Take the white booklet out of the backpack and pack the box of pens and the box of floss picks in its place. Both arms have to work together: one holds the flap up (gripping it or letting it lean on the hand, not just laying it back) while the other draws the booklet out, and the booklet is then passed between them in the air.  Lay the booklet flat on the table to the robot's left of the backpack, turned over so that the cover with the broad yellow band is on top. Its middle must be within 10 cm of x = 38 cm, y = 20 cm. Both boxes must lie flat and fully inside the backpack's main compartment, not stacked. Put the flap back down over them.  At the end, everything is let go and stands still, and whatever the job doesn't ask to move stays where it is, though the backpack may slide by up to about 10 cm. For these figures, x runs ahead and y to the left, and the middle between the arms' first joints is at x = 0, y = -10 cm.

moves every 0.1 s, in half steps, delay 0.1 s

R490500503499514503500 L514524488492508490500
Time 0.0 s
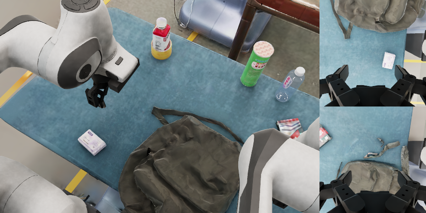C562 R572682296500600498453498412085e514598194 L465681358502600502449502414085e404598254

R482502505500530504500 L530548476482514480500
R480502504500530504500 L530552476482514480500
R473502506498536505500 L536572469478518476500
R469502506497542506500 L544582464474520473500
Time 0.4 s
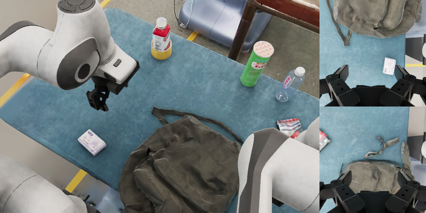C562 R571682296499600499444498417085e513598194 L468684356509600497444502417085e403598256

R472502504497536506500 L538570470479518478500
R471502502497538506500 L542576468476518477500
R470502503497544506500 L545578466474520473500
R475502500497536506500 L539566472479518478500
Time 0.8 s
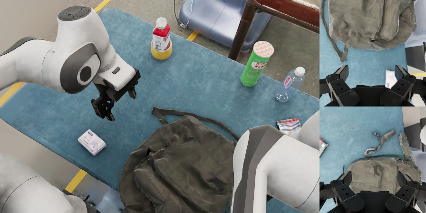C562 R567682298496600499428497430085e512598194 L474694351522596483436501423085e402596263

R472502499497538506500 L538574470477518479500
R470502500496544509500 L543578467475520475500
R474502498497538506500 L536566471480516479500
R472502499497540506500 L538574470477518479500
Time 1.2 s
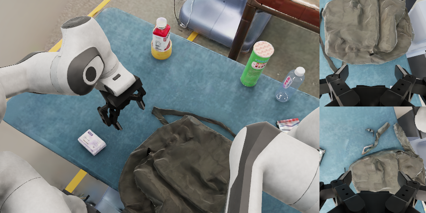C562 R564683299494600500418495443085e511598195 L479701347531591472429502429085e403593271

R468500499497542506500 L541580466476520477500
R471500498497536506500 L535568472480518479500
R471500498497538506500 L536576474478518480500
R469500497497544506500 L539580472477520479500
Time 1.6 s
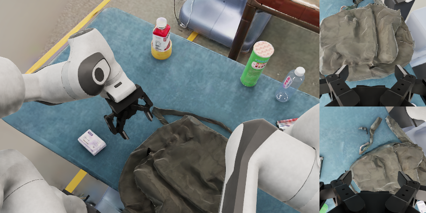C562 R560683300491600500409492460085e509598196 L485711341539582458423505437085e410591284

R473500497497538506500 L535564481480516481500
R472502495497538506500 L534570479479518482500
R470502496497542506500 L538574474477522479500
R472504495498536505500 L534564479480520481500
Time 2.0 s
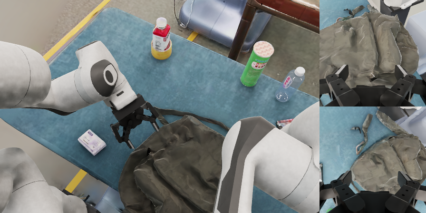C562 R557683301488599501404489476085e508598196 L489719337544574449419509442085e418590293

R472504495497536504500 L523570467489518483500
R473506492497536504500 L514572456498516483500
R470508491498538505500 L509570438502514478500
R470508491498540505500 L495564425512510480500
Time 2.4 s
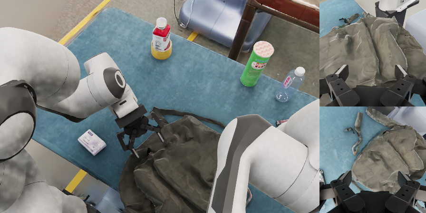C562 R554682303487599503401487492085e506599196 L493728332547566442415516449085e430592302

R472510490498540505500 L481562412520506482500
R472510490497540504500 L471556406526502486500
R474510489497540504500 L469546403526500486500
R474510489497536504500 L470532407525500487500
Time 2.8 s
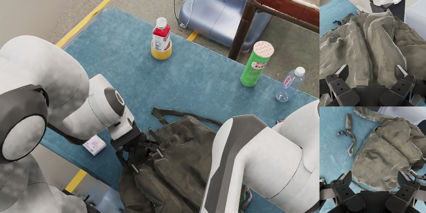C562 R551682303485599505402484510085e504600196 L492737323553566447416529454085e433592302

R478510489497532504500 L468528413522502490500
R480510488497528504500 L474520428520502491500
R484510488499524503500 L481514444517502493500
R486510487499518503500 L487508459511500496500
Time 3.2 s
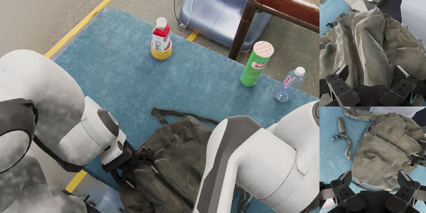C562 R548682304484598507404483524085e501601195 L488742312557568454418539458085e431591299

R483510489499526503500 L492502473508500498500
R477510492497532504500 L495500482
R476510493497536504500 L497498486
R476510493497536504500 L497498486
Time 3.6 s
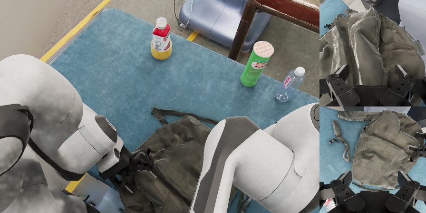C562 R546682304483598508408481534085e500602195 L487743309558569456419542459085e430591298

R476510490497536504500 L497498486
R476510490499536503500 L497498486
R481512490499532503500 L497498490
R487510489499522503500 L496500493
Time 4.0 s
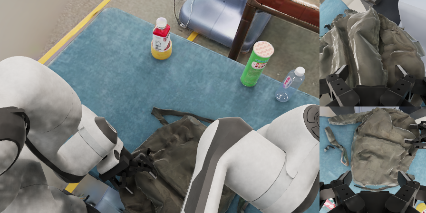C562 R543682305482598511415479549085e497603194 L487742309558570457419543460085e428591297

R493510488500514500500 L493502492
R496510489500510500500 L492504493
R496512489500508500500 L491506491
R496512489498508501500 L492506493
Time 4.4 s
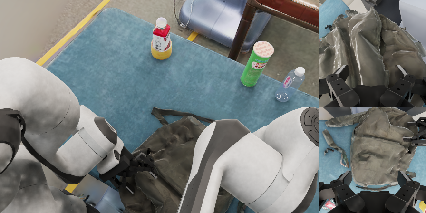C562 R542682305483598511417479552085e496604193 L488742309558569458419543460085e427591296

R497510490 L492506493
R498506492 L493504495
R498500496 L495504496
L495504496
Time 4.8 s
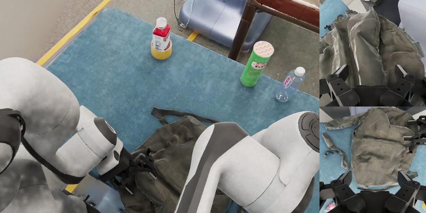C562 R542684304483598511419480555085e494606193 L487742308558570457419543460085e427591296

L496504497
L497502499
hold
hold
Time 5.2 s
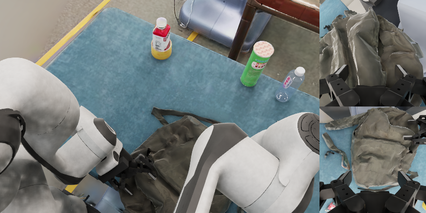C562 R542684303483598511419480555085e493606193 L487742308558570457419543460085e427591296

hold
hold
hold
L502500504
L503500505
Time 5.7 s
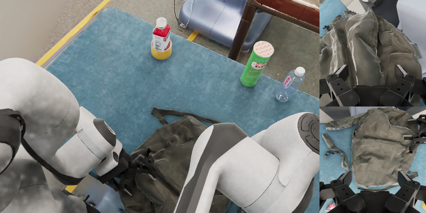C562 R542684303483598511419480555085e493606193 L486742307557570457419542460085e428591296

L507510505
L513518507
L521526509
L526530511
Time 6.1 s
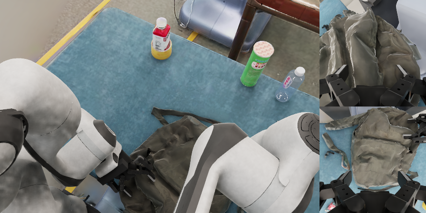C562 R542684303483598511419480555085e493606193 L486744306557570457419541459085e429591297

L528522514
L528518517
L533510523
L538506527
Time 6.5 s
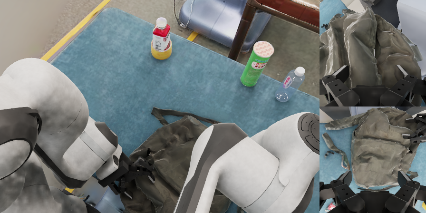C562 R542684303483598511419480555085e493606193 L486745305558569457419542458085e433591298

L545500532
L553496535
L548498533
L541500530
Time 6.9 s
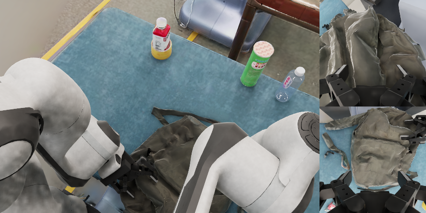C562 R542684304483598511419480555085e494606193 L488745306558569457419542458085e433592299

L540486526
L540470526
L543454529
L544438531
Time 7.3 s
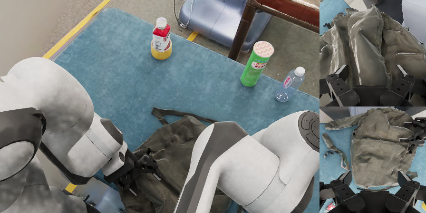C562 R542684304483598511419479555085e494606193 L490744308557570457419541458085e433591298

L548426538502498499500
L552420545499494498500
L557422553496488500500
L561426562494486501500
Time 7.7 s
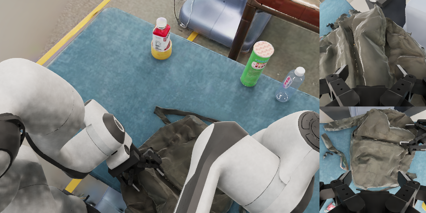C562 R542684304483598511419479555085e494605193 L494737311556570456418536455085e427590295

L563434573493482504500
L563444577491482505500
L552456565495486503500
L548466563492488502500
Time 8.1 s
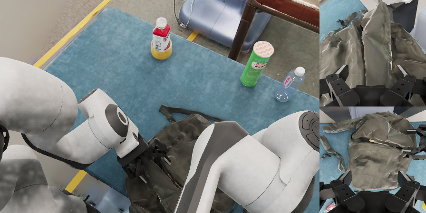C562 R542684304482598511419479555085e494605193 L500731317557571458422530446085e423590293

L546474559492488502500
L543478558490490503500
L538484552492494502500
L534492550495496503465
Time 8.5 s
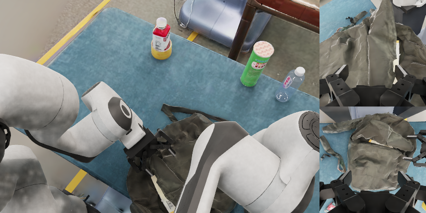C562 R542684304482598511419479555085e494605193 L503729322559570458425527439085e424590294

L530498545495496503465
L527500545495496503467
L529500544494496501482
L530498545494494501500
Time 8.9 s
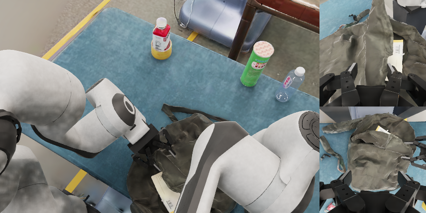C562 R542684304482598511419479555085e494605193 L505730324558570458426524437050e428590295

L530498547494494501500
L529496544496494500500
L526492538
L525490534
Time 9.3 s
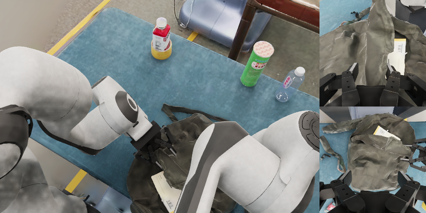C562 R542684304482598511419479555085e494605193 L506731326557570458427520434050e430591297

L524488530
L524488530
L524486530
L520490528
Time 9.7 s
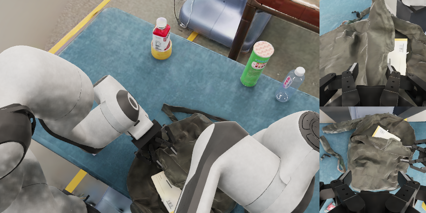C562 R542684304482598511419479555085e494605193 L507730328558570458428521434050e431591298

L512494518
L505500509
hold
L498502496
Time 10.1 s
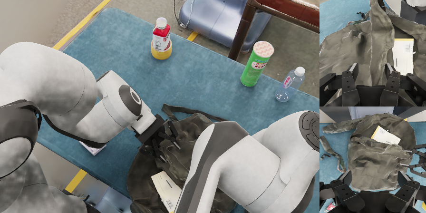C562 R542684304482598511419479555085e494605193 L509730331559569459429521433050e432591299

L497498495
L498498496
L498498496
L498498496
L498498496
L498498496
L498498496
L498498496
L510502501500504500486
L521506509500504500486
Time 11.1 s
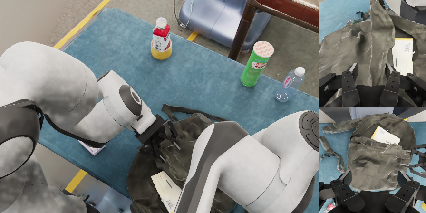C562 R542684304482598511419479555085e494605193 L509730330559569458428521434049e433592299

L533510514500506500488
L541516521500506500500
L547526522501508502500
L547532522501508502500
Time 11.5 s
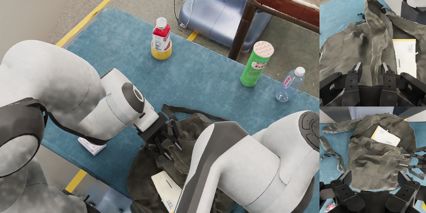C562 R542684304482598511419479555085e494605193 L512729332559568457427522435036e436592301

L542542523501506502500
L537548521
L528540517501504502464
L525530512500502500464
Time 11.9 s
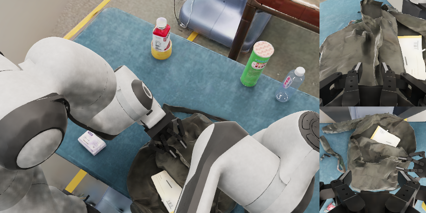C562 R542684304482598511419479555085e494605193 L515734335556569455425520437034e442594304

L522518506502500499467
L521510505501500497481
L517508502501500497488
L517508502501500497488
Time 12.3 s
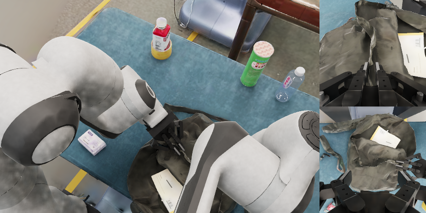C562 R542684304482598511419479555085e494605193 L516735336556569454424520437012e445595306

L517506502501498497489
L514506501
L510502501
L504500503
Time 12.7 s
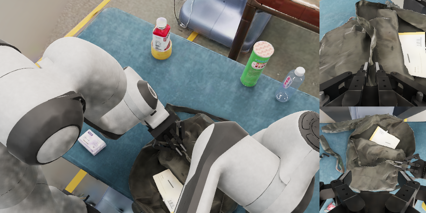C562 R542684304483598511419479555085e494606193 L518736336556569455425520437011e446596306

hold
L499486507502492499490
L498474513502484499490
L497462515502478499490
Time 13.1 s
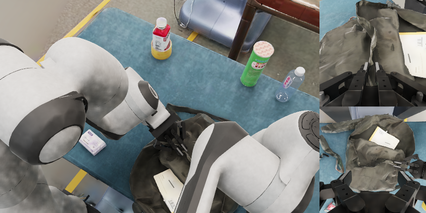C562 R542684304483598511419479555085e494606193 L518736336557569455426521436011e447596306

L494452517503474501490
L490444515501472502490
L485440510501472502490
L481440506498470501490
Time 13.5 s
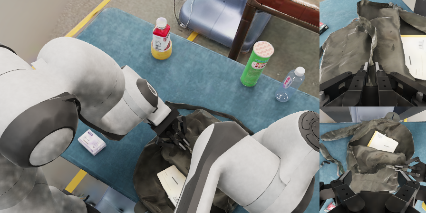C562 R542684304483598511419479555085e494606193 L520732340562569463433522429011e443595304

L480442504498470501490
L477444504498470501490
L478444501498470501490
L477446499498470501490
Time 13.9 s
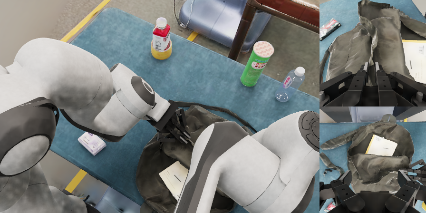C562 R542684304483598511419479555085e494606193 L520726343566569470442522422011e437593301

L476446497498470501490
L477446496496472502490
L477448496496472502490
L477448496497472499490
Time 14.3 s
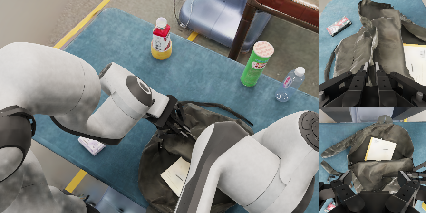C562 R542684304483598511419479555085e494606193 L520719346569569480453522414011e430591296

L477450496497470499490
L477462492497478499490
L478472485496486500490
L479482482496492500490
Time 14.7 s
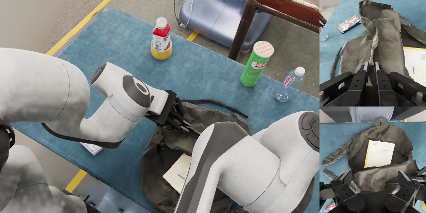C562 R542684304483598511419479555085e494606193 L520714348571569487462523410011e425590293

L480488484496494500490
L480492484497494499490
L481492483
L482490485
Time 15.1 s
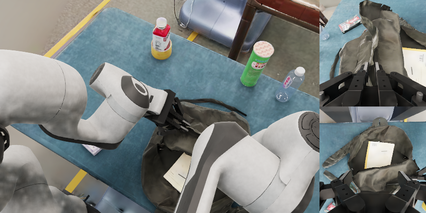C562 R542684304483598511419479555085e494606193 L519714347571569488463522410011e424590292

L487490489
L493490495
L497494499
hold
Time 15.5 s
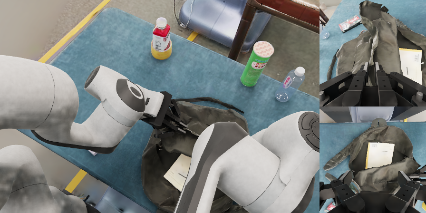C562 R542684304483598511419479555085e494606193 L517712345572569489465521409011e420590290

L502502504
L505504504
L503504505
L503504505
L503504505
L503504505
L503504505
L503504505
R498506505503498501500e504498500 L503504505
R490524519505494504500e521484509 L503504505
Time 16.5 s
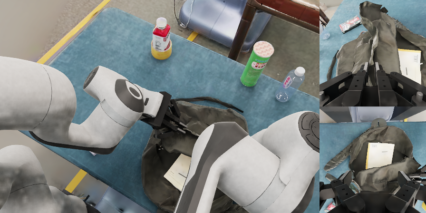C562 R542684304483598511419479555085e495605193 L517712345572569489465521409011e419590289

R476552540508490511500e543468524 L505504504
R460586561512488518500e572446547 L504504503
R446620573512488526500e598428579 L504502503
R439652572507488526500e617418614
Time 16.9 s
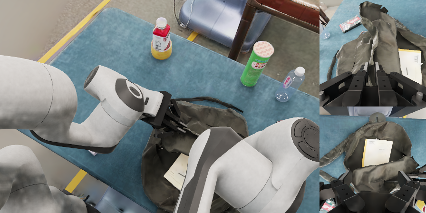C562 R539692309480596518417474549085e500602196 L517712346572569489466521408011e420590290

R438674557502492524500e626418643
R441686534496494518500e622428664
R450688509492498511500e611446674
R462680484489500504500e593464673
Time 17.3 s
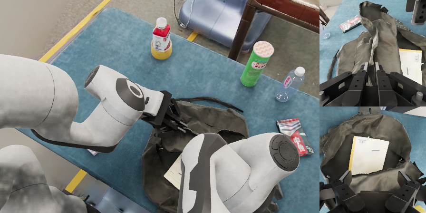C562 R532716314473594520417467544085e514593210 L517712346572569489465521409011e420590290

R471658468487502498500e574482660
R479628461488502495500e554494635
R485590472489500497500e535500602
R486552487494502501500e520502566
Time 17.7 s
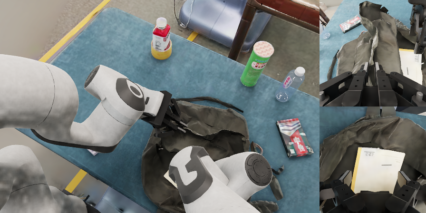C562 R530735308477596515415472546085e523590226 L517712346572569489465521409011e420590290

R489526501
R490512510
R488506511
R488506511
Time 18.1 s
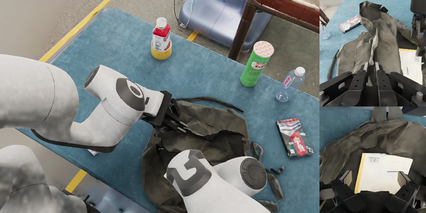C562 R530739306478597513415474546085e525590231 L517712346572569489465522409011e420590290

R488506511
R488506511
R491506512
R494506510
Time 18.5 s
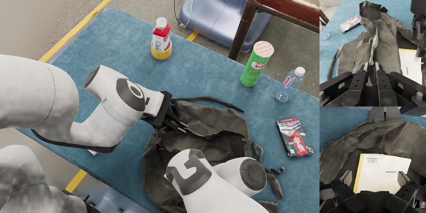C562 R529739306477596514416473547085e525590231 L518712346572569488465522409011e420590290

R498506508
R501504506
R504502503
R504500500
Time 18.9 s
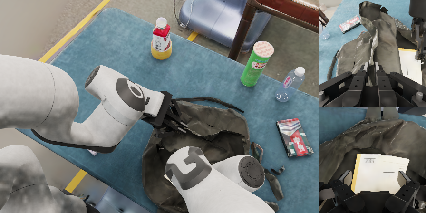C562 R528740308476596513416472547085e526590233 L518712346572569488465522409011e420590290

R506498499
R506498499
R506498499
R504498498
hold
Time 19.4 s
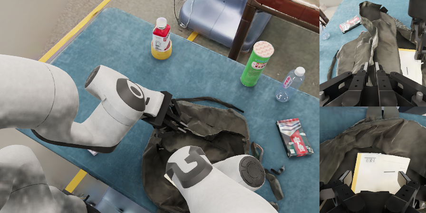C562 R529740308476596513416472547085e526591234 L518712346572569488465522409011e420590290

hold
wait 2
R499514498
R497532499
R496550497
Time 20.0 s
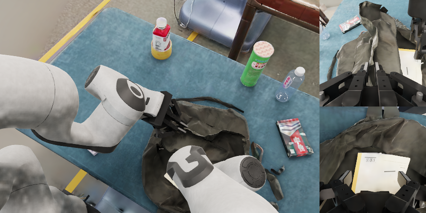C562 R529741308475596514417472547085e526591235 L518712346572569488465522409011e420590290

R493564499
R489572501
R488574507
R487556509
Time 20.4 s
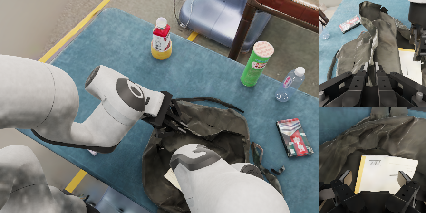C562 R529748306476596515417471547085e529593245 L518712346572569488465521409011e420590290

R489538508
R478520519498498501500
R469506526502498504500
R458500532506498506500
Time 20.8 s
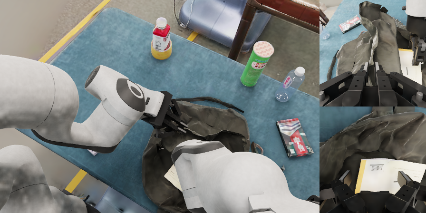C562 R528753307475596514417471547085e532595253 L518712346572569488465521409011e420590290

R452498533506498506500
R449500532505498509500
R448502533503498510500
R448502533504498511500
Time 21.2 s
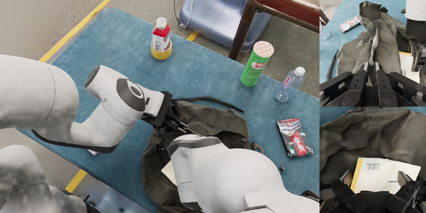C562 R522752312471594517418466546085e532595254 L518712346572569488465521409011e420590290

R449504535504500511500
R449504535504500511500
R448504533503498510500
R461506524502498508500
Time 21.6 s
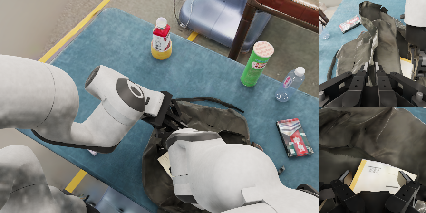C562 R517751316467592520420462545085e531596255 L518712346572569488465521409011e420590290

R472506515
R482508508
R487508505
R490496499502508508500
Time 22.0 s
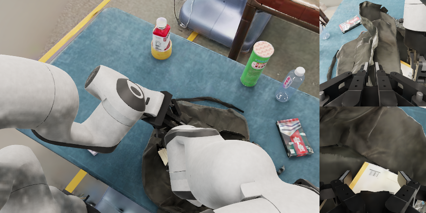C562 R514751318465591521420459545085e532597257 L518712346572569488465521409011e420590290

R493484492507518512500
R502474487510524518500
R510464485513526520500
R516460484518526520500 L495500491
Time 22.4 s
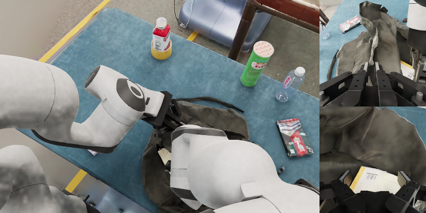C562 R512751318461588526427453551085e532596256 L518712346572569488465521409011e420590290

R521460480520524521500 L491500484
R518466479517516514500 L490500482
R514472481517514514500 L487500477
R509476484517512514500 L485500472
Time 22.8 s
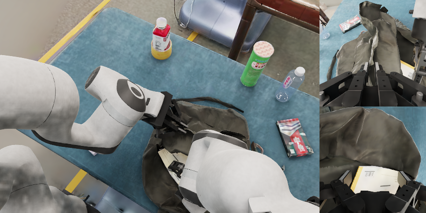C562 R513747317457582538439443554085e532594251 L518713345572569489465521409011e420590290

R507480484517512514500 L483498468
R510484485513508511500 L483496473
R510482485517512514500 L485496476
R508480486521514518500 L486494483
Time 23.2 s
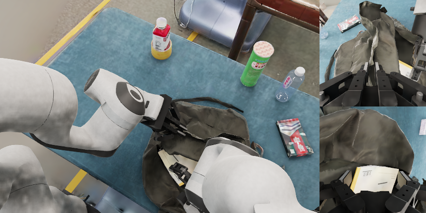C562 R513746317453575546447434553085e533594249 L517713343571569489465521409011e420590289

R509478484525518521500 L488496486
R511478478526518522500 L489496488
R512482480518514515500 L489496488
R510486481510508510500 L489496488
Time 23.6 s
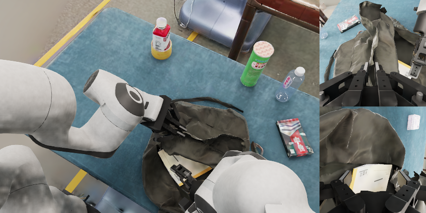C562 R513744316450565557457424549085e534594249 L517713343571569489465521409011e419590288

R506488485505504504500 L492496490
R501488490 L496496493
R500490488 L501496497
R500490488
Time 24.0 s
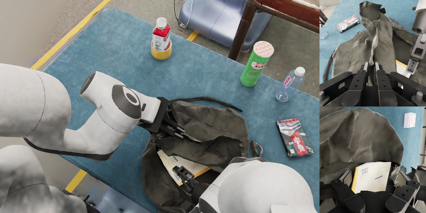C562 R514744316450563560460422548085e535594249 L515713341572569489465521409011e417590287

R502490487
R503490489
R503492494
R501496497
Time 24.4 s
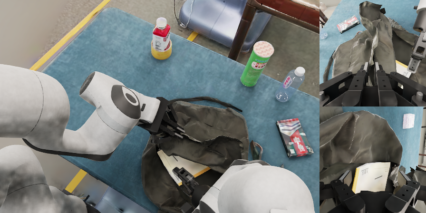C562 R514743314450562561461421548085e534593247 L515712341572569489465522409011e416590287

hold
hold
R496502502
R498502501
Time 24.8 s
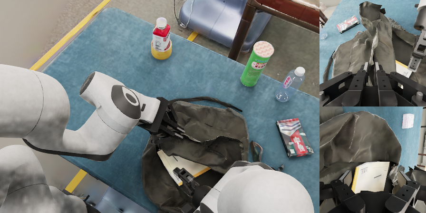C562 R515742314450562561460421547085e534593246 L515712341572569489465521409011e416590287

R498502501
R498502501
R498502501
R498502501
R498502501
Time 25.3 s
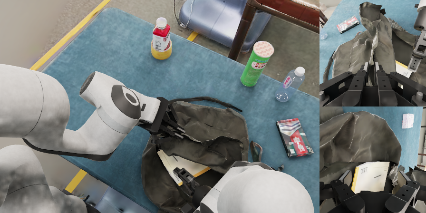C562 R515742314450562561460421547085e534593246 L515712341572569489465522409011e416590287

R498502501
R498502501
R498502501
R498502501 L500504500
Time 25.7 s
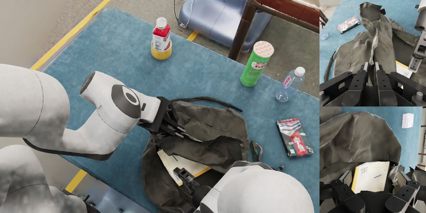C562 R515742314450562561461421548085e534593247 L515712341572568489465522409011e416590287

R494512501 L500504500
R491520500
R487530501
R485536501
R489532506
R493526508
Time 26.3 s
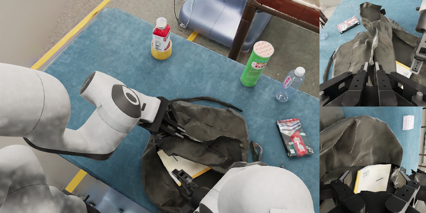C562 R513745313449562560462421549085e535594249 L515712341572569489465521409011e417590288

R499520510
R500514512
R495510521505500497500
R491508530507500496500
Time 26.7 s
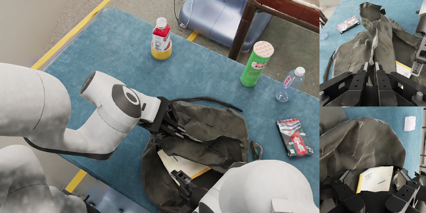C562 R512746313449562560462421549085e536595252 L516712341572569489465521409011e417590288

R484508534506500499500
R481508536
R480506534
R481506531504498500500
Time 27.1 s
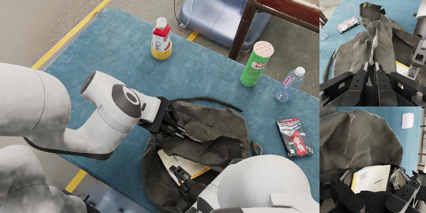C562 R510746318449560562463420547085e537596254 L516712341572569489465521409011e417590288

R483504528
R488506520
R491506512
R494504510504498500460
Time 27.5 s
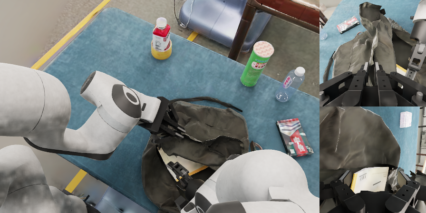C562 R509746320448559562464419547085e537596255 L516712341572569488465521409011e417590288

R496504509507498501460
R499502510508498502460
R503502510510500501460
R508500514513500502460
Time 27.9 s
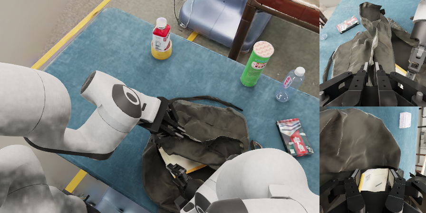C562 R509746320447558562465419546043e538597256 L516712342572569489464522409011e417590288

R510498515514500504460
R512498514514500504471
R514498513511498503486
R513496511511498503490
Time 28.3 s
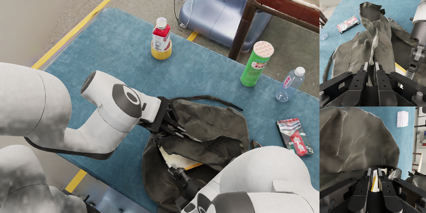C562 R509746321446555564467416544010e539598258 L515713342572569489464522409011e417590288

R516496512514498504490
R513496511513498502490
R513496511510498501490
R510496510509498500490
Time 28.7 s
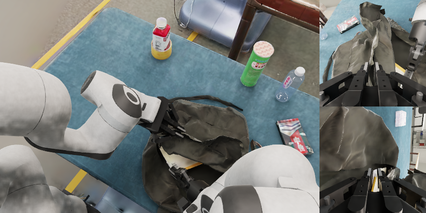C562 R510746321445552565469415542010e541598259 L515713342572569489465522409011e417590288

R508494511507498501491
R508494511506498499491
R508494511506498499491
R506494511506498499491
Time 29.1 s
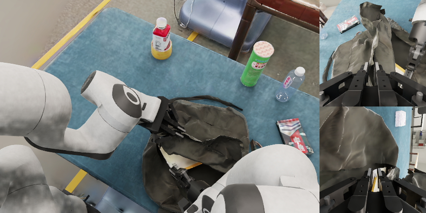C562 R510746321445552566469414541009e542599260 L515713342572569489465521409011e417590288

R503496510
R500496509
R497498506
R497498506
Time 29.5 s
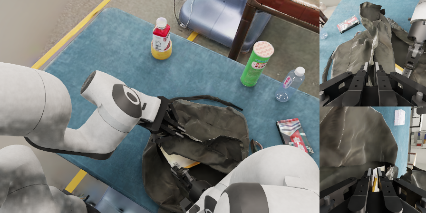C562 R511746322445550567468414539009e542599259 L515713342572569489465521409011e417590288

R497498506 L500500496
R497500504 L500500496
L502500495
L502498495
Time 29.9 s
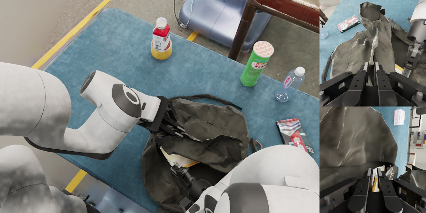C562 R511745323445550567468413539009e543599260 L515713342572569489465521409011e417590288

L502498495
L502498495
L502498495
L502498495
L502498495
R509494488501500513491 L503498496
R520486478502498529491 L503498496
R531478465503500542491 L503498496
R539476458500502550491 L502494504
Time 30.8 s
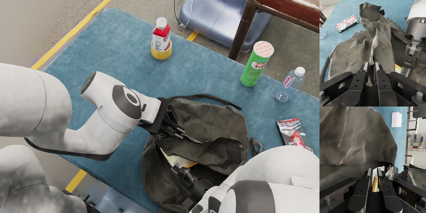C562 R512744322440546566471411536009e546600260 L515713341571569488464521409011e417590288

R536470453498504554491 L501494506
R531464453493502554491 L497496511
R522452456487494551491 L496496514
R514448456480488547491 L494496515
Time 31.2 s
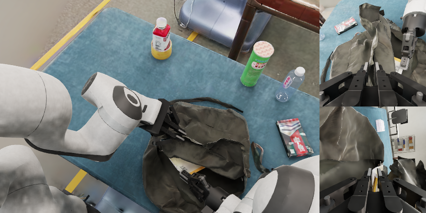C562 R518740316430529565493406534009e556603261 L516713339572568487464520409011e417590287

R506440458475482541491 L494498515
R500434459471478539491 L494500515
R500430459467478536491 L495502512
R500424459466478534491 L494504510
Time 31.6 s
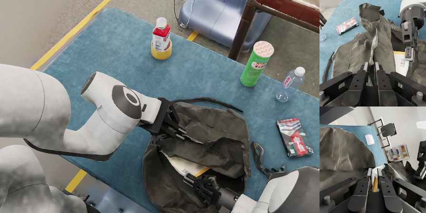C562 R520733312419519555507410542009e560603258 L516712340572568487465521409011e417590287

R502422458465480533491 L496504509
R503420455463480532491 L497504506
R503420455462482530491 L498504505
R503420455460482531491 L499504503
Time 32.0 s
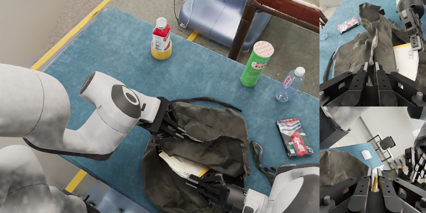C562 R522723308409511540516420557009e559601254 L516712341572568489466521408011e416590287

R504418457460482531491
R501418456460484531491
R499414457457486530491
R496410455454488528491
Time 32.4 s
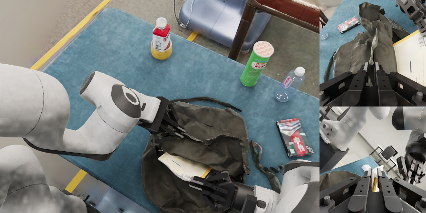C562 R523713304405503530521433571009e558599251 L515712342572568489466522409011e416590287

R491404455453490526491
R488398454453492523491
R482392460461494517491
R475388463467496511491
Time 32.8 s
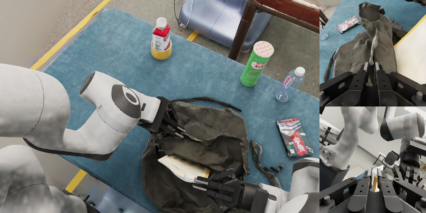C562 R524700301403495525524451584009e553596245 L515712342572569489465522409011e416590287

R467386468476496506491
R461386471480496502491
R458388473486498499491
R458388477487500498491
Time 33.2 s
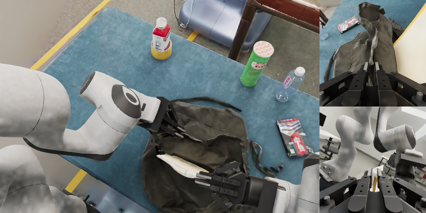C562 R524687300403495522522457587009e545592237 L515712341572569489465522409011e416590287

R459420479488502500491
R463450482489504501491
R465476483491506505491
R467488486492506507491
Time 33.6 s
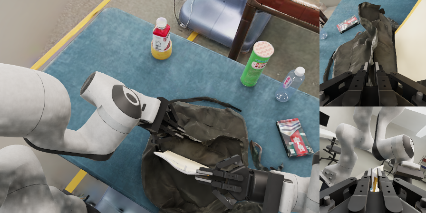C562 R522676299402499520518457589009e534590227 L515713341572569489465522409011e417590287

R470492487491506509491
R471490489491506509491
R475490488494504506491
R480492488
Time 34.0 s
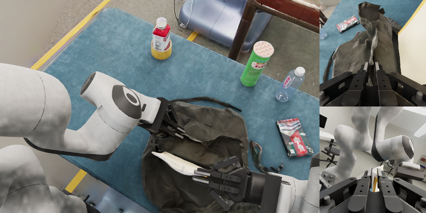C562 R520676299402496522521460589009e532590226 L515713341572569489465521409011e417590288

R487492493
R495494496
hold
hold
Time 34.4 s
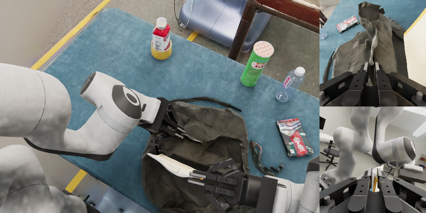C562 R518675297403496522522461589009e530590223 L515713341572569489465522409011e417590288

R504504503
R502504504
R502504504
R502504504
R502504504
R502504504
R502504504
R502504504
R496504493 L494498494
R490504482 L490498490
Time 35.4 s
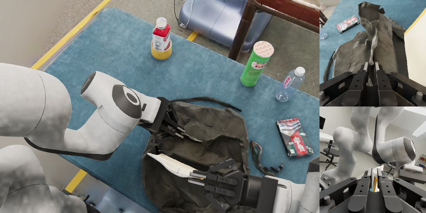C562 R518675297403496523522461589009e530590223 L515713341572569489465522409010e417590288

R487504475 L486498487
R486502471 L482498485
R486500471 L482498485
R491498475 L476498481
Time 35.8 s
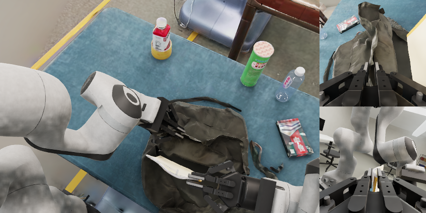C562 R517676296403495523523463590009e530590223 L515713341572569489465522409010e417590288

R493496479 L472498479
R496496480 L468496474
R496494480 L465494474
R496494480 L467492477
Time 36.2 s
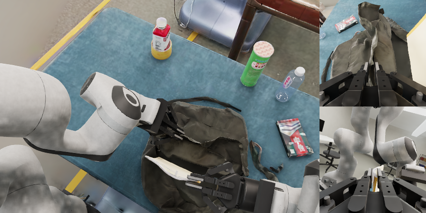C562 R517676296403495523523463590009e529590222 L514714340571569488464521409010e417590287

R496496480 L470490482
R496496484 L473490485
R499498489 L475490488
R501500493 L475490488
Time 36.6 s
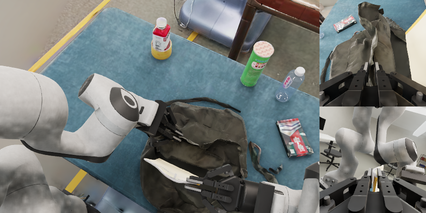C562 R516675293403497522522461590009e527590220 L514714339571569487463521409010e415590287

R504500498 L475490488
R504502500 L478488489
R504502503 L485488494
R504502503 L493488499
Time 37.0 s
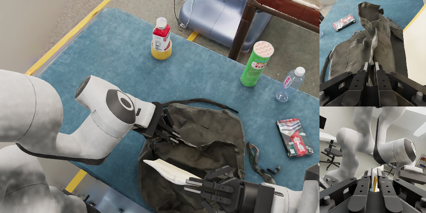C562 R516675293403497522522461589009e526590219 L511714338571569488464520409010e413590285

L501490502
L504494503
L506498503
L505502502
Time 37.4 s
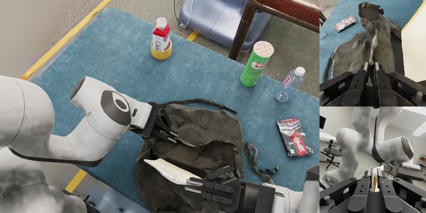C562 R516675293403497523522461589009e526590219 L510712337572569489465522409010e410591284

L505502502
L505502502
L505502502
L505502502
L505502502
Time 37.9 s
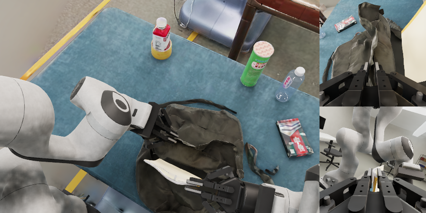C562 R516675293403496523522461589009e527590220 L510712337572569489465522409010e410591283

L505502502
L506502503
L505502504
L505502504
R502498504 L504502503
L504502503
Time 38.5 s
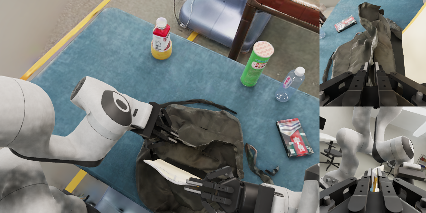C562 R516675293403496522522461589009e527590220 L510712337572569489465522409010e410591284

L503504501
L503504501
hold
L504526507
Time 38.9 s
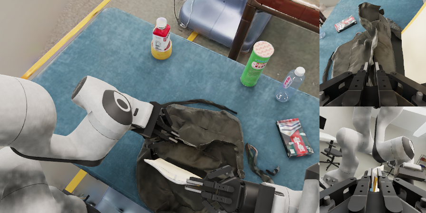C562 R516675293403497522522461589009e527590220 L511712338572569488465521409010e411591284

L505548513
L505570518
L507584521
L505590525
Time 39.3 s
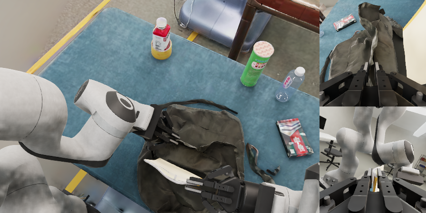C562 R516675293403497522522461589009e527590220 L511718338572568488466521408010e417590288

L504592528
L501592527
L499590523
L498564522
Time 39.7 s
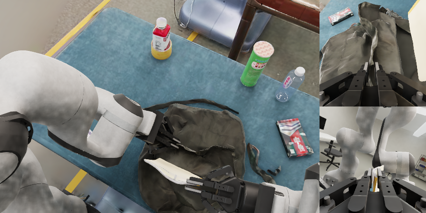C562 R516675293403497522522461589009e527590220 L513732339572568487465520408010e433591297

L496538518
L499514523505500502530
L502498529507502501530
L504490537509502500530
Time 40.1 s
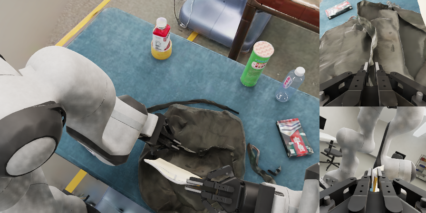C562 R516675293403497522522461589009e527590220 L514737341572569487465519408022e441593302

L506488540511502499518
L502498538509502500507
L502510533507502501500
L501516531505502502500
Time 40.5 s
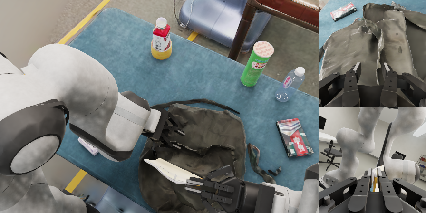C562 R516675293403497522522461589009e527590220 L516735345573568489466521408040e442594303

L504520532505502502500
L501514527
L498508522
L495502516
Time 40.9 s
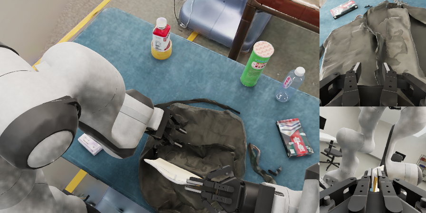C562 R516675293403497522522461589009e527590220 L518738347572569489465521409040e445595305

L493496513
L492494511506502499518
L490494508504502500518
L492496507503500501516
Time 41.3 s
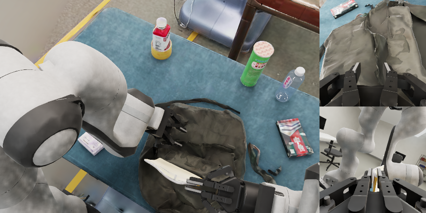C562 R516675293403497522522461589009e527590220 L518739349572569489465523409054e446596306

L496496500
L500496496
L501496493
L501496493
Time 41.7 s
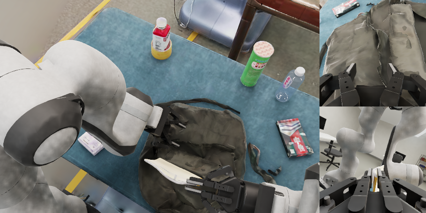C562 R516675293403497522522461589009e527590220 L517739350572569490465523409058e446596306

L501496493
L501496493
L501496493
L500496496
L478474498
L458452503
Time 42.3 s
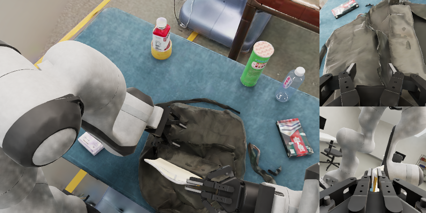C562 R516675293403497522522461589009e527590220 L518738350572569489464523410058e445595305

L443430504
L449436503
L443430504497498490500
L438430504498502488500
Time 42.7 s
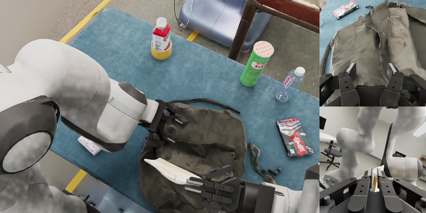C562 R516675293403497522522461589009e527590220 L512729351571570489463524410058e435592300

L431426508497504486500
L447442504495500487500
L448438506496504480500
L448434506494510473500
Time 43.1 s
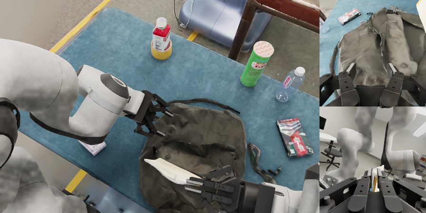C562 R516675293403497522522461589009e527590220 L504720353574566487461526412058e423590295

L446436509494514473500
R502496524 L440430519494514469500
R504496548 L439426522497518465500
R504496553501500497491 L451434522499516469500
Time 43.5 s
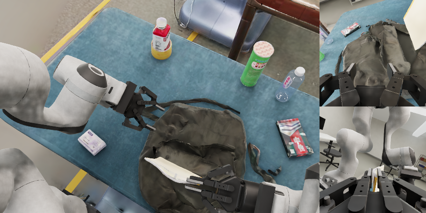C562 R516674295403496524523461589009e528590221 L496711354581554478457529415058e416590293

R503502564 L450432530501516468500
R503504572502498495491 L449430532501518468500
R500508566 L456440531500518470500
R499508573502498495491 L450440530501520468500
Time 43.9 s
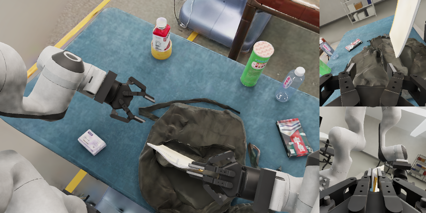C562 R517673304403496524524460588009e530590224 L489699356587540470455536419058e413591293

R500508575 L452446524501522468500
R501508564502500495491 L459462520500518475500
R500508555 L475488505499512485500
R500508546 L492506489501508493500
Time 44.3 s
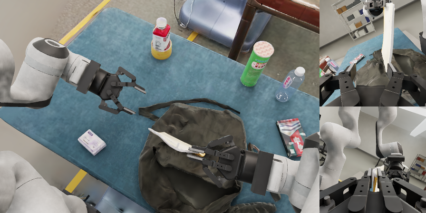C562 R518672314403497525524458588009e533590229 L484690357588527462454543422058e413591295

R499508539 L503512476500506496500
R498508533 L505510472
R498508529 L507508471
R497508524500498496491 L508506473
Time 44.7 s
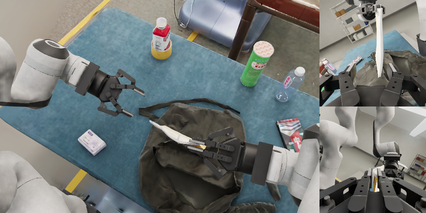C562 R518672317403497525524458588009e535590231 L484692355588527460452542423058e414591296

R496510523 L507502476502500495500
R496510523 L506500478503500494500
R495510523500500496491 L506498478503498494500
R496510523 L507498480504498495500
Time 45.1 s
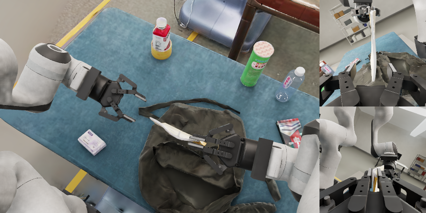C562 R519672320403497525524458587009e536590233 L485693351587525458451542424058e413591295

R496510518 L507496487504498495500
R496510514 L505496493
R495510512 L504496498
R494510510
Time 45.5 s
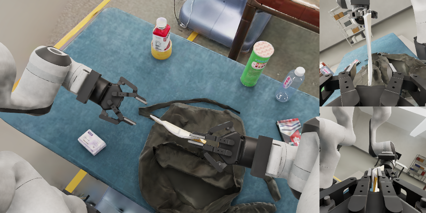C562 R519672321403497525524457587009e536590233 L485693349587525458451543424058e413591294

R495508507
R497504504
hold
hold
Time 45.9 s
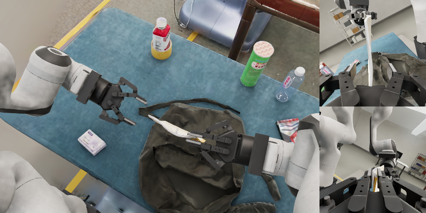C562 R518673322403499524522457588009e537591234 L485693349587525458451544425058e412591294

R504498500 L501496502
L500496504
L500498504
hold
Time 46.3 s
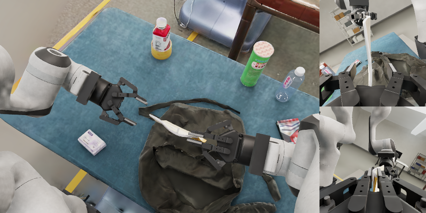C562 R518673322403499525523457588009e537591234 L485692349588525459452545424058e412591293

hold
hold
L522508490
L544514480
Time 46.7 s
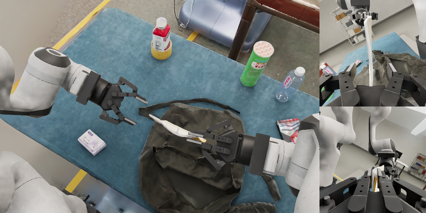C562 R518673322403499525523457588009e537591234 L486692349588524460453545424058e412591293

L555518472
L558520468
L551518472
L536512482
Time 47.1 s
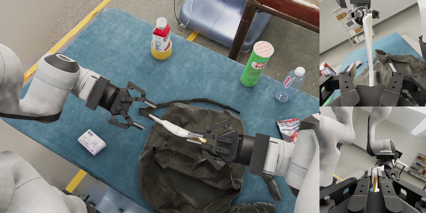C562 R518673322403499525523458588009e537591234 L494694345589524460454545424058e414591293

L529510486
L525510491
L525510491
L526510488
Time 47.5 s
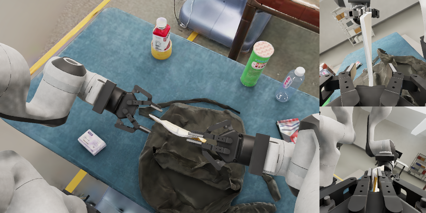C562 R518673322403499525523458588009e537591234 L497695344589524461454545423058e414590293

L526510488
L526512488
L525512491
L520510491
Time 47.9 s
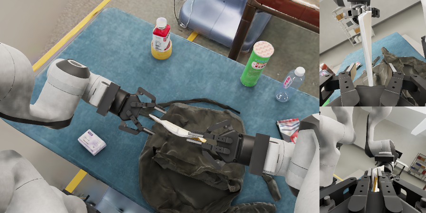C562 R518673322403499525523458588009e537591234 L500696342589524461454545423058e415590293

L515510494
L510510497
L509508500499502503460
L509508500499502503460
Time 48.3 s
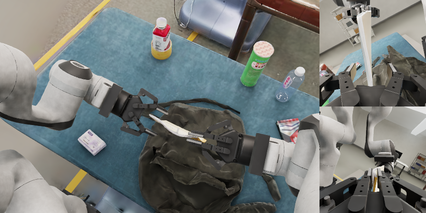C562 R518673322403499525523458588009e537591234 L500696342589524461454545424056e415590293

L508508498498502501460
L508508498498502501460
L504508500498502501474
L501508502498502501486
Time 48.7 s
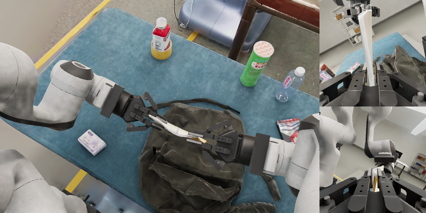C562 R518673322403499525523458588009e537591234 L502696342589524461454545424012e415590293

L500508500499504503489
L500508500499504503489
L498508501499504503489
L497508499
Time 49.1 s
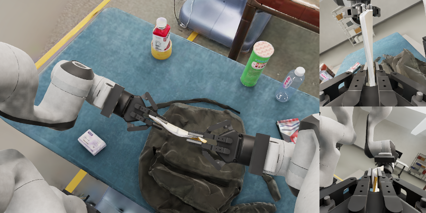C562 R518673322403499525523458588009e537591234 L502696342589524461454545423011e415590294

L497506499
L497506499
L496506497
L495504498
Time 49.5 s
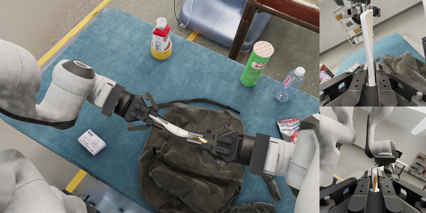C562 R518673322403499525523458588009e537591234 L502696342588524460453544423011e416590295

L495504498
L495504498
L495504498
L497504499
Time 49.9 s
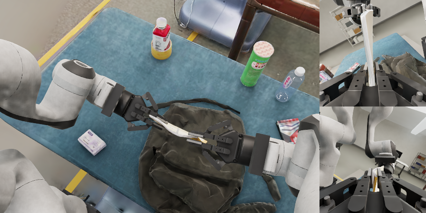C562 R518673322403499525523458588009e537591234 L502696342588524459453544424011e417590295

L497504499
L497504499
L497504499
L497504499
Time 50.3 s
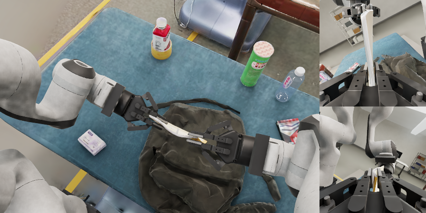C562 R518673322403499525523458588009e537591234 L502696342588524459452544424011e417590295

L497504499
L497504499
L497504499
L497504499
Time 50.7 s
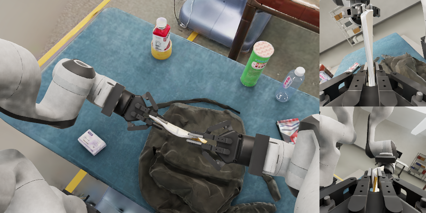C562 R518673322403499525523458588009e537591234 L502696342588524459452544424011e417590295

L497504499
L497504499
L496504497
L496504497
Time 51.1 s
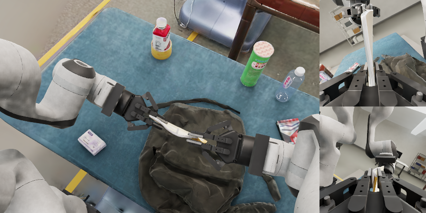C562 R518673322403499525523457588009e537591234 L502696342588524459452544424011e417590295

L496504497
L496504497
L497504499
L497504499
L497504499
L497504499
L496504497
L496506497
L496506497
L496506497
L496506497
L496506497
L496506497
L496506497
L496506497
L496506497
L496508497
R502500499500500500536 L496508497
R502500499500500500536 L496508497
R502500499500500500536 L496508497
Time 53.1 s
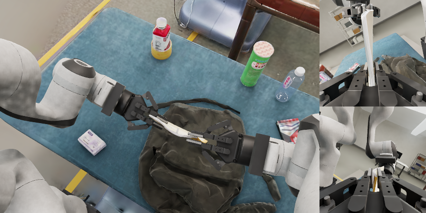C562 R518672322403498524523457587015e537590234 L502696342588525458452544424011e417590295

R503510501498502496525
R500522500495504496513 L504486500499496494490
R496528497494504497500 L505480502501496493490
R495528496495502498500 L506478503500496491490
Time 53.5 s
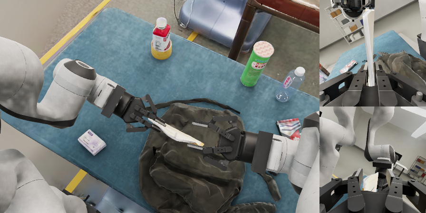C562 R519670323403498524522455586045e536590233 L501700341586528458450543425010e418591296

R494524494495502498500 L506478503498494492490
R495518496 L506478503499494494490
R496512497 L503482501500496496490
R497504499 L500486500
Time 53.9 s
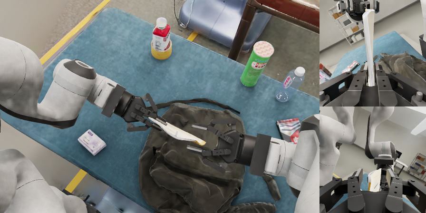C562 R518673322403499525523457587045e536590233 L502698342587526459452544424010e417591295

L499490498
L475494509
L452494520
L430494530
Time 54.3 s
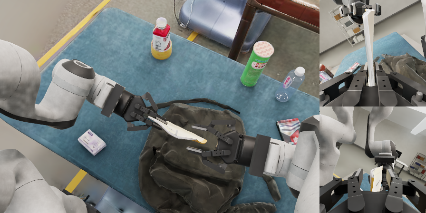C562 R518673322403499525523457587045e536590233 L501696342588524460453545424010e416590294

L415494533
R480512509510488492540 L409492538484496504490
R462524514519478485540 L409492543472492506490
R450534521527468478539 L410494547460488510490
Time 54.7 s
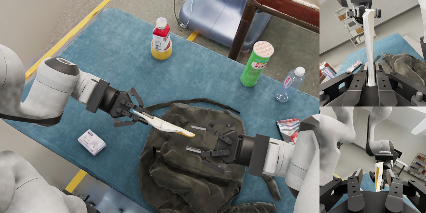C562 R516674322403501523520455587058e536591234 L489694347591520463458541419010e413591294

R445542524531460474527 L409500550452488513490
R448544526534458475514 L407506551450488514490
R452546529534458475500 L405514552449488515490
R455546530535460476500 L405518552448488517490
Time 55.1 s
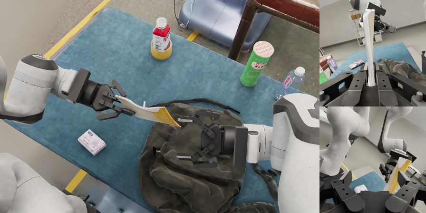C562 R508678324401511508500443582085e536591238 L478691352594514468466524409010e412591295

R455546530535460476500 L404518550446490518490
R454544528535460476500 L404518550445490516490
R454544528534460475500 L402516549447490515490
R454544528534460475500 L402518549447490515490
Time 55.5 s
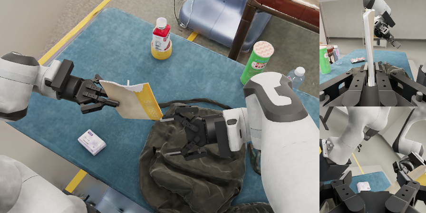C562 R499685327403525493478433571085e537592244 L466689359596509475475499403010e413591299

R456542529534460475500 L401518548447490515490
R456542529535458476500 L401518548445490516490
R456542529533458477500 L401518545445490516490
R456544531533458477500 L401516543444492515490
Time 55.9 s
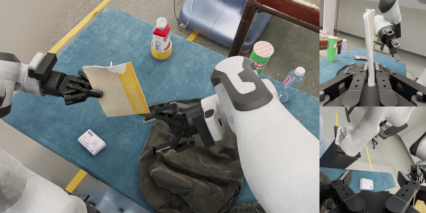C562 R491691330411540480456428553085e536593248 L454688366598507483486474405010e415592305

R456546531533460477500 L401516543444492515490
R457546533533460477500 L400518541444492515490
R456544531533460477500 L401520543444490515490
R457544533531460478500 L401518543444490515490
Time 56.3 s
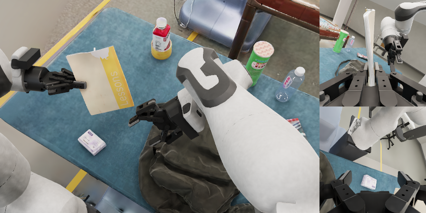C562 R481698334423557471436429529085e534595252 L439687373600506492496447415010e415594311

R457542533531460478500 L403518544444490515490
R455544534530460476500 L404516546443490513490
R456544536530460476500 L403516548443488513490
R454544537531458478500 L404516550443488513490
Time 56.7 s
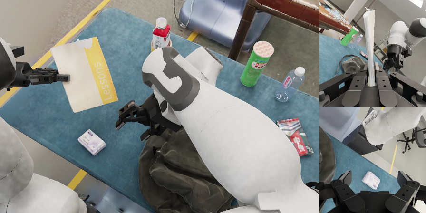C562 R473704337438572468423436505085e531596256 L427686378600508499505428431010e414596316

R454544537531458478500 L404516550443486513490
R454544537531460478500 L405516552442486511490
R454544537530460476500 L405516552442486511490
R454544537529460477500 L404516550442486511490
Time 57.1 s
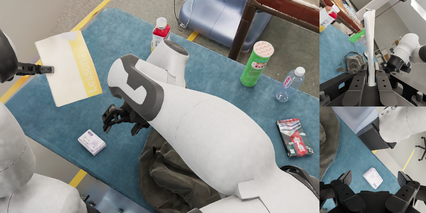C562 R466709340453583470417447482085e528598259 L415685384599512506513414450010e414598321

R455544538528462476500 L406516549442486511490
R453544539528464476500 L406516549442486511490
R451544540528466476500 L406518549442486511490
R450546541528468476500 L406518549442486511490
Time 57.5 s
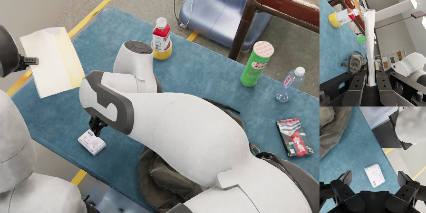C562 R457715344472593477418464455085e523601264 L401683391597518514521405478010e412601326

R448548542527468474500 L406518549442486511490
R446554543527468474500 L432522538456494508490
R444558547527468474500 L456524524472500506490
R442566548525472475500 L478526514482504505490
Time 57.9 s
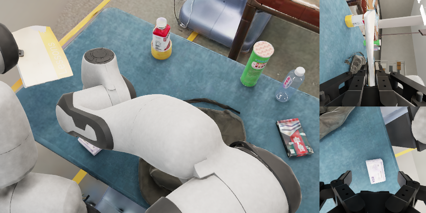C562 R449721347486598487424481438085e519604268 L391682395596523517524403498010e410604330

R445570549522474479500 L490526510486504503490
R450568546519480480500 L491524509488504502490
R461564544511488487500 L491520509490504503490
R470556541507494492500 L491520509490504503490
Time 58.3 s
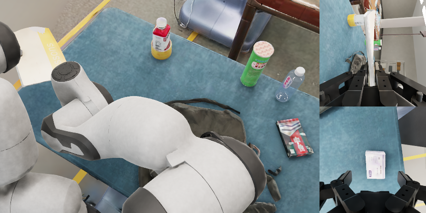C562 R439730350497600497433496426085e511610274 L390683396596524516524403501010e410605332

R481548540503498494500 L492518507492504502490
R489540538504502495500 L495514503
R491534534504502495500 L496508500
R494528531504502495500
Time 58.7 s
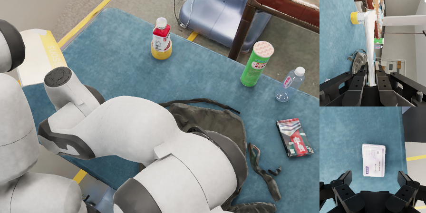C562 R434736352498600498434497425085e507615278 L390686397596526513525403504010e410608335

R497524527503502494500 L499494498
R497524527503502494500 L501492497
R498524526503502494500 L502492499
R498524526502502495500 L504494498
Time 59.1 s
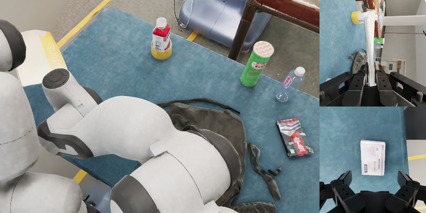C562 R432739353498600498434497425085e506618280 L389686397596526513525403505010e410609336

R502520524 L504494498
R505516525504502495500 L504494498
R508512523503502494500 L504494498
R510508522503502494500 L504496498
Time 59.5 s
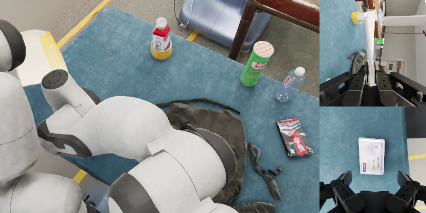C562 R431741353498600498434497425085e505619281 L389686397596526513525403505010e410608336

R512508521503502494500 L504498498
R512508521503502494500 L504500498
R510508518 L504502498
R506506511 L504504498
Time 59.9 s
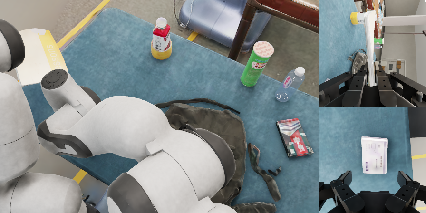C562 R431741355499600500434499425085e504620281 L389685397596526513525403504010e410608336

R503504505 L504504498
L504504498
L504504498
R501496497 L504502498
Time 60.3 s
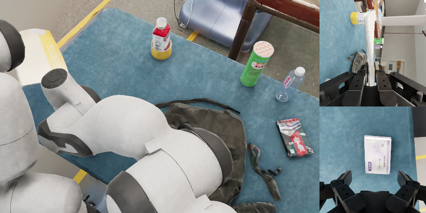C562 R432742356500600500434500425085e504621282 L389685397596525513525403504010e410608336

R501496497
R503498496
R503498496
R504498498
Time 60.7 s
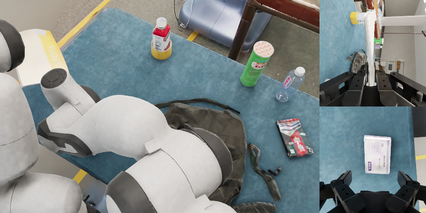C562 R432742356501600500434500425085e504621282 L389685397596525514525403504010e410608335

R503498496
R503498496
R503498496
R503516496500500500491
R500534496500502500491
R499546494500502500492
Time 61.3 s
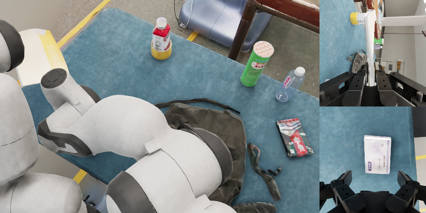C562 R432742356501600500434500425080e504621282 L389685397596525514525403504010e410608335

R496554493
R493552495
R493538499
R494532501
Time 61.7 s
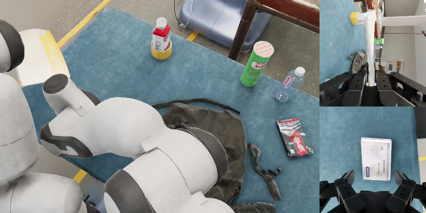C562 R432748355502600499433500426076e502624284 L389685397596525514525403504010e410608335

R495526503
R493524504
R492526502502502504500
R492528502
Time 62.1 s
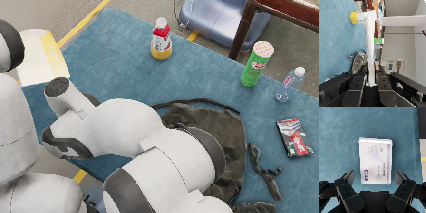C562 R432751354502600499433500426076e502625284 L390686397596525513525403504010e410608335

R492528502
R493522504
R493516504
R492512507
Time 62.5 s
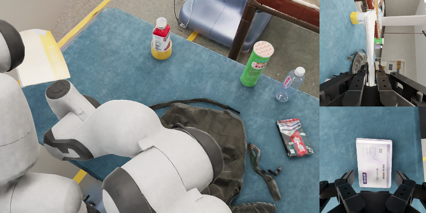C562 R432754354502600498432500426076e501626285 L390686397596525513525403504010e410608335

R492510507
R492508507
R492508507
R494508506502500504460
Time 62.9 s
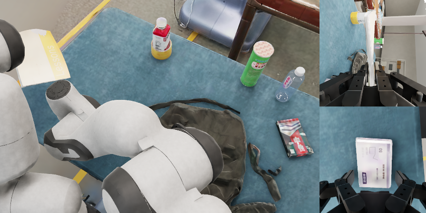C562 R432754354501600499432500426076e501626285 L390686397596525513525403504010e410608335

R496508505501500502460
R499504503501500502460
R499502503500500500460
R500496500500500500460
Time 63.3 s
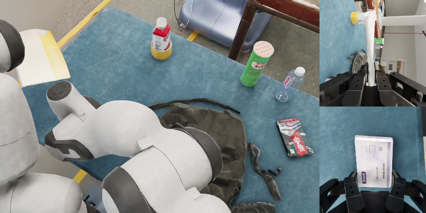C562 R431755355500600500432500426054e501627285 L390686397596525513525403504010e410608335

R500496500500500500460
R500496500500500500460
R500496500
R500496500
R500496500
R500496500
R500496500
R500496500
R500496500
R500496500
R500496500
R502496499
R502496499
R501496497
R501496497
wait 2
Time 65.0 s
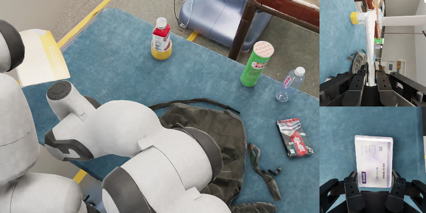C562 R431754355500600500432500426054e501627285 L389686397596526514525403504010e410608335

hold
R503500496
R503500496
R506472494
R509442495
R512414493
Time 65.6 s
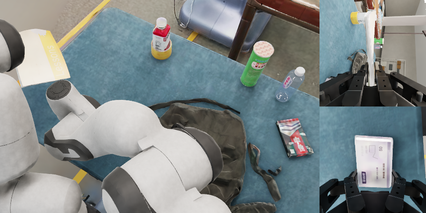C562 R431752356501600500432501426054e501625284 L390686397596526513525403504010e410608335

R510426490
R522424481496496502490
R536428474495490503490
R546426468493486504490
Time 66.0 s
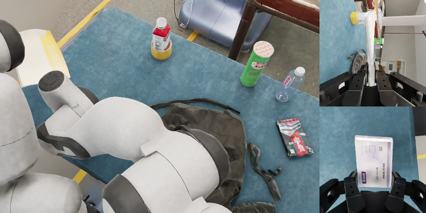C562 R432740356502600502433503426054e504619280 L390686397596526513525403504010e410608335

R539446472494488506490
R554452466494480506490
R565458460493472504490
R575460454493466504490
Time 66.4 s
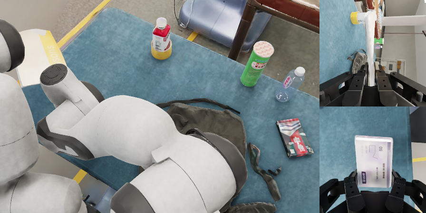C562 R438732354502600502437503422054e508613276 L389686397596526513525403504010e410608335

R585462451495462503490
R592462447496460505490
R584468449496462505490
R584470449498462505490
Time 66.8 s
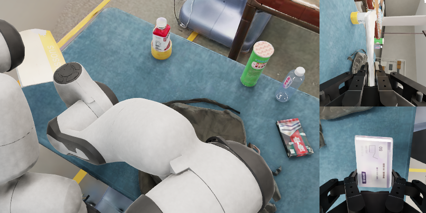C562 R451725349503600500454501411054e514605268 L390686397596526513525403504010e410608335

R583472452498460505490
R575474454498464505490
R578472455498462505490
R581472456501460506490
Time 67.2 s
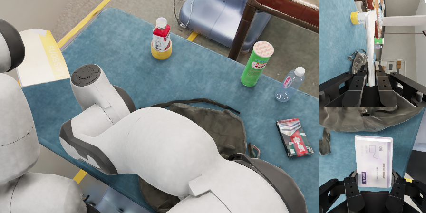C562 R461722344503600499469500405054e519600260 L390686397596526513525403504010e410608335

R574474460501462506490
R577472458501462506490 L518518492500504500490
R581470456501462506490 L534534483500508500490
R574472460503464505490 L546544479502510499490
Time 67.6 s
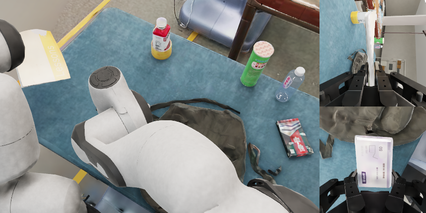C562 R474717339502600498489499401054e522595249 L391686396596526512526403505010e410608335

R580472458502462504490 L555556475504512500490
R582472457502460504490 L562562471504512500490
R578474459502464504490 L557558471504510498490
R583472459502462504490 L559558470505512497490
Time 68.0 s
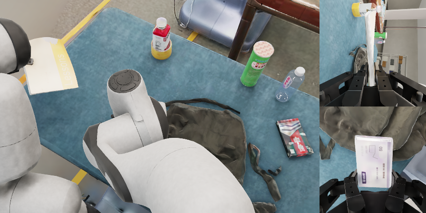C562 R485713334501600499507499400054e523592239 L398693393596527506527404504010e413608336

R586470457502462504490 L558558468505512497490
R580472458502464504490 L553554471505512497490
R583470459501462502490 L554558470504512498490
R583468456501460502490 L558560468504512498490
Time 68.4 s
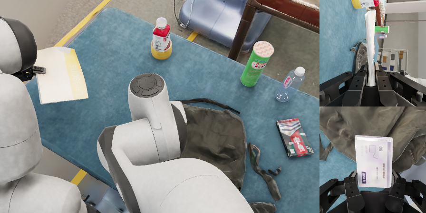C562 R495710330501600499523499403054e524590230 L405699390596526500526404502010e415608337

R576472460500464504490 L554558470504512498490
R578470459500464504490 L556560469504512498490
R580470458500462504490 L556564469504512498490
R574474460500464504490 L552562469504512498490
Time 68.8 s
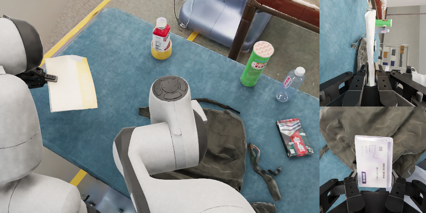C562 R508705324502600499542498409054e525590219 L414707386596526494526404500010e418609338

R575472459503462505490 L553566468504514498490
R578472459502460504490 L554568466504514498490
R574474460502462504490 L551564468502514499490
R578472459502462504490 L552566467502514499490
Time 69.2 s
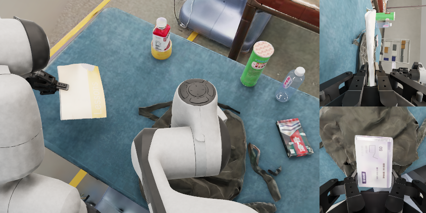C562 R518701320501600499556499417054e526591211 L421713383596526489526403498010e420610339

R585472460503460501490 L554568466502514499490
R582474462502462499490 L549564469504512498490
R584474461504460498490 L552566467504512498490
R585472460504458498490 L554568466504512498490
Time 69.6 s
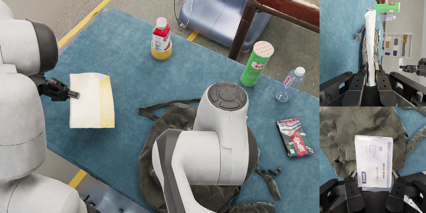C562 R529697315499600499570500428054e528593203 L429720379595527482526404497010e423612341

R580474463502460499490 L550564470503512496490
R584474461502460499490 L536564478503508496490
R585474460502458499490 L521566488
R577476462502462499490 L507562496
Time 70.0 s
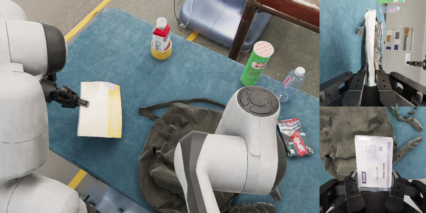C562 R541693310499600499582500442054e529594197 L435727374593527475526404495010e426614344

R579474461502460499490 L504556503503496496490
R583472459504458498490 L501548506503494496490
R577474462504462498490 L501542511504494495490
R580472463503460501490 L500540512504496495490
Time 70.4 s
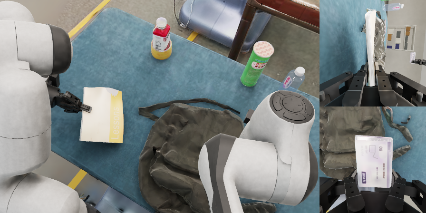C562 R552689305500600499591500458054e530596192 L436733373593527475527404495010e427617347

R582470462502458499490 L498540513504496495490
R577470467502462499490 L499540514503496494490
R555476479502472499490 L499544514503496494490
R533482489502484499490 L499548514503496494490
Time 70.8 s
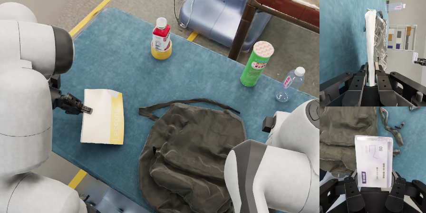C562 R564685300499600500597501476054e531599187 L436736373593528475527404495010e428619349

R516488496501490497490 L504546511506496503540
R512492498499492498490 L509542509509496513540
R511492499499492498490 L517536506512496521540
R511492499499492498490 L526526502512496526540
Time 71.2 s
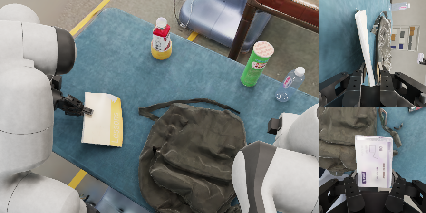C562 R565685299499600500598501478054e531599186 L436742374591534475533406493033e429620349

R511492499501494497490 L532516496511494528540
R509494500 L533508493511492528540
R506496499 L532504492511492528528
L531504490511490528517
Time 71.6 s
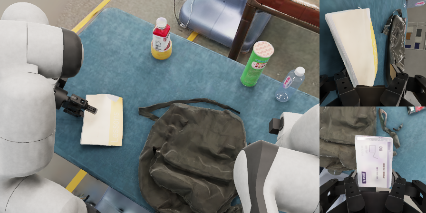C562 R566684299499600500598501480054e531599186 L439745374583550475548413487080e434615343

L528506489511490528505
L530506488508490527500
L529506486508492527500
L527508487508492527500
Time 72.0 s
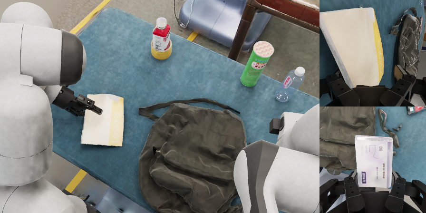C562 R566684299500600500598500481054e531599186 L442747374573564478562423483085e438607334

L511508492509492525500
L494508494508492523500
L490504494505492513500
L484504495504494511500
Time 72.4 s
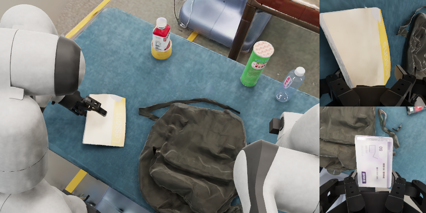C562 R566684299500600500598500481054e531599186 L443748374564574482572433481085e439603328

L481506494504494511500
L481508494503496514500
L483506494503498514500
L484504491502498512500
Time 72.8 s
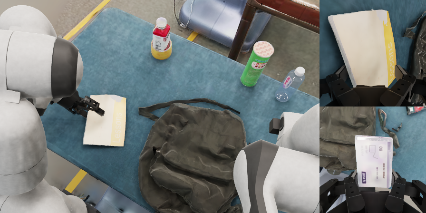C562 R566684299500600500598500481054e531599186 L439749375560579485576439480085e438602326

L484504491502498512500
L484504488501498511500
L491502487499498507500
L494500485
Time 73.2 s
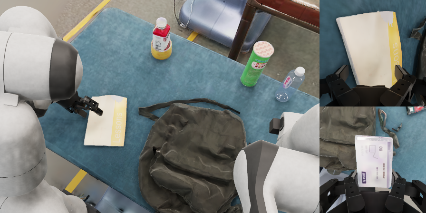C562 R566684299500600500598500481054e531599186 L437749376555582487580443479085e438601324

L499500485
L499502485
L499502485
L499502485
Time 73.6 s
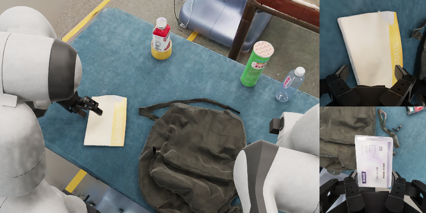C562 R566684299500600500598500481054e531599186 L437749376555583487580444480085e438601324

L499500487
L500500491
L500498496
hold
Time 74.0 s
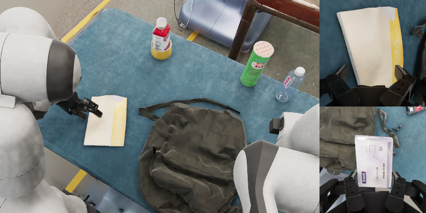C562 R566684299500600500598500481054e531599186 L437750374554583487580444481085e438601323

hold
hold
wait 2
L496454502
L492408502
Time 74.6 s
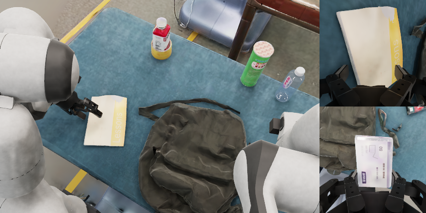C562 R566684299500600500598500481054e531599186 L437749374554583486581444480085e436599321

L507370501507506496500
L528350496516510487500
L557378480523520476500
L573414467528528471500
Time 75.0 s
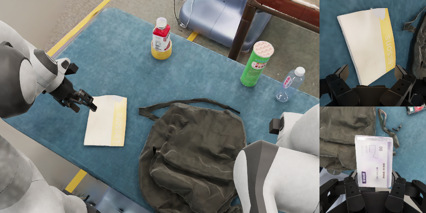C562 R566684299500600500598500481054e531599186 L436732374551584483580446473085e420593306

L576456456529534475500
L570486453531540481500
L567502456531544485500
L566506459531546485500
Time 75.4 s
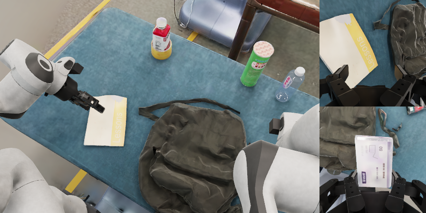C562 R566684299500600500598500481054e531599186 L446726368558580485568442455085e405592293

L568504465531544485500
L568500470530542484500
L569498471532542483500
L570498470531542481500
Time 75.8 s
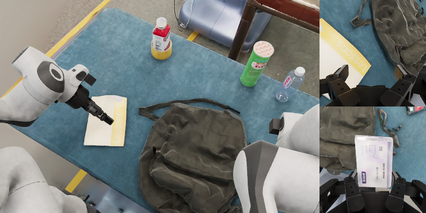C562 R566684299500600500598500481054e531599186 L457727360560578481548446430085e402593293

L570498470531540481500
L569498469531540481500
L568498470531540481500
L568496470531540481500
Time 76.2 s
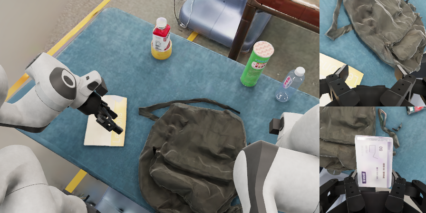C562 R566684299500600500598500481054e531599186 L466728355561576478528453416085e401593294

L566496471531540481500
L567498472530540479500e514498517
L567498472530540479500e520498519
L565500473531540481500
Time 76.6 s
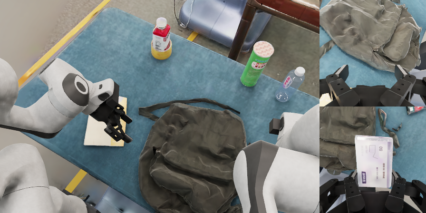C562 R566684299500600500598500481054e531599186 L478727348563573474501465406085e401593296

L562504475532540483500
L563504474532540483500
L561506473532540483500
L562508475531540485500
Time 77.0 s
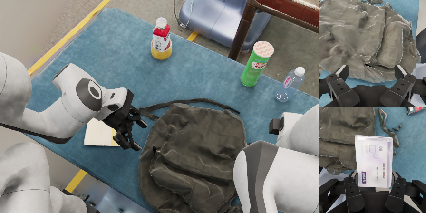C562 R566684299500600500598500481054e531599186 L487727342563571471480479404085e403593299

L560510476531540485500e567490518
L560510481531542485500e578488514
L559514483532542487500
L563516486534542488500
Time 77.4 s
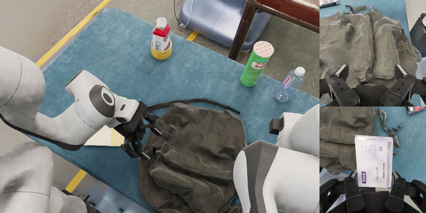C562 R566684299500600500598500481054e531599186 L496727334564569466458495409085e406593302

L564522479537540489500
L560528472539538488500
L542542461540528490500
L524554453540520490500
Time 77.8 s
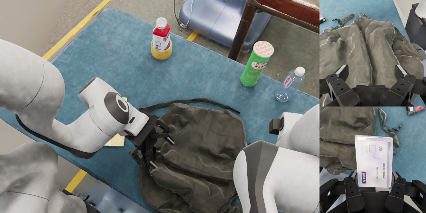C562 R566684299500600500598500481054e531599186 L505728327564568465442513420085e414592304

L509558450538514490500
L495558453533510493500
L490552465528506496500
L492542477523502496500
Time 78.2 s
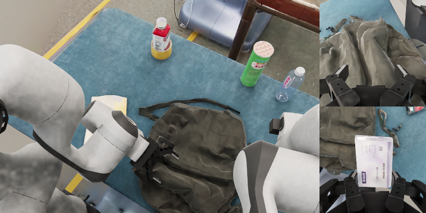C562 R566684299500600500598500481054e531599186 L507735317567569471438529427085e422592303

L495536487521500497500
L500530491517500498500
L503526494514502497500
L504524495512502498500
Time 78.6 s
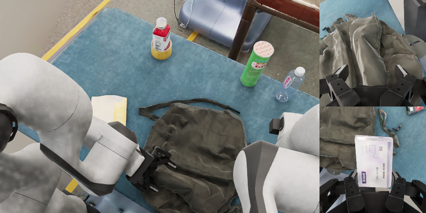C562 R566684299500600500598500481054e531599186 L505738312568569476439536429085e426591302

L505524497512500498500
L505524497512500498500
L505524497514500497500
L505520502512500498500
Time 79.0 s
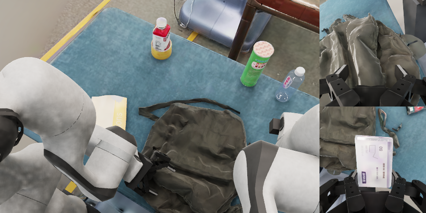C562 R566684299500600500598500481054e531599186 L504740310569569478440539430085e428591301

L507518505511502499500
L508514510509500500500
L509512513507500501500
L509512513507500501500
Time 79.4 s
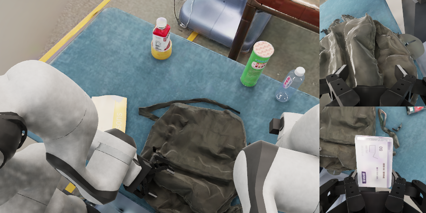C562 R566684299500600500598500481054e531599186 L504741309569569479439540431085e430591300

L509512513507500501500
L509512513507500501500
L508510514
L506508515
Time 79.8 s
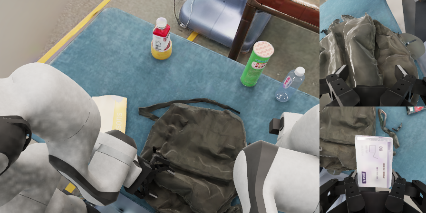C562 R566684299500600500598500481054e531599186 L504742309569569480439541432085e432591299

L505504513
L502500508
L502496504
L500494500
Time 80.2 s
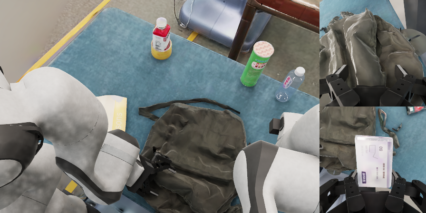C562 R566684299500600500598500481054e531599186 L505743311569570481439542433085e436592298

L499494498
L499494498
L499494498
L499494498
L499494498
L500494496
L500494496
L500496496
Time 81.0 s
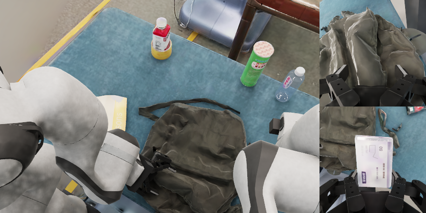C562 R566684299500600500598500481054e531599186 L505743311569570481439542433085e435592298

L498496496
L495498496
L495500496
L494502497
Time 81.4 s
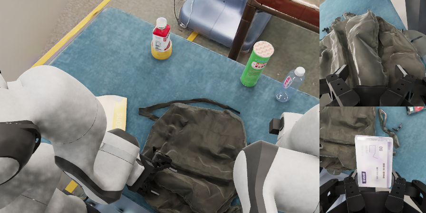C562 R566684299500600500598500481054e531599186 L506742311570569481440542433085e435592298

L496502497
hold
hold
hold
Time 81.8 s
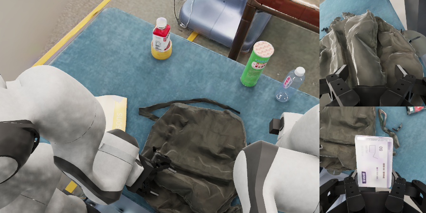C562 R566684299500600500598500481054e531599186 L505742311569570481439542432085e435592298

L504510503
L507518505
L511528508
L513538511
L509538513
L507536517
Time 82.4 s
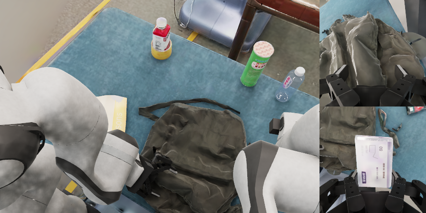C562 R566684299500600500598500481054e531599186 L506743310571568480440542432085e437592298

L515524524
L524512530
L530504534
L531502536
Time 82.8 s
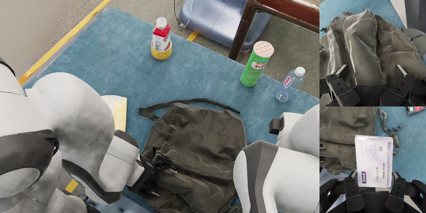C562 R566684299500600500598500481054e531599186 L506744311570568480440543433085e441593296

L524506530
L515510524
L511496524
L514482529
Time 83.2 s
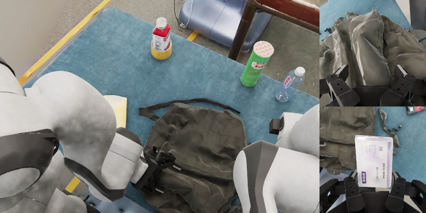C562 R566684299500600500598500481054e531599186 L509743313571568481441543432085e440592296

L517464532
L522448531
L524438539496494497500
L525432546492490498500
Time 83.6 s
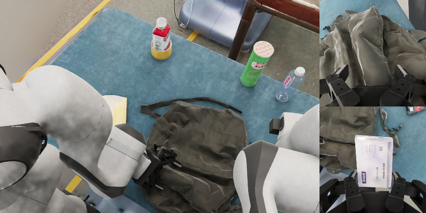C562 R566684299500600500598500481054e531599186 L509740315568571481438541433085e435592298

L525434557487484498500
L525440566484480500500
L524450573482478501500
L524462576481476503500
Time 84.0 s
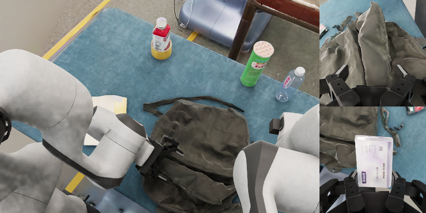C562 R566684299500600500598500481054e531599186 L511732322568570481442536427085e423591302

L519476560486482503500
L516488558487482505500
L513496552487484505500
L512498551487486505500
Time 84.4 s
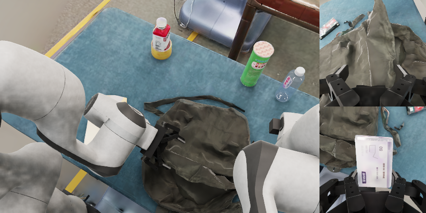C562 R566684299500600500598500481054e531599186 L513727330570569482450529418085e419592303

L510502543490490503500
L510510538490492503465
L508516535491492505465
L508520535490492508468
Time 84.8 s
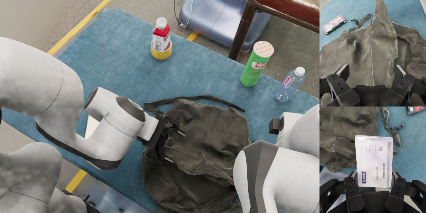C562 R566684299500600500598500481054e531599186 L514726334572568483456525413068e420592304

L508522535492494507482
L509524536492494507500
L506524536492494507500
L505524534493496508500
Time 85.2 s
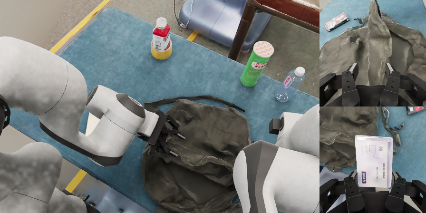C562 R566684299500600500598500481054e531599186 L515727337572567483459521411050e422592303

L506520527497498506500
L505518522499500507500
L505516518498500505500
L504514516
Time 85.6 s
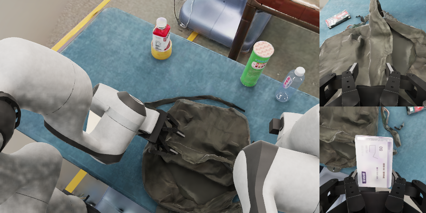C562 R566684299500600500598500481054e531599186 L515728338572568484461520410050e425592303

L506512515
L506512515
L503514514
L501514511501502506500
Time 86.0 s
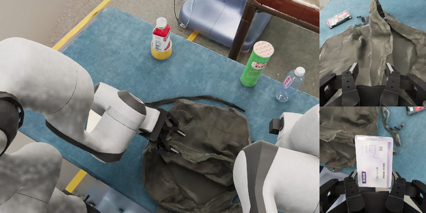C562 R566684299500600500598500481054e531599186 L515728339572567483461519410050e427592302

L498514505501502506500
L500508500
L500504496
L502498495
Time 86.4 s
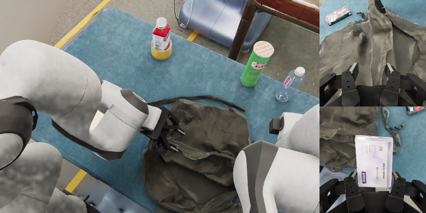C562 R566684299500600500598500481054e531599186 L515730341570570483460518410050e431592301

L500496496
L499496498
L499496498
L499496498
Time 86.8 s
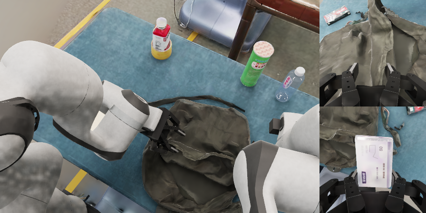C562 R566684299500600500598500481054e531599186 L515730341569570483460518410050e432592301

L501496497
L501496497
L501496497
L501496497
L506500506499502498486
L509506513499502498486
L516512521499504498488
L518520529
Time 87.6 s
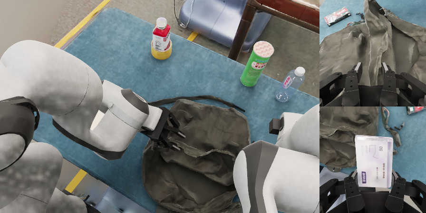C562 R566684299500600500598500481054e531599186 L516729341571569482460518410036e432592301

L517532534505506504500
L513540536506506506500
L508548535504506507500
L502552533503504505500
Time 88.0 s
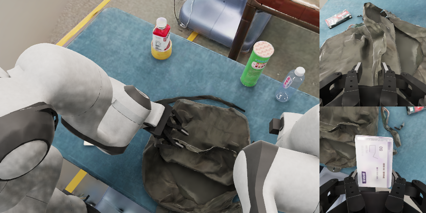C562 R566684299500600500598500481054e531599186 L519730343571568480458518411036e439593300

L498544529503500505464
L496534525505498504464
L498524522505498502466
L501516518504498500481
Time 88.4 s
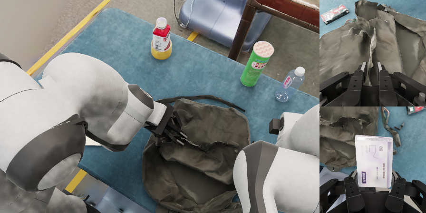C562 R566684299500600500598500481054e531599186 L518735345568570479456516412014e449595297

L502512517504498498486
L502512517504498498486
L501512515504498498487
L502510512
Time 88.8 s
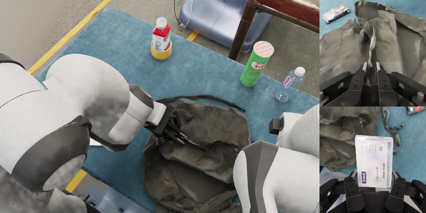C562 R566684299500600500598500481054e531599186 L518735346569569479456517412013e450595297

L501508506
L500504504
hold
L499472498
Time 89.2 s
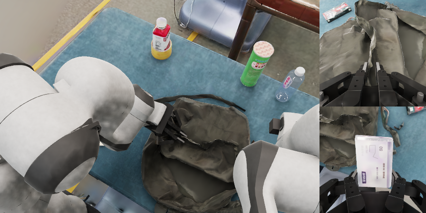C562 R566684299500600500598500481054e531599186 L519736347569569480457518412013e453596297

L499444498
L498418496
L501394490
L502380483494498494490
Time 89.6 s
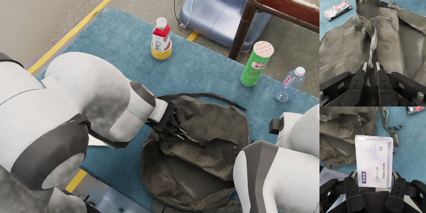C562 R566684299500600500598500481054e531599186 L518731350566573482455519412013e444594299

L501378477492498490490
L486396453492500490490
L474414432492500490490
L468440424492500490490
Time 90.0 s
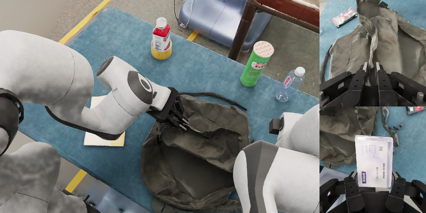C562 R566684299500600500598500481054e531599186 L519717350566573483456519412013e422592302

L467460427492500490490
L472476436493500492490
L477484446494500494490e423514492
L480486452495502496490e436512492
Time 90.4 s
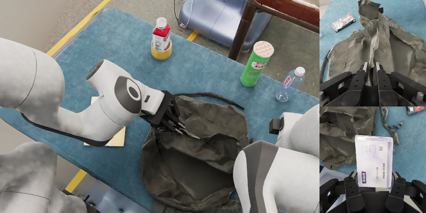C562 R566684299500600500598500481054e531599186 L515714344568571482457519412012e409592302

L482486455495502496490
L482486455495502496490
L483486457497502495490
L487486459497502495490
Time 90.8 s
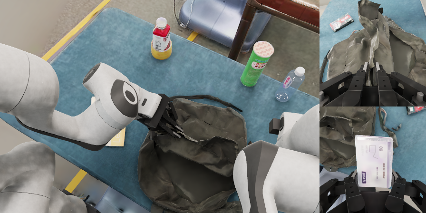C562 R566684299500600500598500481054e531599186 L513714342568571482457518412012e407593301

L490486465497502495490
L492486468497502495490
L493484470497502495490
L495484471497502495490
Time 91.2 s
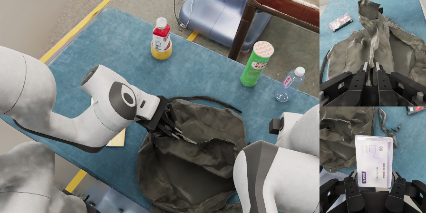C562 R566684299500600500598500481054e531599186 L513714341568571482457518411012e405593301

L496484472497502495490
L500482479499502494490
L505482488499502494490
L507484496
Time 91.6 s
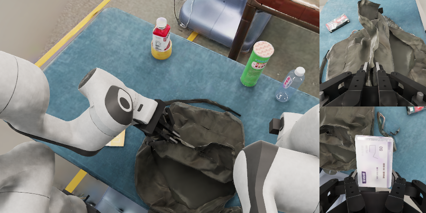C562 R566684299500600500598500481054e531599186 L511714338568571481456518412012e401594301

L507488501
L506494503
L505498504
L503500505
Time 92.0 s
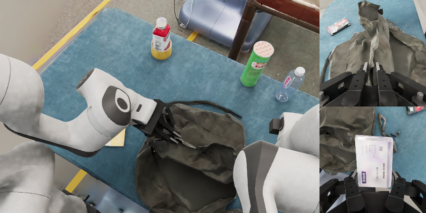C562 R566684299500600500598500481054e531599186 L512712337569569481456519412012e399595301

L503500505
L503500505
L503500505
L503500505
L503500505
L503502505
L502502504
L502504504
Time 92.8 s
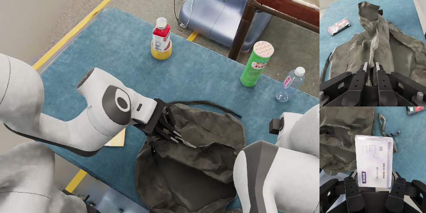C562 R566684299500600500598500481054e531599186 L512712337570569480457519412012e399595301

L501504502
L501506502
L499506503
L498506501
L502530508
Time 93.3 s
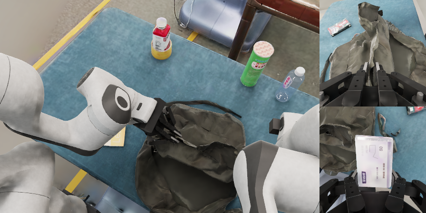C562 R566684299500600500598500481054e531599186 L512712338570569480457518412012e400595301

L506552515
L509574520
L513586523
L512590521505500504490
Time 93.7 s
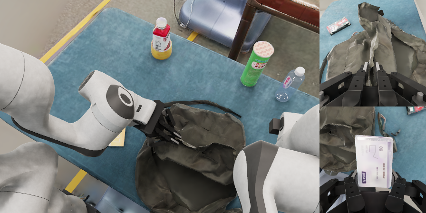C562 R566684299500600500598500481054e531599186 L512718338571567479457518411012e407594304

L511590519506500506490
L508592514507502508490
L503596510507502508490
L499576507508502510490
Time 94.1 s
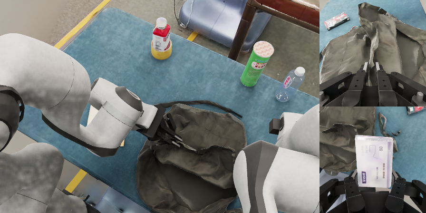C562 R566684299500600500598500481054e531599186 L514729340572566479458517411012e428592303

L495554507508502510490
L495534507508500510514
L492518507506498506512
L490512503505496504512
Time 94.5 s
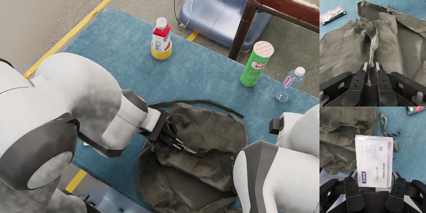C562 R566684299500600500598500481054e531599186 L515735341570568478456517412020e446594297

L490510499504496503500
L491510496
L492508493
L491508491
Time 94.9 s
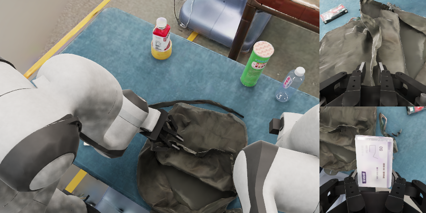C562 R566684299500600500598500481054e531599186 L515736342570569481457519412024e446594297

L495506491
L498504492
L501502493
L503500496
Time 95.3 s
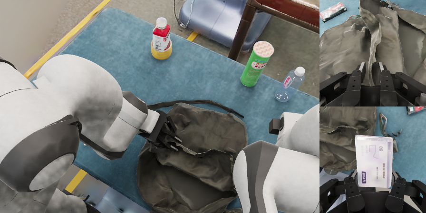C562 R566684299500600500598500481054e531599186 L514737341570569481457518411024e447594297

R474516498496500500490 L502500499493504499500
R450532496492502502490 L499500503488506500500
R431546495488502502490 L497502504481506499500
R420554491485502501490 L494504510478506501500
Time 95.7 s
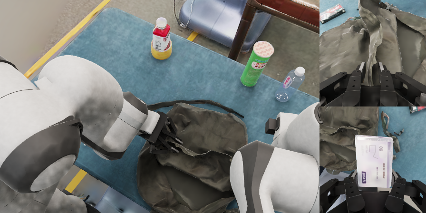C562 R561686299498600498598501480054e531599187 L514737339570568477456516412024e448595297

R418558492484502500490 L494504517478506501500e553522510
R423558492484502500490 L493504520478508501500
R425558493485502501490 L494506519476508502500
R425558493485502501490 L495506516474510503500
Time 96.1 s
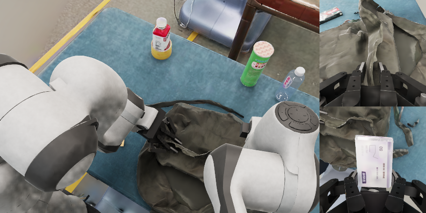C562 R550693298497600492598501478054e532598189 L514737340571564470454510412024e453597297

R428556494485502501490 L495508516475510505500
R425558493485502501490 L495508516475510505500
R424560494484502500490 L494508515475510505500
R426558495486502499490 L493508516475510505500
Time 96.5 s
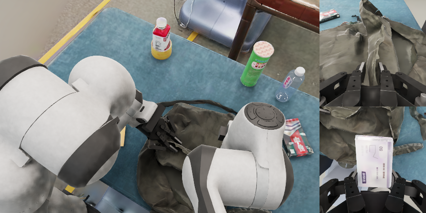C562 R538700297495599485597502477054e533596194 L513737340570559461451501413024e460600299

R426562495486500499490 L492506514475510505500
R426566495487500501490 L490506515475510505500
R431566495487500501490 L490506515475510505500
R443576495487502501490 L492504514481508503500
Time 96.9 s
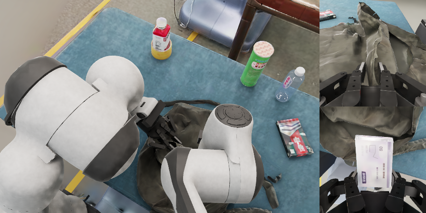C562 R525709296493598479597501476054e533593203 L513738341569554452448492415024e467605302

R452584496488502500490 L492502514487506505500
R462586498490500499490 L492500511491506505500
R476568497493500499490 L493496508491506505500
R486560496493500499490 L495492507492504502500
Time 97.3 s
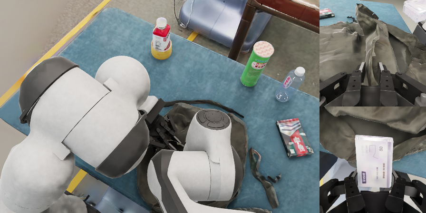C562 R519720296493597475597501475054e532591214 L513739341568553449446489416024e470608304

R495552498 L495494507494502501500
R497548499 L495496507
R496544497 L496500505
R496538497
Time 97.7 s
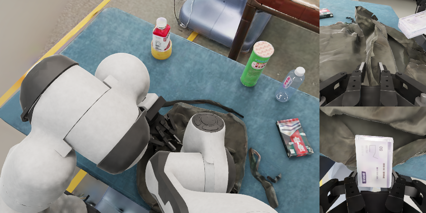C562 R518726297493596474596500474054e532590221 L512738342567552447446486417024e470608305

R495534496
R495530496
R495528496
R495528496
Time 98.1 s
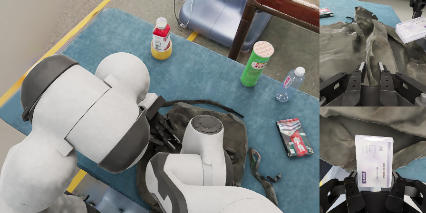C562 R518730297493596473596500473054e531590225 L512739342567552447446486417024e470608306

R494526494
R494522494
R494516494
R494512494
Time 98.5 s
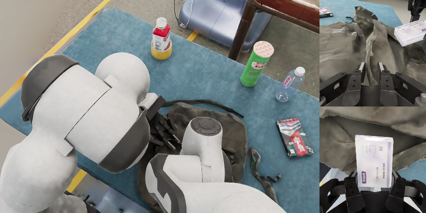C562 R518732297493596473596499473054e531590228 L512739342567552447446486417024e470608306

R494510494
R495508496
R495508496
R497508495
R500506496
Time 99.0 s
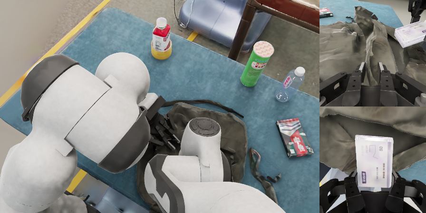C562 R518733297493596473596499473054e531590228 L512739342567552447446486417024e470608306

R503504496
R504502500
R504500500
R505498502
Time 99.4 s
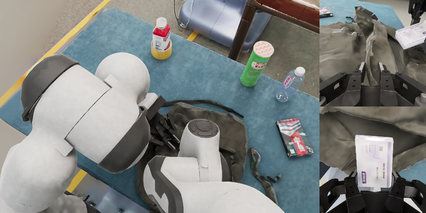C562 R517734296493596473597500475054e530590229 L512739342567552447446486417024e470608306

R505498502
R505498502
R503498501
hold
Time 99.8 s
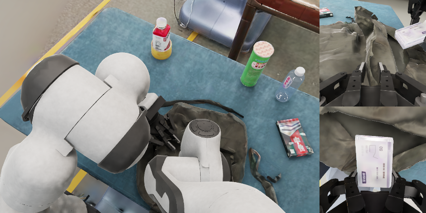C562 R518734296493596473597500475054e530590229 L512739342567552447446486417024e470608306

hold
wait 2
R500518504503500501490
R502538508504500500490
R505556509506500499490
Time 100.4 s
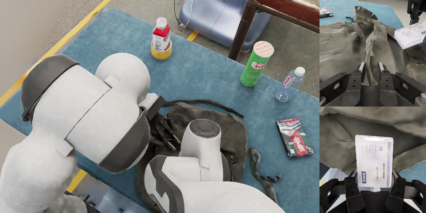C562 R518734297493596475597501475054e530590231 L512739342567552447446486417024e470608306

R507570508
R507574508504502498490
R505576509504502498490
R504556507
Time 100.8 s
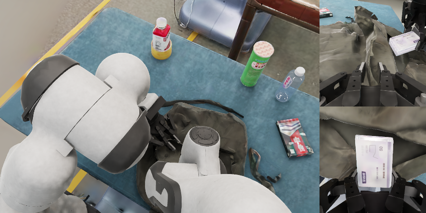C562 R519742298493597478597501474054e529591238 L512739342567552447446486417024e470608306

R502534504
R499514503
R498502505
R501502522507500501490
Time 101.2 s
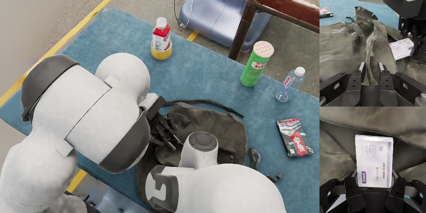C562 R519748298494597478596500474054e529592245 L512739342567552447446486417024e470608306

R501506536514502497490
R504512545518504495490
R506518545518506495490
R502522545518506492490
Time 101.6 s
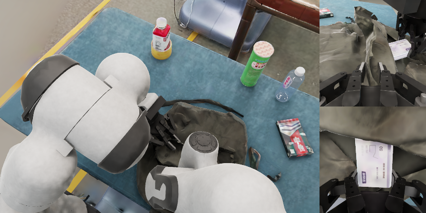C562 R520749303494599486596502473054e528593246 L512738343568552448446486417024e470608306

R497522549518506492490 L500500496
R490518553518502492490 L501502493
R484514559518500492490 L500502491
R476508561517502493490 L499502489
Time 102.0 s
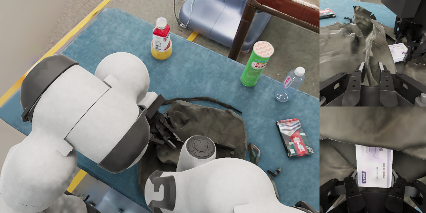C562 R520752308497600494596501473054e528594250 L512738343568552448447487416024e470608306

R468506559513504495490 L500502491
R464504554509506495490 L498502492
R462504548507508496490 L497502495
R467504543505508497490 L495502496
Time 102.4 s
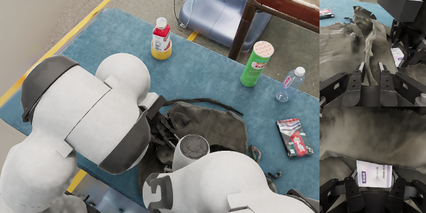C562 R516752314498600500596502471054e527596254 L513738343567552448446487417024e470608305

R477504533503506496490 L495502498
R481504528503506496490 L495502498
R483502528503506496490 L495502498
R483502528503506496490 L496502500
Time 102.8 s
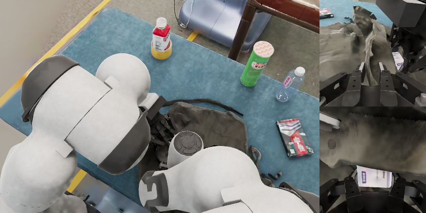C562 R514752317498600501595502469054e526596256 L513738342567552447446486417024e470608305

R481502528503506496490
R481502528503506496490
R487502526503506496490
R491502521
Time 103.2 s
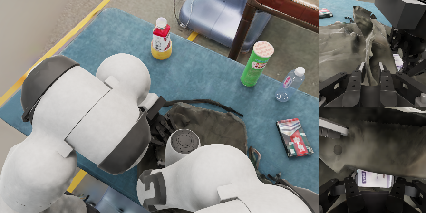C562 R512752318498600501594502467054e525597256 L512739342567552447446486417024e470608305

R494502517
R494502515
R494502515
R495502512
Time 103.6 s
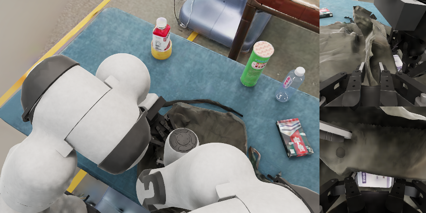C562 R512752320499600502594502467054e525597257 L512739342567552447446486417024e470608305

R496502509
R497502504
hold
hold
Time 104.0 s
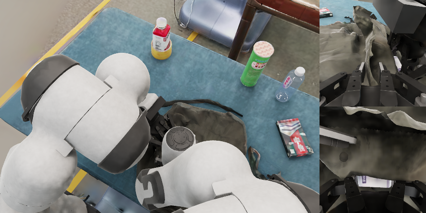C562 R511753321500600502594501466054e524597258 L512739342567552447446486417024e470608306

hold
hold
hold
R502500499498500501514
R502500499498500501513
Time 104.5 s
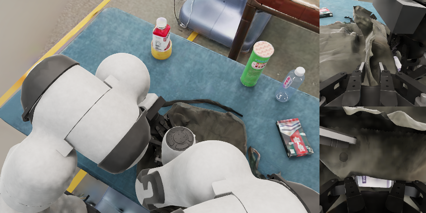C562 R511753321500600502594501466054e524597258 L512739342567552447446486417024e470608306

R502500499498500501513
R502500499498500501509
hold
hold
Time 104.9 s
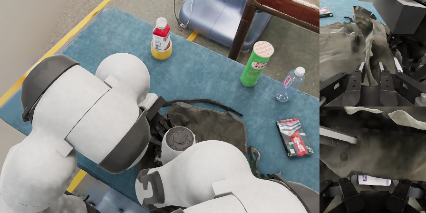C562 R511753321500600502594501466067e524597258 L512739342567552447446486417024e470608306

hold
hold
hold
hold
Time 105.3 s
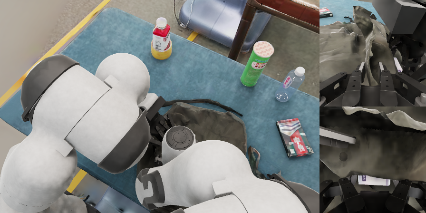C562 R511753321500600502594501465067e524597258 L512739342567552447446486417024e470608306

hold
R492456482
R483414466
R483368461
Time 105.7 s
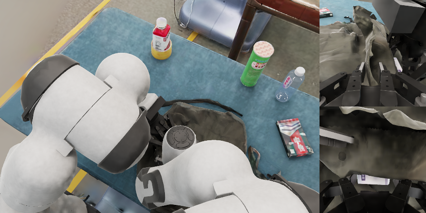C562 R511752320500600500594500465067e525597255 L512739342567552447446486417024e470608306

R487336459
R499322462506504499500
R510324460507506501500
R534352475507522501518
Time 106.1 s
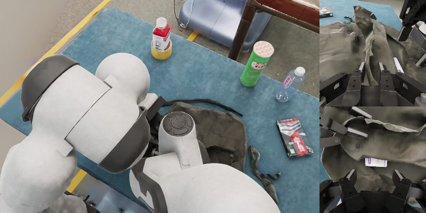C562 R509727319500600499594500467067e529591233 L512739342567552447446486417024e470608306

R554380486506538499518
R567422502504550500517
R571452513502554499505
R568474524500556500500
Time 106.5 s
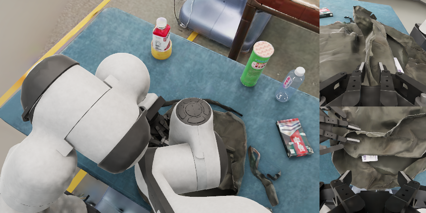C562 R518711319500600502586501450085e532590217 L512739342567552447446486417024e470608306

R566486530499558498500
R564492533499558498500
R566498537497558499500
R567500539497558499500
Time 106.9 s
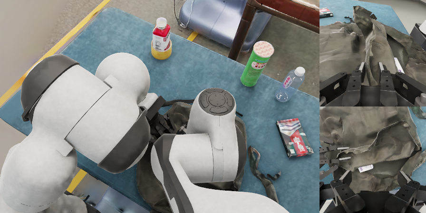C562 R527709323499600502572502431085e531590217 L512739342567552447446486417024e470608306

R568502540496558497500
R566500541496558497500
R566500541496558497500
R568498540496558497500
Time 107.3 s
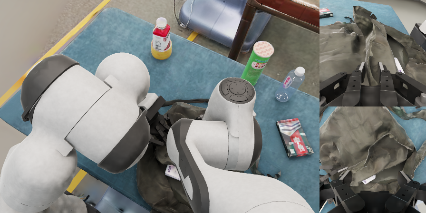C562 R538708329499600502547502412085e531590223 L512739342567552447446486417024e470608306

R568498540496558497500
R570498539496556497500
R570498539496556497500
R570500539496558497500
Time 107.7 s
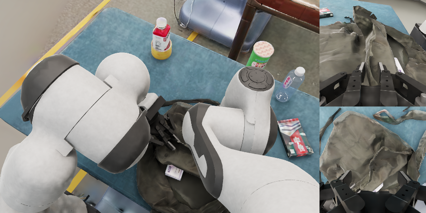C562 R548707335499600501522502402085e532590229 L512739342567552447446486417024e470608306

R569500542496558497500
R569500542496558497500
R569502542496558497500
R569504542498558496500
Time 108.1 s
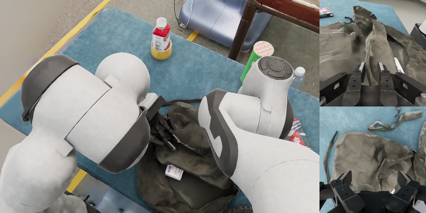C562 R558706340499600501494501400085e534591235 L512739342567552447446486417024e470608306

R569506542498558496500
R570508539496558497500
R570510539496558497500
R571512541496558497500
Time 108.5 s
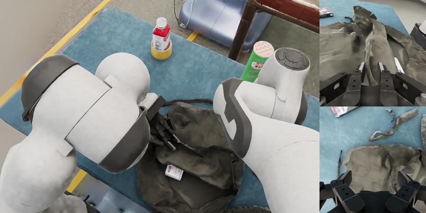C562 R566706345499600501471501404085e536592241 L512739342567552447446486417024e470608306

R570512544497558499500
R570514544497558499500
R570516544499560498500
R570518544499560498500
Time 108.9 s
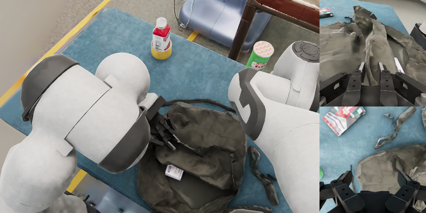C562 R578708351499600501443500418085e540595250 L512739342567552447446486417024e470608306

R567518543499560498500
R567518543497558499500
R568516545496558497500
R571516546496558497500
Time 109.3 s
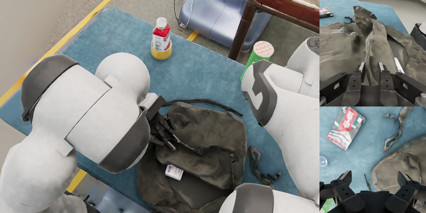C562 R588711356499600501423499437085e544598257 L512739342567552447446486417024e470608306

R571516546498560496500
R571516546498560496500
R572516545499560498500
R572516545499558498500
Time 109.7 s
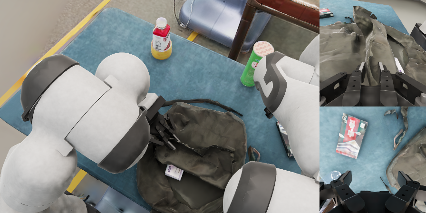C562 R598713362499600500408499460085e547603265 L512739342567552447446486417024e470608306

R573516546498558496500
R576524547498558496500
R577532549498560496500
R572550545498552496500
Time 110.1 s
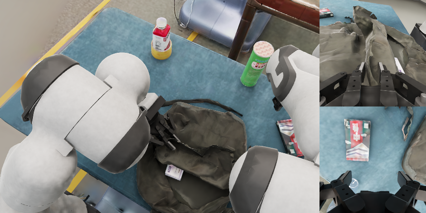C562 R608717367498600501401498487085e551609272 L512739342567552447446486417024e470608306

R568564540496546497500
R561570537495538496500
R551578531497528495500
R544582526499520494500
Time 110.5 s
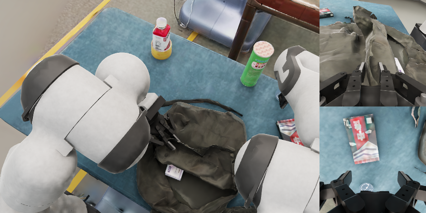C562 R616728371497600499400497505085e556617280 L512739342567552447446486417024e470608306

R536580524501514493500
R529558520501512493500
R525548521502510495500
R522538520502508495500
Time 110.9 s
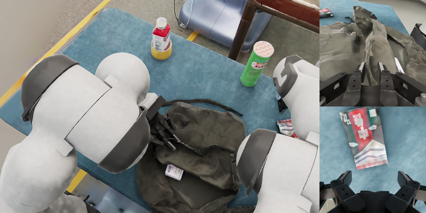C562 R619739372497600499400497508085e559624285 L512739342567552447446486417024e470608306

R520532521503508494500
R518528520503506494500
R515524519503506494500
R514518517503506494500
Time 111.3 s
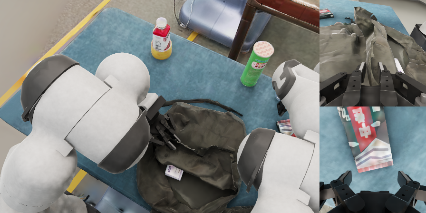C562 R621746372498600498400498509085e560628287 L512738342567552447446486417024e470608306

R514514517503504494500
R512512518502504495500
R512512518502504495500
R512514518503504496500
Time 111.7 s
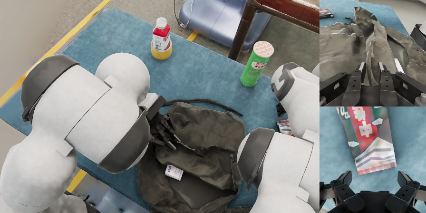C562 R622749373498600498400498509085e561631288 L512738342567552447446486417024e470608306

R511508517504504495500
R511504517504504495500
R510498515503504494500
R509494516503504494500
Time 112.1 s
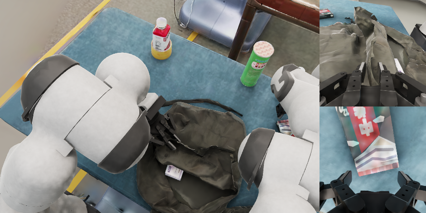C562 R622751373497600498400498510085e562632289 L512738342567552447446486417024e470608306

R507492517503504494500
R507492517502504495500
R505494513
R504498507
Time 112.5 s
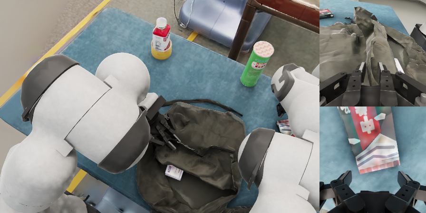C562 R623750374498600500401498510085e562632289 L512738342567552447446486417024e470608306

hold
hold
hold
hold
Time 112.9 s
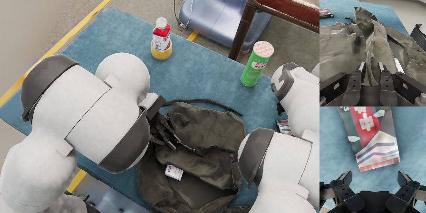C562 R623750375499600500401499512085e562633289 L512738342567552447446486417024e470608306

R504498498
R505498497
R505498497
R504498495
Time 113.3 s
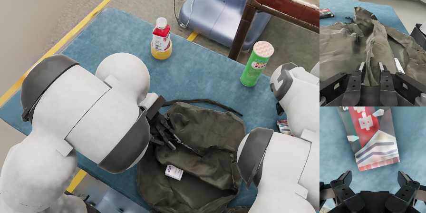C562 R623750375499600500401499511085e561633289 L512739343567552448446486417024e470608306

hold
hold
hold
hold
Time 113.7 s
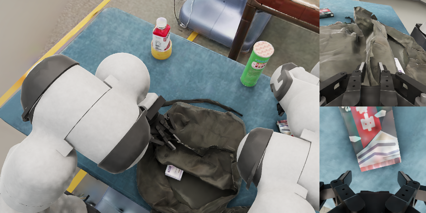C562 R623750375500600499401500511085e561633289 L512739342567552448446486417024e470608306

hold
R496514500
R493530499
R491542500
R492550502
R492538502503496501500
R489522501
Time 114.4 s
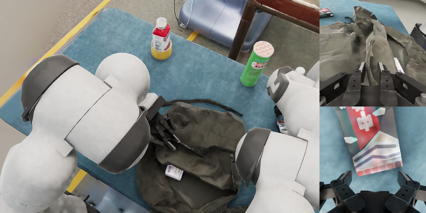C562 R622755374500600498401501511085e561635291 L512739342567552447446486417024e470608306

R488508502504492503500
R483498502504488503500
R480496502504482503500
R478496498502478504500
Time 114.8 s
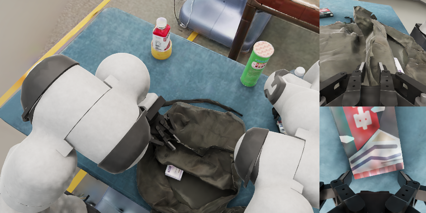C562 R622758375501600498400501509085e561636291 L512739342567552447446486417024e470608306

R478496494502474504500
R478496489502474504500
R478496485502474504500
R476494481502474504500
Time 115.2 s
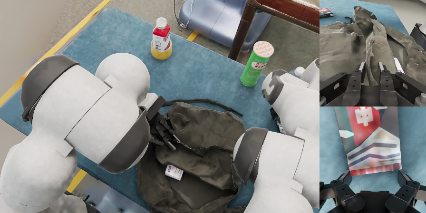C562 R620758376502600498400502500085e561636291 L512739342567552447446486417024e470608306

R477492474503474505500
R473492467503472505500
R473492460501474506500
R474492457501476506500
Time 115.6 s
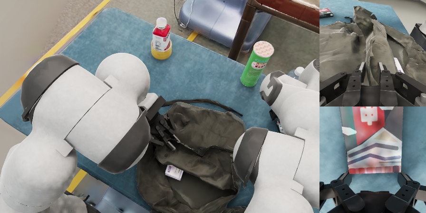C562 R619758375503600499401503490085e560635291 L512739342567552447446486417024e470608306

R476494456501478506500
R478494455501480506500
R479494454502480508500
R481494458500484509500
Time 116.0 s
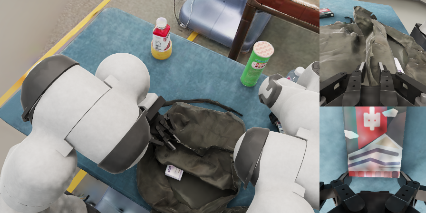C562 R618758373503600499402503482085e560633290 L512739342567552447446486417024e470608306

R482494464500488509500
R484494470501490506500
R482492476501492506500
R483492477501492506500
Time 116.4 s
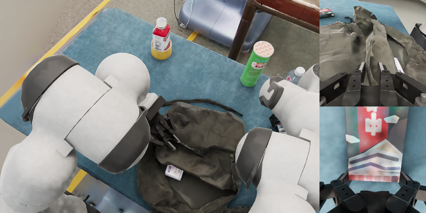C562 R618758371503600499402502479085e560631289 L512739342567552447446486417024e470608306

R483492477501492506500
R485492481501494506500
R490494485
R495496491
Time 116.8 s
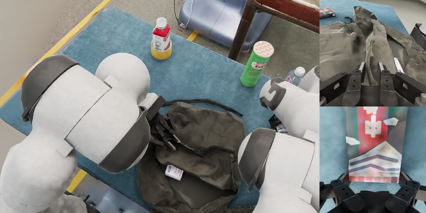C562 R616757368500600499403500476085e561629287 L512739342567552447446486417024e470608306

hold
hold
R503504505
R503504505
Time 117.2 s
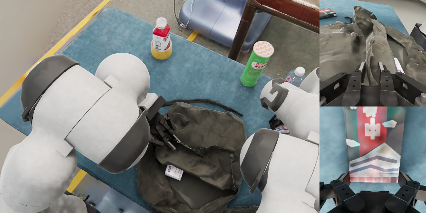C562 R616757367500600499403499476085e561628286 L512739342567552447446486417024e470608306

R503504505
R503504505
R503504505
R503504505
R503504505
R503504505
R503504505500500500460
R503504505500500500460
R503504505500500500460
R502510504500500500460
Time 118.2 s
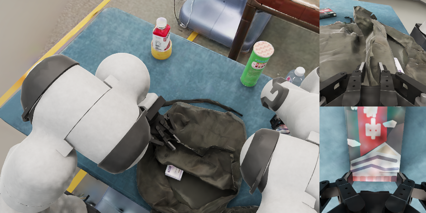C562 R616756367500600500403500476074e561628286 L512739342567552447446486417024e470608306

R502510504500500500460
R502508504500500500460
R502508504
R502508504
R502508504
R502508504
R502462504
R502416504
R501370502
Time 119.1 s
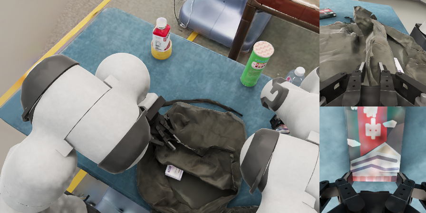C562 R616755368500600500403500476074e561627286 L512739342567552447446486417024e470608306

R498332496
R496356489
R489354481
R485356472497500499490
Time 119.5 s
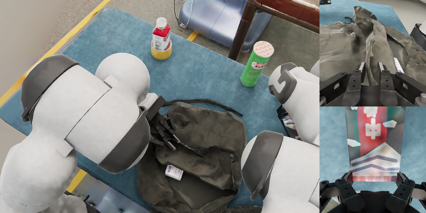C562 R617738371500600501403500475074e559621281 L512739342567552447446486417024e470608306

R461364453496486500490
R435366435496474500490
R415396419496464500490
R402426408496458502490
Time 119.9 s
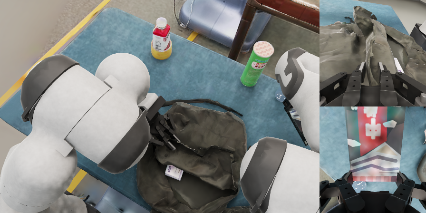C562 R613719368501600501406501465074e555611273 L512739342567552447446486417024e470608306

R411454412496464502490
R411470409496462502490
R414476410498460501490
R427480421500466500490
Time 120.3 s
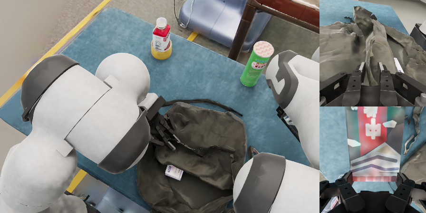C562 R603715361500600499414500449074e550604266 L512739342567552447446486417024e470608306

R422476420502464499490
R418474417502462499490
R424474423502466499490
R419472419503464501490
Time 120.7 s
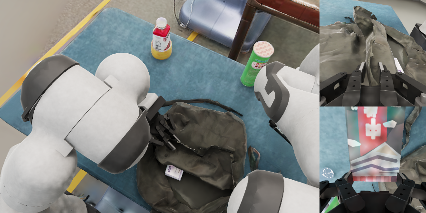C562 R593714353500600499426499432074e546598257 L512739342567552447446486417024e470608306

R417472415503460501490
R428476423502466499490
R423476419502464499490
R420476416502462499490
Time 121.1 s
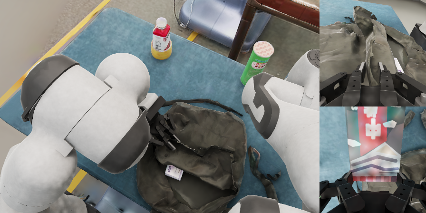C562 R584712345500600499440499420074e541594249 L512739342567552447446486417024e470608306

R428478423502466499490
R424478421502464499490
R420478416503460501490
R429482425503466501490
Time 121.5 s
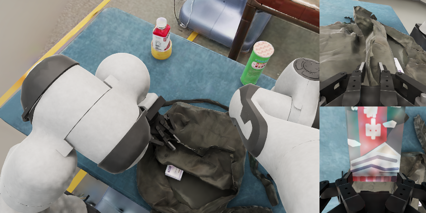C562 R575711339500600499454499411074e538592242 L512739342567552447446486417024e470608306

R424482421501464502490
R421484418502462504490
R429486425502466504490
R423486419501464506490
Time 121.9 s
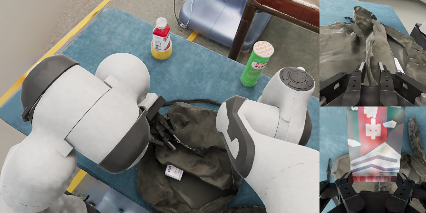C562 R566710332499600499471498404074e534590233 L512739342567552447446486417024e470608306

R417486415500462509490
R424486423500468509490
R417488420498468513490
R411488417499464514490
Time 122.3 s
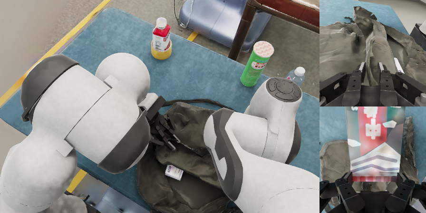C562 R557709324498600497491497400074e532590224 L512739342567552447446486417024e470608306

R422490424499470514490
R418490422500468516490
R414492417498464517490
R422492424498470517490
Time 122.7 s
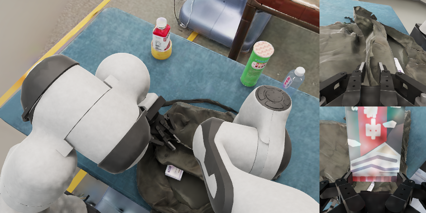C562 R547709317494600494510495401074e530590217 L512739342567552447446486417024e470608306

R418492422498468517490
R414492417498464517490
R425494425498468517490
R420494421498466517490
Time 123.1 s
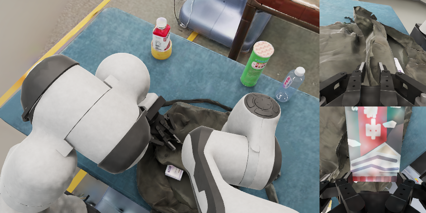C562 R538709310491599491527493404074e530591210 L512739342567552447446486417024e470608306

R416494418499464519490
R426494427498470517490
R421494423499468519490
R416496418499464519490
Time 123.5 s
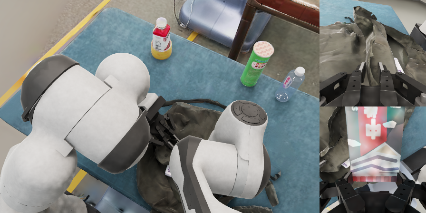C562 R530708304488598487542493409074e531592205 L512739342567552447446486417024e470608306

R426496424498470517490
R422498420498468517490
R418500417497464520490
R427500426498468517490
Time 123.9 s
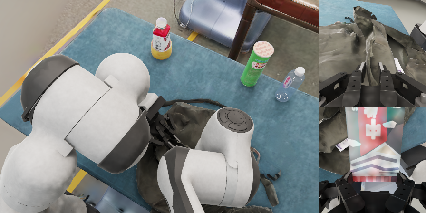C562 R521708297485597483557494418074e533593200 L512739342567552447446486417024e470608306

R426514424496468518490
R426524424496468518490
R432528426494470519490
R448540439495478516490
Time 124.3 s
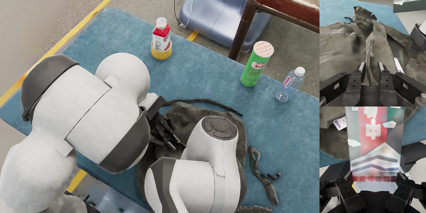C562 R510711289483596477572496430074e535594198 L512739342567552447446486417024e470608306

R467546457496488514490
R478548469498494513490
R484548475495498512490
R485544476494498510490
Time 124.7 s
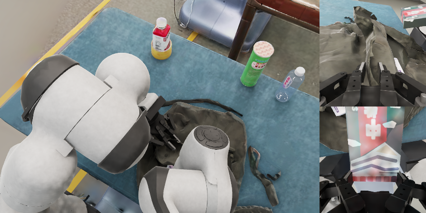C562 R508716286481595476576498435074e536594200 L512739342567552447446486417024e470608306

R484538479494500510490
R484534479494500510490
R484530479496500509490
R484528479496500509490
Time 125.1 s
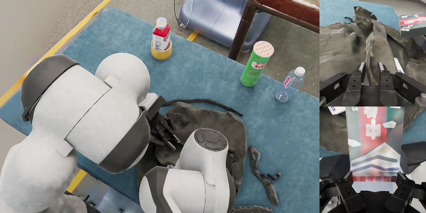C562 R508720286481595474576498435074e535592204 L512739342567552447446486417024e470608306

R483528477496500509490
R483522477496500509490
R483516477496500509490
R484512479498502508490e498500496
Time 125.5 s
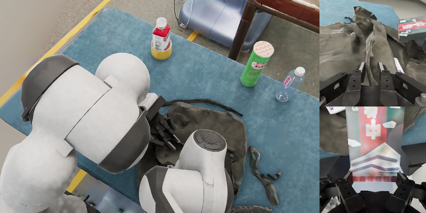C562 R508723286481594473576498436074e535592208 L512739342567552447446486417024e470608306

R484508479498502508490e500502491
R487506480499502507490
R489506481499500507490
R492506482
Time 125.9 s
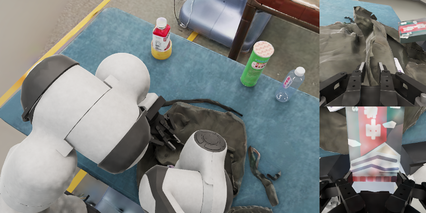C562 R507723285479594473576499435074e535591208 L512739342567552447446486417024e470608306

R495504487
R498500492
R498496496
R499494498
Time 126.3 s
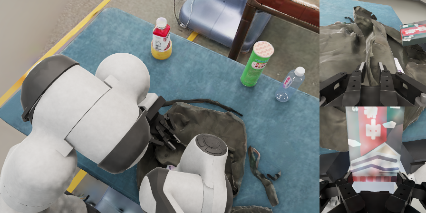C562 R506724283477593472576499435074e535591208 L512739342567552447446486417024e470608306

R500494500
R500494500
hold
hold
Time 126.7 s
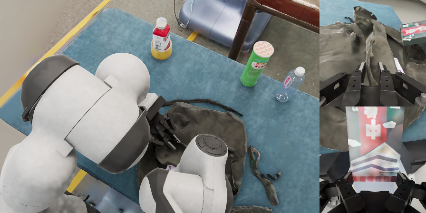C562 R506724283477593473576500435074e535592207 L512739342567552447446486417024e470608306

hold
hold
hold
hold
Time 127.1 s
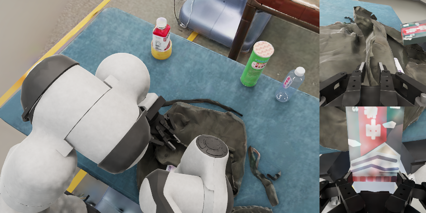C562 R506724283477593473576501435074e535592207 L512739342567552447446486417024e470608306

R501520502
R504538503501500497490
R506556506502500495490
R506570506502500495490
R507576512
R507576517497498495490
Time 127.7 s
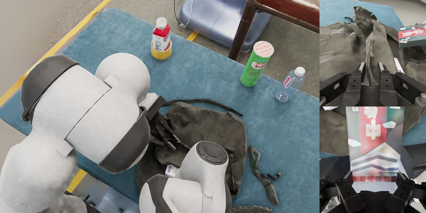C562 R507729283478595477575502434074e534591210 L512739342567552447446486417024e470608306

R509574525495496496490
R510572531496496497490
R505552529495498498490
R499536528
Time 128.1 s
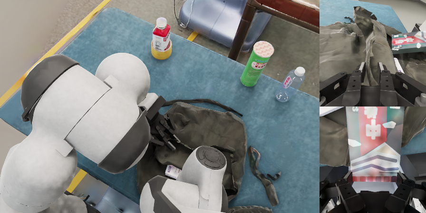C562 R510739285480595477576501435074e532590222 L512739342567552447446486417024e470608306

R504530537502498495490
R510532547509498491490
R515536553513498486490
R520542553515496482490
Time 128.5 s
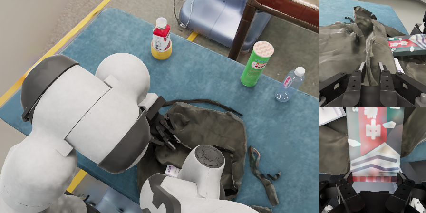C562 R511741288481596480575501434074e530590228 L512739342567552447446486417024e470608306

R523546551514496481490
R525546550516498480490
R529544548516498480490
R534542545516496480490
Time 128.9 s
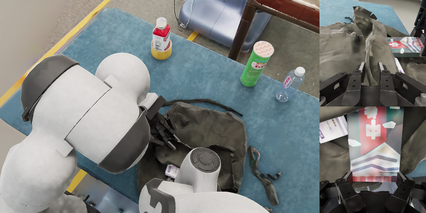C562 R515746295490599490577501436074e529591236 L512739342567552447446486417024e470608306

R539540542515492482490
R544538539514490483490
R550536537511488487490
R553534535510486490490
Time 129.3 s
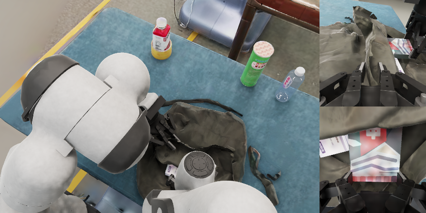C562 R520749300499600499581500441074e529592242 L512739342567552447446486417024e470608306

R553532535509484491490
R552530536507482492490
R548528538503484494490
R545526544503484496490
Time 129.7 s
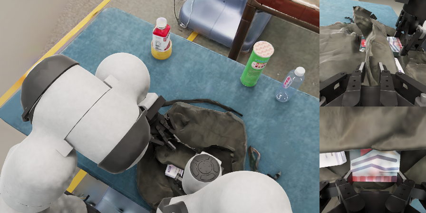C562 R527751303502600504586500448074e530593246 L512739342567552447446486417024e470608306

R534524541501486497490
R525522532501490497490
R514522522498494496490
R507520517498494496490
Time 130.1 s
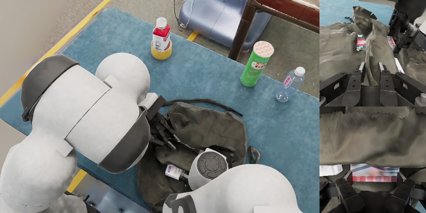C562 R531752307502600505588501452074e531594249 L512739342567552447446486417024e470608306

R506520515
R506518515499496498514
R505518513499500498511
R502516508497500499511
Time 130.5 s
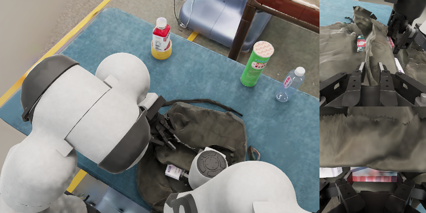C562 R531752308503600505589500454076e531594251 L512739342567552447446486417024e470608306

R502512504497502499507
R500506500
hold
R498496496
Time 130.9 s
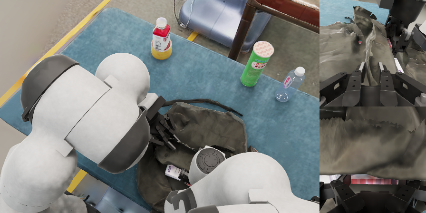C562 R532755309503600504589499454085e531596255 L512739342567552447446486417024e470608306

R498496496
R498496496
R498496496
R498496496
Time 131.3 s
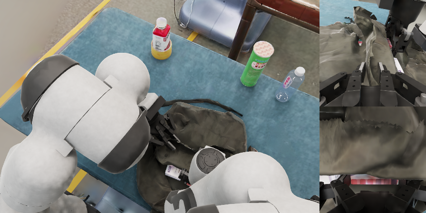C562 R532755309503600504589499454085e531596255 L512739342567552447446486417024e470608306

R491494484498498501500
R487494475496498502500
R484492467496498505500
R488492470
R494490469
R499488469495498503500
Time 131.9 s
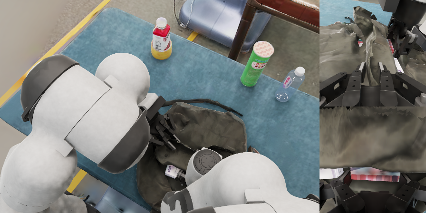C562 R529755307502600503589500454085e530596255 L512739342567552447446486417024e470608306

R501486468495498503500
R500486466495498503500
R501486468
R502486471
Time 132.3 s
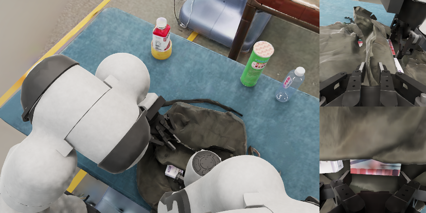C562 R527755305501600501588500453085e530595253 L512739342567552447446486417024e470608306

R505488477
R507488480
R509488484
R509490484
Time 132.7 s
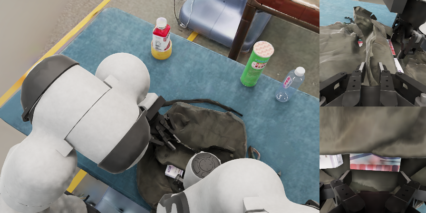C562 R527755304501600501588500453085e530595252 L512739342567552447446486417024e470608306

R509490484
R507490484
R507492487
R506494490
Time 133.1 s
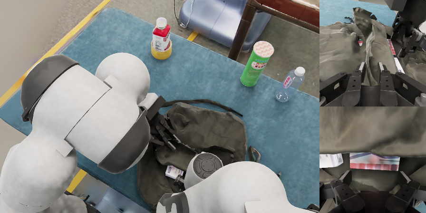C562 R527754303500600501588500453085e530594250 L512739342567552447446486417024e470608306

R503498494
hold
hold
R496504502
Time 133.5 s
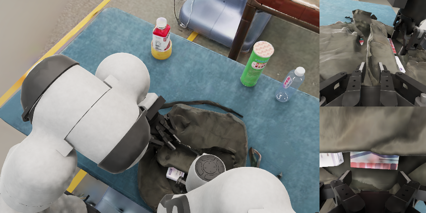C562 R528753301500600500589500454085e531593248 L512739342567552447446486417024e470608306

R496504502
R497504504
R497504504
R497504504
R497504504
R497504504
R495504496504498498500
R492504490509498495500
R493504492509498495500
R492504493508502498500
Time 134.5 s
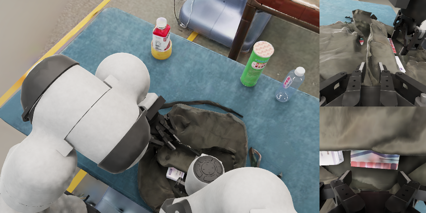C562 R528753301503600502590499456085e531593248 L512739342567552447446486417024e470608306

R492506493
R493506495
R475506505506504499500
R457508512510504497500
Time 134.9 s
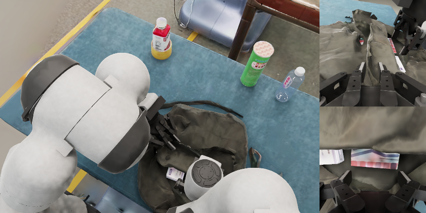C562 R528753301503600504590499456085e531593248 L512739342567552447446486417024e470608306

R442510523511504496500
R435512536511502496500
R455510538509500495500
R479510537507500496500
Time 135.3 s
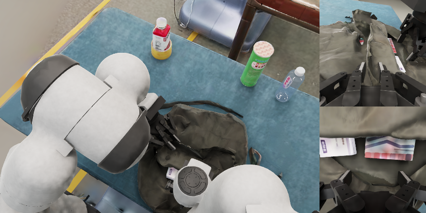C562 R518753301504600509589500455085e529594250 L512739342567552447446486417024e470608306

R496508530
R505506525
R512506534
R516504546507502496500
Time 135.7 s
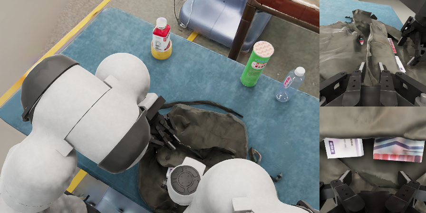C562 R518754303505599510590500455085e526595252 L512739342567552447446486417024e470608306

R513506541505502497500
R515506540505502497500
R511508537
R511506537505500497500
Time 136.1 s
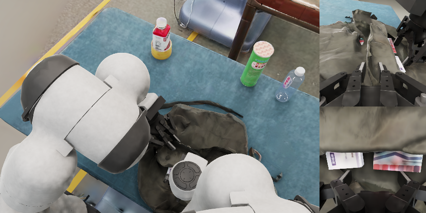C562 R520754307506599512589499455085e525596254 L512739342567552447446486417024e470608306

R509506534
R510504531
R510504531
R509504534505500497500
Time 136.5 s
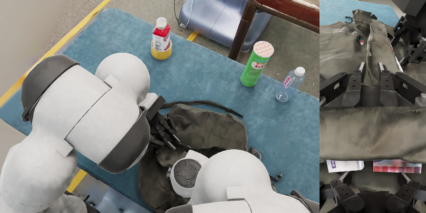C562 R521754310507599513589500455085e525596256 L512739342567552447446486417024e470608306

R512504534
R512504534e496512525
R508506527e498510522
R506504524
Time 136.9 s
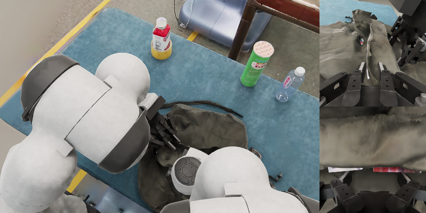C562 R522754312508599514589499455085e524597257 L512739342567552447446486417024e470608306

R506504519
R502502517
R502502517
R502502517
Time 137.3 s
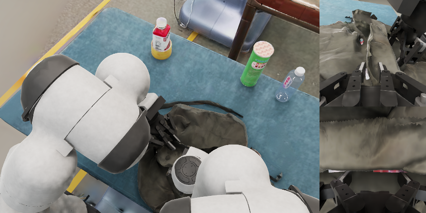C562 R522755313508599514589500455085e524597258 L512739342567552447446486417024e470608306

R503502514
R503502510
R503502505
hold
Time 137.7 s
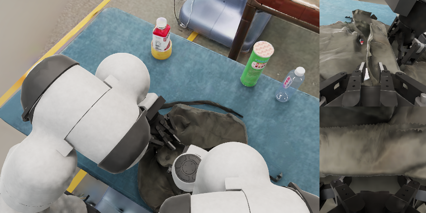C562 R523755315508599515589499455085e524598259 L512739342567552447446486417024e470608306

hold
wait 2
R496458480498500501500
R490416460495500503500
R508374448482498510500
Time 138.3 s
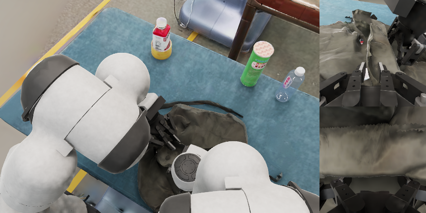C562 R523755315509599514589499454085e526597256 L512739342567552447446486417024e470608306

R524342432471496518500
R519368430475496521500e604462278
R520368425471496530500
R525378425468496533500
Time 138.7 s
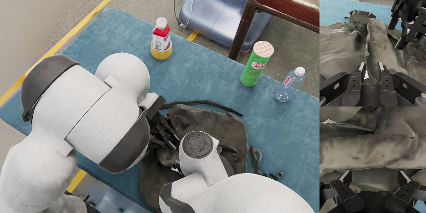C562 R529735312507600501588494453085e537591233 L513738342568552448446486417024e470608306

R546388434467498532500
R560388456472498529500
R565408478485500522500
R562432489494500517500
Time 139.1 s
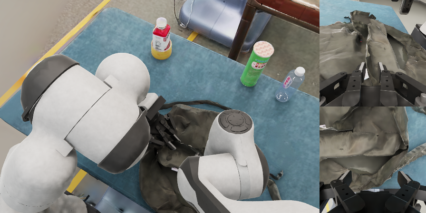C562 R540720307500599488587494451085e545591216 L512739342568552448446486417024e470608306

R557452492499500514500
R532472487500496512500
R534474488500496509500
R543472490502496508500
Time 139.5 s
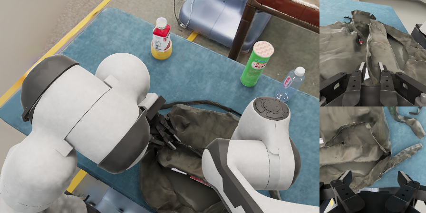C562 R551712309497599488585496447085e547592212 L512739342567552447446486417024e470608306

R556466494504496507500
R543472490502494508500
R545470491504496507500
R546468493504496507500
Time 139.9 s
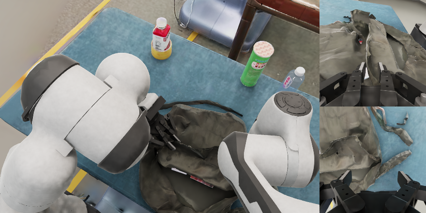C562 R562708311499600491583496444085e547592211 L512739342567552447446486417024e470608306

R555466497506496506500
R539474492504494507500
R542474493504494507500
R545474496504494507500
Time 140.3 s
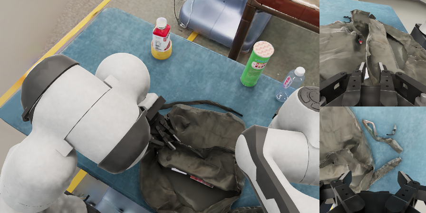C562 R572703314501600494581496442085e547593210 L512739342567552447446486417024e470608306

R551472497504496507500e502502495
R541478496502494508500e501500497
R536484494499494507500
R528490496499494507500
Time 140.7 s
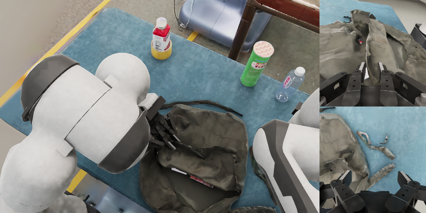C562 R583697316502600499580497439085e547593210 L512739342567552447446486417024e470608306

R521494497498494508500
R517498498498494508500
R511500496498492508500
R503502494499492510500
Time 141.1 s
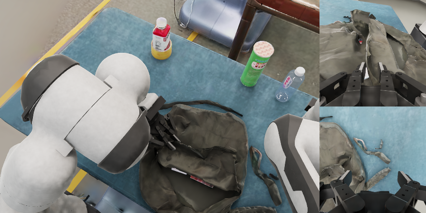C562 R589694317504600500578497438085e547592211 L512739342567552447446486417024e470608306

R501504493499492510500
R498504492499492510500
R498504492499492510500
R498504492499492510500
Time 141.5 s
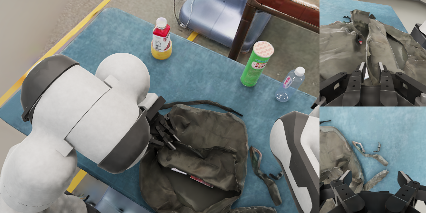C562 R592693318505600501578497438085e547592211 L512739342567552447446486417024e470608306

R495508491497492511500
R490510490497492511500
R485512490497492511500
R481512490497490511500
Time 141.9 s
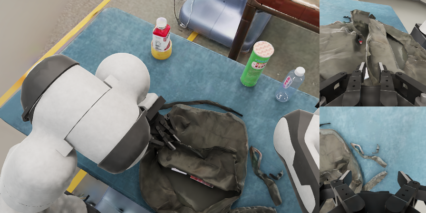C562 R594693318505600501578497437085e547592212 L512739342567552447446486417024e470608306

R480512488497490511500
R480512488498490513500
R479510491498492513500
R484508495499494510500
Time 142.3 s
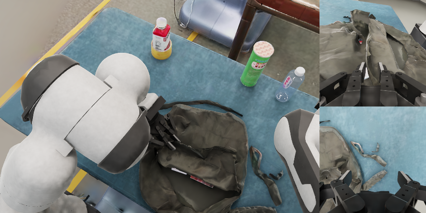C562 R593693317503600500579497439085e547592212 L512739342567552447446486417024e470608306

R486506499500496504500
R488504502
R490502503
R491502500
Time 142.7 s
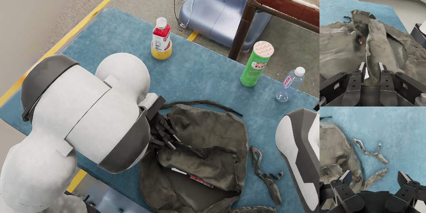C562 R592694317501600500581499441085e547592212 L512739342567552447446486417024e470608306

R496502497
hold
hold
hold
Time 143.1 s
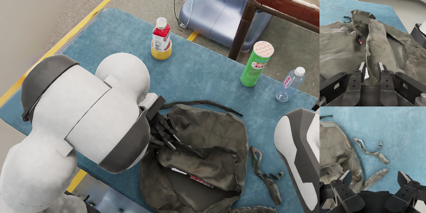C562 R592694317500600499581499441085e547592212 L512739342567552447446486417024e470608306

hold
hold
L506502494503506514540
L511504487506512528540
L521502484509516541540
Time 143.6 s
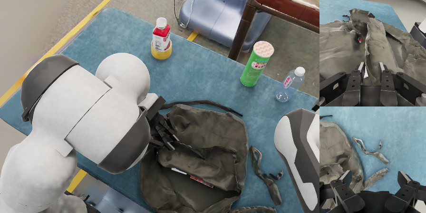C562 R592694317500600499581499441085e548592212 L511740342563556446444484419038e470608304

L532496480510516547539
L536492478510516547527
L534492479510514547515
L528496480510514547500
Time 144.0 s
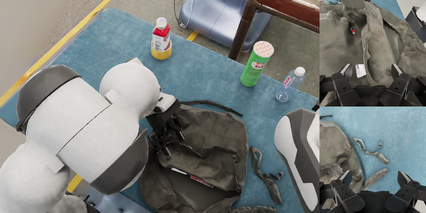C562 R592694317500600499581499441085e548592212 L514741339541572444441474424076e470606296

L524498482510512547500
L519498489507508533500e504500475
L513500495506502519500e502500487
L501492490500498512500
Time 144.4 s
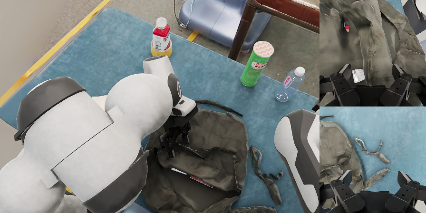C562 R591694317500600500581500441085e548592212 L517740337523580445441467427076e471606291

L492480477496496509500
L491468466495496507500
L491456455494496506500
L490450444494496501500
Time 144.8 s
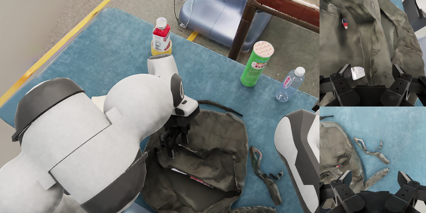C562 R591694317500600500580500441085e548592211 L515738336518582445442464427076e468604290

L487450439495494498500
L483454436495494498500
L482456434494494497500
L484462433494494497500
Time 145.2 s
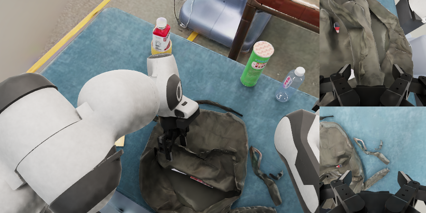C562 R591694317500600500580500440085e548592211 L513733332516582446442464427076e460599290

L486468437493492495500e357456565
L490474440493492495500
L494480448490492494500
L496490452498494488484
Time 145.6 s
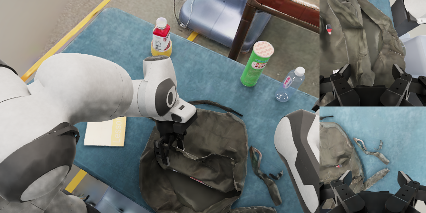C562 R591694317500600500580500441085e548592211 L510729327517583446442464427076e445594295

L496502459508496482484
L499506462513496482486
L496508452514496479500
L497506454514496476500
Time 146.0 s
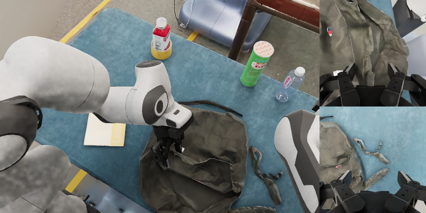C562 R591694316500600500580500441085e548592211 L510730326523586454440476424060e430592303

L496504455514496479500
L493500458507496484500
L493498463501498490500
L495496471497500495500
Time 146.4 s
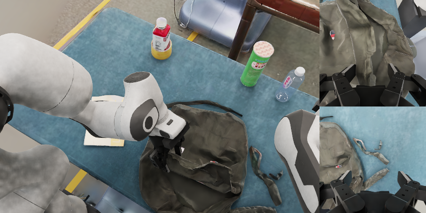C562 R591694316500600500580500441085e548592211 L510731323531587461439486422060e422593307

L497496479
L498496483
L498496483
L499496485
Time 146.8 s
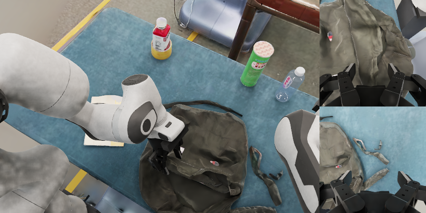C562 R591694316500600500580500440085e548592211 L509731322531586460439486422060e420593308

L500494491
L500496496
hold
hold
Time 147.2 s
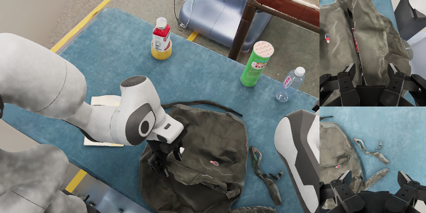C562 R591694316500600500580500441085e548592211 L509731320532586459439486422060e419593308

hold
hold
hold
hold
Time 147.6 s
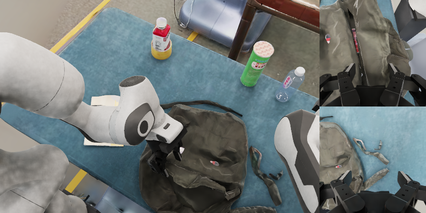C562 R591694316500600500580500441085e548592211 L509730320532585459439486422060e418593309

L497510495504500498506
L494518489505500497506
L491522480505500497505
L490522469
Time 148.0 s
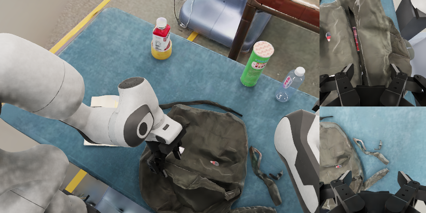C562 R591694316500600500580500441085e548592211 L508732320532587462440488421066e418593309

L490516462
L490512462499500494500
L490514457499500494500
L489518451499502494500
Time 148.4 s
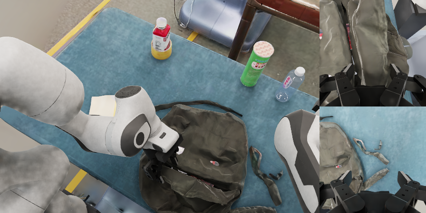C562 R591694316500600500580500441085e548592211 L505735316532587463440488421066e417593309

L485514444493502499500
L483510443487502505500e509496491
L482502446482500510500e509494484
L481498444477500513500
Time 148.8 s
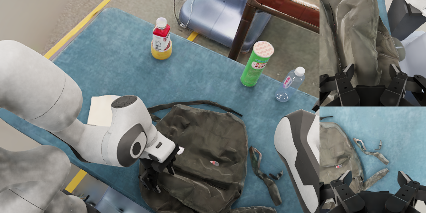C562 R591694316500600500580500441085e548592211 L503736308531586459439484422066e416594310

L486498462482498510500
L487502475489498508500
L496464497492500507500
L504426511494500506500
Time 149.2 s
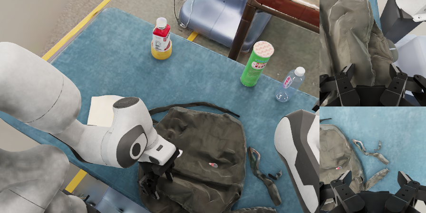C562 R591694316500600500580500441085e548592211 L502735304527585455440478423066e413593308

L505394534494500501500
L510374556494498497500
L498376576494498494519
L484388587494498494519
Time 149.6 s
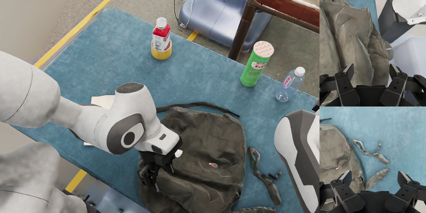C562 R591694316500600500580500441085e548592211 L502721311526585454441477423068e402594302

L471404593495500498517
L463414595496500500505e468506467
L463420598e487500473
L462422601
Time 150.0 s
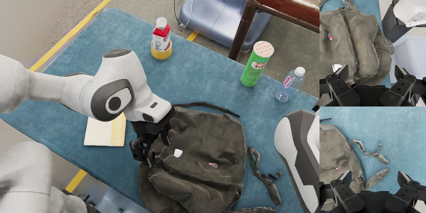C562 R591694316500600500580500441085e548592211 L497708324528584454442477422085e392597298

L462422601496506502500
L462422601496506500500
L461424604496506500500
L459426607496506500500
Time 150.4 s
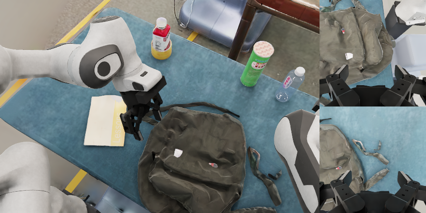C562 R591694316500600500580500441085e548592211 L492696339529584455443477421085e390597295

L472450577496508502500
L485476547497508504500
L495498521497510504500
L501510506496510505500
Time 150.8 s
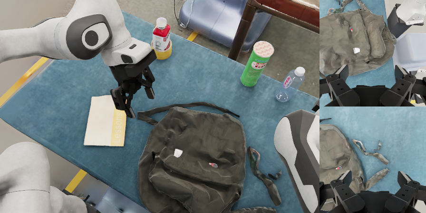C562 R591694316500600500580500441085e548592212 L487688350531584455443478420085e389597295

L500510504496510505500
L503508505497508504500
L504504507496506502500
L506500506
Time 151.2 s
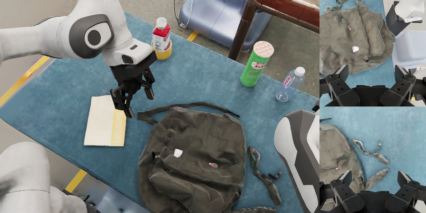C562 R591694316500600500580500441085e548592212 L486689351527585454441477422085e392596296

L508498502
L509496500
L507496496
L503498496
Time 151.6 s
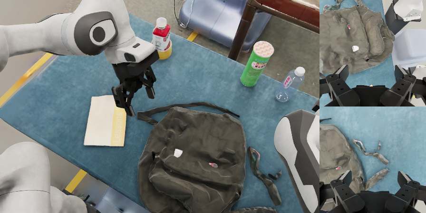C562 R591694316500600500580500441085e548592212 L487689351526584453441476423085e394596297

L500498496
L498498496
L498498496
L500498496
L500498496
L498498496
L498498496
L498498496
L498498496
L498498496
L498498496
hold
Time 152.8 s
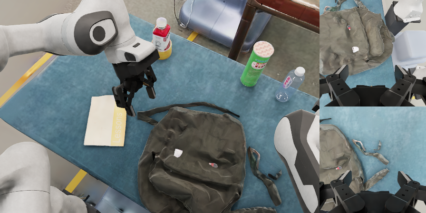C562 R591694316501600500580500441085e548592212 L487689351527584452441476423085e394596297

hold
L498504496
L499504498
L499504498
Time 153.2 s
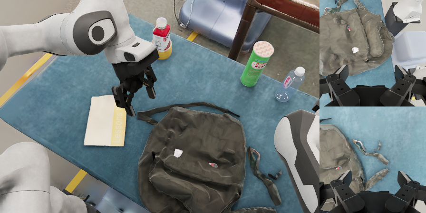C562 R591694316501600500580500441085e548592212 L487688351527583452440476423085e394596297

hold
hold
hold
hold
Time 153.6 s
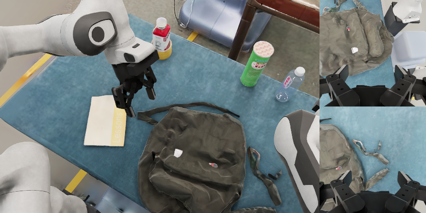C562 R591694316501600500580500441085e548592212 L487689350527583452440475424085e394596297

done
